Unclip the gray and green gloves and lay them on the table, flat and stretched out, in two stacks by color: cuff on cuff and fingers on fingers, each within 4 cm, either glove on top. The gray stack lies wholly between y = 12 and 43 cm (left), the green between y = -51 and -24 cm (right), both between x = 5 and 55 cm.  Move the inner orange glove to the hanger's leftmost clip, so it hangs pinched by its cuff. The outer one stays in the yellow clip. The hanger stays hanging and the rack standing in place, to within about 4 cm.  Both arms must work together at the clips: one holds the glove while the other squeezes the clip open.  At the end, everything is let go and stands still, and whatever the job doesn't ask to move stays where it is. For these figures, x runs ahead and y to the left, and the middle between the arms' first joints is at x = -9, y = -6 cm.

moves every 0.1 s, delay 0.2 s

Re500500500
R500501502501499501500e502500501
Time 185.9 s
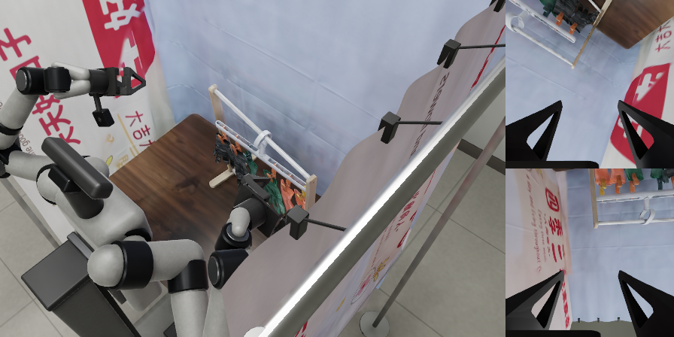C553 R515698382562539568429491570089e473736294 L419697469554561558416540537089e330729432

R500500505501498502500e504500502
R500499508502497503500e507498503
R500496510503496503500e509498504
R499495513503495504500e511497505
R498495515503493505500e514496506
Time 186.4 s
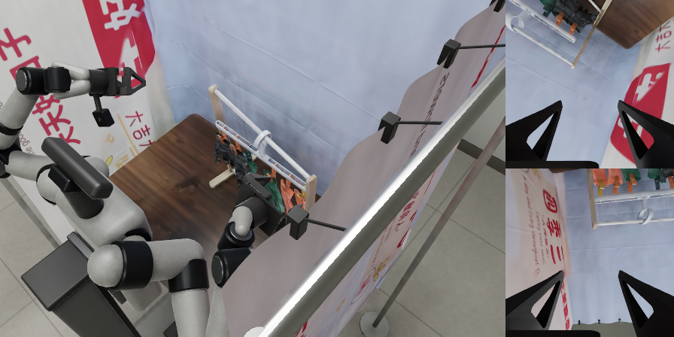C553 R516698383560540569428489569089e475736294 L419697469554561558416540537089e330729432

R497494517504492505500e515495507
R497491518505492506500e516495508
R496490521504491506500e518493509
R496490522504491506500e519491509
R494489523504490507500e519490510
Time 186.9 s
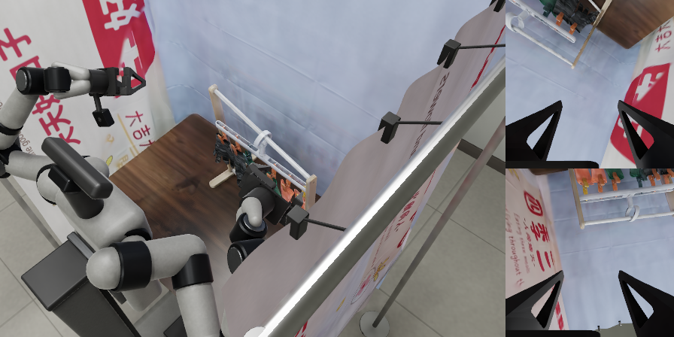C553 R516697391549542577423479560089e481734297 L419697469554561558416540537089e330729432

R493488524504490508500e519489510
R492487525504490508500e520487511
R491487526504490508500e519485511
R490487526503489509500e519484512
R488486526502489509500e519481513
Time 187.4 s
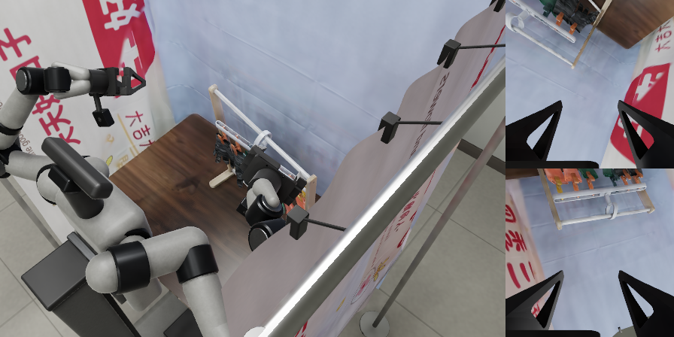C553 R514694403531543585419466547089e491729302 L419697469554561558416540537089e330729432

R487485525502490509500e518479513
R486485525501490509500e517478512
R486487525500491509500e516477512
R485487524500492509500e514475511
R483488523499492509500e512474510
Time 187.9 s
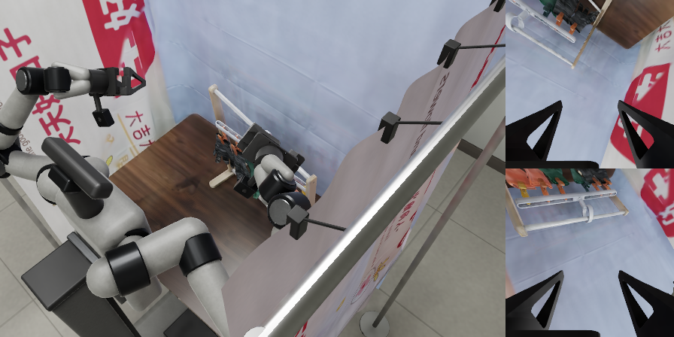C553 R509691415509547588419452534089e499720308 L419697469554561558416540537089e330729432

R483490522498492509500e511472510
R483490520498493509500e509471509
R484490519498495509500e506471508
R485493517497496510500e504471507
R485494515496497509500e502470506
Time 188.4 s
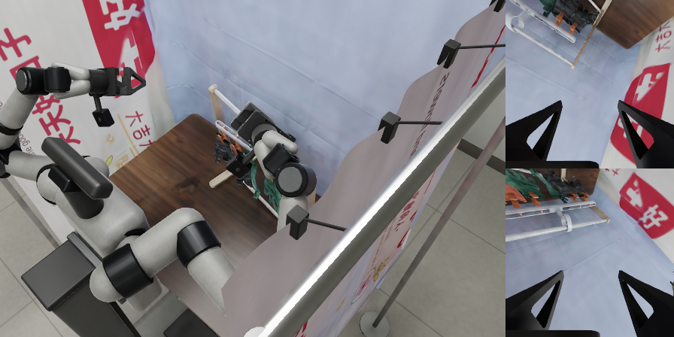C553 R502689427490551585425440527089e505707313 L419697469554561558416540537089e330729432

R487495514496498509500e500470504
R487496512496499509500e497470503
R489497509496501508500e495471501
R490499507496502508500e493472499
R491502505496502508500e491473498
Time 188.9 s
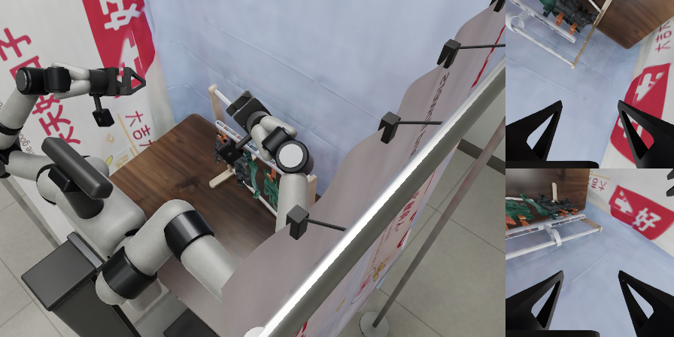C553 R496690434478557580435431532089e505693315 L419697469554561558416540537089e330729432

R493503503496503509500e489474497
R496502501496505508500e487475496
R498503500497506507500e486476494
R498503498497506507500e485479493
R500504496497507507500e484481492
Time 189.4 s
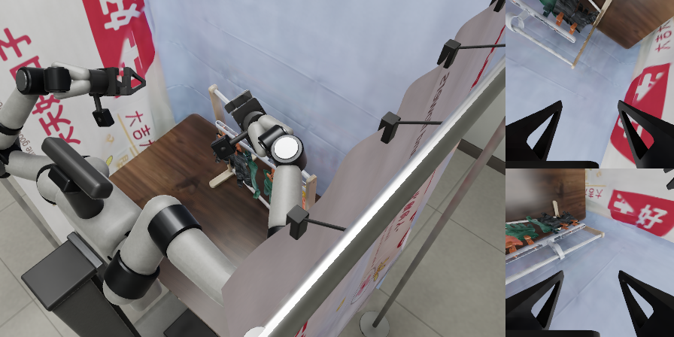C553 R493695435474561575448426543089e500681314 L419697469554561558416540537089e330729432

R502504494498508506500e483482491
R502505492498509506500e482484489
R503506491498509506500e481486489
R502508490499509506500e481488489
R503506490500509506500e482490489
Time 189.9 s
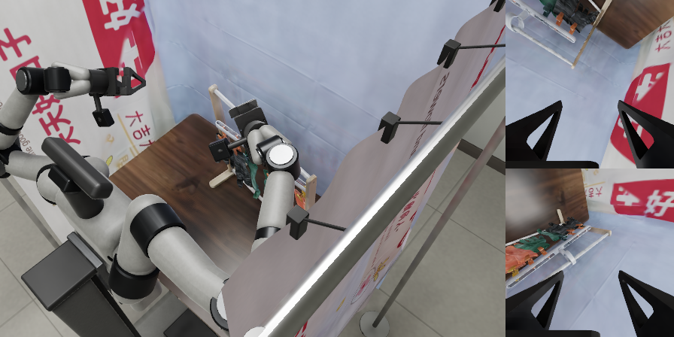C553 R494701431477564573464424555089e493673310 L419697469554561558416540537089e330729432

R505505489500509505500e482492489
R503508488500508505500e482494489
R504507488500509505500e482495489
R505506488501509504500e483496489
R505506489501508504500e484498490
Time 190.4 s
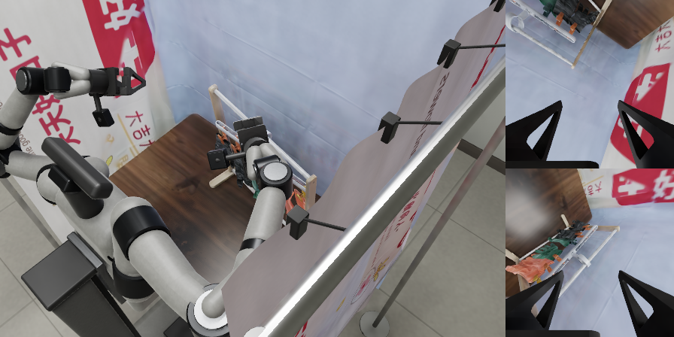C553 R495708425481565574481424562089e484669305 L419697469554561558416540537089e330729432

R504507489501508504500e485499491
R503506490501507504500e486500491
R503504490502507503500e487500491
R503504491502506503500e488501492
R502505492502506503500e489501493
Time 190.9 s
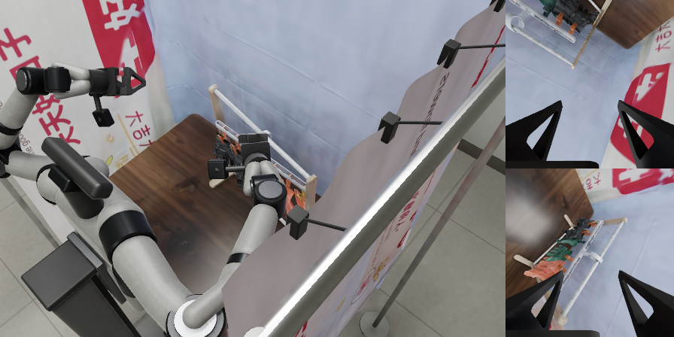C553 R497713419486564575494424564089e477668300 L419697469554561558416540537089e330729432

R500504494501504503500e491502495
R501502495501504502500e492501495
R502501496502503501500e494501496
R500500498502502501500e496501497
Re497501498
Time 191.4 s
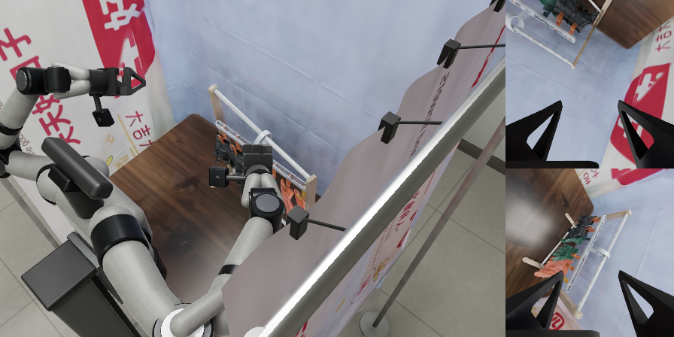C553 R498717414489564576503423564089e472669297 L419697469554561558416540537089e330729432

Re499500499
R499498502
R500499501
R500499502
R500499501
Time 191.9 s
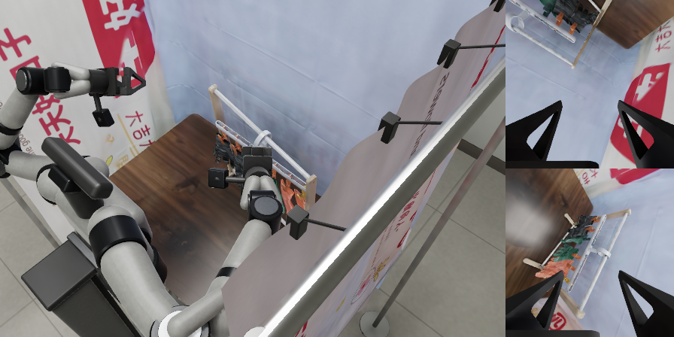C553 R498717414489563577504423564089e471669297 L419697469554561558416540537089e330729432

hold
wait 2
R494504507499502500500 L501508503491499496500
R488508513498504500500 L502517505482499492500
R480510520497505500500 L503526508474498488500
R477513522497505500500 L502527509471497486500
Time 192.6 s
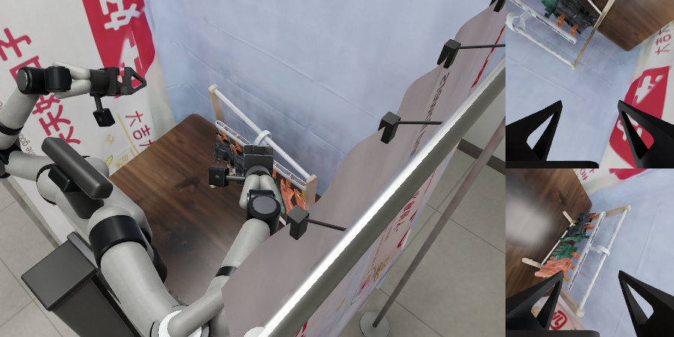C553 R498717415493563577506423563089e472669298 L419699470555563554417544534089e330729431

R476512524497505499494 L503529510468497485500
R475513525496505499494 L503530510467497485500
R474513526496506499494 L502530511467497485500e500516490
R473514526497505500500e517487538 L502530511467497485500e501518491
R472514525497505500495e515484544 L503526511468496484500
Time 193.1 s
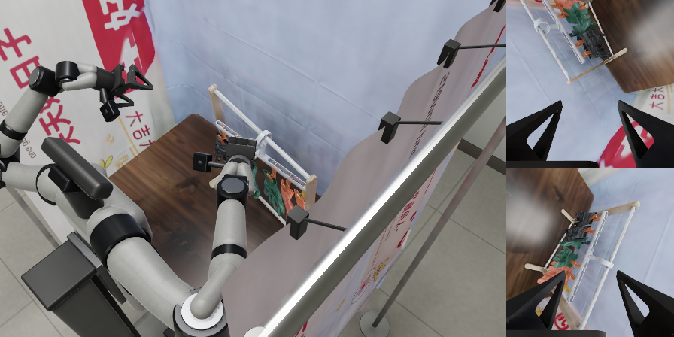C553 R489724427503567574513426566083e480668306 L421714474569569520429571499089e328735426

R477509526496505497500 L503524511469496484500
R475507528497505497500 L503529511468496485500
R473514526496505499500 L504532510467497485500e505519494
R472517525496505500495e510493562 L509533506468497485495e508523494
R473517525496505500495e504495563 L513531503469496485495
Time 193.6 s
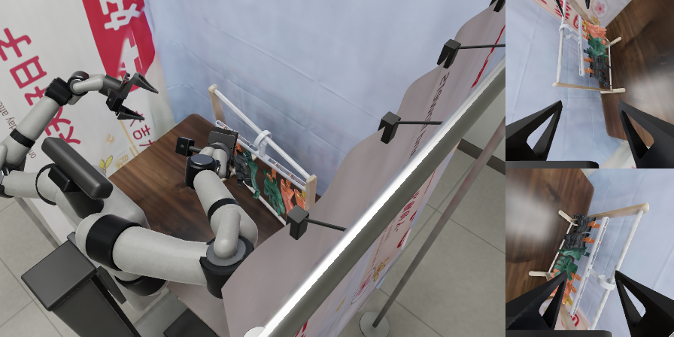C553 R478729439513571569520430568077e489664328 L424729479585551488450573453089e328741422

R477513526496506498494 L520534498471496485486
R473513526496505499500 L525542495471497486489
R473517525495505500500 L527549491470498487483e509518497
R474518523495506500500 L528545491471497487489e513520500
R482510515498503500500 L530540494473496486483
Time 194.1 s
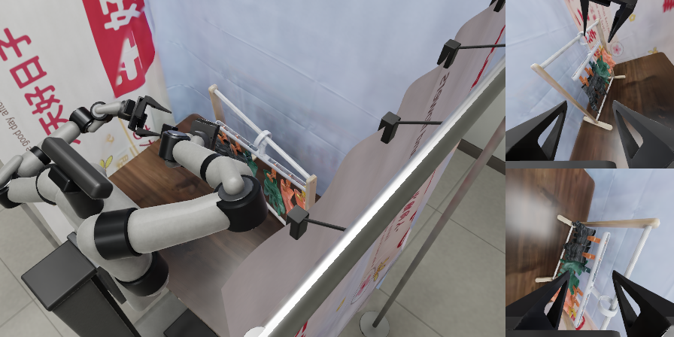C553 R467736452522575563528433569069e492665356 L433750477595517473468545417070e331749421

R490506505 L529540497474497487489
R500502499 L529532501479499489487
L529523508483500491493
L529507519491502494495
L529496525496506496500
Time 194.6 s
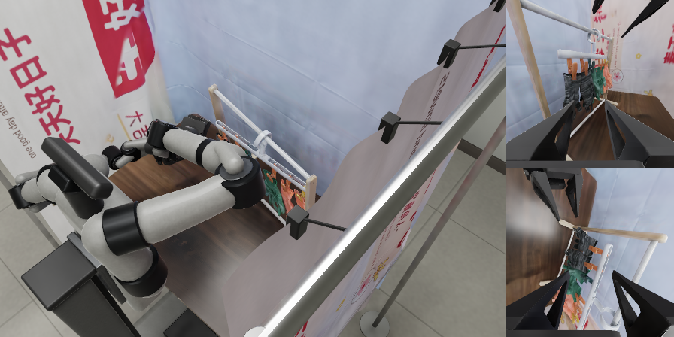C553 R461739457524576560530435570069e492670370 L448772473596485475476505403045e340757425

L529488530500508497500
L529487532501508498500
L519490519501505499500
L508494506
hold
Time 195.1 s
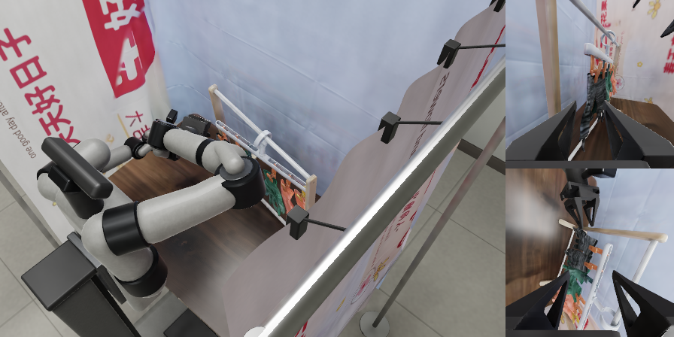C553 R461739457524576560530435570069e492670370 L460772486592479468467501405043e355760436

L500503498
L500502498
L500502498
L500502499
hold
hold
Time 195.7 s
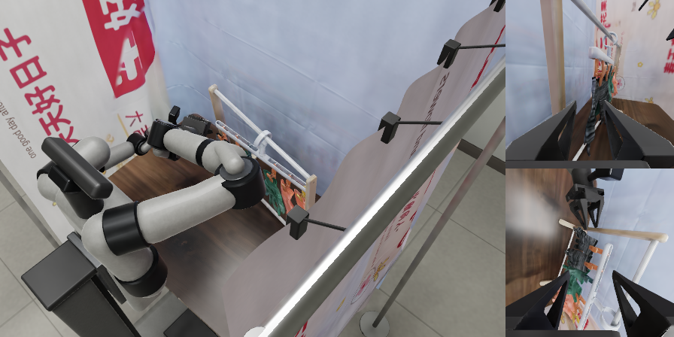C553 R461739457524576560530435570069e492670369 L461771487592479467466501406043e358760438

hold
R501503500500499501500 L505504497
R503505500501498501500 L510507494
R504509500501496502500 L517506492
R503510500501494502500 L520501494
R503512499501494503500 L522495497
R503513498500494503500 L522494497
R501509498499496502500 L513496500500499500479
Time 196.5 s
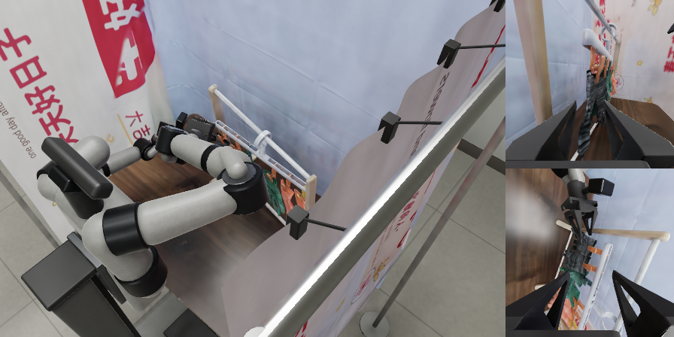C553 R464741458520574564528433568069e493670366 L468774482592480465465500406043e361762437

R499505497 L505498502500499500479
R497502499 L501499504500498500490
R497502499 L500499504
R497503499 L500499503
R497502499 L500499503
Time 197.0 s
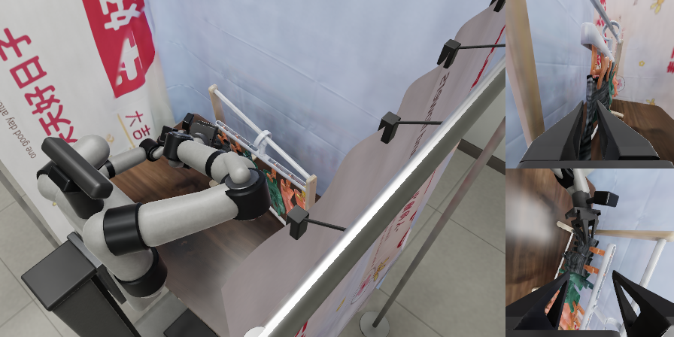C553 R465744457517573566527432569069e494671364 L472773480592479466465500406021e363763437

R497502499 L497499498500499500495
R498501499 L495499493500499500495
L493499490500499499490
L491501492500499500493
L491501490500499500494
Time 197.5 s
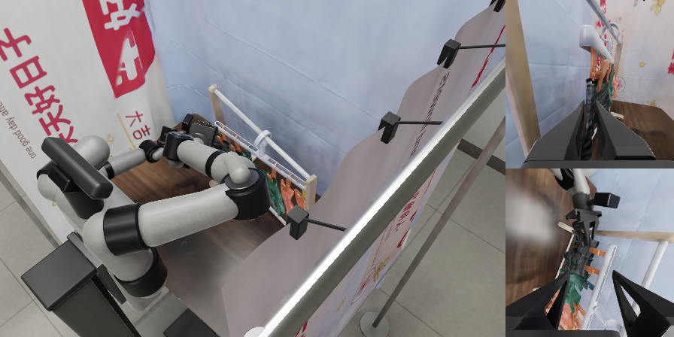C553 R465744457516574565527433570069e494671364 L472773479592478467466500406015e362763436

L491499490
L490499489500498499491
L490499490500498499492
R501502501 L491500490500498500494
R501504503 L492500492500498500495
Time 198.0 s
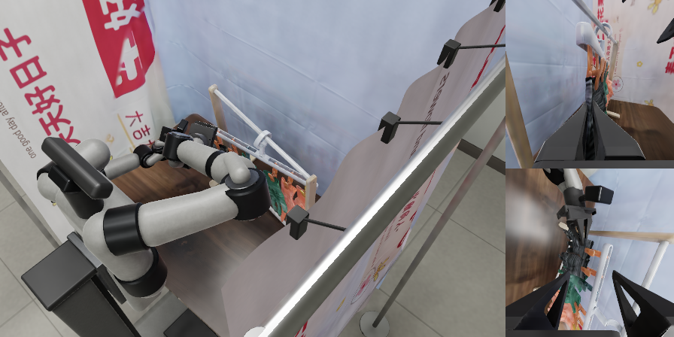C553 R465744457516574565527434570069e494671364 L468773473592479468467500406006e356763433

R502504504 L493499493
R501503503 L496500496
R502503502 L496500497
R502503503 L495499496
R502504504 L494499494
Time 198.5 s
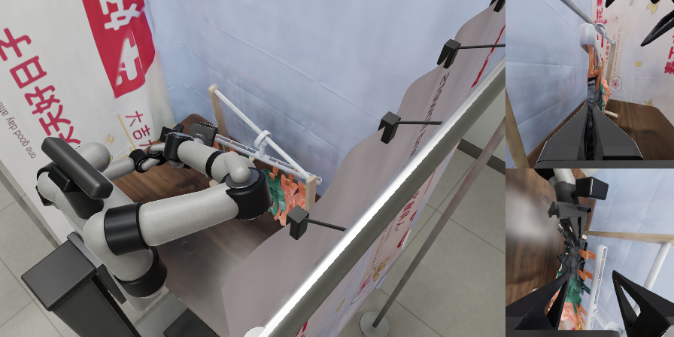C553 R464745458516575565526434570069e495671365 L466773470593479469469500405004e352763430

R502503504 L495500494
R501502502 L497499497
R502501501 L498499500
R502501501 L498498501
R502501501 L498498501
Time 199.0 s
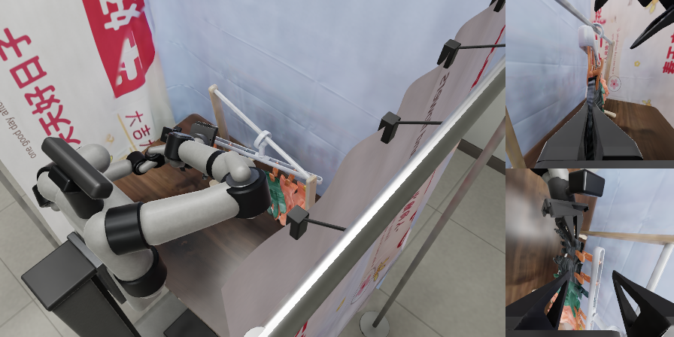C553 R465746459516575565526434570069e495672366 L464773468593479469469500405004e350763428

R501500501 L499498501
L499498501
hold
hold
hold
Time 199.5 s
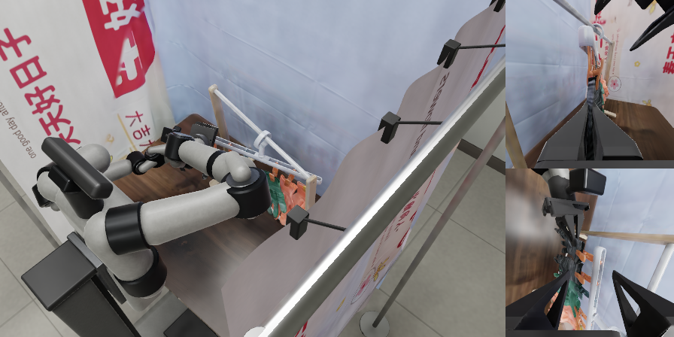C553 R465747459516575564527434570069e495672366 L464773468593479470469500405004e350763428

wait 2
R502504507500503501500
R503509513500506502500
R504512516500506502500
R502511516501504501500
R502508513501503500500
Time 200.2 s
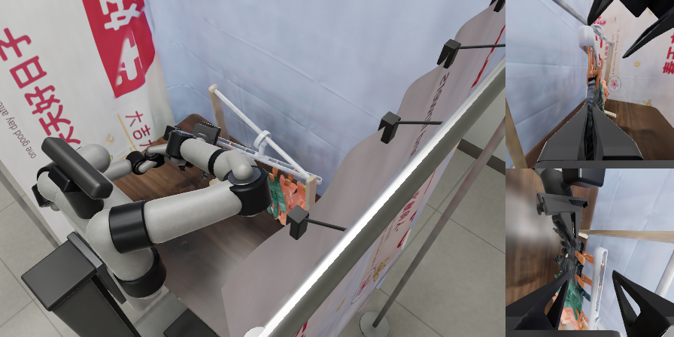C553 R466750461517576563531435570069e495675369 L464773468593479470469500405004e350763428

R501506510
R501504508e503512505
R503503508e504512503
R502505506
R501505504
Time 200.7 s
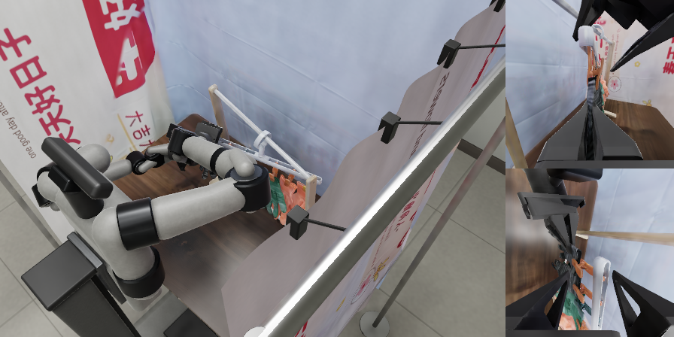C553 R467755466519576562534435568069e495681375 L464773468593479470469500405004e350763428

R501502503500500500483
R501500501500500500483
R500500500500500500491
L500501498
L500501498
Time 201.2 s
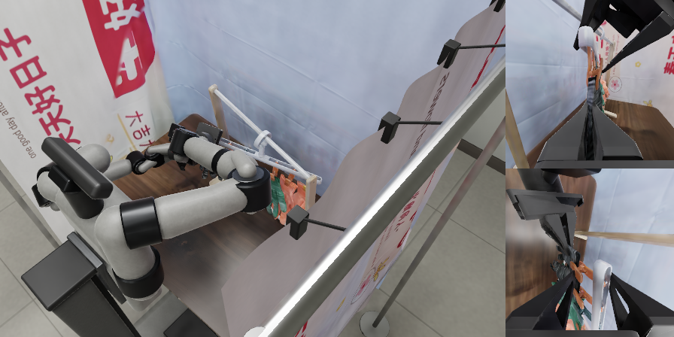C553 R467756468519575563534435568052e496684376 L464773468593478470470500405004e350763429

hold
R501498501500500500494
R502497502500500500494
R502496503500500500489
R502496504500500500492
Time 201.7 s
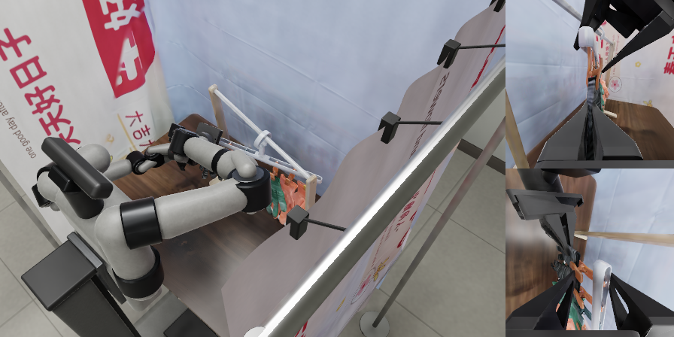C553 R467756468519575563534435568049e496684376 L464773468593478470470500405004e350763428

R501497503500500500495
R500497502
R501497502
R501497502
R500497502
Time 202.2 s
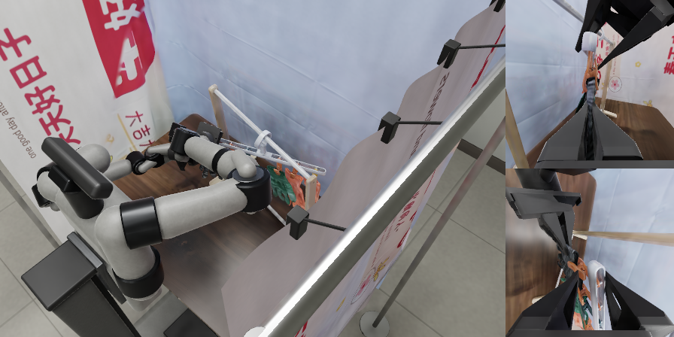C553 R468756468519576563534435568039e496684376 L464773468593478470470500405004e350763428

R501497502
R500497502
R500498502
R500498501
hold
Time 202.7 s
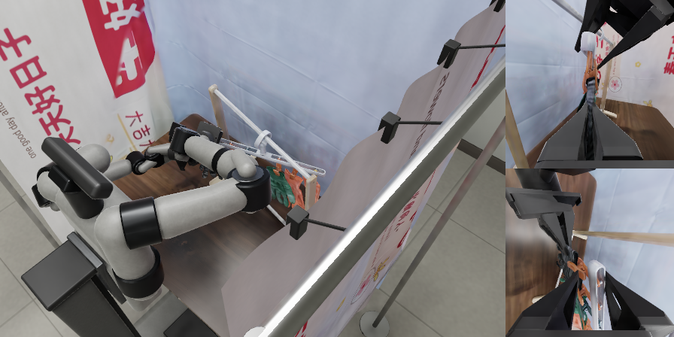C553 R468756468519576562534435568039e496683376 L464773468593478470470500405004e350763428

hold
hold
hold
hold
hold
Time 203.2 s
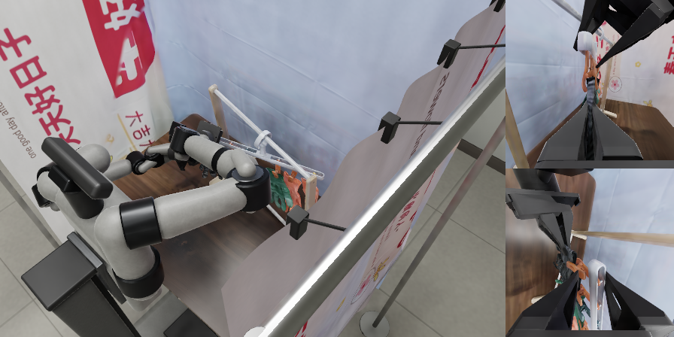C553 R468755469519576562534435568039e496683376 L464773468593478470470500405004e350763428

L500507500500498501496
L500515500500496502496
L500520501500495502496
L499524500499495503496
R499503498500500500515 L499515498498497502496
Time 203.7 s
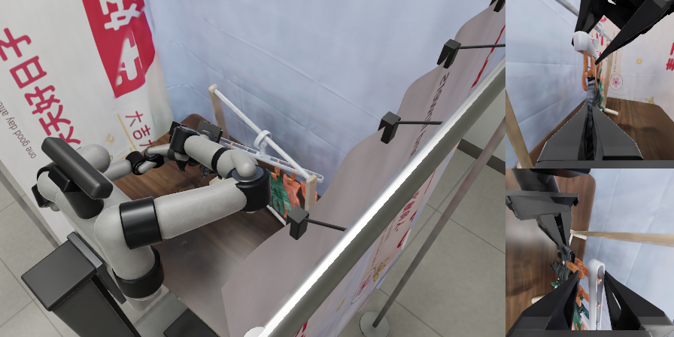C553 R468755469519576562534435568039e496683376 L464775468594481471471502404004e350763428

R498506495500500500515 L498504498
R497502492499500500523 L497501496
R498496491500500500515 L497501495
R500491490500500500509e505499491 L492501486500496499496
R501488488 L487500479500493499496
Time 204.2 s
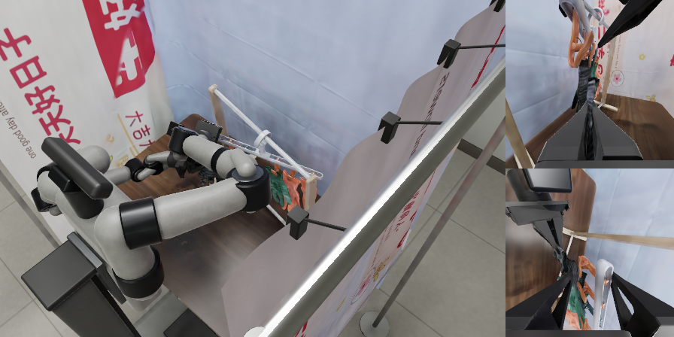C553 R466755468518576563534435568063e496683376 L463781466595483474473500404004e349764424

R498485486 L480504471498491500496
R497488482 L476508469496490501496
R497484482 L471516474490487501496
R497483481 L467524480484485500496
R498483481 L463533490478481500496
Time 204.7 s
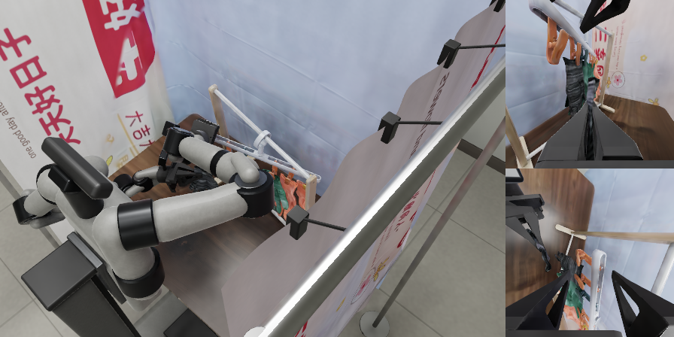C553 R465747462518575564533434567067e497680370 L455781454597481486485499401004e340762413

R498482481 L461537499474479500496e485490470
R500491487 L462537507471479499496e486488486
R501499493 L464540510470480499496
R501505496 L471538516468485499496
R501505496 L476535523468489499496e492487529
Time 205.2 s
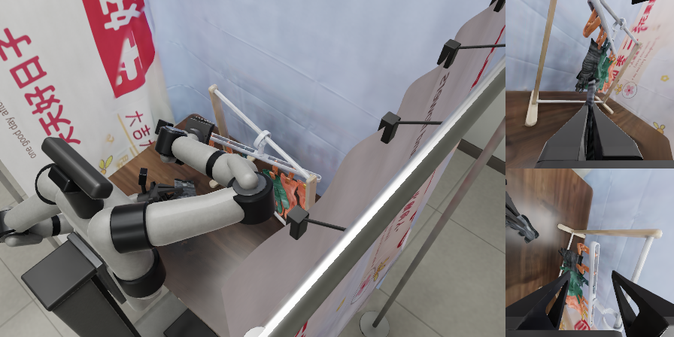C553 R463738456518574565533433567067e497674364 L438796452595482524515459410004e332758399

R501505496 L480530531470491497496e496489532
R500504497 L483527533473493497496
R500503498 L483525536476493496496
L482523537479492496496
L481520541482491496496e504495525
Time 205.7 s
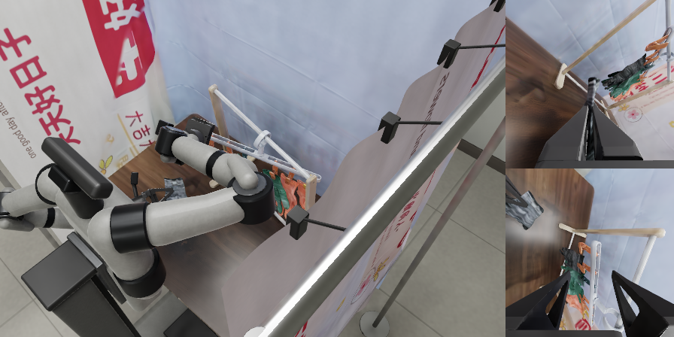C553 R463739455519575564533434568067e497674364 L427812464588497547526419448004e329753410

L481518541484492496496e505494527
Re497495501 L482516543486493497496
Re497495500 L481517541486493497496
R501498502 L481515543486492499496
R500497503 L481513545486491502496
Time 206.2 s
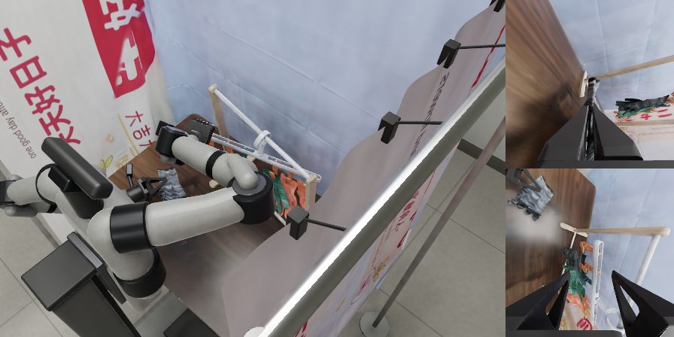C553 R463740455519576562534436568067e497674364 L417823483581508558525406478004e331751419

R500498502 L481513544486492505496
R500498501 L480513544486492506496
L487508528491495504496e506505502
L497501511497498501496e503507494
L500502499
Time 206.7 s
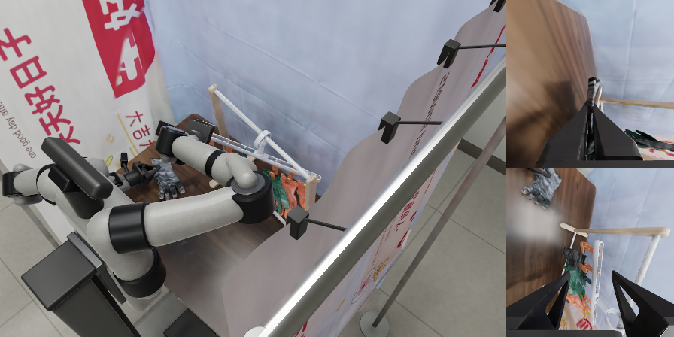C553 R463740455518576563534435568067e497673364 L408829503572526564532405503004e334750426

L499508492
L499505497
L500503499
L500502498
hold
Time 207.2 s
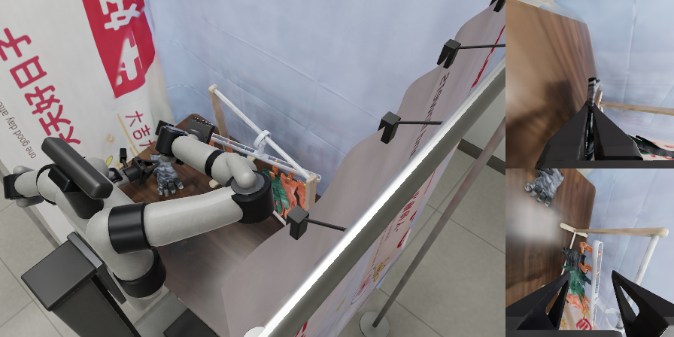C553 R463739455518576563534435568067e497673364 L407829505571527565532405504004e334752426

hold
hold
L498501504499500503514
L497502507497500505511
L497505506493500515528e500500500
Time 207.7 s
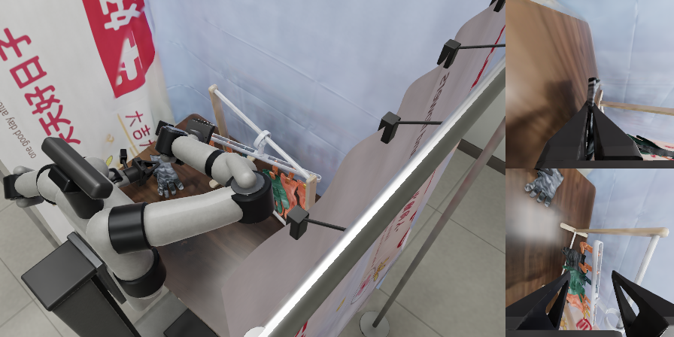C553 R463739455518576563534435568067e497673364 L407830505571528565533406505005e334752426

L499506504489501524520e500499502
L499504501488501526535
L496507496487500526525
L481503491493500516514
L469495490500500505500
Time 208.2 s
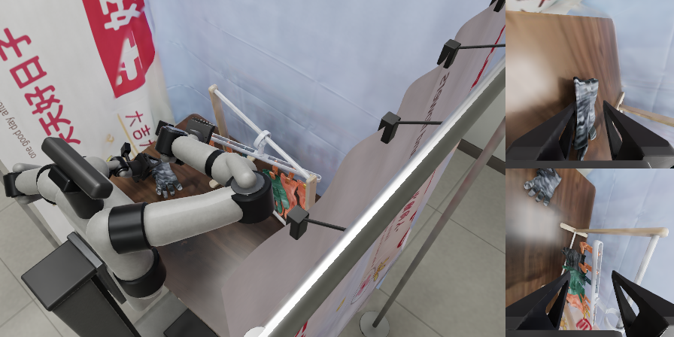C553 R463739455518576563534435568067e496673364 L405834506556561557562424521048e334751427

R504501497499500497500 L471487486504500495500e479501462
R509501493498499494500 L482481481504501489500e484510449
R513500490497499491500 L496470480509504483500
R515499488497498490500 L499464485513506482500
R514502485495497490500e486478489 L512468482518512484500
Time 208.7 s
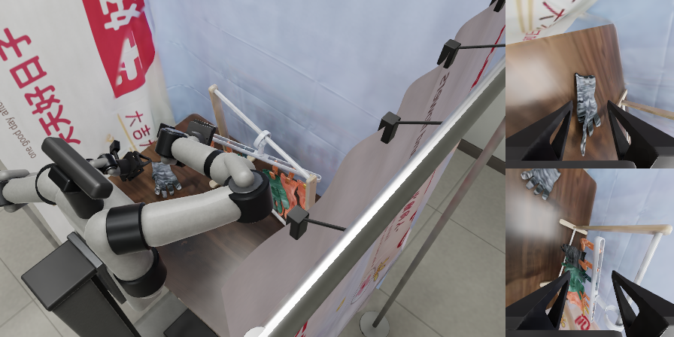C553 R466740454522575562530434569067e495671363 L397825502558558557562423516055e328749417

R515502484495498489500e484477489 L521471482522515485500
R509499491497499493500 L530473482524518488500e509512483
R503499497 L534473483525519488500e510511492
R500502498 L536473482526520488500
R500502498 L534472484527520488500
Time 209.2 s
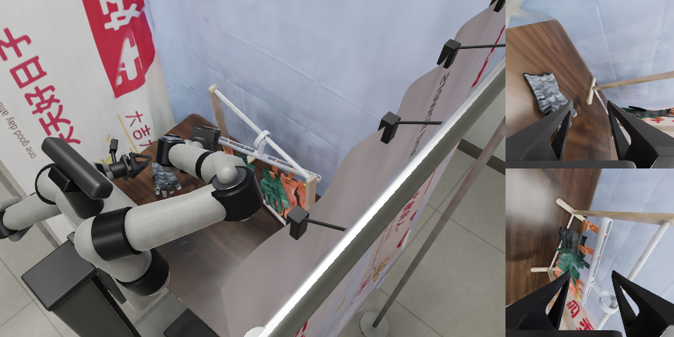C553 R471739449532573561518433572067e490663359 L406810493583521552539412473055e331757400

R500502498 L532473485527520489500
Re495494500 L534473482526520490500e513511514
Re494493500 L537471479526519490500e515512512
L539470477525518489500
L540474470523518490495
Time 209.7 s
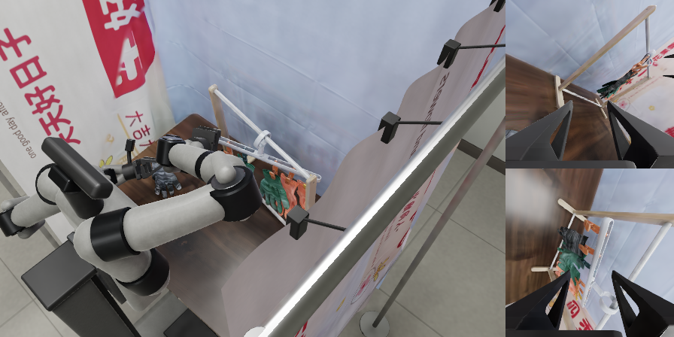C553 R472740448532574560518434573067e490662359 L423798482597487520505430429055e335760405

L540473470523517490495
L541471468523517489493
L541471467523517490500
L540473470523516490495
Re494494500 L540473471522516490500
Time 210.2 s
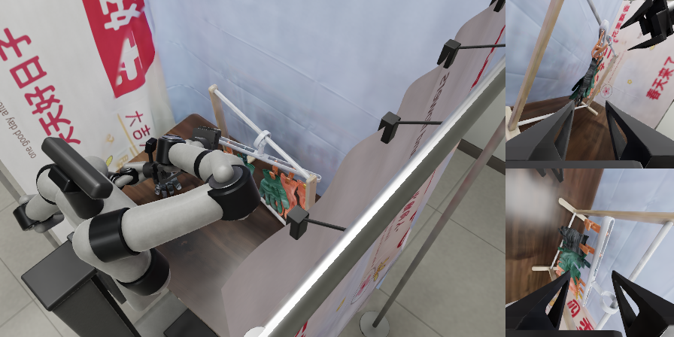C553 R472740448532574559518434573067e489661359 L443786466593470481470464412048e343765412

Re493493500 L536476482519515491500
R500497502 L532478492516514493500
R500499501 L526483511511512495500
R500500501 L522485523506511496500
L518489533503509498500
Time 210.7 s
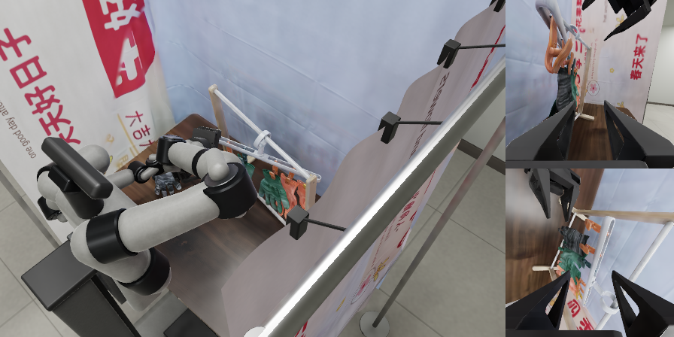C553 R472740448532574559518434573067e487660359 L461776456580469449445495417044e356768423

L517489535502509499500
L511491521501506499500
L505493507e507493512
L500498497e498497504
L499501498
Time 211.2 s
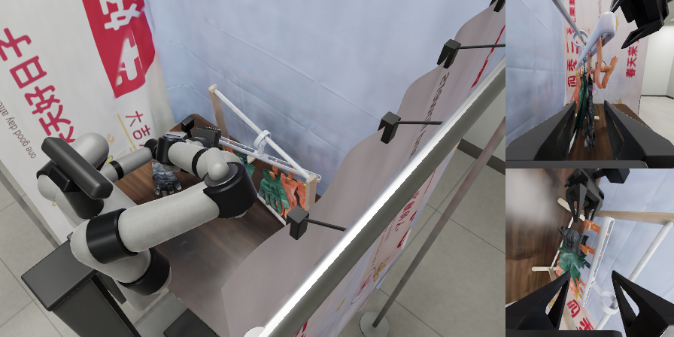C553 R472740448532574559518434573067e487660359 L468772470572470438435500424044e370765437

L498500501
L498500502
hold
hold
hold
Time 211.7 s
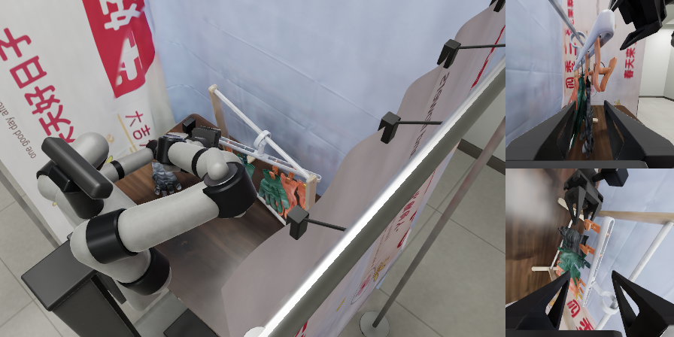C553 R472740448532574559518434573067e487660359 L469772468571469437434500425044e371765438

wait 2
R501502501 L506500495500499499500
R502504502500500501500 L513500490
R503507504 L518499486
R503508504500499502500 L519498482
R502509503 L517497485e502498503
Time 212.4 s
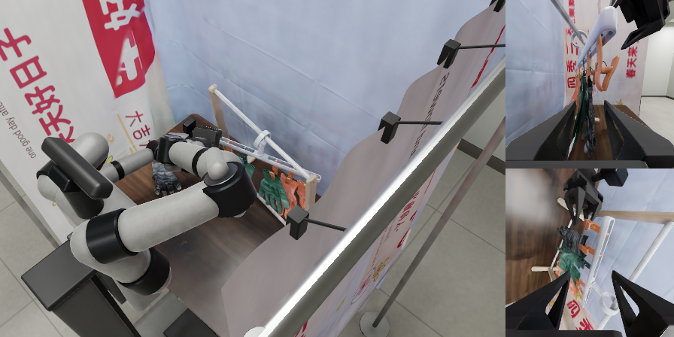C553 R472740449532574559518434573067e487660359 L470772467572469438435500424044e371765438

R502505502 L510499491e500496505
R501503501 L504499496500500500478
R499502500 L500499505501499500478
L501499502500499500488
L501499500
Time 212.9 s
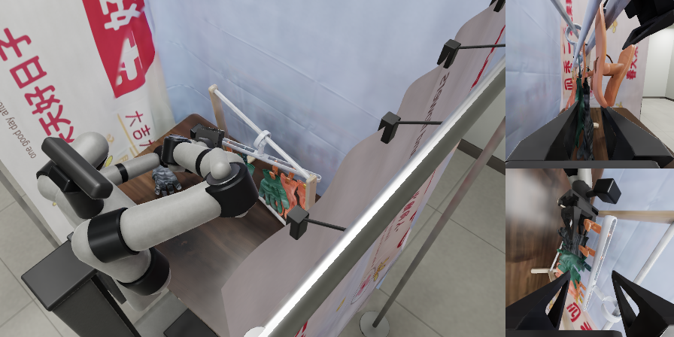C553 R473742450530574560519434573067e488661360 L476772461571468438434500425027e372765437

hold
hold
L500499498500497500489
L499499495500495500489
L497502493500493500484
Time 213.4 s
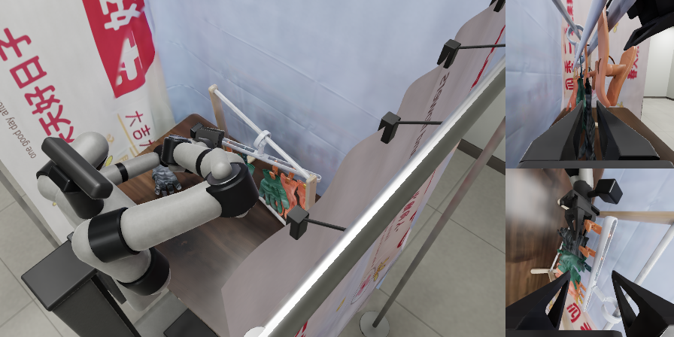C553 R473743450530574560519434573067e488662360 L476771462572468438435501424019e372765437

L496504493500493501491
L497504494500496501500
R501502502 L498504496501497501500
R502504504 L498503497501496501500
R503506505 L498502496501496501497
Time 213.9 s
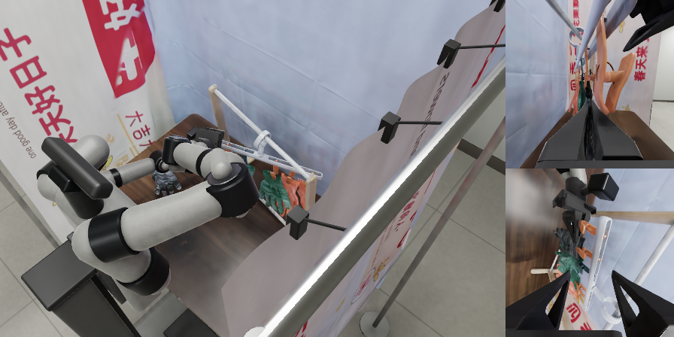C553 R473743450530574560519434573067e488662360 L476771459577467446443500418004e367766434

R503507504 L498503495501496501497
R501505502 L498503497
R500503501 L499502499
L499502500
L499502500
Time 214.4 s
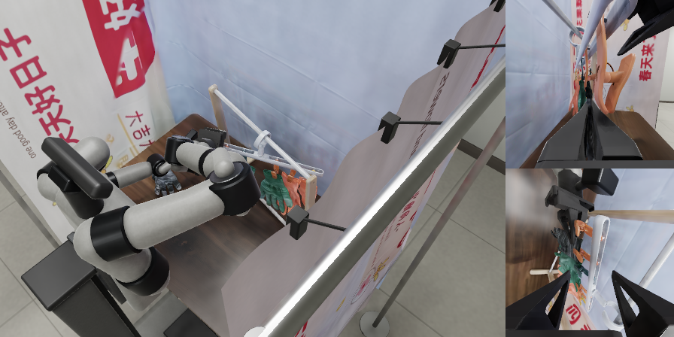C553 R474745452530575559519434573067e489663362 L475771458580468450447500415004e364767431

L500502500
L500502500
hold
hold
hold
hold
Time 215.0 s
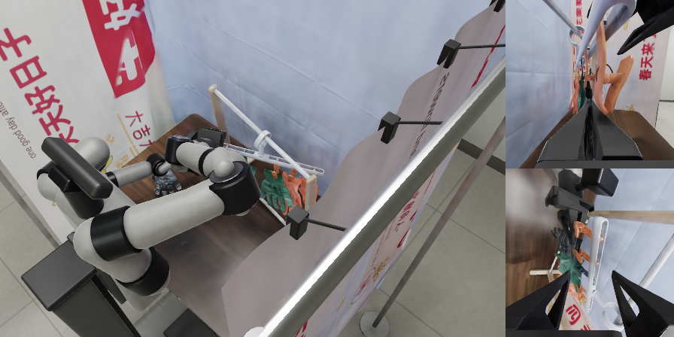C553 R474745452530575559519434573067e489664363 L475771458580468450447501415004e364767431

R502506504
R505512508499500501500
R506516511
R505515510
R502513507
R502510506
R503507507
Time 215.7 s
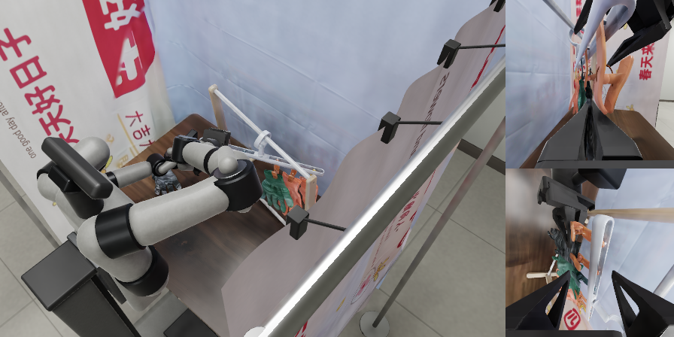C553 R477751456529576559520435574067e490667367 L475771458580468450447501415004e364767431

R503507506
R502506505
R501505504
R500503502500500500484
R500501501500500500484
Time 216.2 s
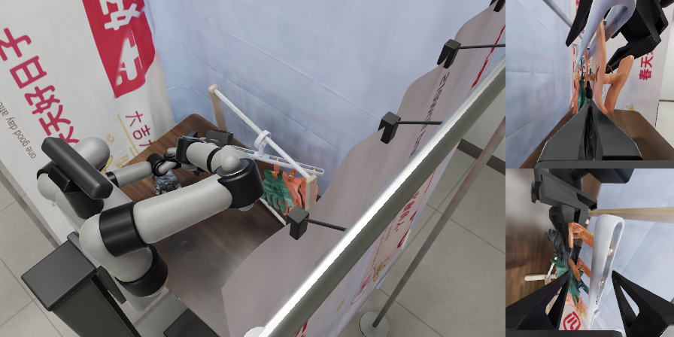C553 R478755459529576558520436574067e491670370 L475771458580468450447501415004e364767431

R500500501501500500491
R501498501
R501498501
R501498501
R500497503501500500494
R500496504501500500494
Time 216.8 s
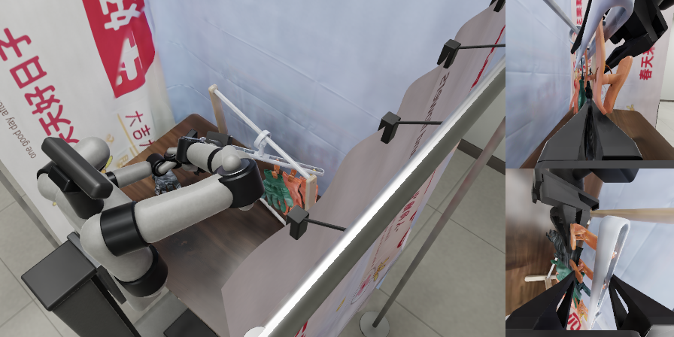C553 R478756459529576558520436574051e491670370 L475771458581468450448501415004e364767431

R502496504500500500489
R502495504500500500493
R501497503500500500495
R500497502
R500497501
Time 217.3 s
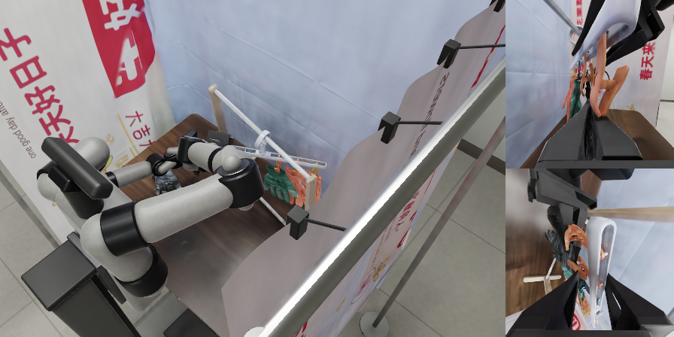C553 R478755460529576559520435574039e491671370 L475771458581468450448501415004e364767431

R500498501
R500497501
R500498501
R500497501
R500498501
hold
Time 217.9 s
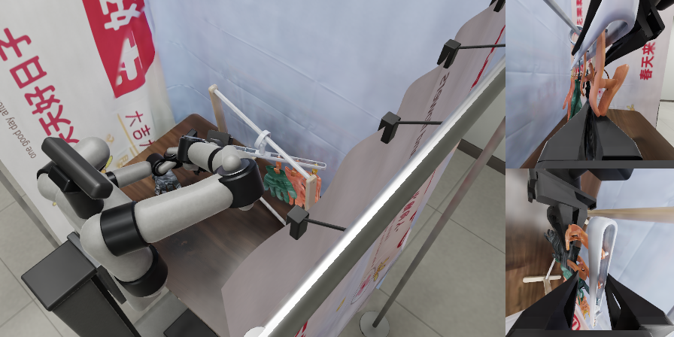C553 R478755460529576559520435573039e491670370 L475771458581468450448501415004e364767431

hold
hold
hold
L500507500500499501497
L500515500501497501497
L500521500501496502497
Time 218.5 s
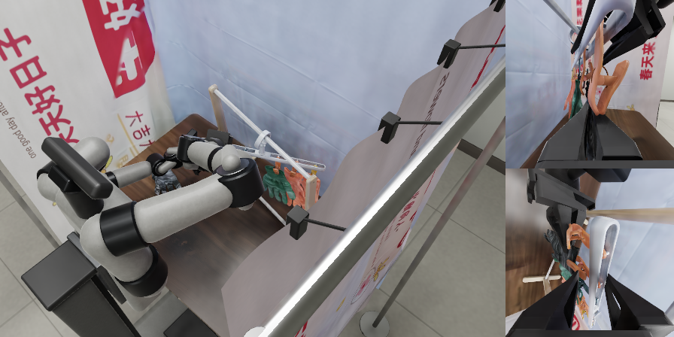C553 R478755460528576559520435574039e491670370 L475771459581469450448501415004e364767431

L500521500500496503497
R499503496499500500515 L500512497500497502497
R498506494499500500515 L499505494
R497501492499500500523 L499503492
R496496491500500500515 L499502492
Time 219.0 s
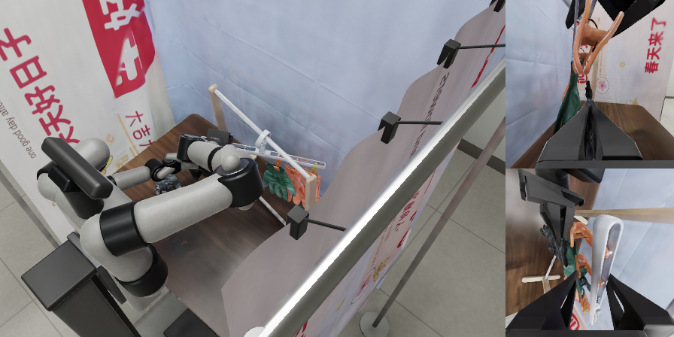C553 R478754460529575559519435573048e491670370 L474779458584473453452501412004e363768429

R497491490500501499509 L494501483499497499497
R499490490 L490500474499495499497
R496489488 L483505466498493501497
R496486488 L479508465497491502497
R496484487 L468513477492488502497
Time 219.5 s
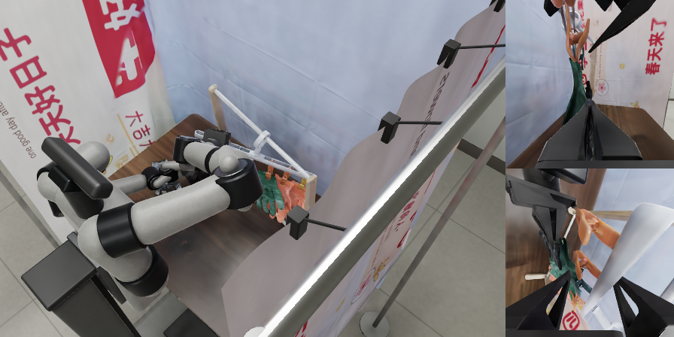C553 R476751457529576559519435574066e490667367 L472778450586471458456502410004e358769423

R496484486 L459519490488486503497e464492460
R495485485 L449525507484483505497e464487463
R495486485 L445527512480481504497
R496486484 L444530519478481504497
R496486484 L446531520477482503497e474480484
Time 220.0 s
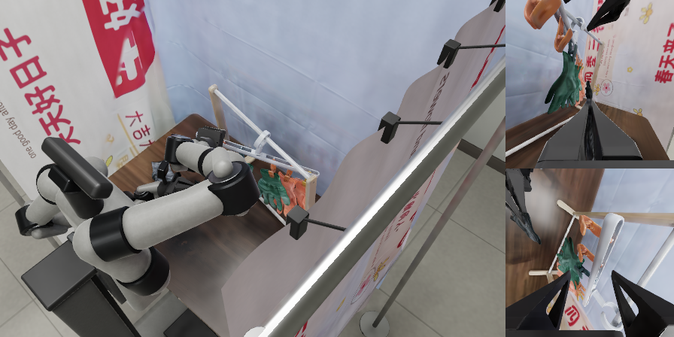C553 R473743452529575560518434573066e488662361 L454785445594470484479484404004e342765407

R498492489 L456531525473486501497e482484498
R500498495 L466534528470489500497
R501502496 L475532531469492498497
R501502496 L479530532470493496497
R501502496 L480528535474492496497
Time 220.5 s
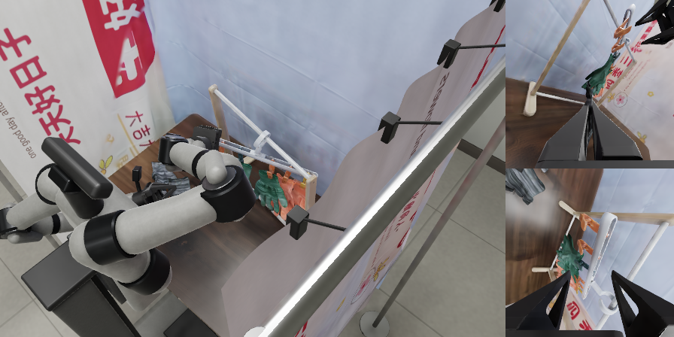C553 R472739448529574560518434573066e487659356 L432800458594474523504441419004e333759401

R500502497 L481522539479492495497e502499520
R500502497e494495500 L480519541482492496497e502498523
R499502498e494494500 L481519541483493498497
L480518540483492500497
L479519542482491503497
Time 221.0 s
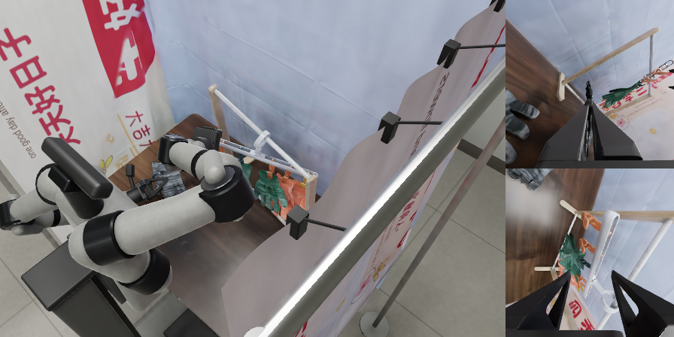C553 R472739447529575559519435574066e486658356 L421813476587482546508413451004e334759408

L479516543483492507497
L480515542484492510497
L481514541487493513497
L482514538488494514497
Re494495499 L485509532497498515497
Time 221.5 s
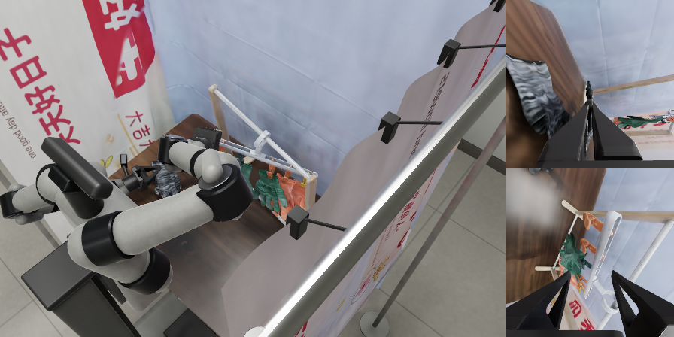C553 R472739447529576558519436574066e485657356 L411822497579506561523405480004e334756415

Re494494499 L488503527505503517497
R500498501 L494501514505503511497
L498500507502501504497
hold
L499502499
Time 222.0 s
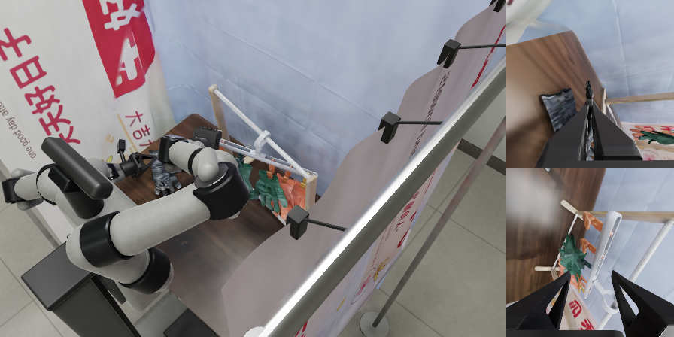C553 R472739447529576559519435574066e484656356 L405825509575524562544412481004e334753424

hold
hold
hold
hold
hold
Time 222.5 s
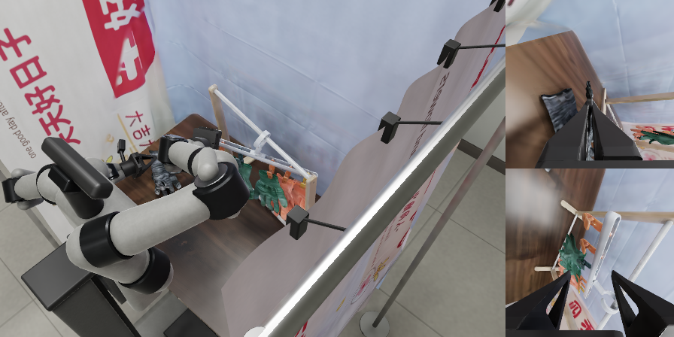C553 R472739447529575559519435574066e484656356 L405825509575524562544412481004e334753424

hold
hold
hold
hold
L500502500499500502514
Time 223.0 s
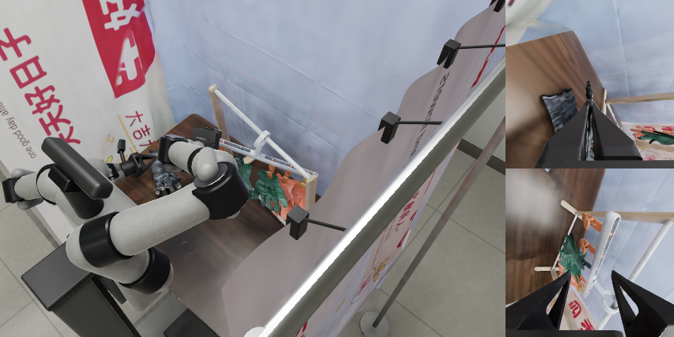C553 R472739447529575559519435574066e484656356 L405825509575524562544412481004e334752424

L500503500497500505511
L500507500492500516529
L501511498487501524520
L498510498485501528534
L496509499485501528524
L484502492491501516514
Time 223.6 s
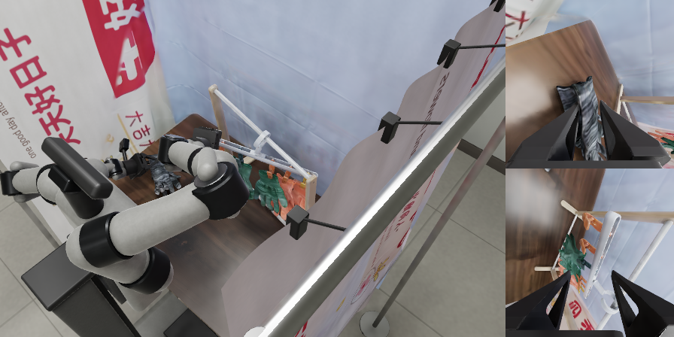C553 R472739447529575559519435574066e484656356 L403831508564551557566425494036e333748428

L472497485498501504500
R505499499e495495498 L473491479502501494500
R510499498499502499500e494495496 L483484475503502488500e483520441
R515497497499504498500 L498472474508506483500e495538424
R516498497499504498500 L502463482513506481500
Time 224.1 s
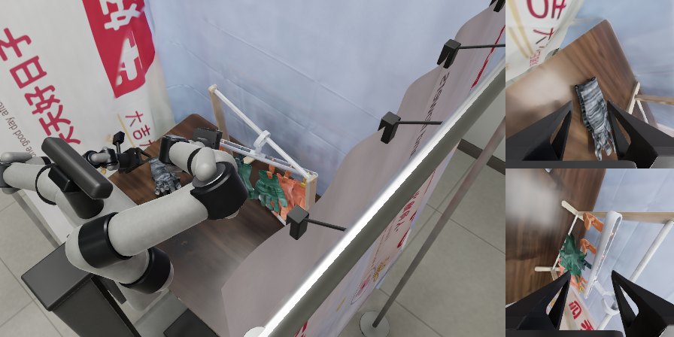C553 R472739447529576559519435574066e483655356 L395826506557563553576435496054e329742427

R519499495498505498500 L518465479516512481500
R522499494497505498500 L530469476519518482500e511519468
R514500495497503499500 L540471474521522483500
R506502495497502500500 L543471475522522484500
R501502497 L545470475523523485500e510511502
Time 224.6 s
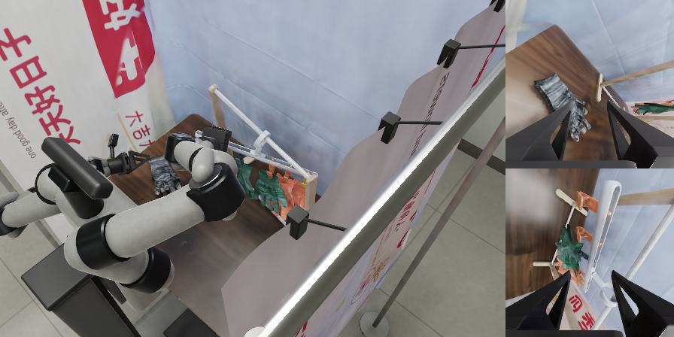C553 R479738446535575557522435573066e482654354 L403810495583528549549422462054e330755402

R500502497 L545469475524523485500e514514506
R501502497 L545468476523522485500
R501502497 L543472474522521486500
R501501498 L543473471520519487500
L544473469518518488500
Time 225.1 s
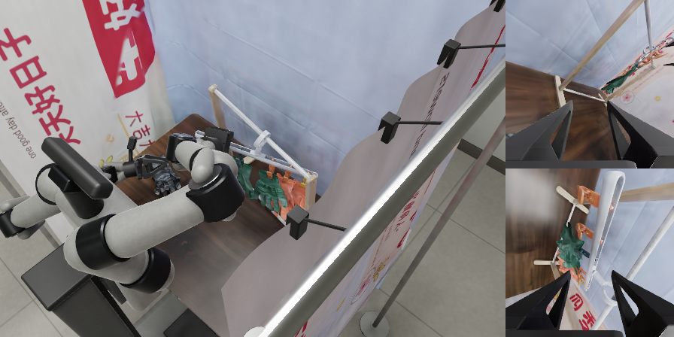C553 R480738445535576555522436574066e482654354 L425797480599492515506438422054e335760404

L544474467517517489495
L544473466518517489495
L545472466518517489493
L545472466517517488500
L543473469517516488500
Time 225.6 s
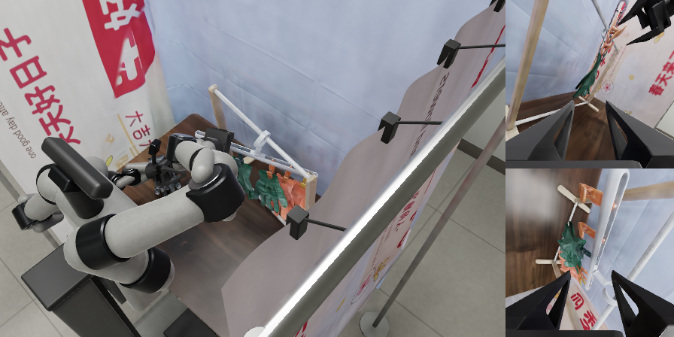C553 R480739445535576554523437574066e482654354 L446787463595475479471465411049e343765412

L541476472516516489500
L537478483513515491500
L533479493511514492500
L524483513508512495500
L518485526505511496500
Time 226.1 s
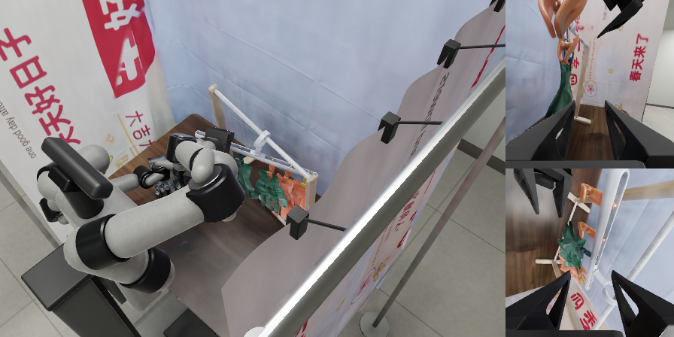C553 R481739445535576554523437574066e482654354 L466776449579469448443493418047e357769422

L518488529502509498495
L521489527500508499500
L514492513500505499500
L506494503
L500498497
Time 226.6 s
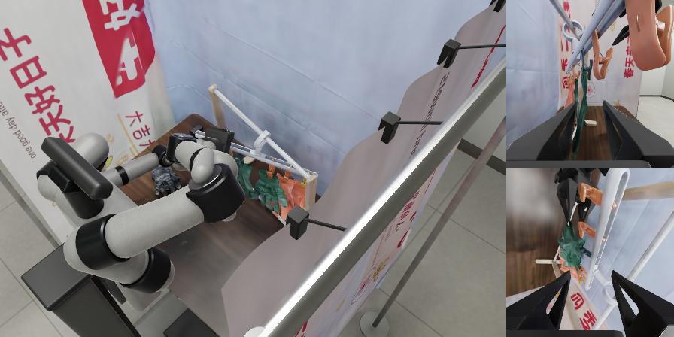C553 R481739445535576554523437574066e482654354 L476772461570470435432500427042e373767435

L499500498
L499501498
L499501498
hold
hold
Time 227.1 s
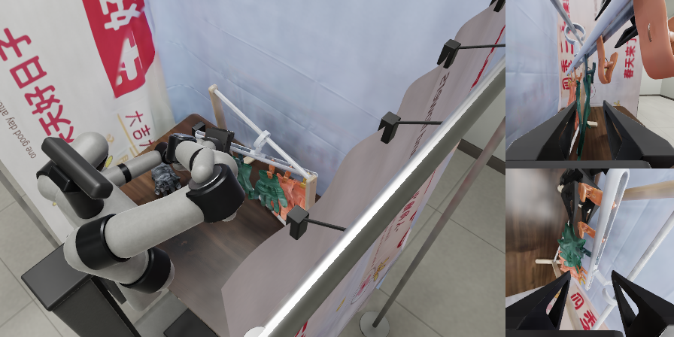C553 R481739445535576554523437574066e482654354 L476771461569470434431501427042e375767436

hold
R500501501501500499500 L505499495
R501503502501500498500 L510499491
R501503504501500497500 L515499487
R501503506501500496500 L516498488
R501502505502500497500 L511498492e502496506
R500502505502499498500 L509498494e501495508
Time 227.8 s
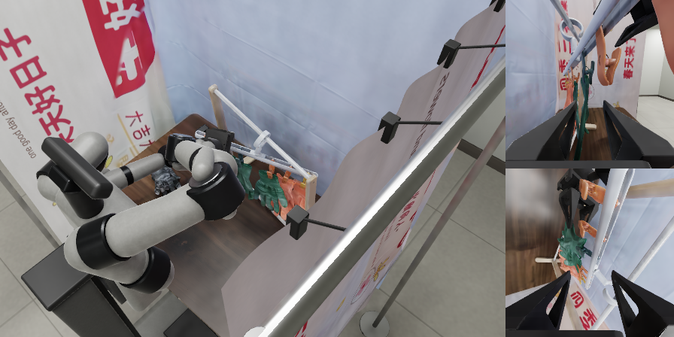C553 R481739445537576553522437575066e482655355 L480771457568469433430500428042e376767435

R501502504502500498500 L509497496
R502502504502500497500 L508497500
R501502504 L507497498
R501501503 L504498499
R501500502 L502499501501500499480
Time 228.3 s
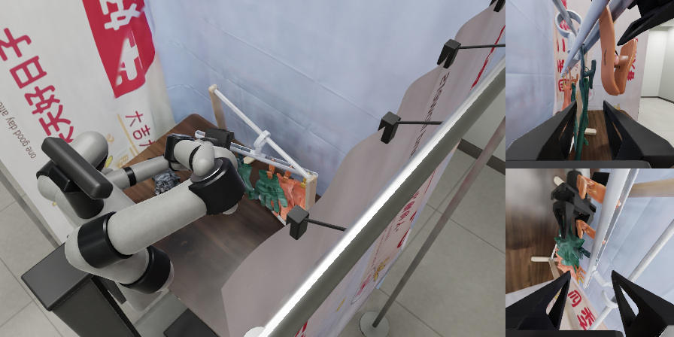C553 R481740446540574554519436574066e482655358 L484770453568469434430499429042e377767436

R501500502 L501499503501499499480
R501500501 L501498503501499499490e500496505
L500498502e499496505
L501498502
L500500504
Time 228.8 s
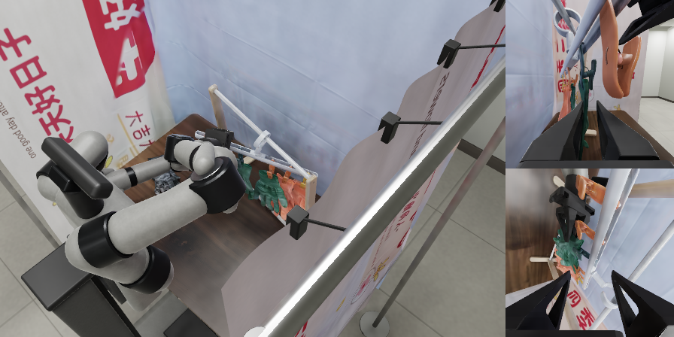C553 R482741447540574555519435574066e482656359 L485770451567468433430500429021e377767436

L500499503500499500489
L500500502500499500489
L500500501500500500483
L500500500500500500491
R501502502
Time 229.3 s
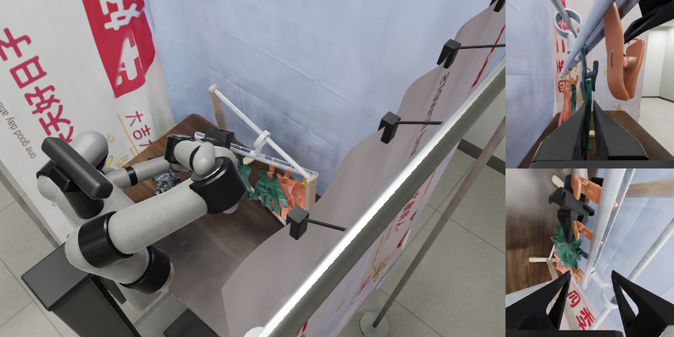C553 R482740447540573555518434573066e482656359 L486770452568468434430500429007e377766437

R502504504
R503506504 Le498496505
R502506504 Le498495506
R501504503
R499501502
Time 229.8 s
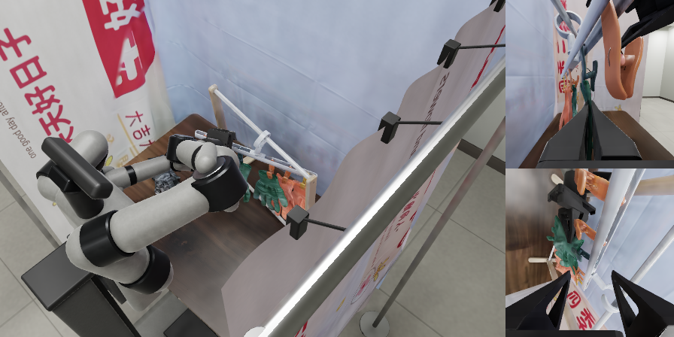C553 R483742448541573554519435573066e483657360 L485769452568468434430501428003e377766437

hold
hold
R501505505500499501500
R503511509499499503500
R505516512499499503500
R504516510498499503500
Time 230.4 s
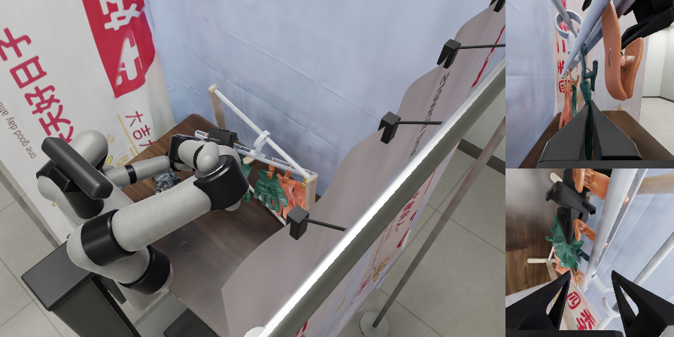C553 R484744450541573555519435573066e484658362 L485770452568468434430501428003e377765438

R502514507498499502500
R501511505
R500511504
R500510503
R501508503
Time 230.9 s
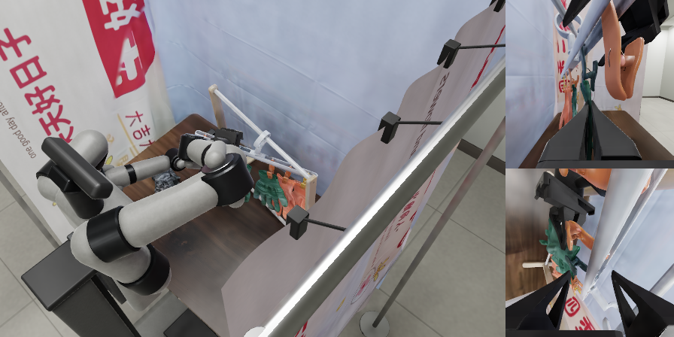C553 R487749454539574555520435573066e486662366 L485770452568468434430501428003e377765438

R500507503
R499505502499500501488
R497503500499499502488
R498502500499500501493
R498499501
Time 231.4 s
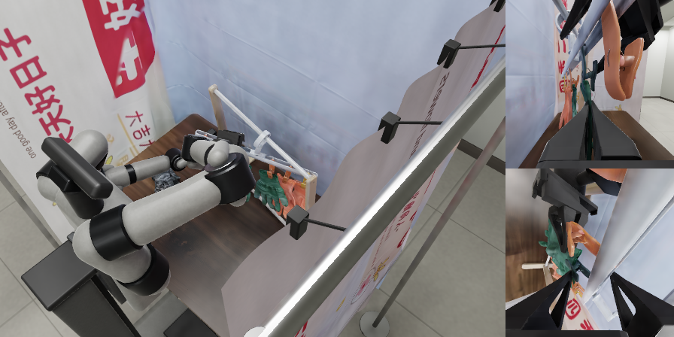C553 R488752455539575554520436574058e486664368 L486770453568468434431500428003e377765438

hold
hold
R499499501500500501494
R500498502500500501494
R501497503500500501489
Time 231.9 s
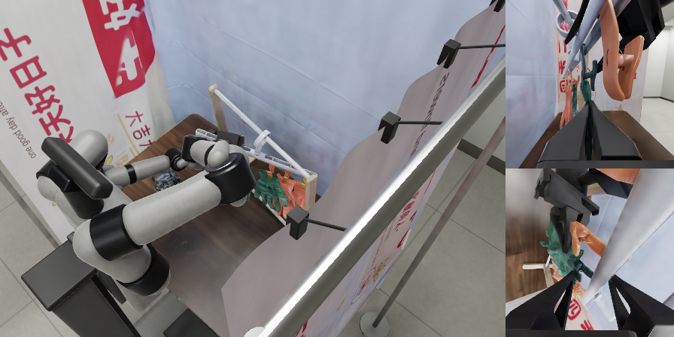C553 R488752455539575554520436574053e487664368 L486770453569468435431500428003e377765438

R500496504500500501493
R499497504
R499498503
R500498502
R499498502
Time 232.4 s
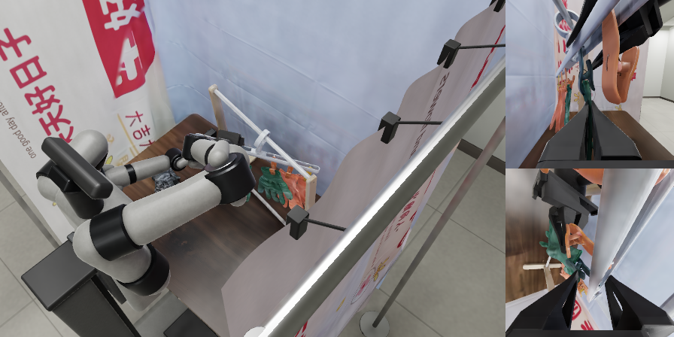C553 R488752456538575554521436574042e487664368 L486770453568468434431500428003e377765438

R499498502
R499498502
R500499502
R500499501
hold
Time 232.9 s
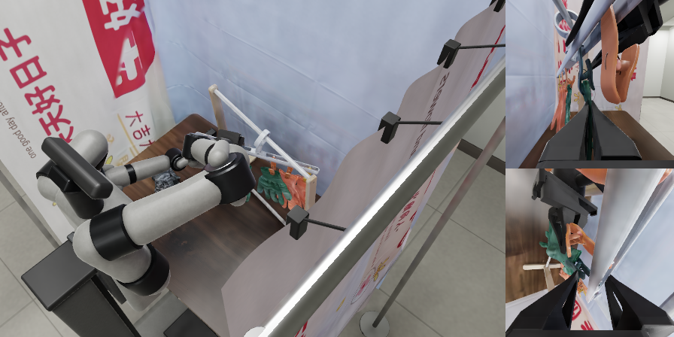C553 R488752456538575554522436574042e487664368 L486770453568468434431500428003e377765438

hold
hold
L500507500501498501498
L500515500502497501498
L500519501501496502498
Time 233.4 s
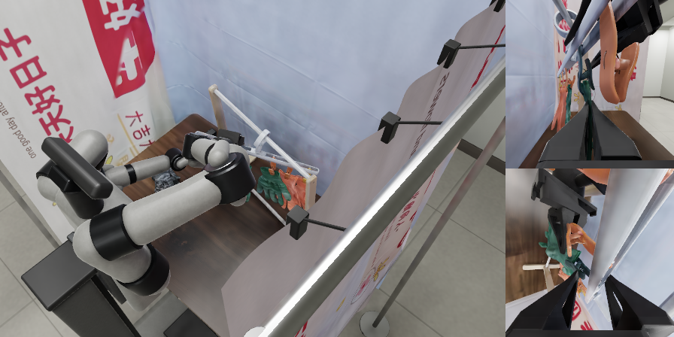C553 R488752456538575554521436574042e487664368 L486770453568468434431501428003e377765438

L500522502500495503498
R500503496499500499515 L501517499500496501498
R499506493499500499515 L501516497
R498500492500500500523 L500516495
R497495491500500500516 L499516494
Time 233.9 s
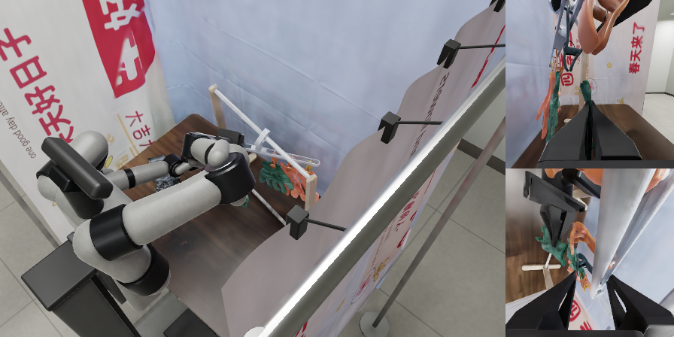C553 R488751457538575554521436574051e486664368 L485779452572473436434501425003e376766436

R498489490500501499509 L495509484499498500498
R497487489 L492503475499495500498
R494486486 L489501464499494500498
R493483485 L484506462499493502498
R492481484 L486508453497497503498
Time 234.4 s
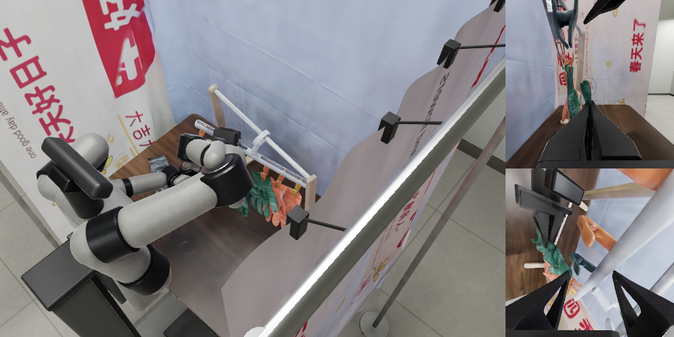C553 R485748453537575555519436574070e485660364 L483782443574471439437502423003e373769431

R493482482 L488510448496502503498
R493481482 L492512443496507504498
R493481482 L494511441496510504498
R496489488 L496511440495512505498
R501497493 L496513439494513506498
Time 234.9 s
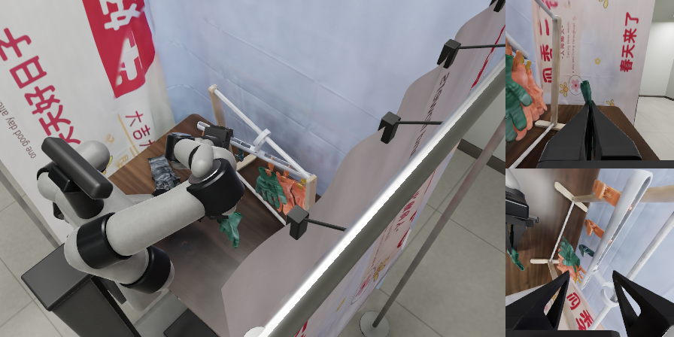C553 R480738447537574556519435574070e481655357 L478786417572472437433497426003e362770422

R502502496 L497513438494513506498e504507479
R502503496 L497512437494514505498e507509476
R502504496 L498512436494513505498
R501504496 L498512436494514505498
R501502497 L498512438494514505498
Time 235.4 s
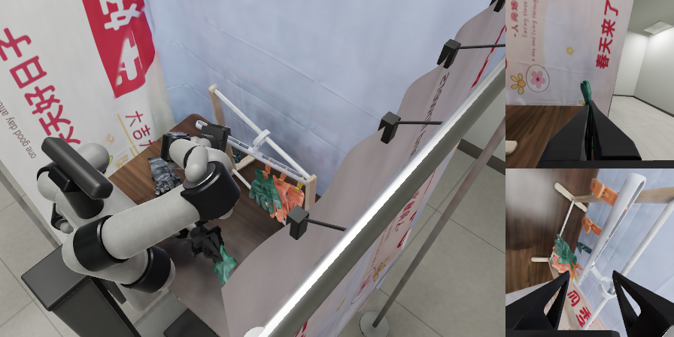C553 R479735445538574556519435574070e480653354 L475793384557472423418485445003e363773414

R501501498 L499511439494514505498
R500501499e499499500 L501506464496507504498e511504489
R500501499 L502506465496507504498
Re499499500 L503505480498504503498e511502498
Re499500500 L503503490499502502498e508500506
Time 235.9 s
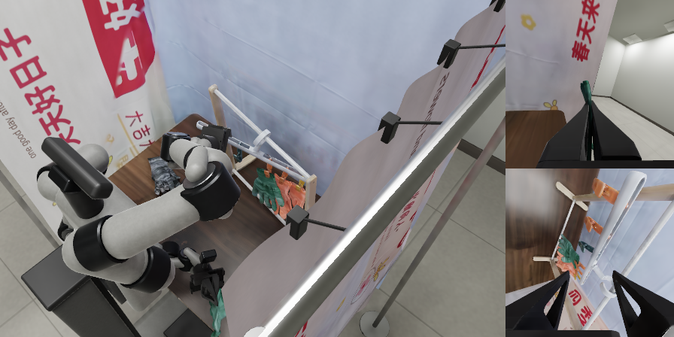C553 R479736445538575555520436574070e480653353 L472798356541469414410475466003e370775407

Re499500500 L504498502e505498513
Re499500500 L505501507e505498515
Re500500500 L503502506e505497514
L500506478498504504498
Re499500500 L499507477498505504498e513501500
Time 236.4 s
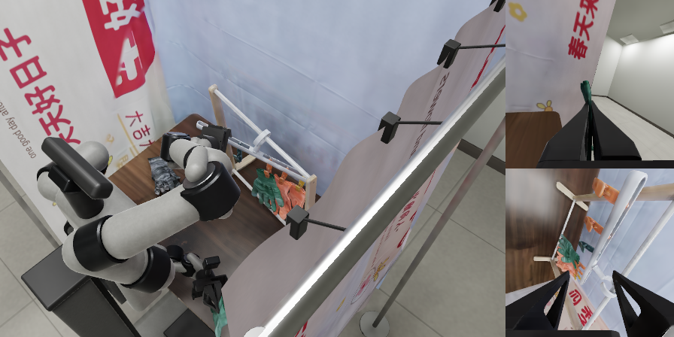C553 R479736445538575554520436574070e480653353 L474798352538468413409474469003e374775409

Re499500500 L501502485498503502498e511499505
Re500500500 L505497502e509497512
L509507493498501505498
Re500500500 L506507490498502506498e513499504
Re500500500 L503501491498501503498e510498507
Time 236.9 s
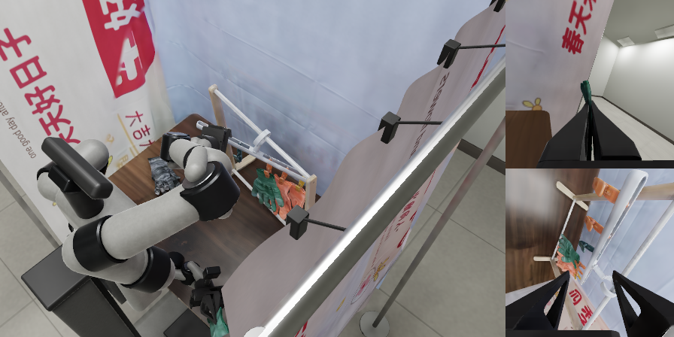C553 R479736444538575554520436574070e480653353 L472801345535468412409468475003e377775411

Re500500500 L503498501e508496513
Re500500500 L505502506e508496514
L507508491499502506498
L514517491495501518498
L522522500493498527498
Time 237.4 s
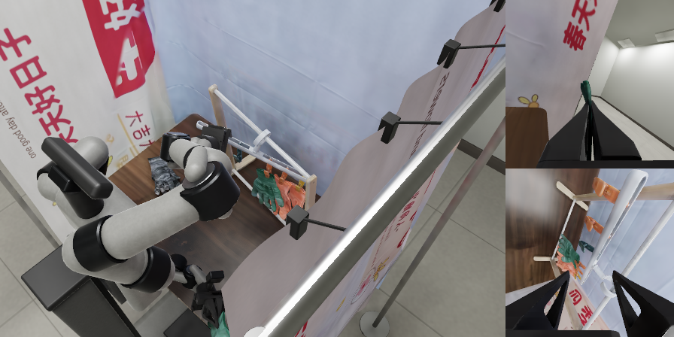C553 R479736444538575554520436574070e480653353 L473803343535468412410463477003e382775413

L528524515494494528498
L532525522495493526498
L536524527496492523498
L537521526496492521498
L538518526498492519498
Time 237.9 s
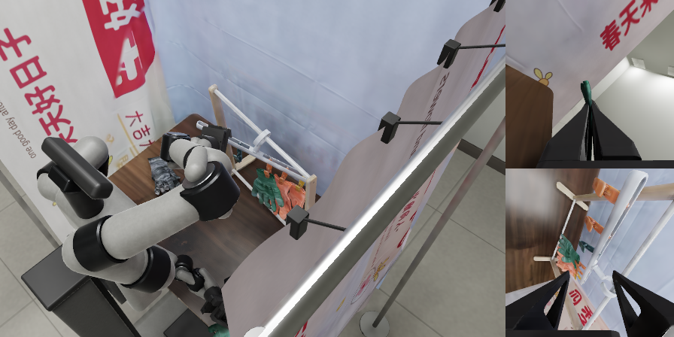C553 R479736444538575554520436574070e480653353 L484813345552477418435427479003e387775411

L539517527500492518498
L540516528503492517498
L540515527504492517498
L540514527505492517498
L540513527506492517498
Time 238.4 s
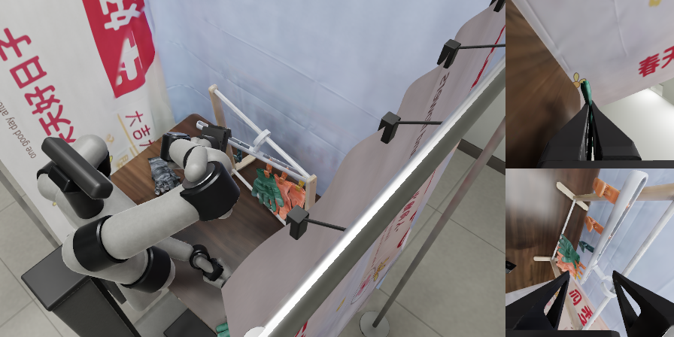C553 R479736444538575554520436574070e480652353 L503823359568496427466410473003e397774411

L541512527507492516498
Re495497500 L541511526507492516498
Re495497500 L526504515505495509498
R501498501 L511498504503499502498
R502497502 L502499500
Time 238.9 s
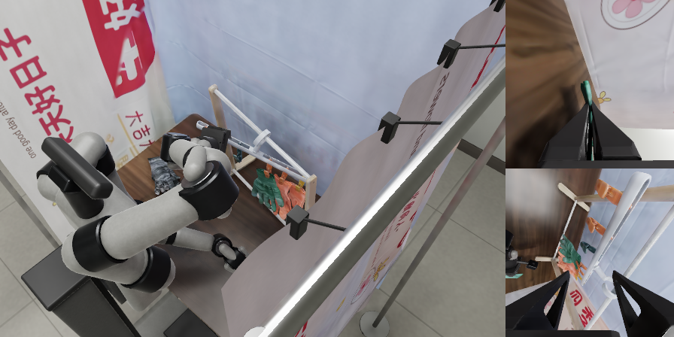C553 R479737444537576554520437575070e479652354 L521831372576522439496407462003e411771411

R502498501 L498504500
L499503500
L499503500
L499503501
hold
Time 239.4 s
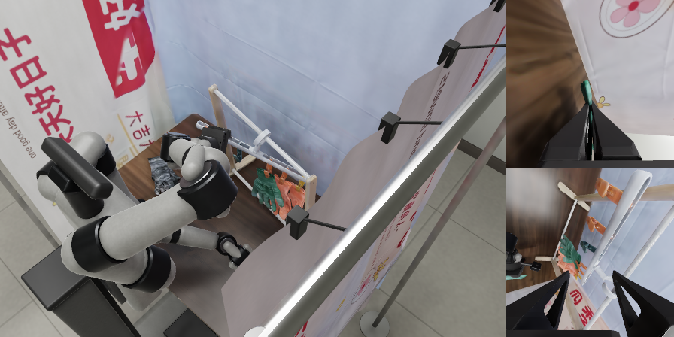C553 R479736444538575554520437575070e479652354 L523829372576522439497408462003e414769411

hold
hold
hold
L503501503502500502514
L506502505505500504512
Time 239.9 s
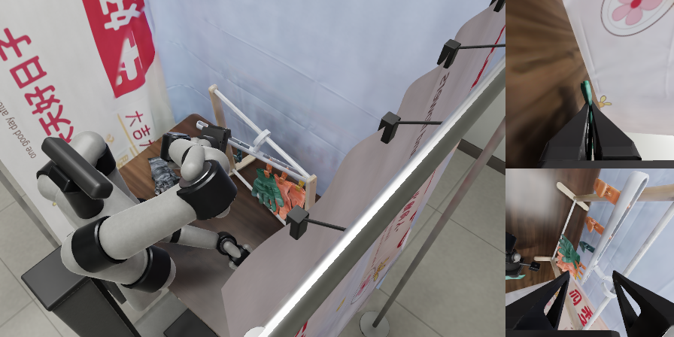C553 R479736444538575554520436574070e479652353 L523830372576523439497408461003e414769412

L506504504514500511529
L503506500523501516521
L503502500525501517535
L501502504525501518524
L490500518515501511514
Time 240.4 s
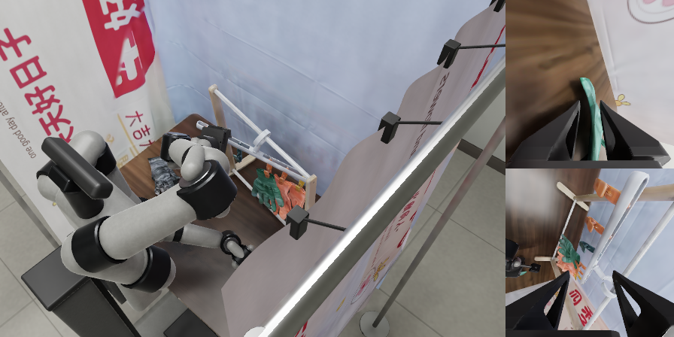C553 R479736444538575554520436574070e479652353 L522835374569552449514422440037e415768412

L483494526505501502500
L481487527496500496500e466515508
L481482519491501494500e465515504
L486465513488502487500
L485459516490502483500
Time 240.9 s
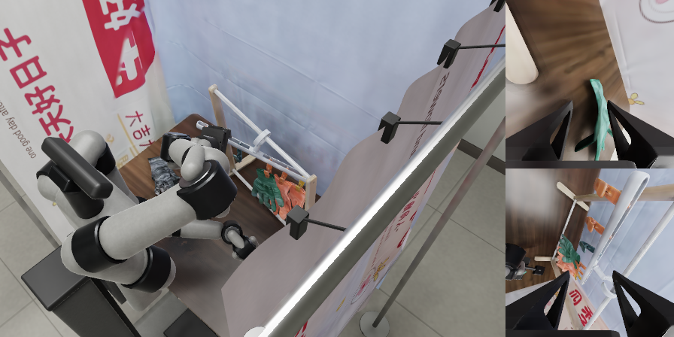C553 R479736444538575554520436574070e479652353 L518831384564564457520432429055e410769414

L482460527498503478500
L476469537505503476500
L474474543510503474500
L475472544512502472500
L474473545513502472500
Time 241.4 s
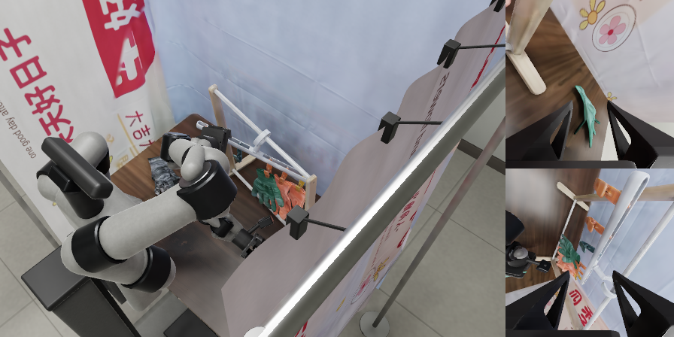C553 R479736444538575554520436574070e479652353 L511810395580534450489426433055e390772422

L473474544512503472500
R505502495502501502500 L473477543512503471496e471496503
R510504489503501504500 L473480542513503471500e479501496
R515507482504502506500 L473482539512503471492
R515508480505502507500 L474484539512503471495
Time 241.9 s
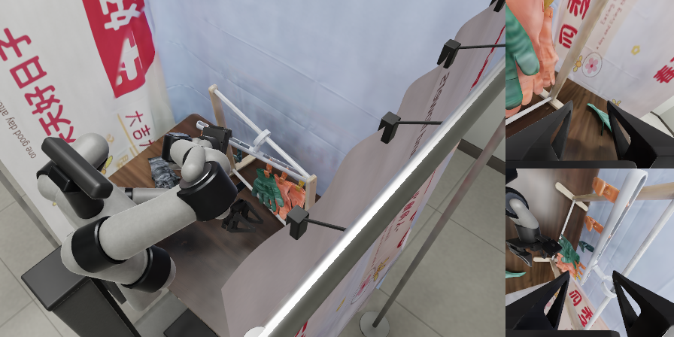C553 R481736443537575555522435573070e479652351 L500795419587499451455458421053e373768430

R517508480506503507500 L480485540511504475494
R518508481507503507500 L486484538509505478500
R520508488507502508500 L499481537505507484500
R523509493506502508500e506509482 L508484537503507491500
R527509498506503507500e508510489 L515484535501509496500
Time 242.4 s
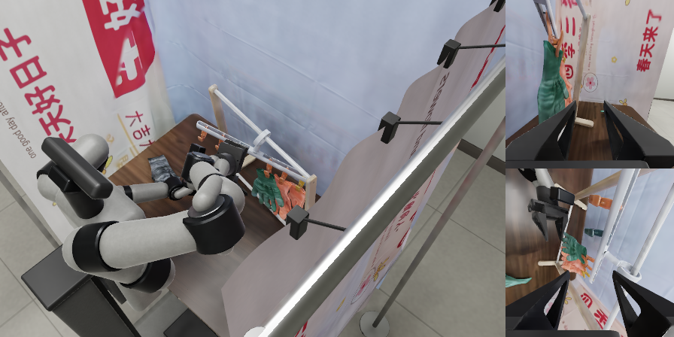C553 R489740434531573561532432565070e483655338 L488788440577473443439495421043e376769430

R529508501506503507500 L516485534501509497500
R528509503506503507500 L517475520500506499500
R529510502506503507500 L518463505
R516507501503501504500 L511474496
R505504500 L502494499
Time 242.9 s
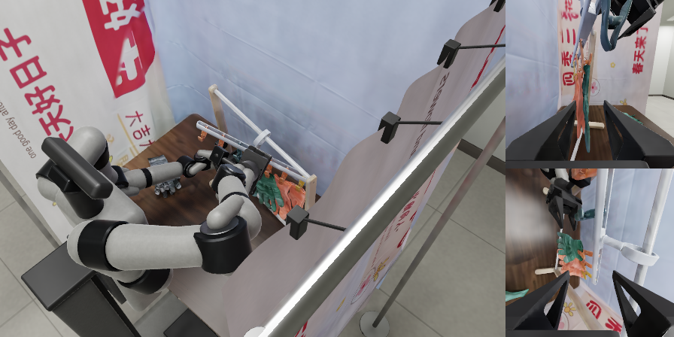C553 R502744434525569568544430556070e486660333 L495780455569469435431500427043e391765439

R497502500 L498505501
R497501501 L499504500
R497500501 L499502500
R497500501
R498501500
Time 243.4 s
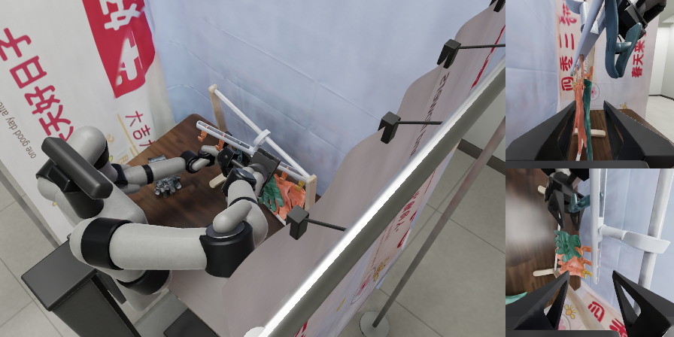C553 R506745434525569568547430554070e488662332 L497775454568469433430501428043e391764440

hold
hold
hold
R500503502501499501500 L507501495500499499500
R501505505501498500500 L514501489
R503507506502498500500 L516501485
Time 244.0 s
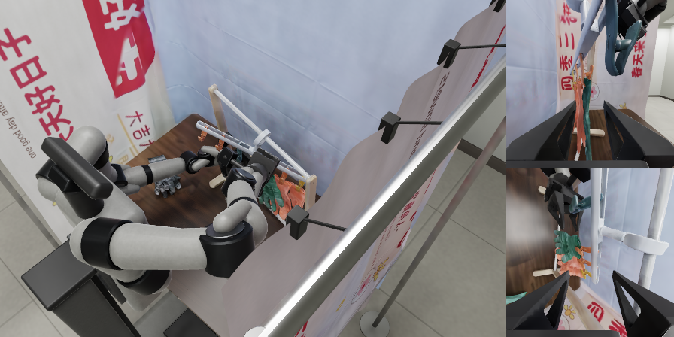C553 R505745434524569569546430554070e488662332 L497775454568469434430500428043e391764439

R505505507502498499500 L515497484
R505504506502498499500 L512497487
R504502505 L510497490
R504501504502499499500 L508498491
R503499504e505506498 L505498494501501499479
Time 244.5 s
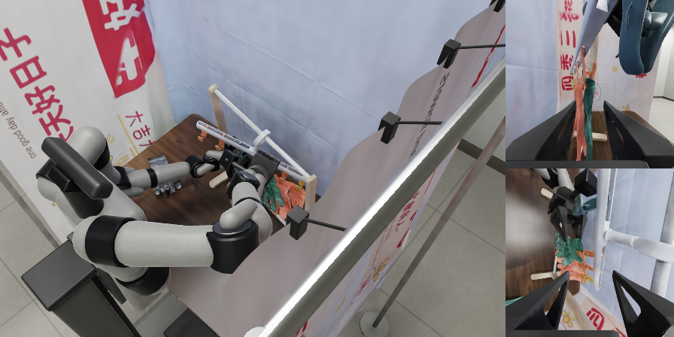C553 R506749436521568570544430556070e490664334 L502776450569469435431499427043e394765438

R504498503e504505498 L503499496501501499479
R504500499 L502499497502501499489
R503501497 L501498497
R503501498 L501498498
R502501498 L501498498
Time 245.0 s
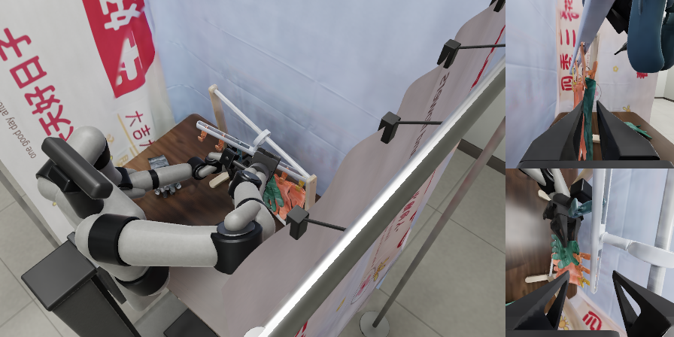C553 R506748438520566572542428554070e492665334 L504776448569469435432499427021e395765437

R501502498 L501498498501502499489
R501501499 L500499498500502499489
L500499499500502500483
L499500500500503500491e503494507
R501503501 L499500501500503500500e504493507
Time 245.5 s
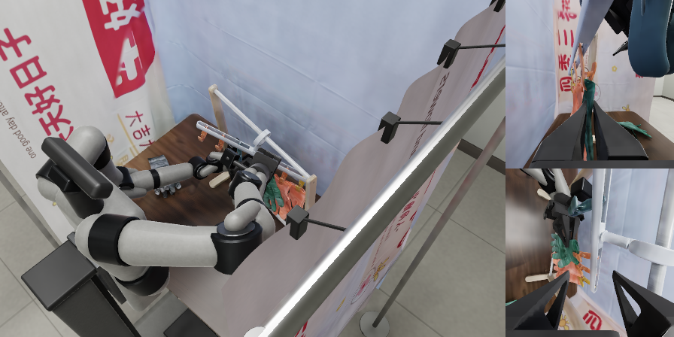C553 R506748438520566572542428554070e492665334 L504776448568469434430501428007e396764438

R502505503
R502506506 L499499501500502500500
R503504508e508508505
R502501506e506507502
R500498504
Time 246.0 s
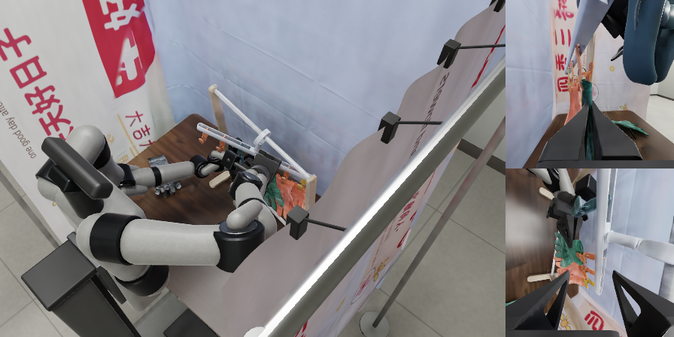C553 R507751438520568571543429555070e492666336 L504775447566469431428501431004e397763439

R500498501
hold
R500498501
R500498501
R500498501
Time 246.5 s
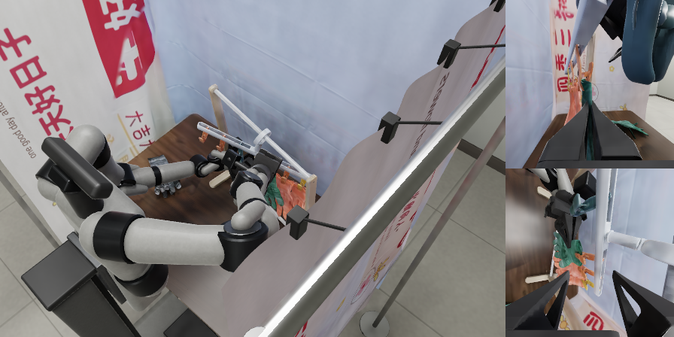C553 R507751439521567571543428555070e494668336 L504775448565469431428501431003e397763440

R499499502
hold
hold
hold
hold
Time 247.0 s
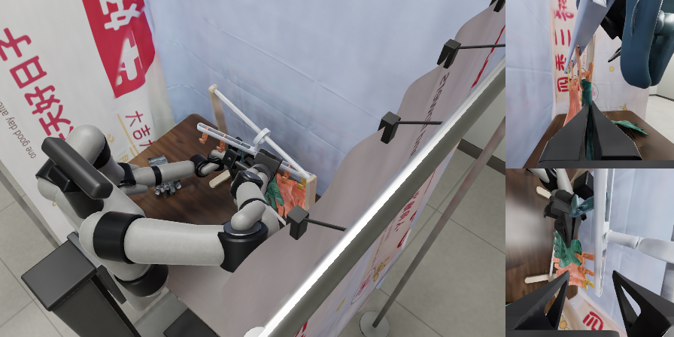C553 R507751439521567571543428555070e494668336 L504775448565469431428501431003e397763440

R503504505501498498500
R506508511502495496500
R508511515503495496500
R506510515502496498500
R502507513501498499500
R501505511
R501505510e508512505
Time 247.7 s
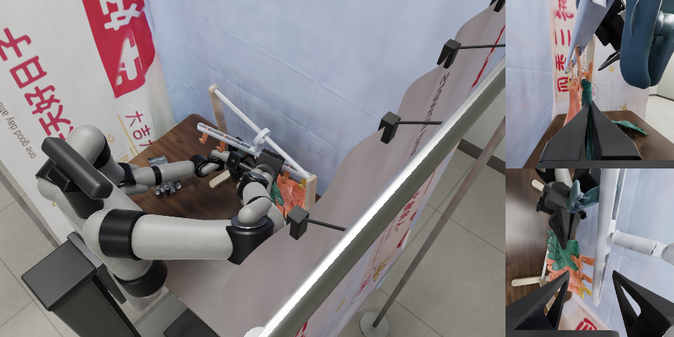C553 R510755444520565574536426556070e497671341 L504775448565469431428501431003e397763440

R504505508e508512503
R504508504
R503509501
R503505501499500500487
R501502501500500500487
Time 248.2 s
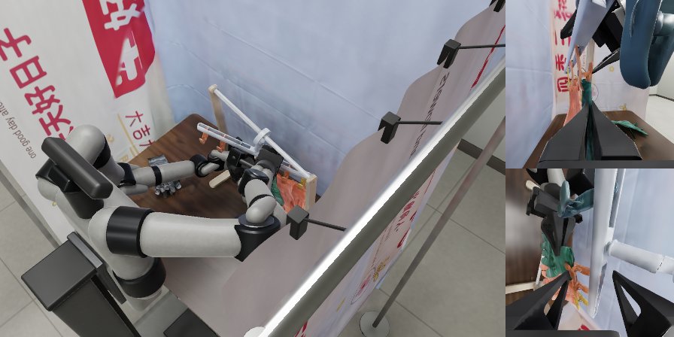C553 R511756449519563575536424555070e499675344 L504775448565469431428501431003e397763440

R501501500500500500493
R502500500
hold
hold
R502499501500500499494
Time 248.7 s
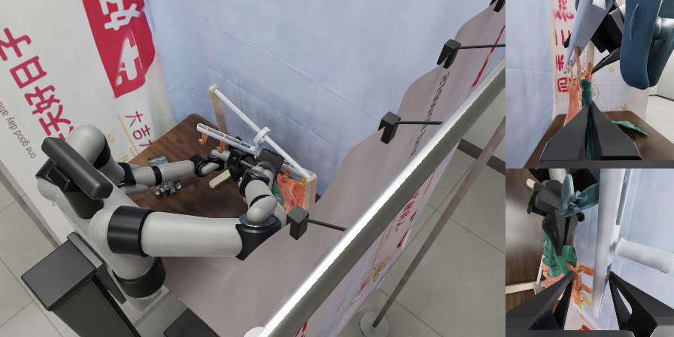C553 R511758449519564575536425555056e499676344 L504775448565469431428501431003e397763440

R503497502500500499494
R503496503500500500489
R502497502500500500492
Re502503497
Re502504497
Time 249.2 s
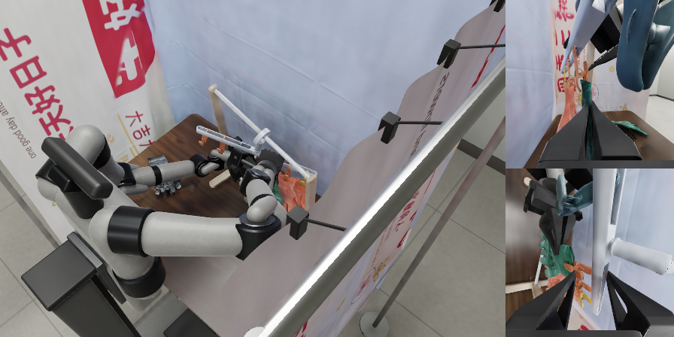C553 R512757449520563575535424554047e500676344 L504775448565469431428501431003e397763440

hold
R498501499
R498501499
R498501499
hold
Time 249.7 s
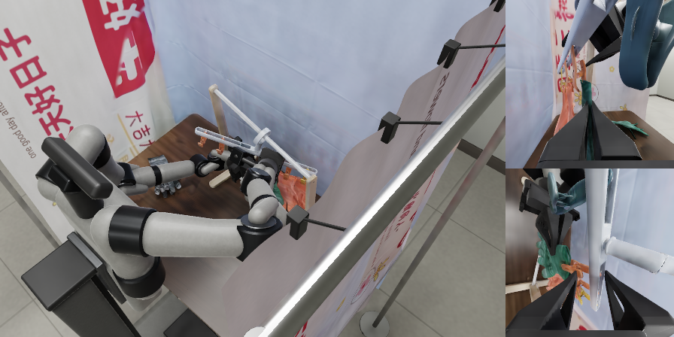C553 R512756450520563575535424554044e500676344 L504775448565469431428501431003e397763440

hold
hold
hold
hold
hold
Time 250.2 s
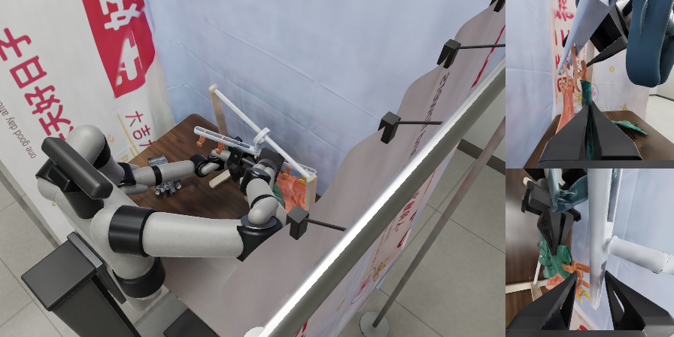C553 R512756450520563575535424555044e500676344 L504775448565469431428501431003e397763440

hold
L500508500500499501498
L500515500501497501498
L500521500502496502498
L501518500501496501498
R500503498500500500515 L496513504501497501498
R498506496500500500515 L491509507
R497503492500500500517 L488509508
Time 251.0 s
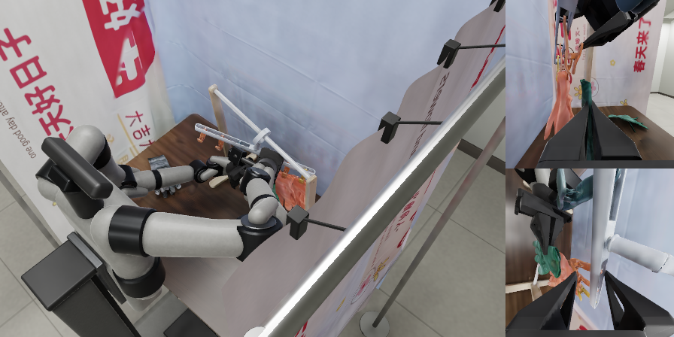C553 R512756450519563575535424555047e500676343 L504783446568472432429500430003e398764438

R497498489500500500510 L486509507
R498492487500500499506e498498483 L486507494499496500498
R499487488e497496481 L486503481499494499498
R498485485 L484502468499493500498e459510489
R497486481 L482504462499493501498e457508487
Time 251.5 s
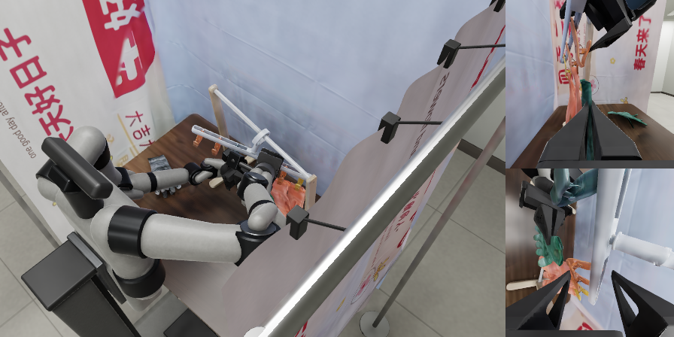C553 R510755446519563575535424555066e499676339 L499785446570472434431502427003e393765437

R496483480 L480505456498497502498
R496482480 L481507450497501503498
R495482480 L483507443496507504498
R495482480 L484507442495510505498
R496489488 L485507441494512505498e487505483
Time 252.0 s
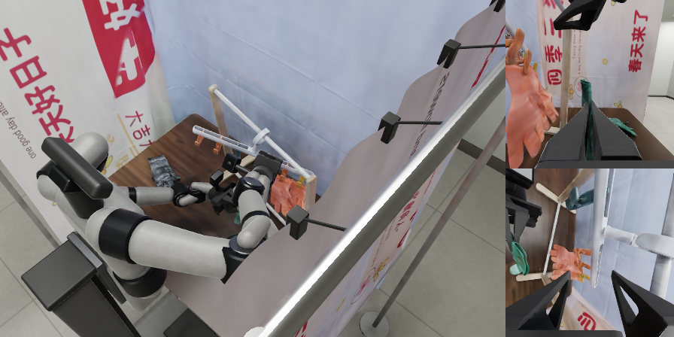C553 R508748437520564575535424555066e495671329 L491786422571471436433498426003e376769430

R498495496 L486506439494512505498e490507481
R498500500 L485506436493513505498
R498501500 L485504434493514504498
R498501500 L486505438494514504498
R498501500 L487504438494514505498
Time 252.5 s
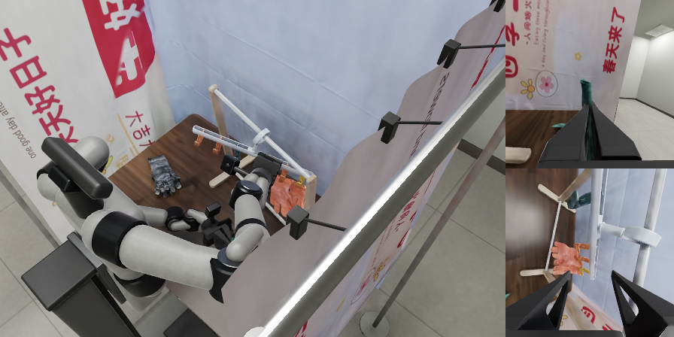C553 R508744433521563575535424554066e491669323 L483789390558469425419485444003e371771423

L488504437494513505498
L487505437494513504498e505509471
L489506439493513505498e506509469
Re501501499 L495502464495507504498e507504486
Re501501499 L500500489e506499504
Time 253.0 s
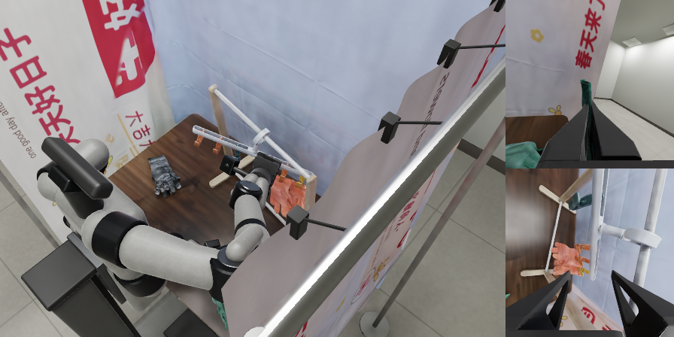C553 R507744433520563575535424555066e491669323 L475792359540465415409474467003e373774415

Re500501499 L504500505e506497512
L501504485499503502498
Re500501500 L498502480498504502498e509501499
Re500501500 L499500486498502502498e508499502
L506506492496501508498
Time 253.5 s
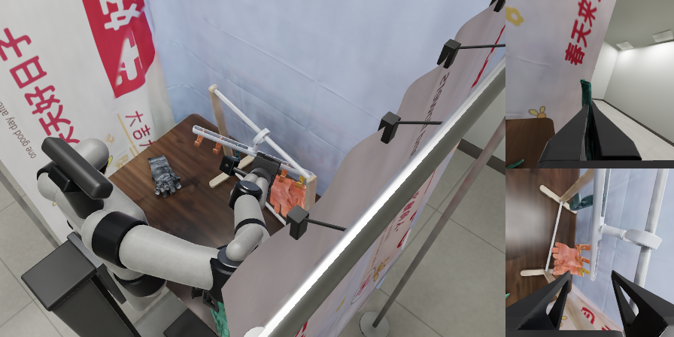C553 R507744433520564575535424555066e491669323 L473793348534463414408470476003e376774414

Re500500499 L509507498497499507498e510500502
Re500500500 L505504498498499504498e509499505
L505506491496501507498
L518517500492499518498
Re500500500 L516513502494498515498e509501498
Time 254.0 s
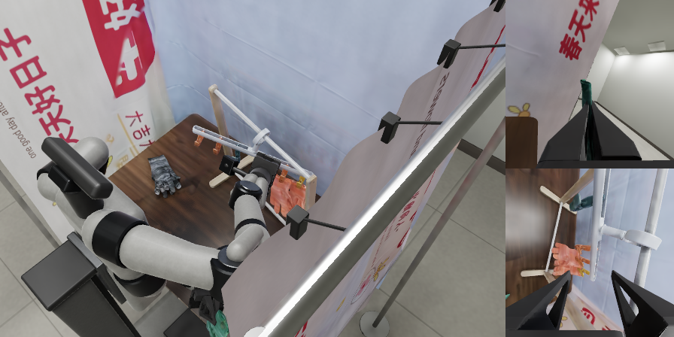C553 R507744433519563575535424555066e491669323 L472795342534462414410460482003e379774414

L518515508493497517498
L528521518493495521498
L535525523492494524498
L540523528493492521498
L540521527494493519498
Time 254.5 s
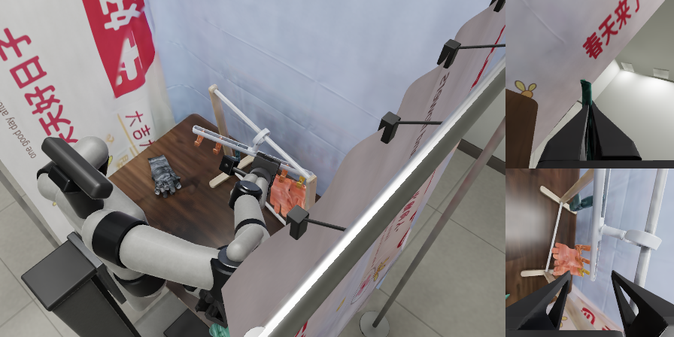C553 R507744433519563575535424555066e491669323 L481803345549464420428432487003e384775412

L540518527496493517498
L541516528497493516498
L542515528499492516498
L542515528500492516498
L540514527505493516498
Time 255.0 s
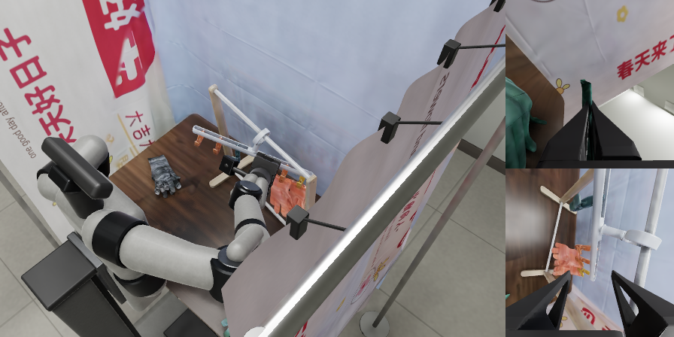C553 R507744433519563575535424555066e491669323 L499814358567477429455412486003e394775412

L539514528510494516498
L535512525515496514498
L533511523519497512498
L526513518525501509498
L519517515529504507498
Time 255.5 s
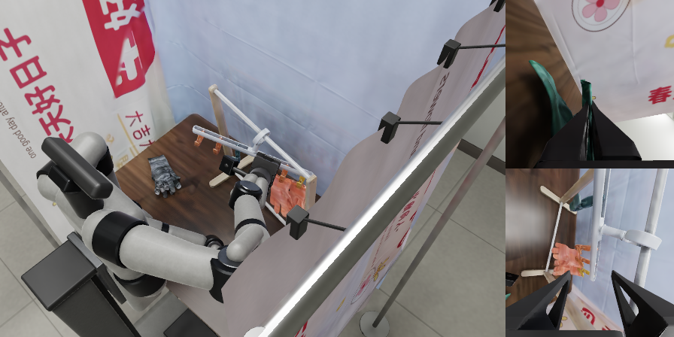C553 R507744433519563575535424555066e491669323 L517822369576506436481407468003e405772414

L511509509517503504498
L504503504505501502497
L500502502
L499503502
L500502502
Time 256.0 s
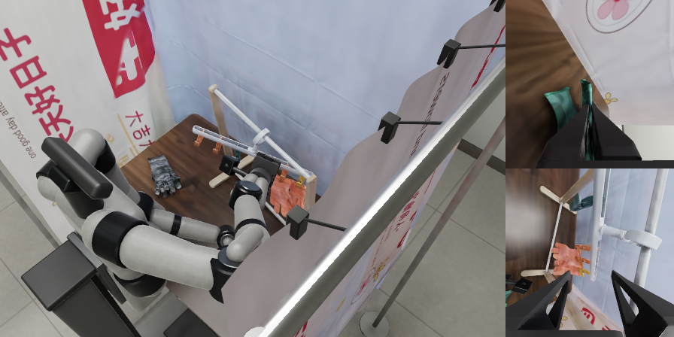C553 R507744433519563575535424555066e491669323 L524826374573529438486418445003e413768417

L500502502
L500502502
hold
hold
hold
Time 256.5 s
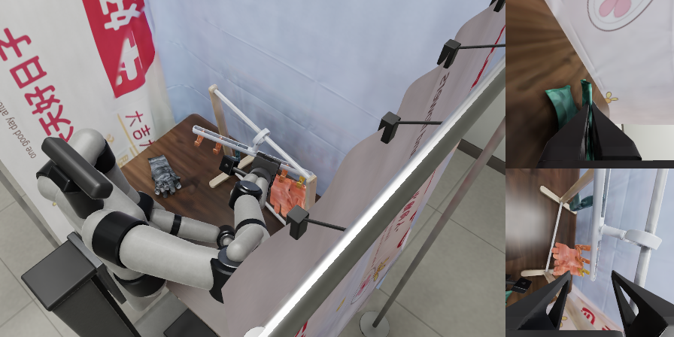C553 R507744433519563575535424555066e491669323 L523826374573530438487418444003e413768417

hold
hold
hold
hold
hold
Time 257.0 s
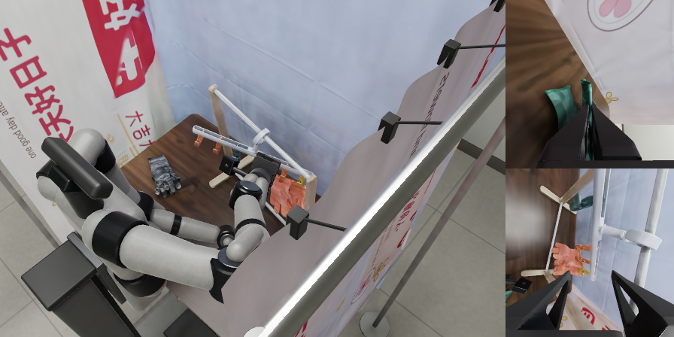C553 R507744433519563575535424555066e491669323 L523826374573530438487418444003e413768417

hold
R502500497495502501500
R504501495489504501500
R504500493484506501500
R504499493481506501500
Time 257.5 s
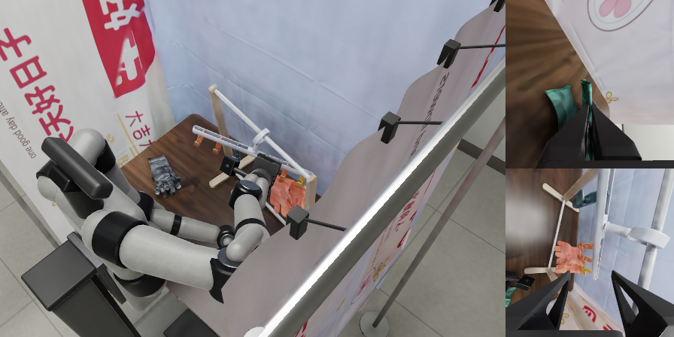C553 R508746431521568571536428559066e491668324 L523826374573530438487418444003e413768417

R501499496488504501500
R500497501497501500500
hold
hold
L500500505501502500498
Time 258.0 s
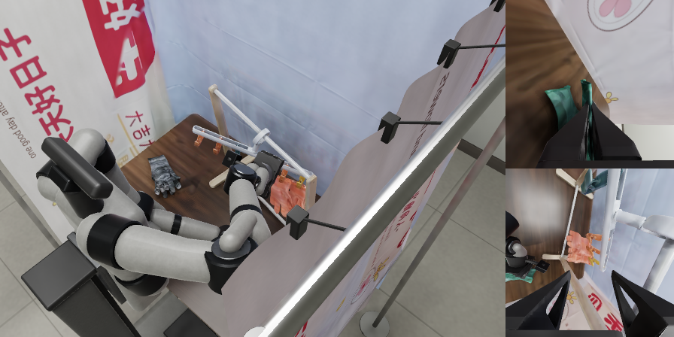C553 R509745429524580555541440569066e490665326 L523826374573530438487418444003e414767417

L500500510501504500498
L501500508502503501514
L501500504503501502512
L500505499512500508529
L500509499519500513521
L500507500522501514535
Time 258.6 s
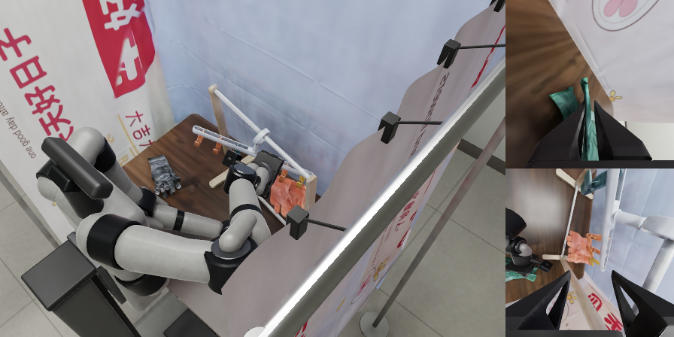C553 R509745429524580555541440569066e490665326 L523829378569538439490422439017e416766419

L502503503522500513524
L493499516513500507514
L483496525503501502500
L482485525493501496500
L484477518488500493500e466512514
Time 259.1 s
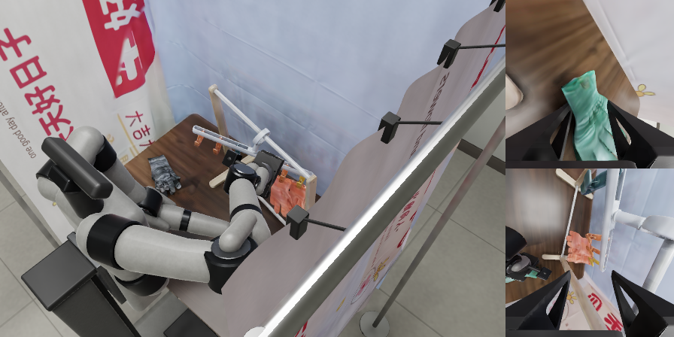C553 R509745429524580555541440569066e490665326 L522831381559568456502444417055e418764419

L488461513487501486500e460512513
L487457515489501483500
L484459523496501477500
L480466534503500474500
L476471540509500472500
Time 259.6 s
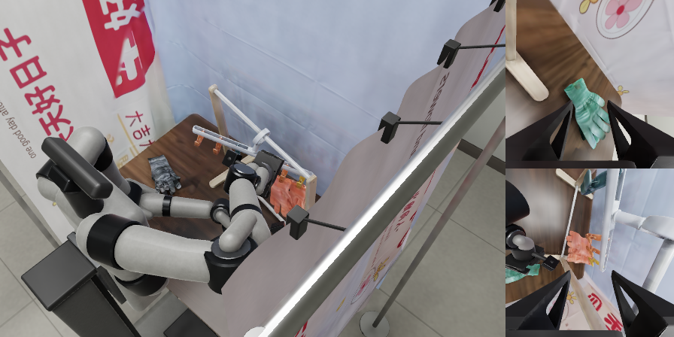C553 R509745429524580555541440569066e490665326 L516814393571548448489435425055e401767428

L477471541511500470500
L480474543511499469496
L481478544511499470500
L483480543511500471492
L485484545511500471495e495510487
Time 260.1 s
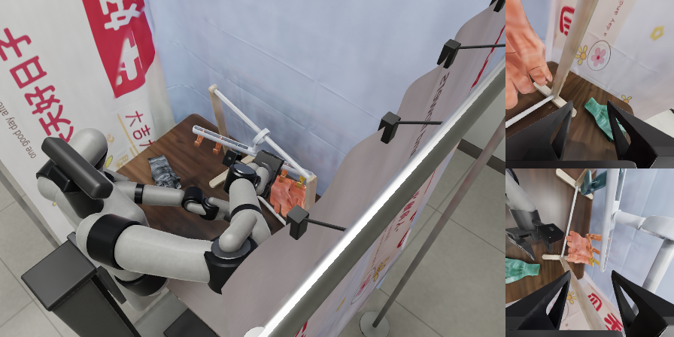C553 R509745429524580555541440569066e490665326 L508799415589513455463463415053e381765436

L489485544509502475494e507512486
L493486539507503478500
R503503502502501497500 L501483531504506484500
R505505504505502495500 L507484532502508491500
R508508505508504492500 L510482536501509495500
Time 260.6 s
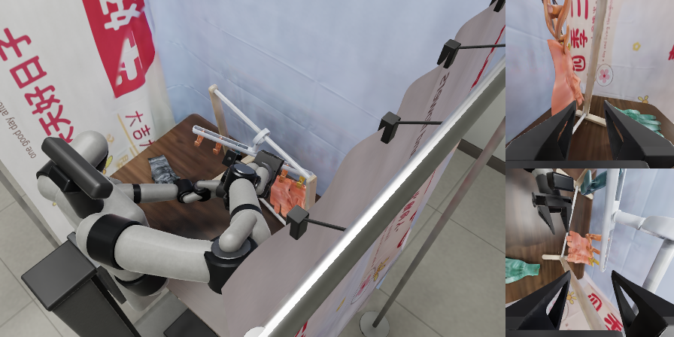C553 R509745429524580555541440569066e490666327 L502793438587484454453497412043e382768433

R508514503508505491500 L511480536500509496500
R506515505509504491500 L514471519500506497500
R506514506510504490500 L515462504500502498500
R504510502506502494500 L509472497
R500507499 L501490498e499502498
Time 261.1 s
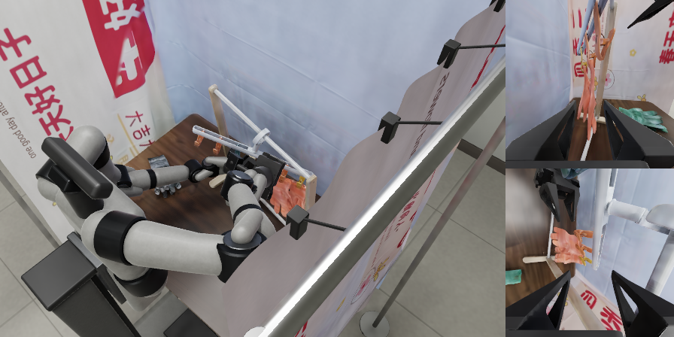C553 R513748433539567564536425556066e494669331 L507785454581481445444501417043e394764439

L497503501e499503496
L497503498
L498499496
L499498496
L500498497
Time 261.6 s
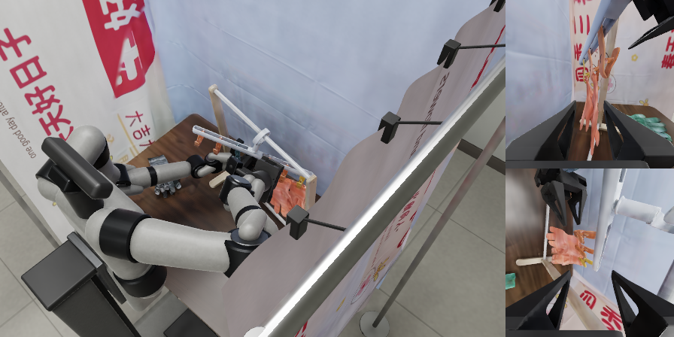C553 R513751433541564565535423554066e496672333 L509781454582480446445501417043e394763440

hold
hold
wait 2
R501501502499501500500 L506498494499504500500
R502502504499501501500 L512496488498507500500
R503504504498501502500 L517495486498505499500
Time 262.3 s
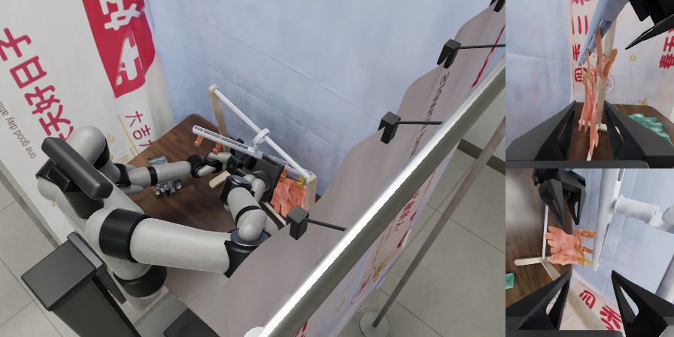C553 R514750433541563565534423553066e496672333 L508780453580480444443501418043e394763439

R503505504498501503500 L517492488
R501506503498501503500 L514496489
R499507503497501504500e505508501 L511498493
R498507502497501504500e505508500 L509498496
R498508498497501503500 L506498499501499500479
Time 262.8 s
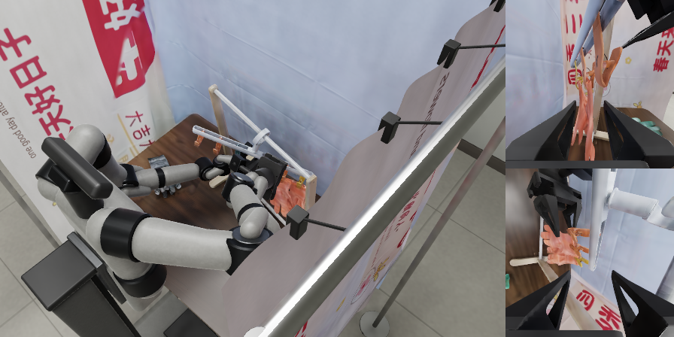C553 R516750435542563565535422552066e497672335 L514779447576478439438499422043e400763439

R498507496497500502500 L503498500501499500479
R498505497 L502499501501499500489
R498504498
R498504498
R498503499
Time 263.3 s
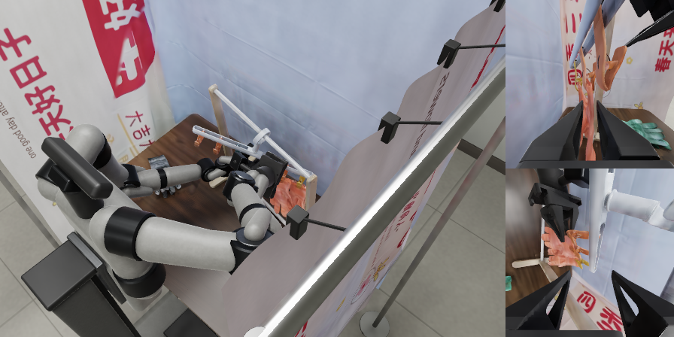C553 R516751436541564565537423553066e498674335 L516779446577478440438500421021e401762438

R498502499 L501500500501501500489
R499501499 L500500499501502500489
R499501500 L500499499500503500483
L499499498500504500490
R501502502 L500499498500503500500
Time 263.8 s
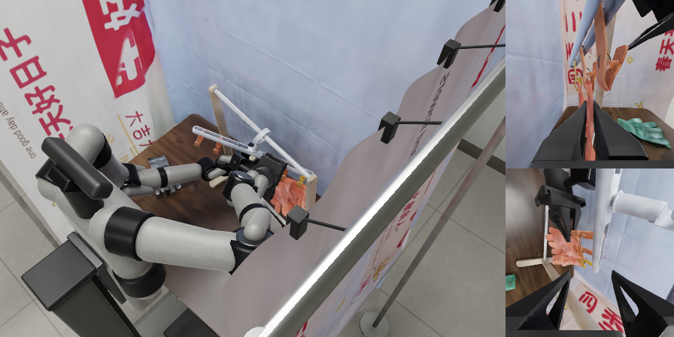C553 R515752435540566564538425554066e498674335 L516779446576479439438500422007e402762439

R503504504
R503506504 L499499499500502499500
R504506506e506510504 L499500499500503499497
R503502505e505508502
R502503501
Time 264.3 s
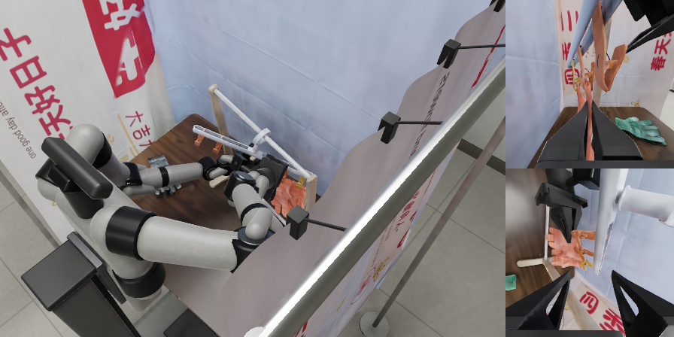C553 R516753436540566563538425554066e499675336 L516779445574479436434500425004e403761439

R501502498
R501502499
R502501499
R502501499
hold
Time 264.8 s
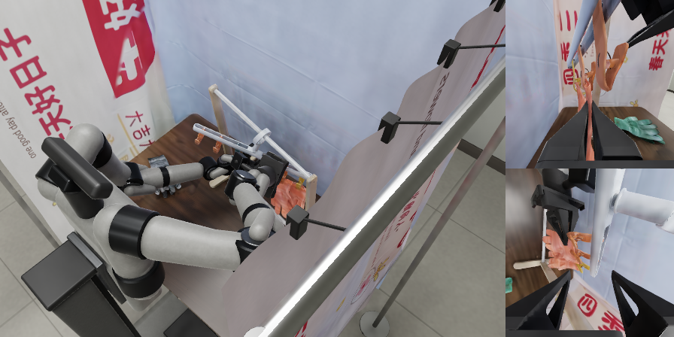C553 R516753438540566564538425554066e500677336 L516779445573479435434500425004e403761439

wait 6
R503506504502499500500
R506511508503497501500
R509514511504497501500
R507511514503498501500
R504506514504498500500
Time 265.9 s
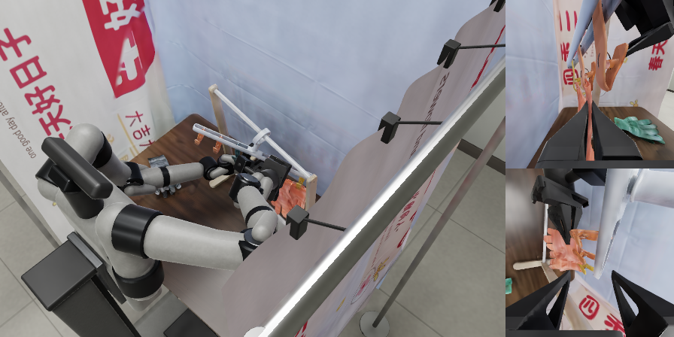C553 R518758438539567564538425555066e501679337 L516779445573479435433501425004e404761439

R503503513504498499500
R503501511503499499500
R503499512503499499500
R502499511503499499500e505511502
R502501509e505511501
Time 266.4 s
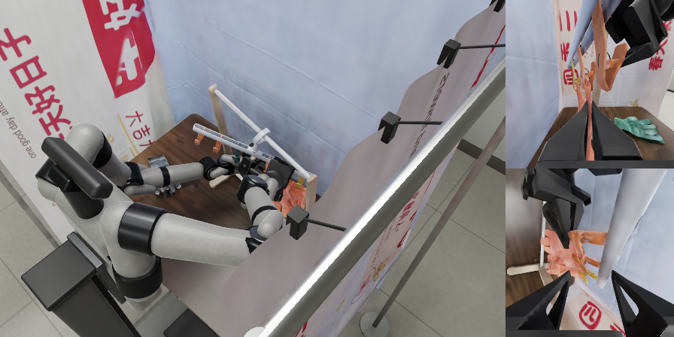C553 R521763441537567565538426555066e503683341 L516779445573479435433501425004e404761439

R501502504501500500489
R500502500500500500489
R500500500500500500494
hold
hold
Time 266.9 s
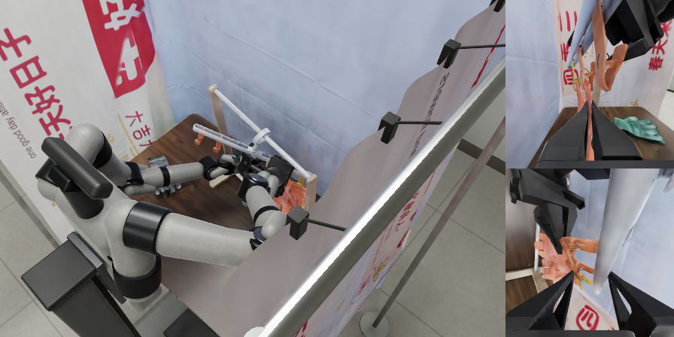C553 R521762445537564567537423553055e504686342 L516779445573479435433501425004e404761439

hold
R501498501500500500494
R502497502500500500494
R502496502500500500488
R502497502500500500492
R502498501500500500495
R502499501
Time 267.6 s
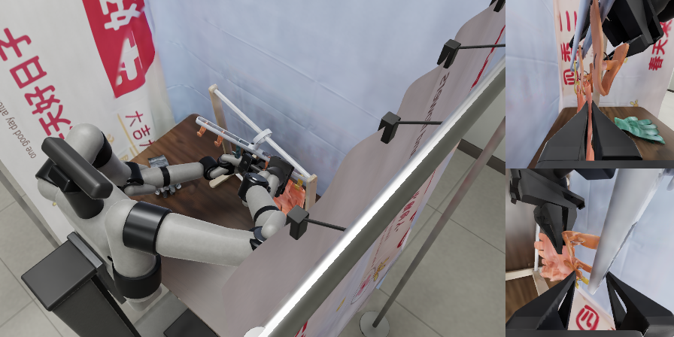C553 R522762445537564567537424553046e504686342 L516779445573479435433501425004e404761439

R502499501
R502499501
R502499501
R502499501
hold
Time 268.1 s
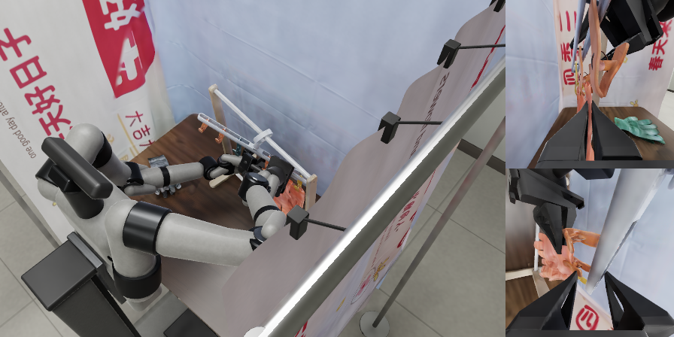C553 R522762445537564567537424553043e504686342 L516779445573479435433501425004e404761439

hold
hold
hold
hold
hold
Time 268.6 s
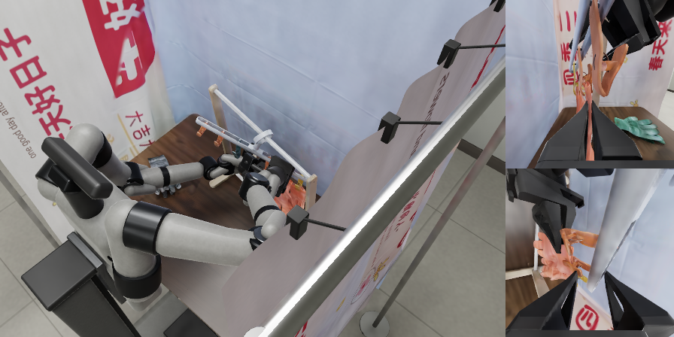C553 R522762445537565567537424553043e504685342 L516779445573479435433501425004e404761439

L500507500500498501497
L500514500501497502497
L500520500501496503497
L500523499501496503497
L499516496501497502497
L499507496
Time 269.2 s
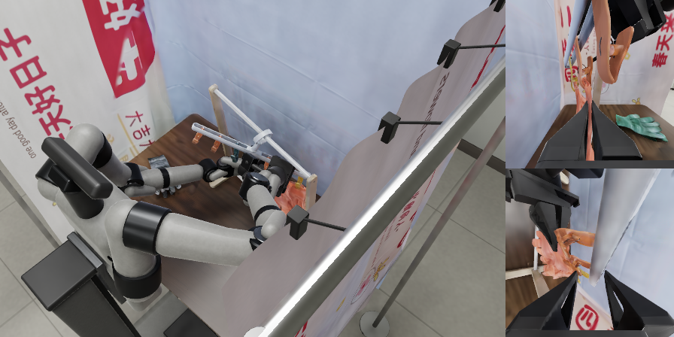C553 R522762445537565567537424553043e504685342 L516784445575481437436501424004e404762438

L498502495
L497502494
L491503484500497500497
L485505476500494501497
R498503498500500500515 L477507469500493502497
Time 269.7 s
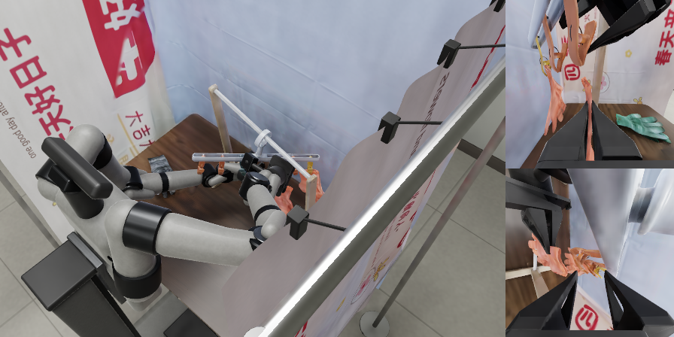C553 R523762445537564567537424553043e504685342 L516785442577481439438501422004e401764436

R497506496500500500515e502507495 L472510471500493503497
R496502492500500500517e501505492 L463511485502495503497e453509489
R495499488500501501510 L456511498503498503497e454503494
R494492482499501500506 L449511515505500503497
R493486477 L445510525506502502497
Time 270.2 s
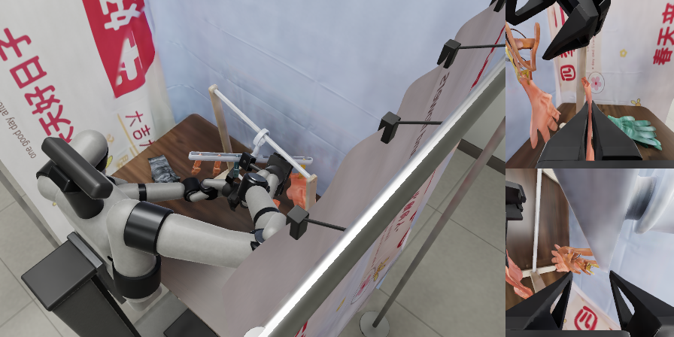C553 R521761445536563569536423552062e504686340 L503785429581481445445503417004e382768433

R489478474498501500500 L444506531507503501497
R487473473 L446504531506503502497
R477475477494500502500 L454499532506503502497
R470477483491498505500 L460495535506503502497e478486509
R461477494488495507500 L467488537506503501497e485487509
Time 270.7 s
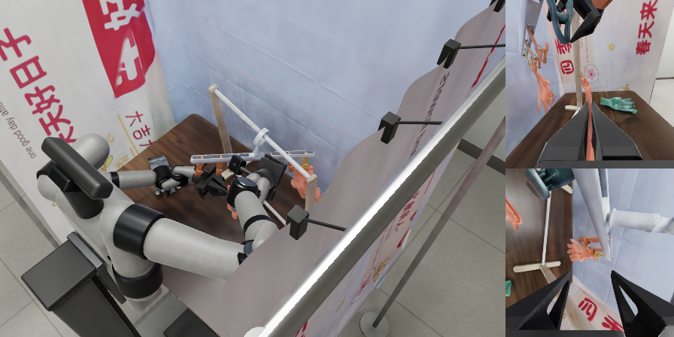C553 R513752435535565567537424554065e499678331 L478788442580489441442510419004e364762438

R454478501485494509500 L471485538505503501497
R452478507484493509500 L472487537504504502497
R447478511484492509500 L473485541505503501497
R450483515483492510500e493479534 L473483544506502501497
R454485521482491511500e493481542 L474483541506502501497
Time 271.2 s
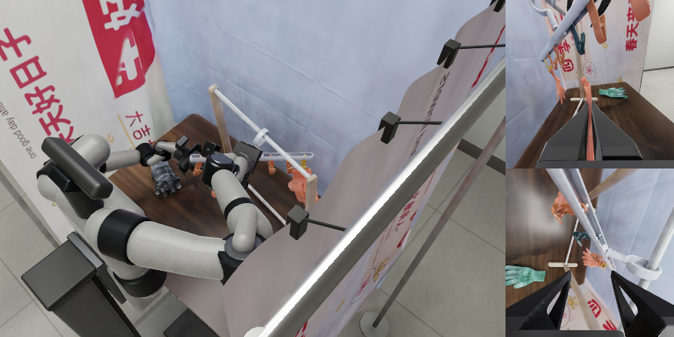C553 R492741434517583552540445573065e494668331 L462782461576495435437516424004e357755443

R463486534482491511491 L484490525504501501497
R465489542481490512491 L495495510
R467494546480490513487
R468497547479489514493
R473507538483491511493
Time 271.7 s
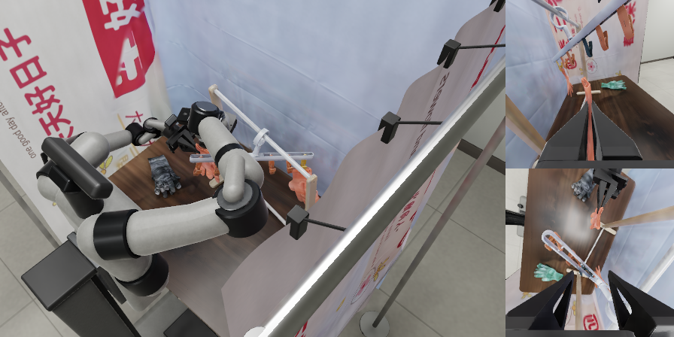C553 R473733450494597524536479591054e492663354 L454776475575501434435520426004e356749448

R477515527488494508500
R484514511493496504500
R495507504497499502500 Le501496503
Le501496503
hold
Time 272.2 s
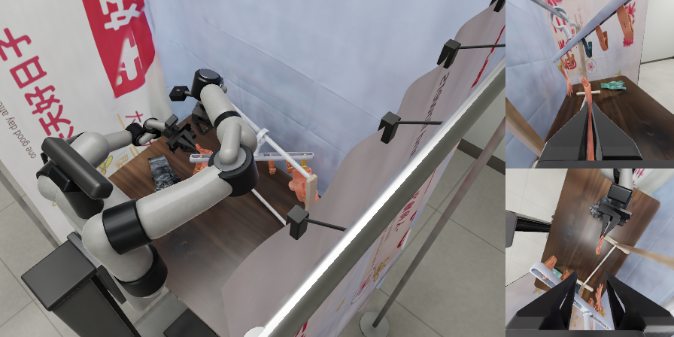C553 R462736464478597502527504596046e489669377 L454776474575501434435520427004e356749448

L499500503
L499501502
hold
hold
hold
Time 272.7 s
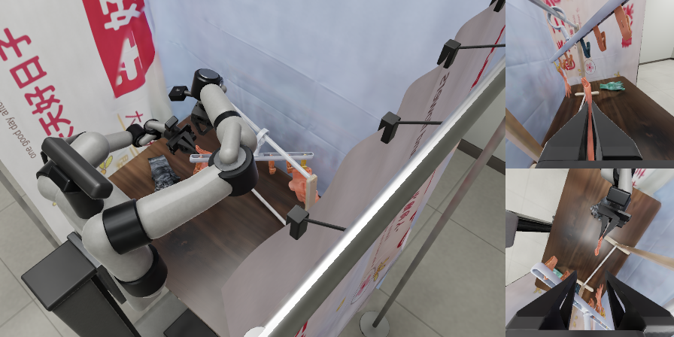C553 R462736464477597501527505596046e489669377 L454777473574501433434520427004e356748449

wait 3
R500499487500492500500
R500497475499485501500
R500495460497476501505
R502495452496472501505
R501499453497474501506
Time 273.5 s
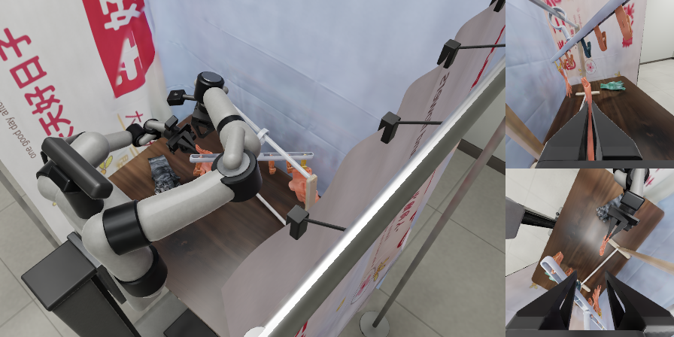C553 R462734458476597498511505599046e491669372 L454776473575501434435520427004e356748449

R501502459498477500500
R497517474498487500500 Le501494505
R494529487499496500500e498500499 Le501493506
R493532494e498501505
R490526499
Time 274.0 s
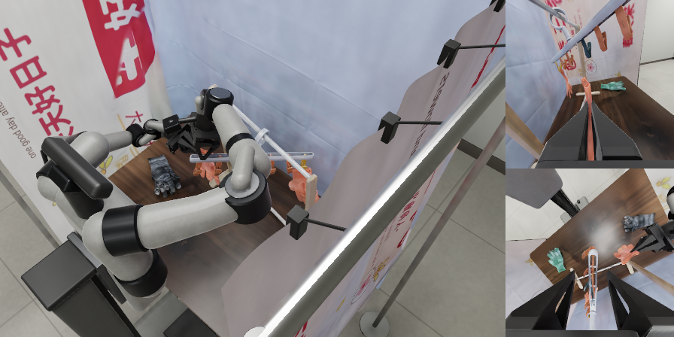C553 R462736440479597484476510597052e495668361 L454777473575500434435520427004e356747449

R490518503503500501500
R491523500
R494517500501501500483
R495508504502501500483
R495502508502500500479
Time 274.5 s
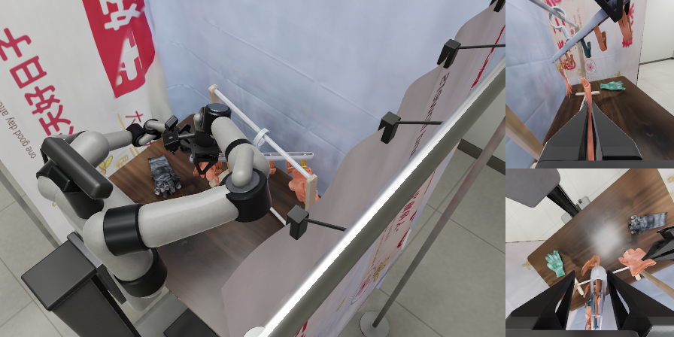C553 R460748437479596483476512596048e495670363 L454776474575501434435520427004e356747450

R495502510502500501490 Le502494505
R495502512502501501486 Le502494505
R495502514502501500491
R495502511502500500493 L501498501
R496501506
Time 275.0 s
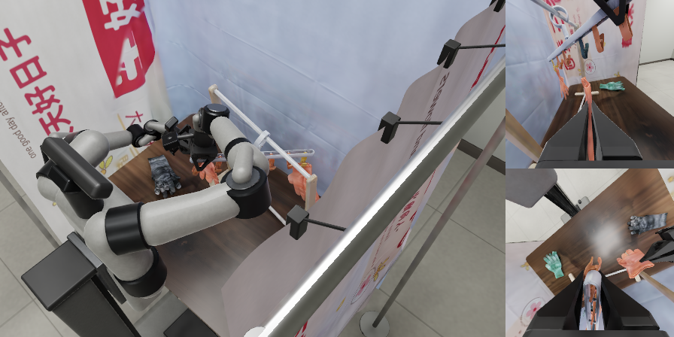C553 R458750440479596483475512596020e495671366 L454777473575500433435520427004e356745451

R497501510501505501500
R496501517501509501500
R495500525502513500500 L498498499
R493500528502514501500 L497496498499500501497
R494500530502515501500 L496494498499500503497
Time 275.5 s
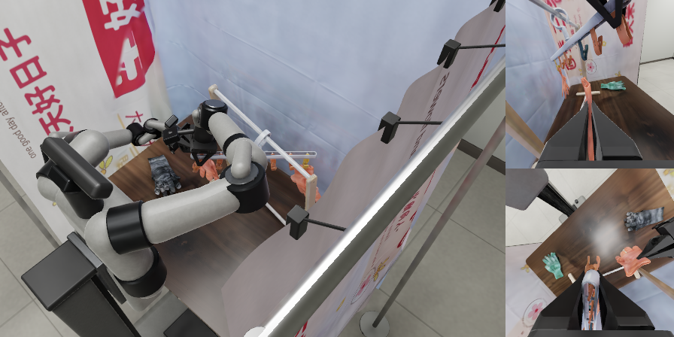C553 R458750445479596484483512598018e494672370 L454776474575501434435520427004e356744451

R496500531503516501500 L495494497499500504497
R497501531503516500500 L493495496498500504497
R498501531502516501500 L493495496498500504497
R500501530502516501500 L494496495498500504497
R501501530502516500500 L494495496498500504497
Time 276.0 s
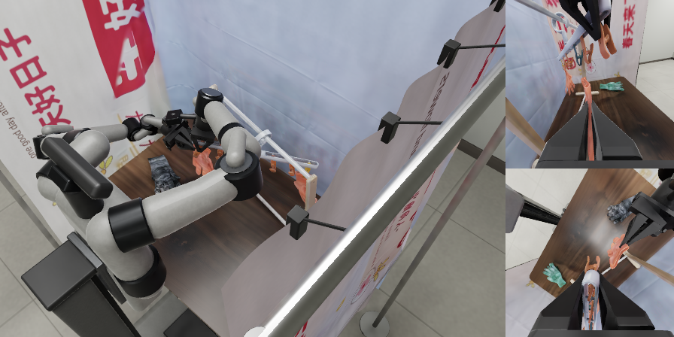C553 R458750458475597491509511599018e491674378 L452772474575503434435518426004e352739453

R499501519502509500500 L496498497499500503497
R497501509502503500500 L497502498
R497501503 L499503498
R498501503 L500503497
R497501503 L500502498
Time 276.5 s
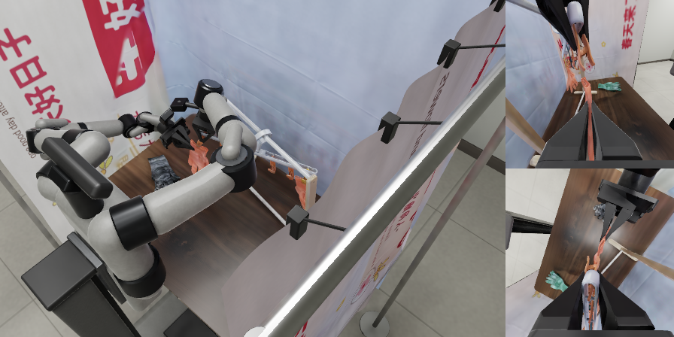C553 R460750466474596495525511596018e488676384 L450770473575505434434515426004e349734454

R497501503 L500502498
R497501501 L500502498
R498501501 L500502498
hold
hold
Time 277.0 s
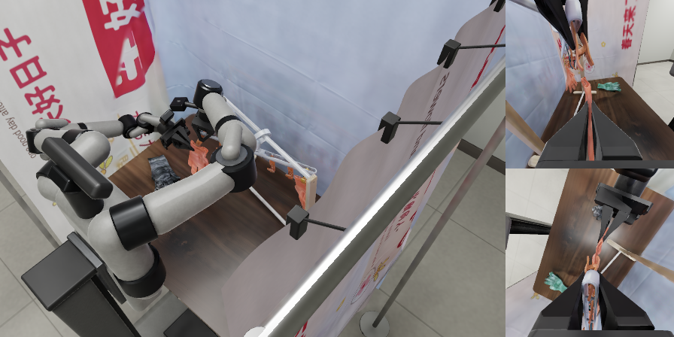C553 R459750467474597497526510596017e488676384 L450770472575505434434514426004e349734454

hold
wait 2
L497496500500500503497
L494493499499499505497
L491489500499499506497
L491490500499498506497
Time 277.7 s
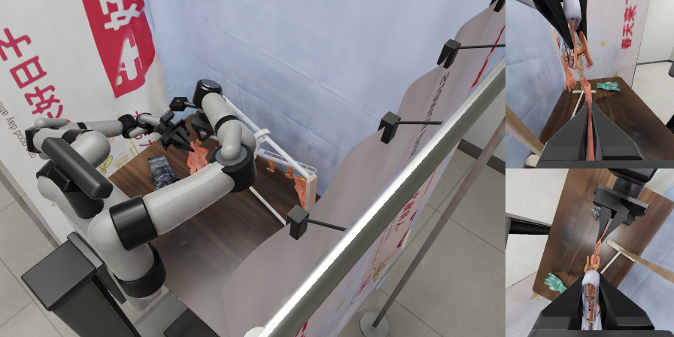C553 R459750467474597497526510596017e488677384 L450770472575507434434512426004e349732454

L496490499500499504497
L502490499
L505489500
L505488500
L504490500
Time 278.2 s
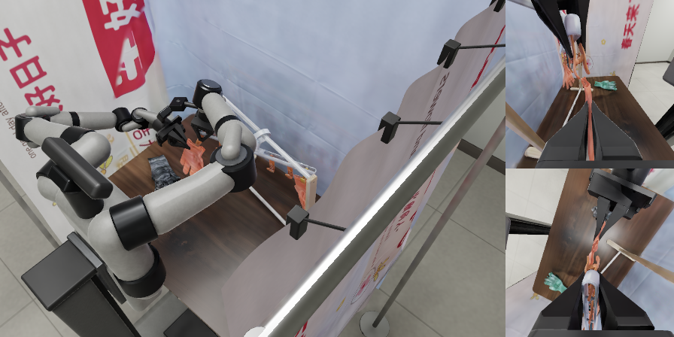C553 R459750467474597497526510596017e488677384 L448766471575512435434507425004e345723455

L504491500
L504491500
L504490501
L503492501
L502495501
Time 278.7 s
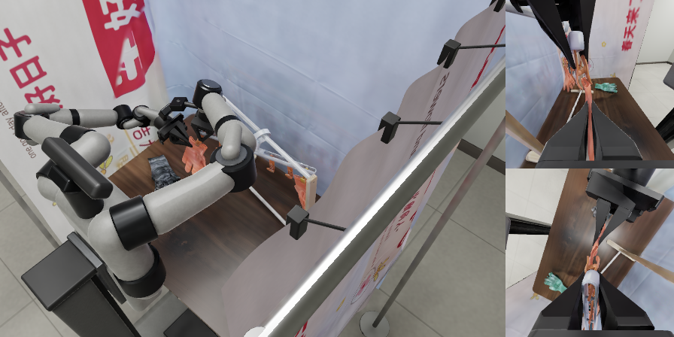C553 R459750467474597497526510596017e488677384 L450762470575512435434507425004e346721456

L501497501
R500500500500500500513 L501497501
R500500500500500500513 L501497501
R501499500500500500509 L500497501
L500498501
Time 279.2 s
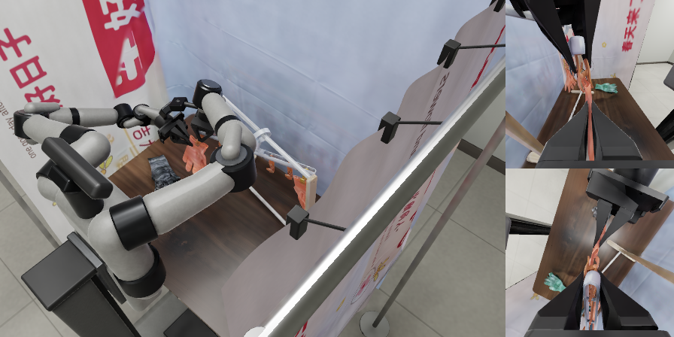C553 R458750467474596497526510596025e488677384 L451761470575512435434507425004e346720456

hold
hold
R501500500500500500517
R500500500500500500517
R500500500500500500510
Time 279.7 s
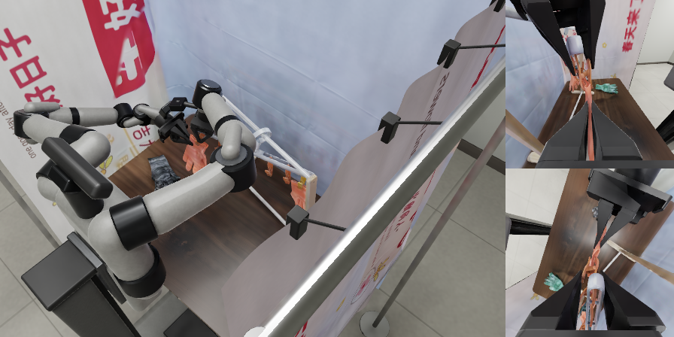C553 R458750467474596497526510596033e488677384 L451761470575511435435507425004e346720456

hold
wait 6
L500500500500500500518
L500500500500500500518
L500500500500500500515
hold
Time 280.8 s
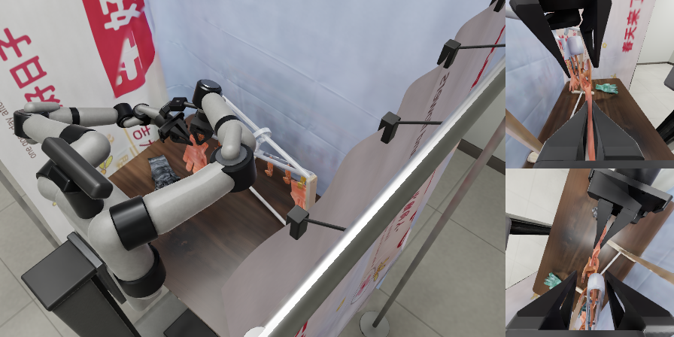C553 R458750467474596497526510596045e488677384 L451761470576511435435507425012e346720456

hold
hold
hold
R504505499 L500500500500500500519
R508511499 L500500500500500500519
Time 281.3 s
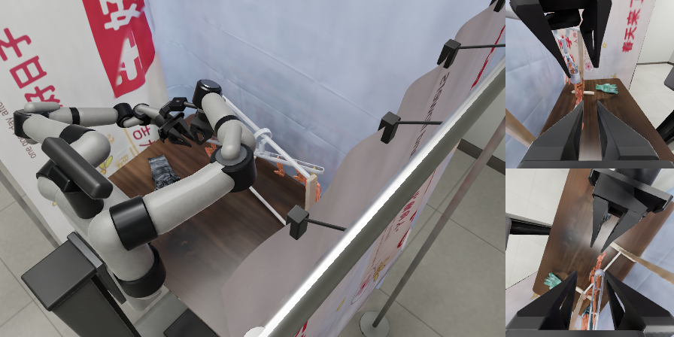C553 R458750467474596497526510596045e488677384 L451761470576511435435507425020e346720456

R508511500501500498500 L494500505500500500512
R508509500502501495500 L488500510
R507506501503502492500 L479502516
R508507500503502490500 L475502520
R508507500503502489500 L467505512
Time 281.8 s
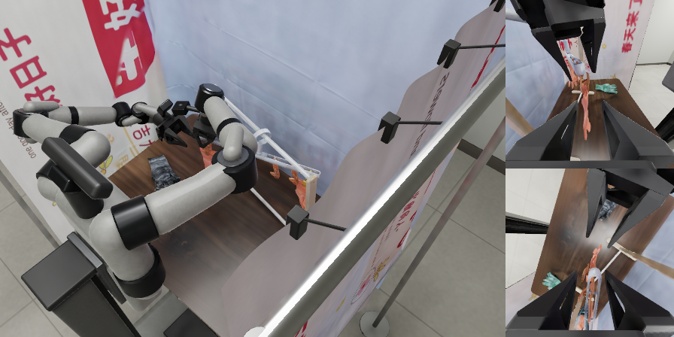C553 R460754466476597498527508596045e489678384 L448760473575510435434507425038e345718456

R506506501503502489500 L461506501
R505506501503501489495 L456510493
R506506501503501489495 L455512491
R507503507505505492500 L472508494
R507499514506509495500 L490504498
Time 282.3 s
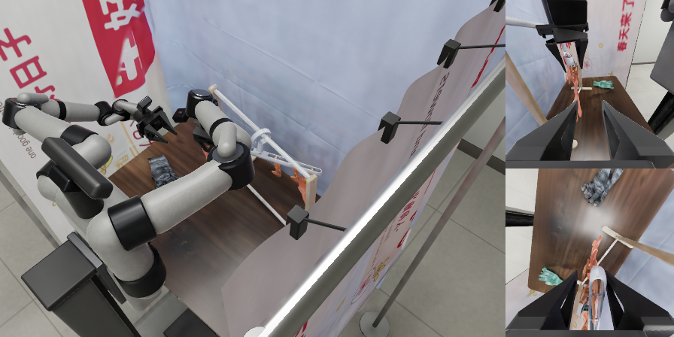C553 R464758466493600503532500595042e487677385 L431761476576510436435508424038e343710456

R507497518509512495505
R507496521511514495505
R508497519513514493508
R509497519514513492506
R510497518515513491508
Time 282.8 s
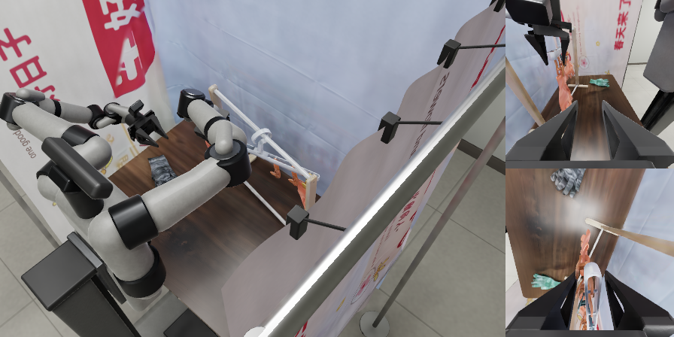C553 R469757473507598517548481586045e485679388 L426763475576512436435506424038e343706456

R507497517515513491506
R507498515514513490507
R508498514513513490500
R503500508507507494511
R499502502502502499510
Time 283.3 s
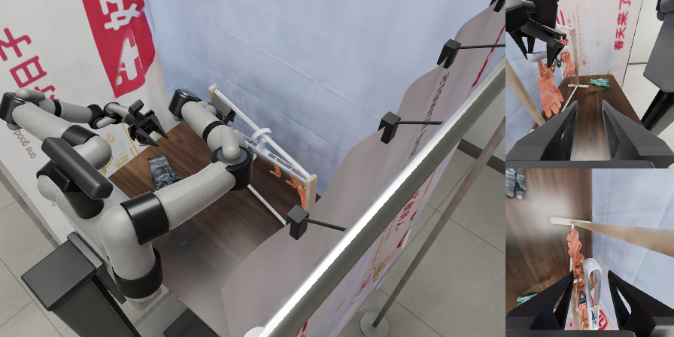C553 R476754482532587537560451563056e486689393 L426763475576512436435506424038e343706456

R500500500500500500506
Re498495500
hold
R501498502
R497490498
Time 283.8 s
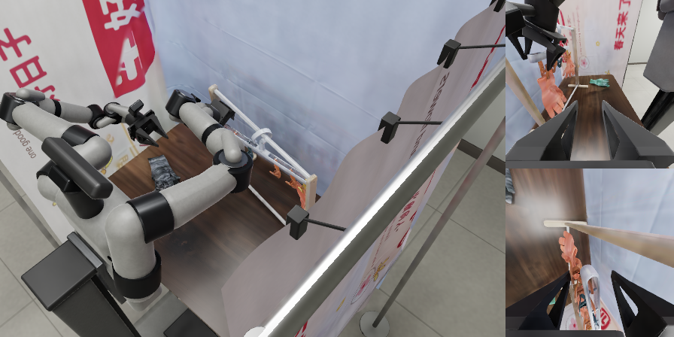C553 R476755483535585539561448559066e486693395 L426763475576512436435506425038e343706456

R493482493
R489473488
R489468487
R484466476e503482492
R478466466e503478489
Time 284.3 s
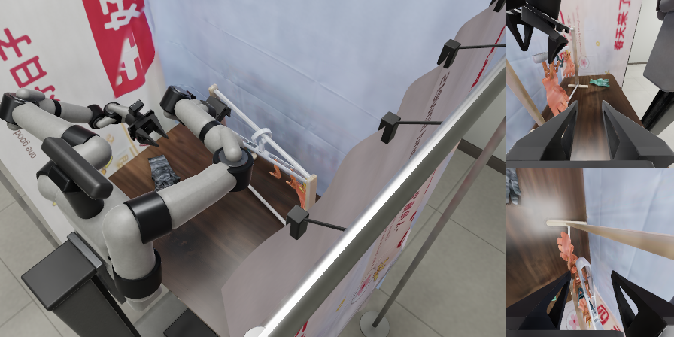C553 R472748480535585539561448560066e486690394 L426763475576512436435506425038e343706456

R486478477
R498490493
R504499499
R503501499
R502501499
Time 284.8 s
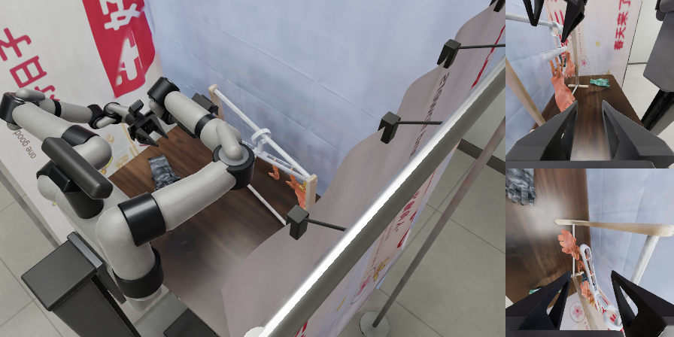C553 R465738471535585540560447560066e487684391 L426763475576512436435506425038e343706456

hold
hold
hold
hold
hold
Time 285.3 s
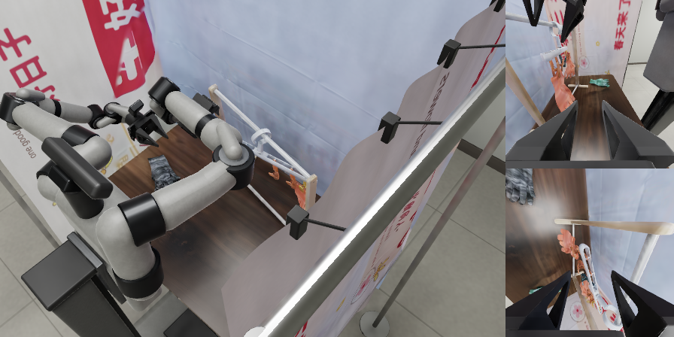C553 R466738471535585540560447559066e487684391 L426763475576512436435506425038e343706456

hold
hold
hold
hold
hold
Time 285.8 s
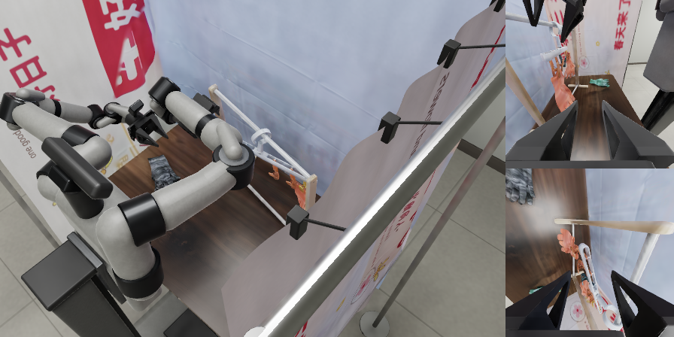C553 R466738471535585540561447559066e487684391 L426763475576512436435506425038e343706456

hold
hold
hold
hold
hold
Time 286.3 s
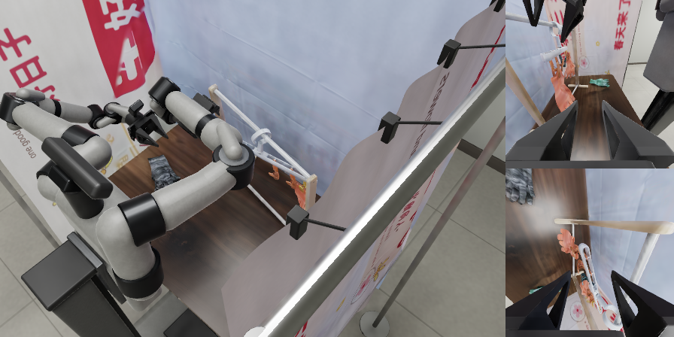C553 R466738471535585540561447559066e487684391 L426763475576512436435506425038e343706456

done
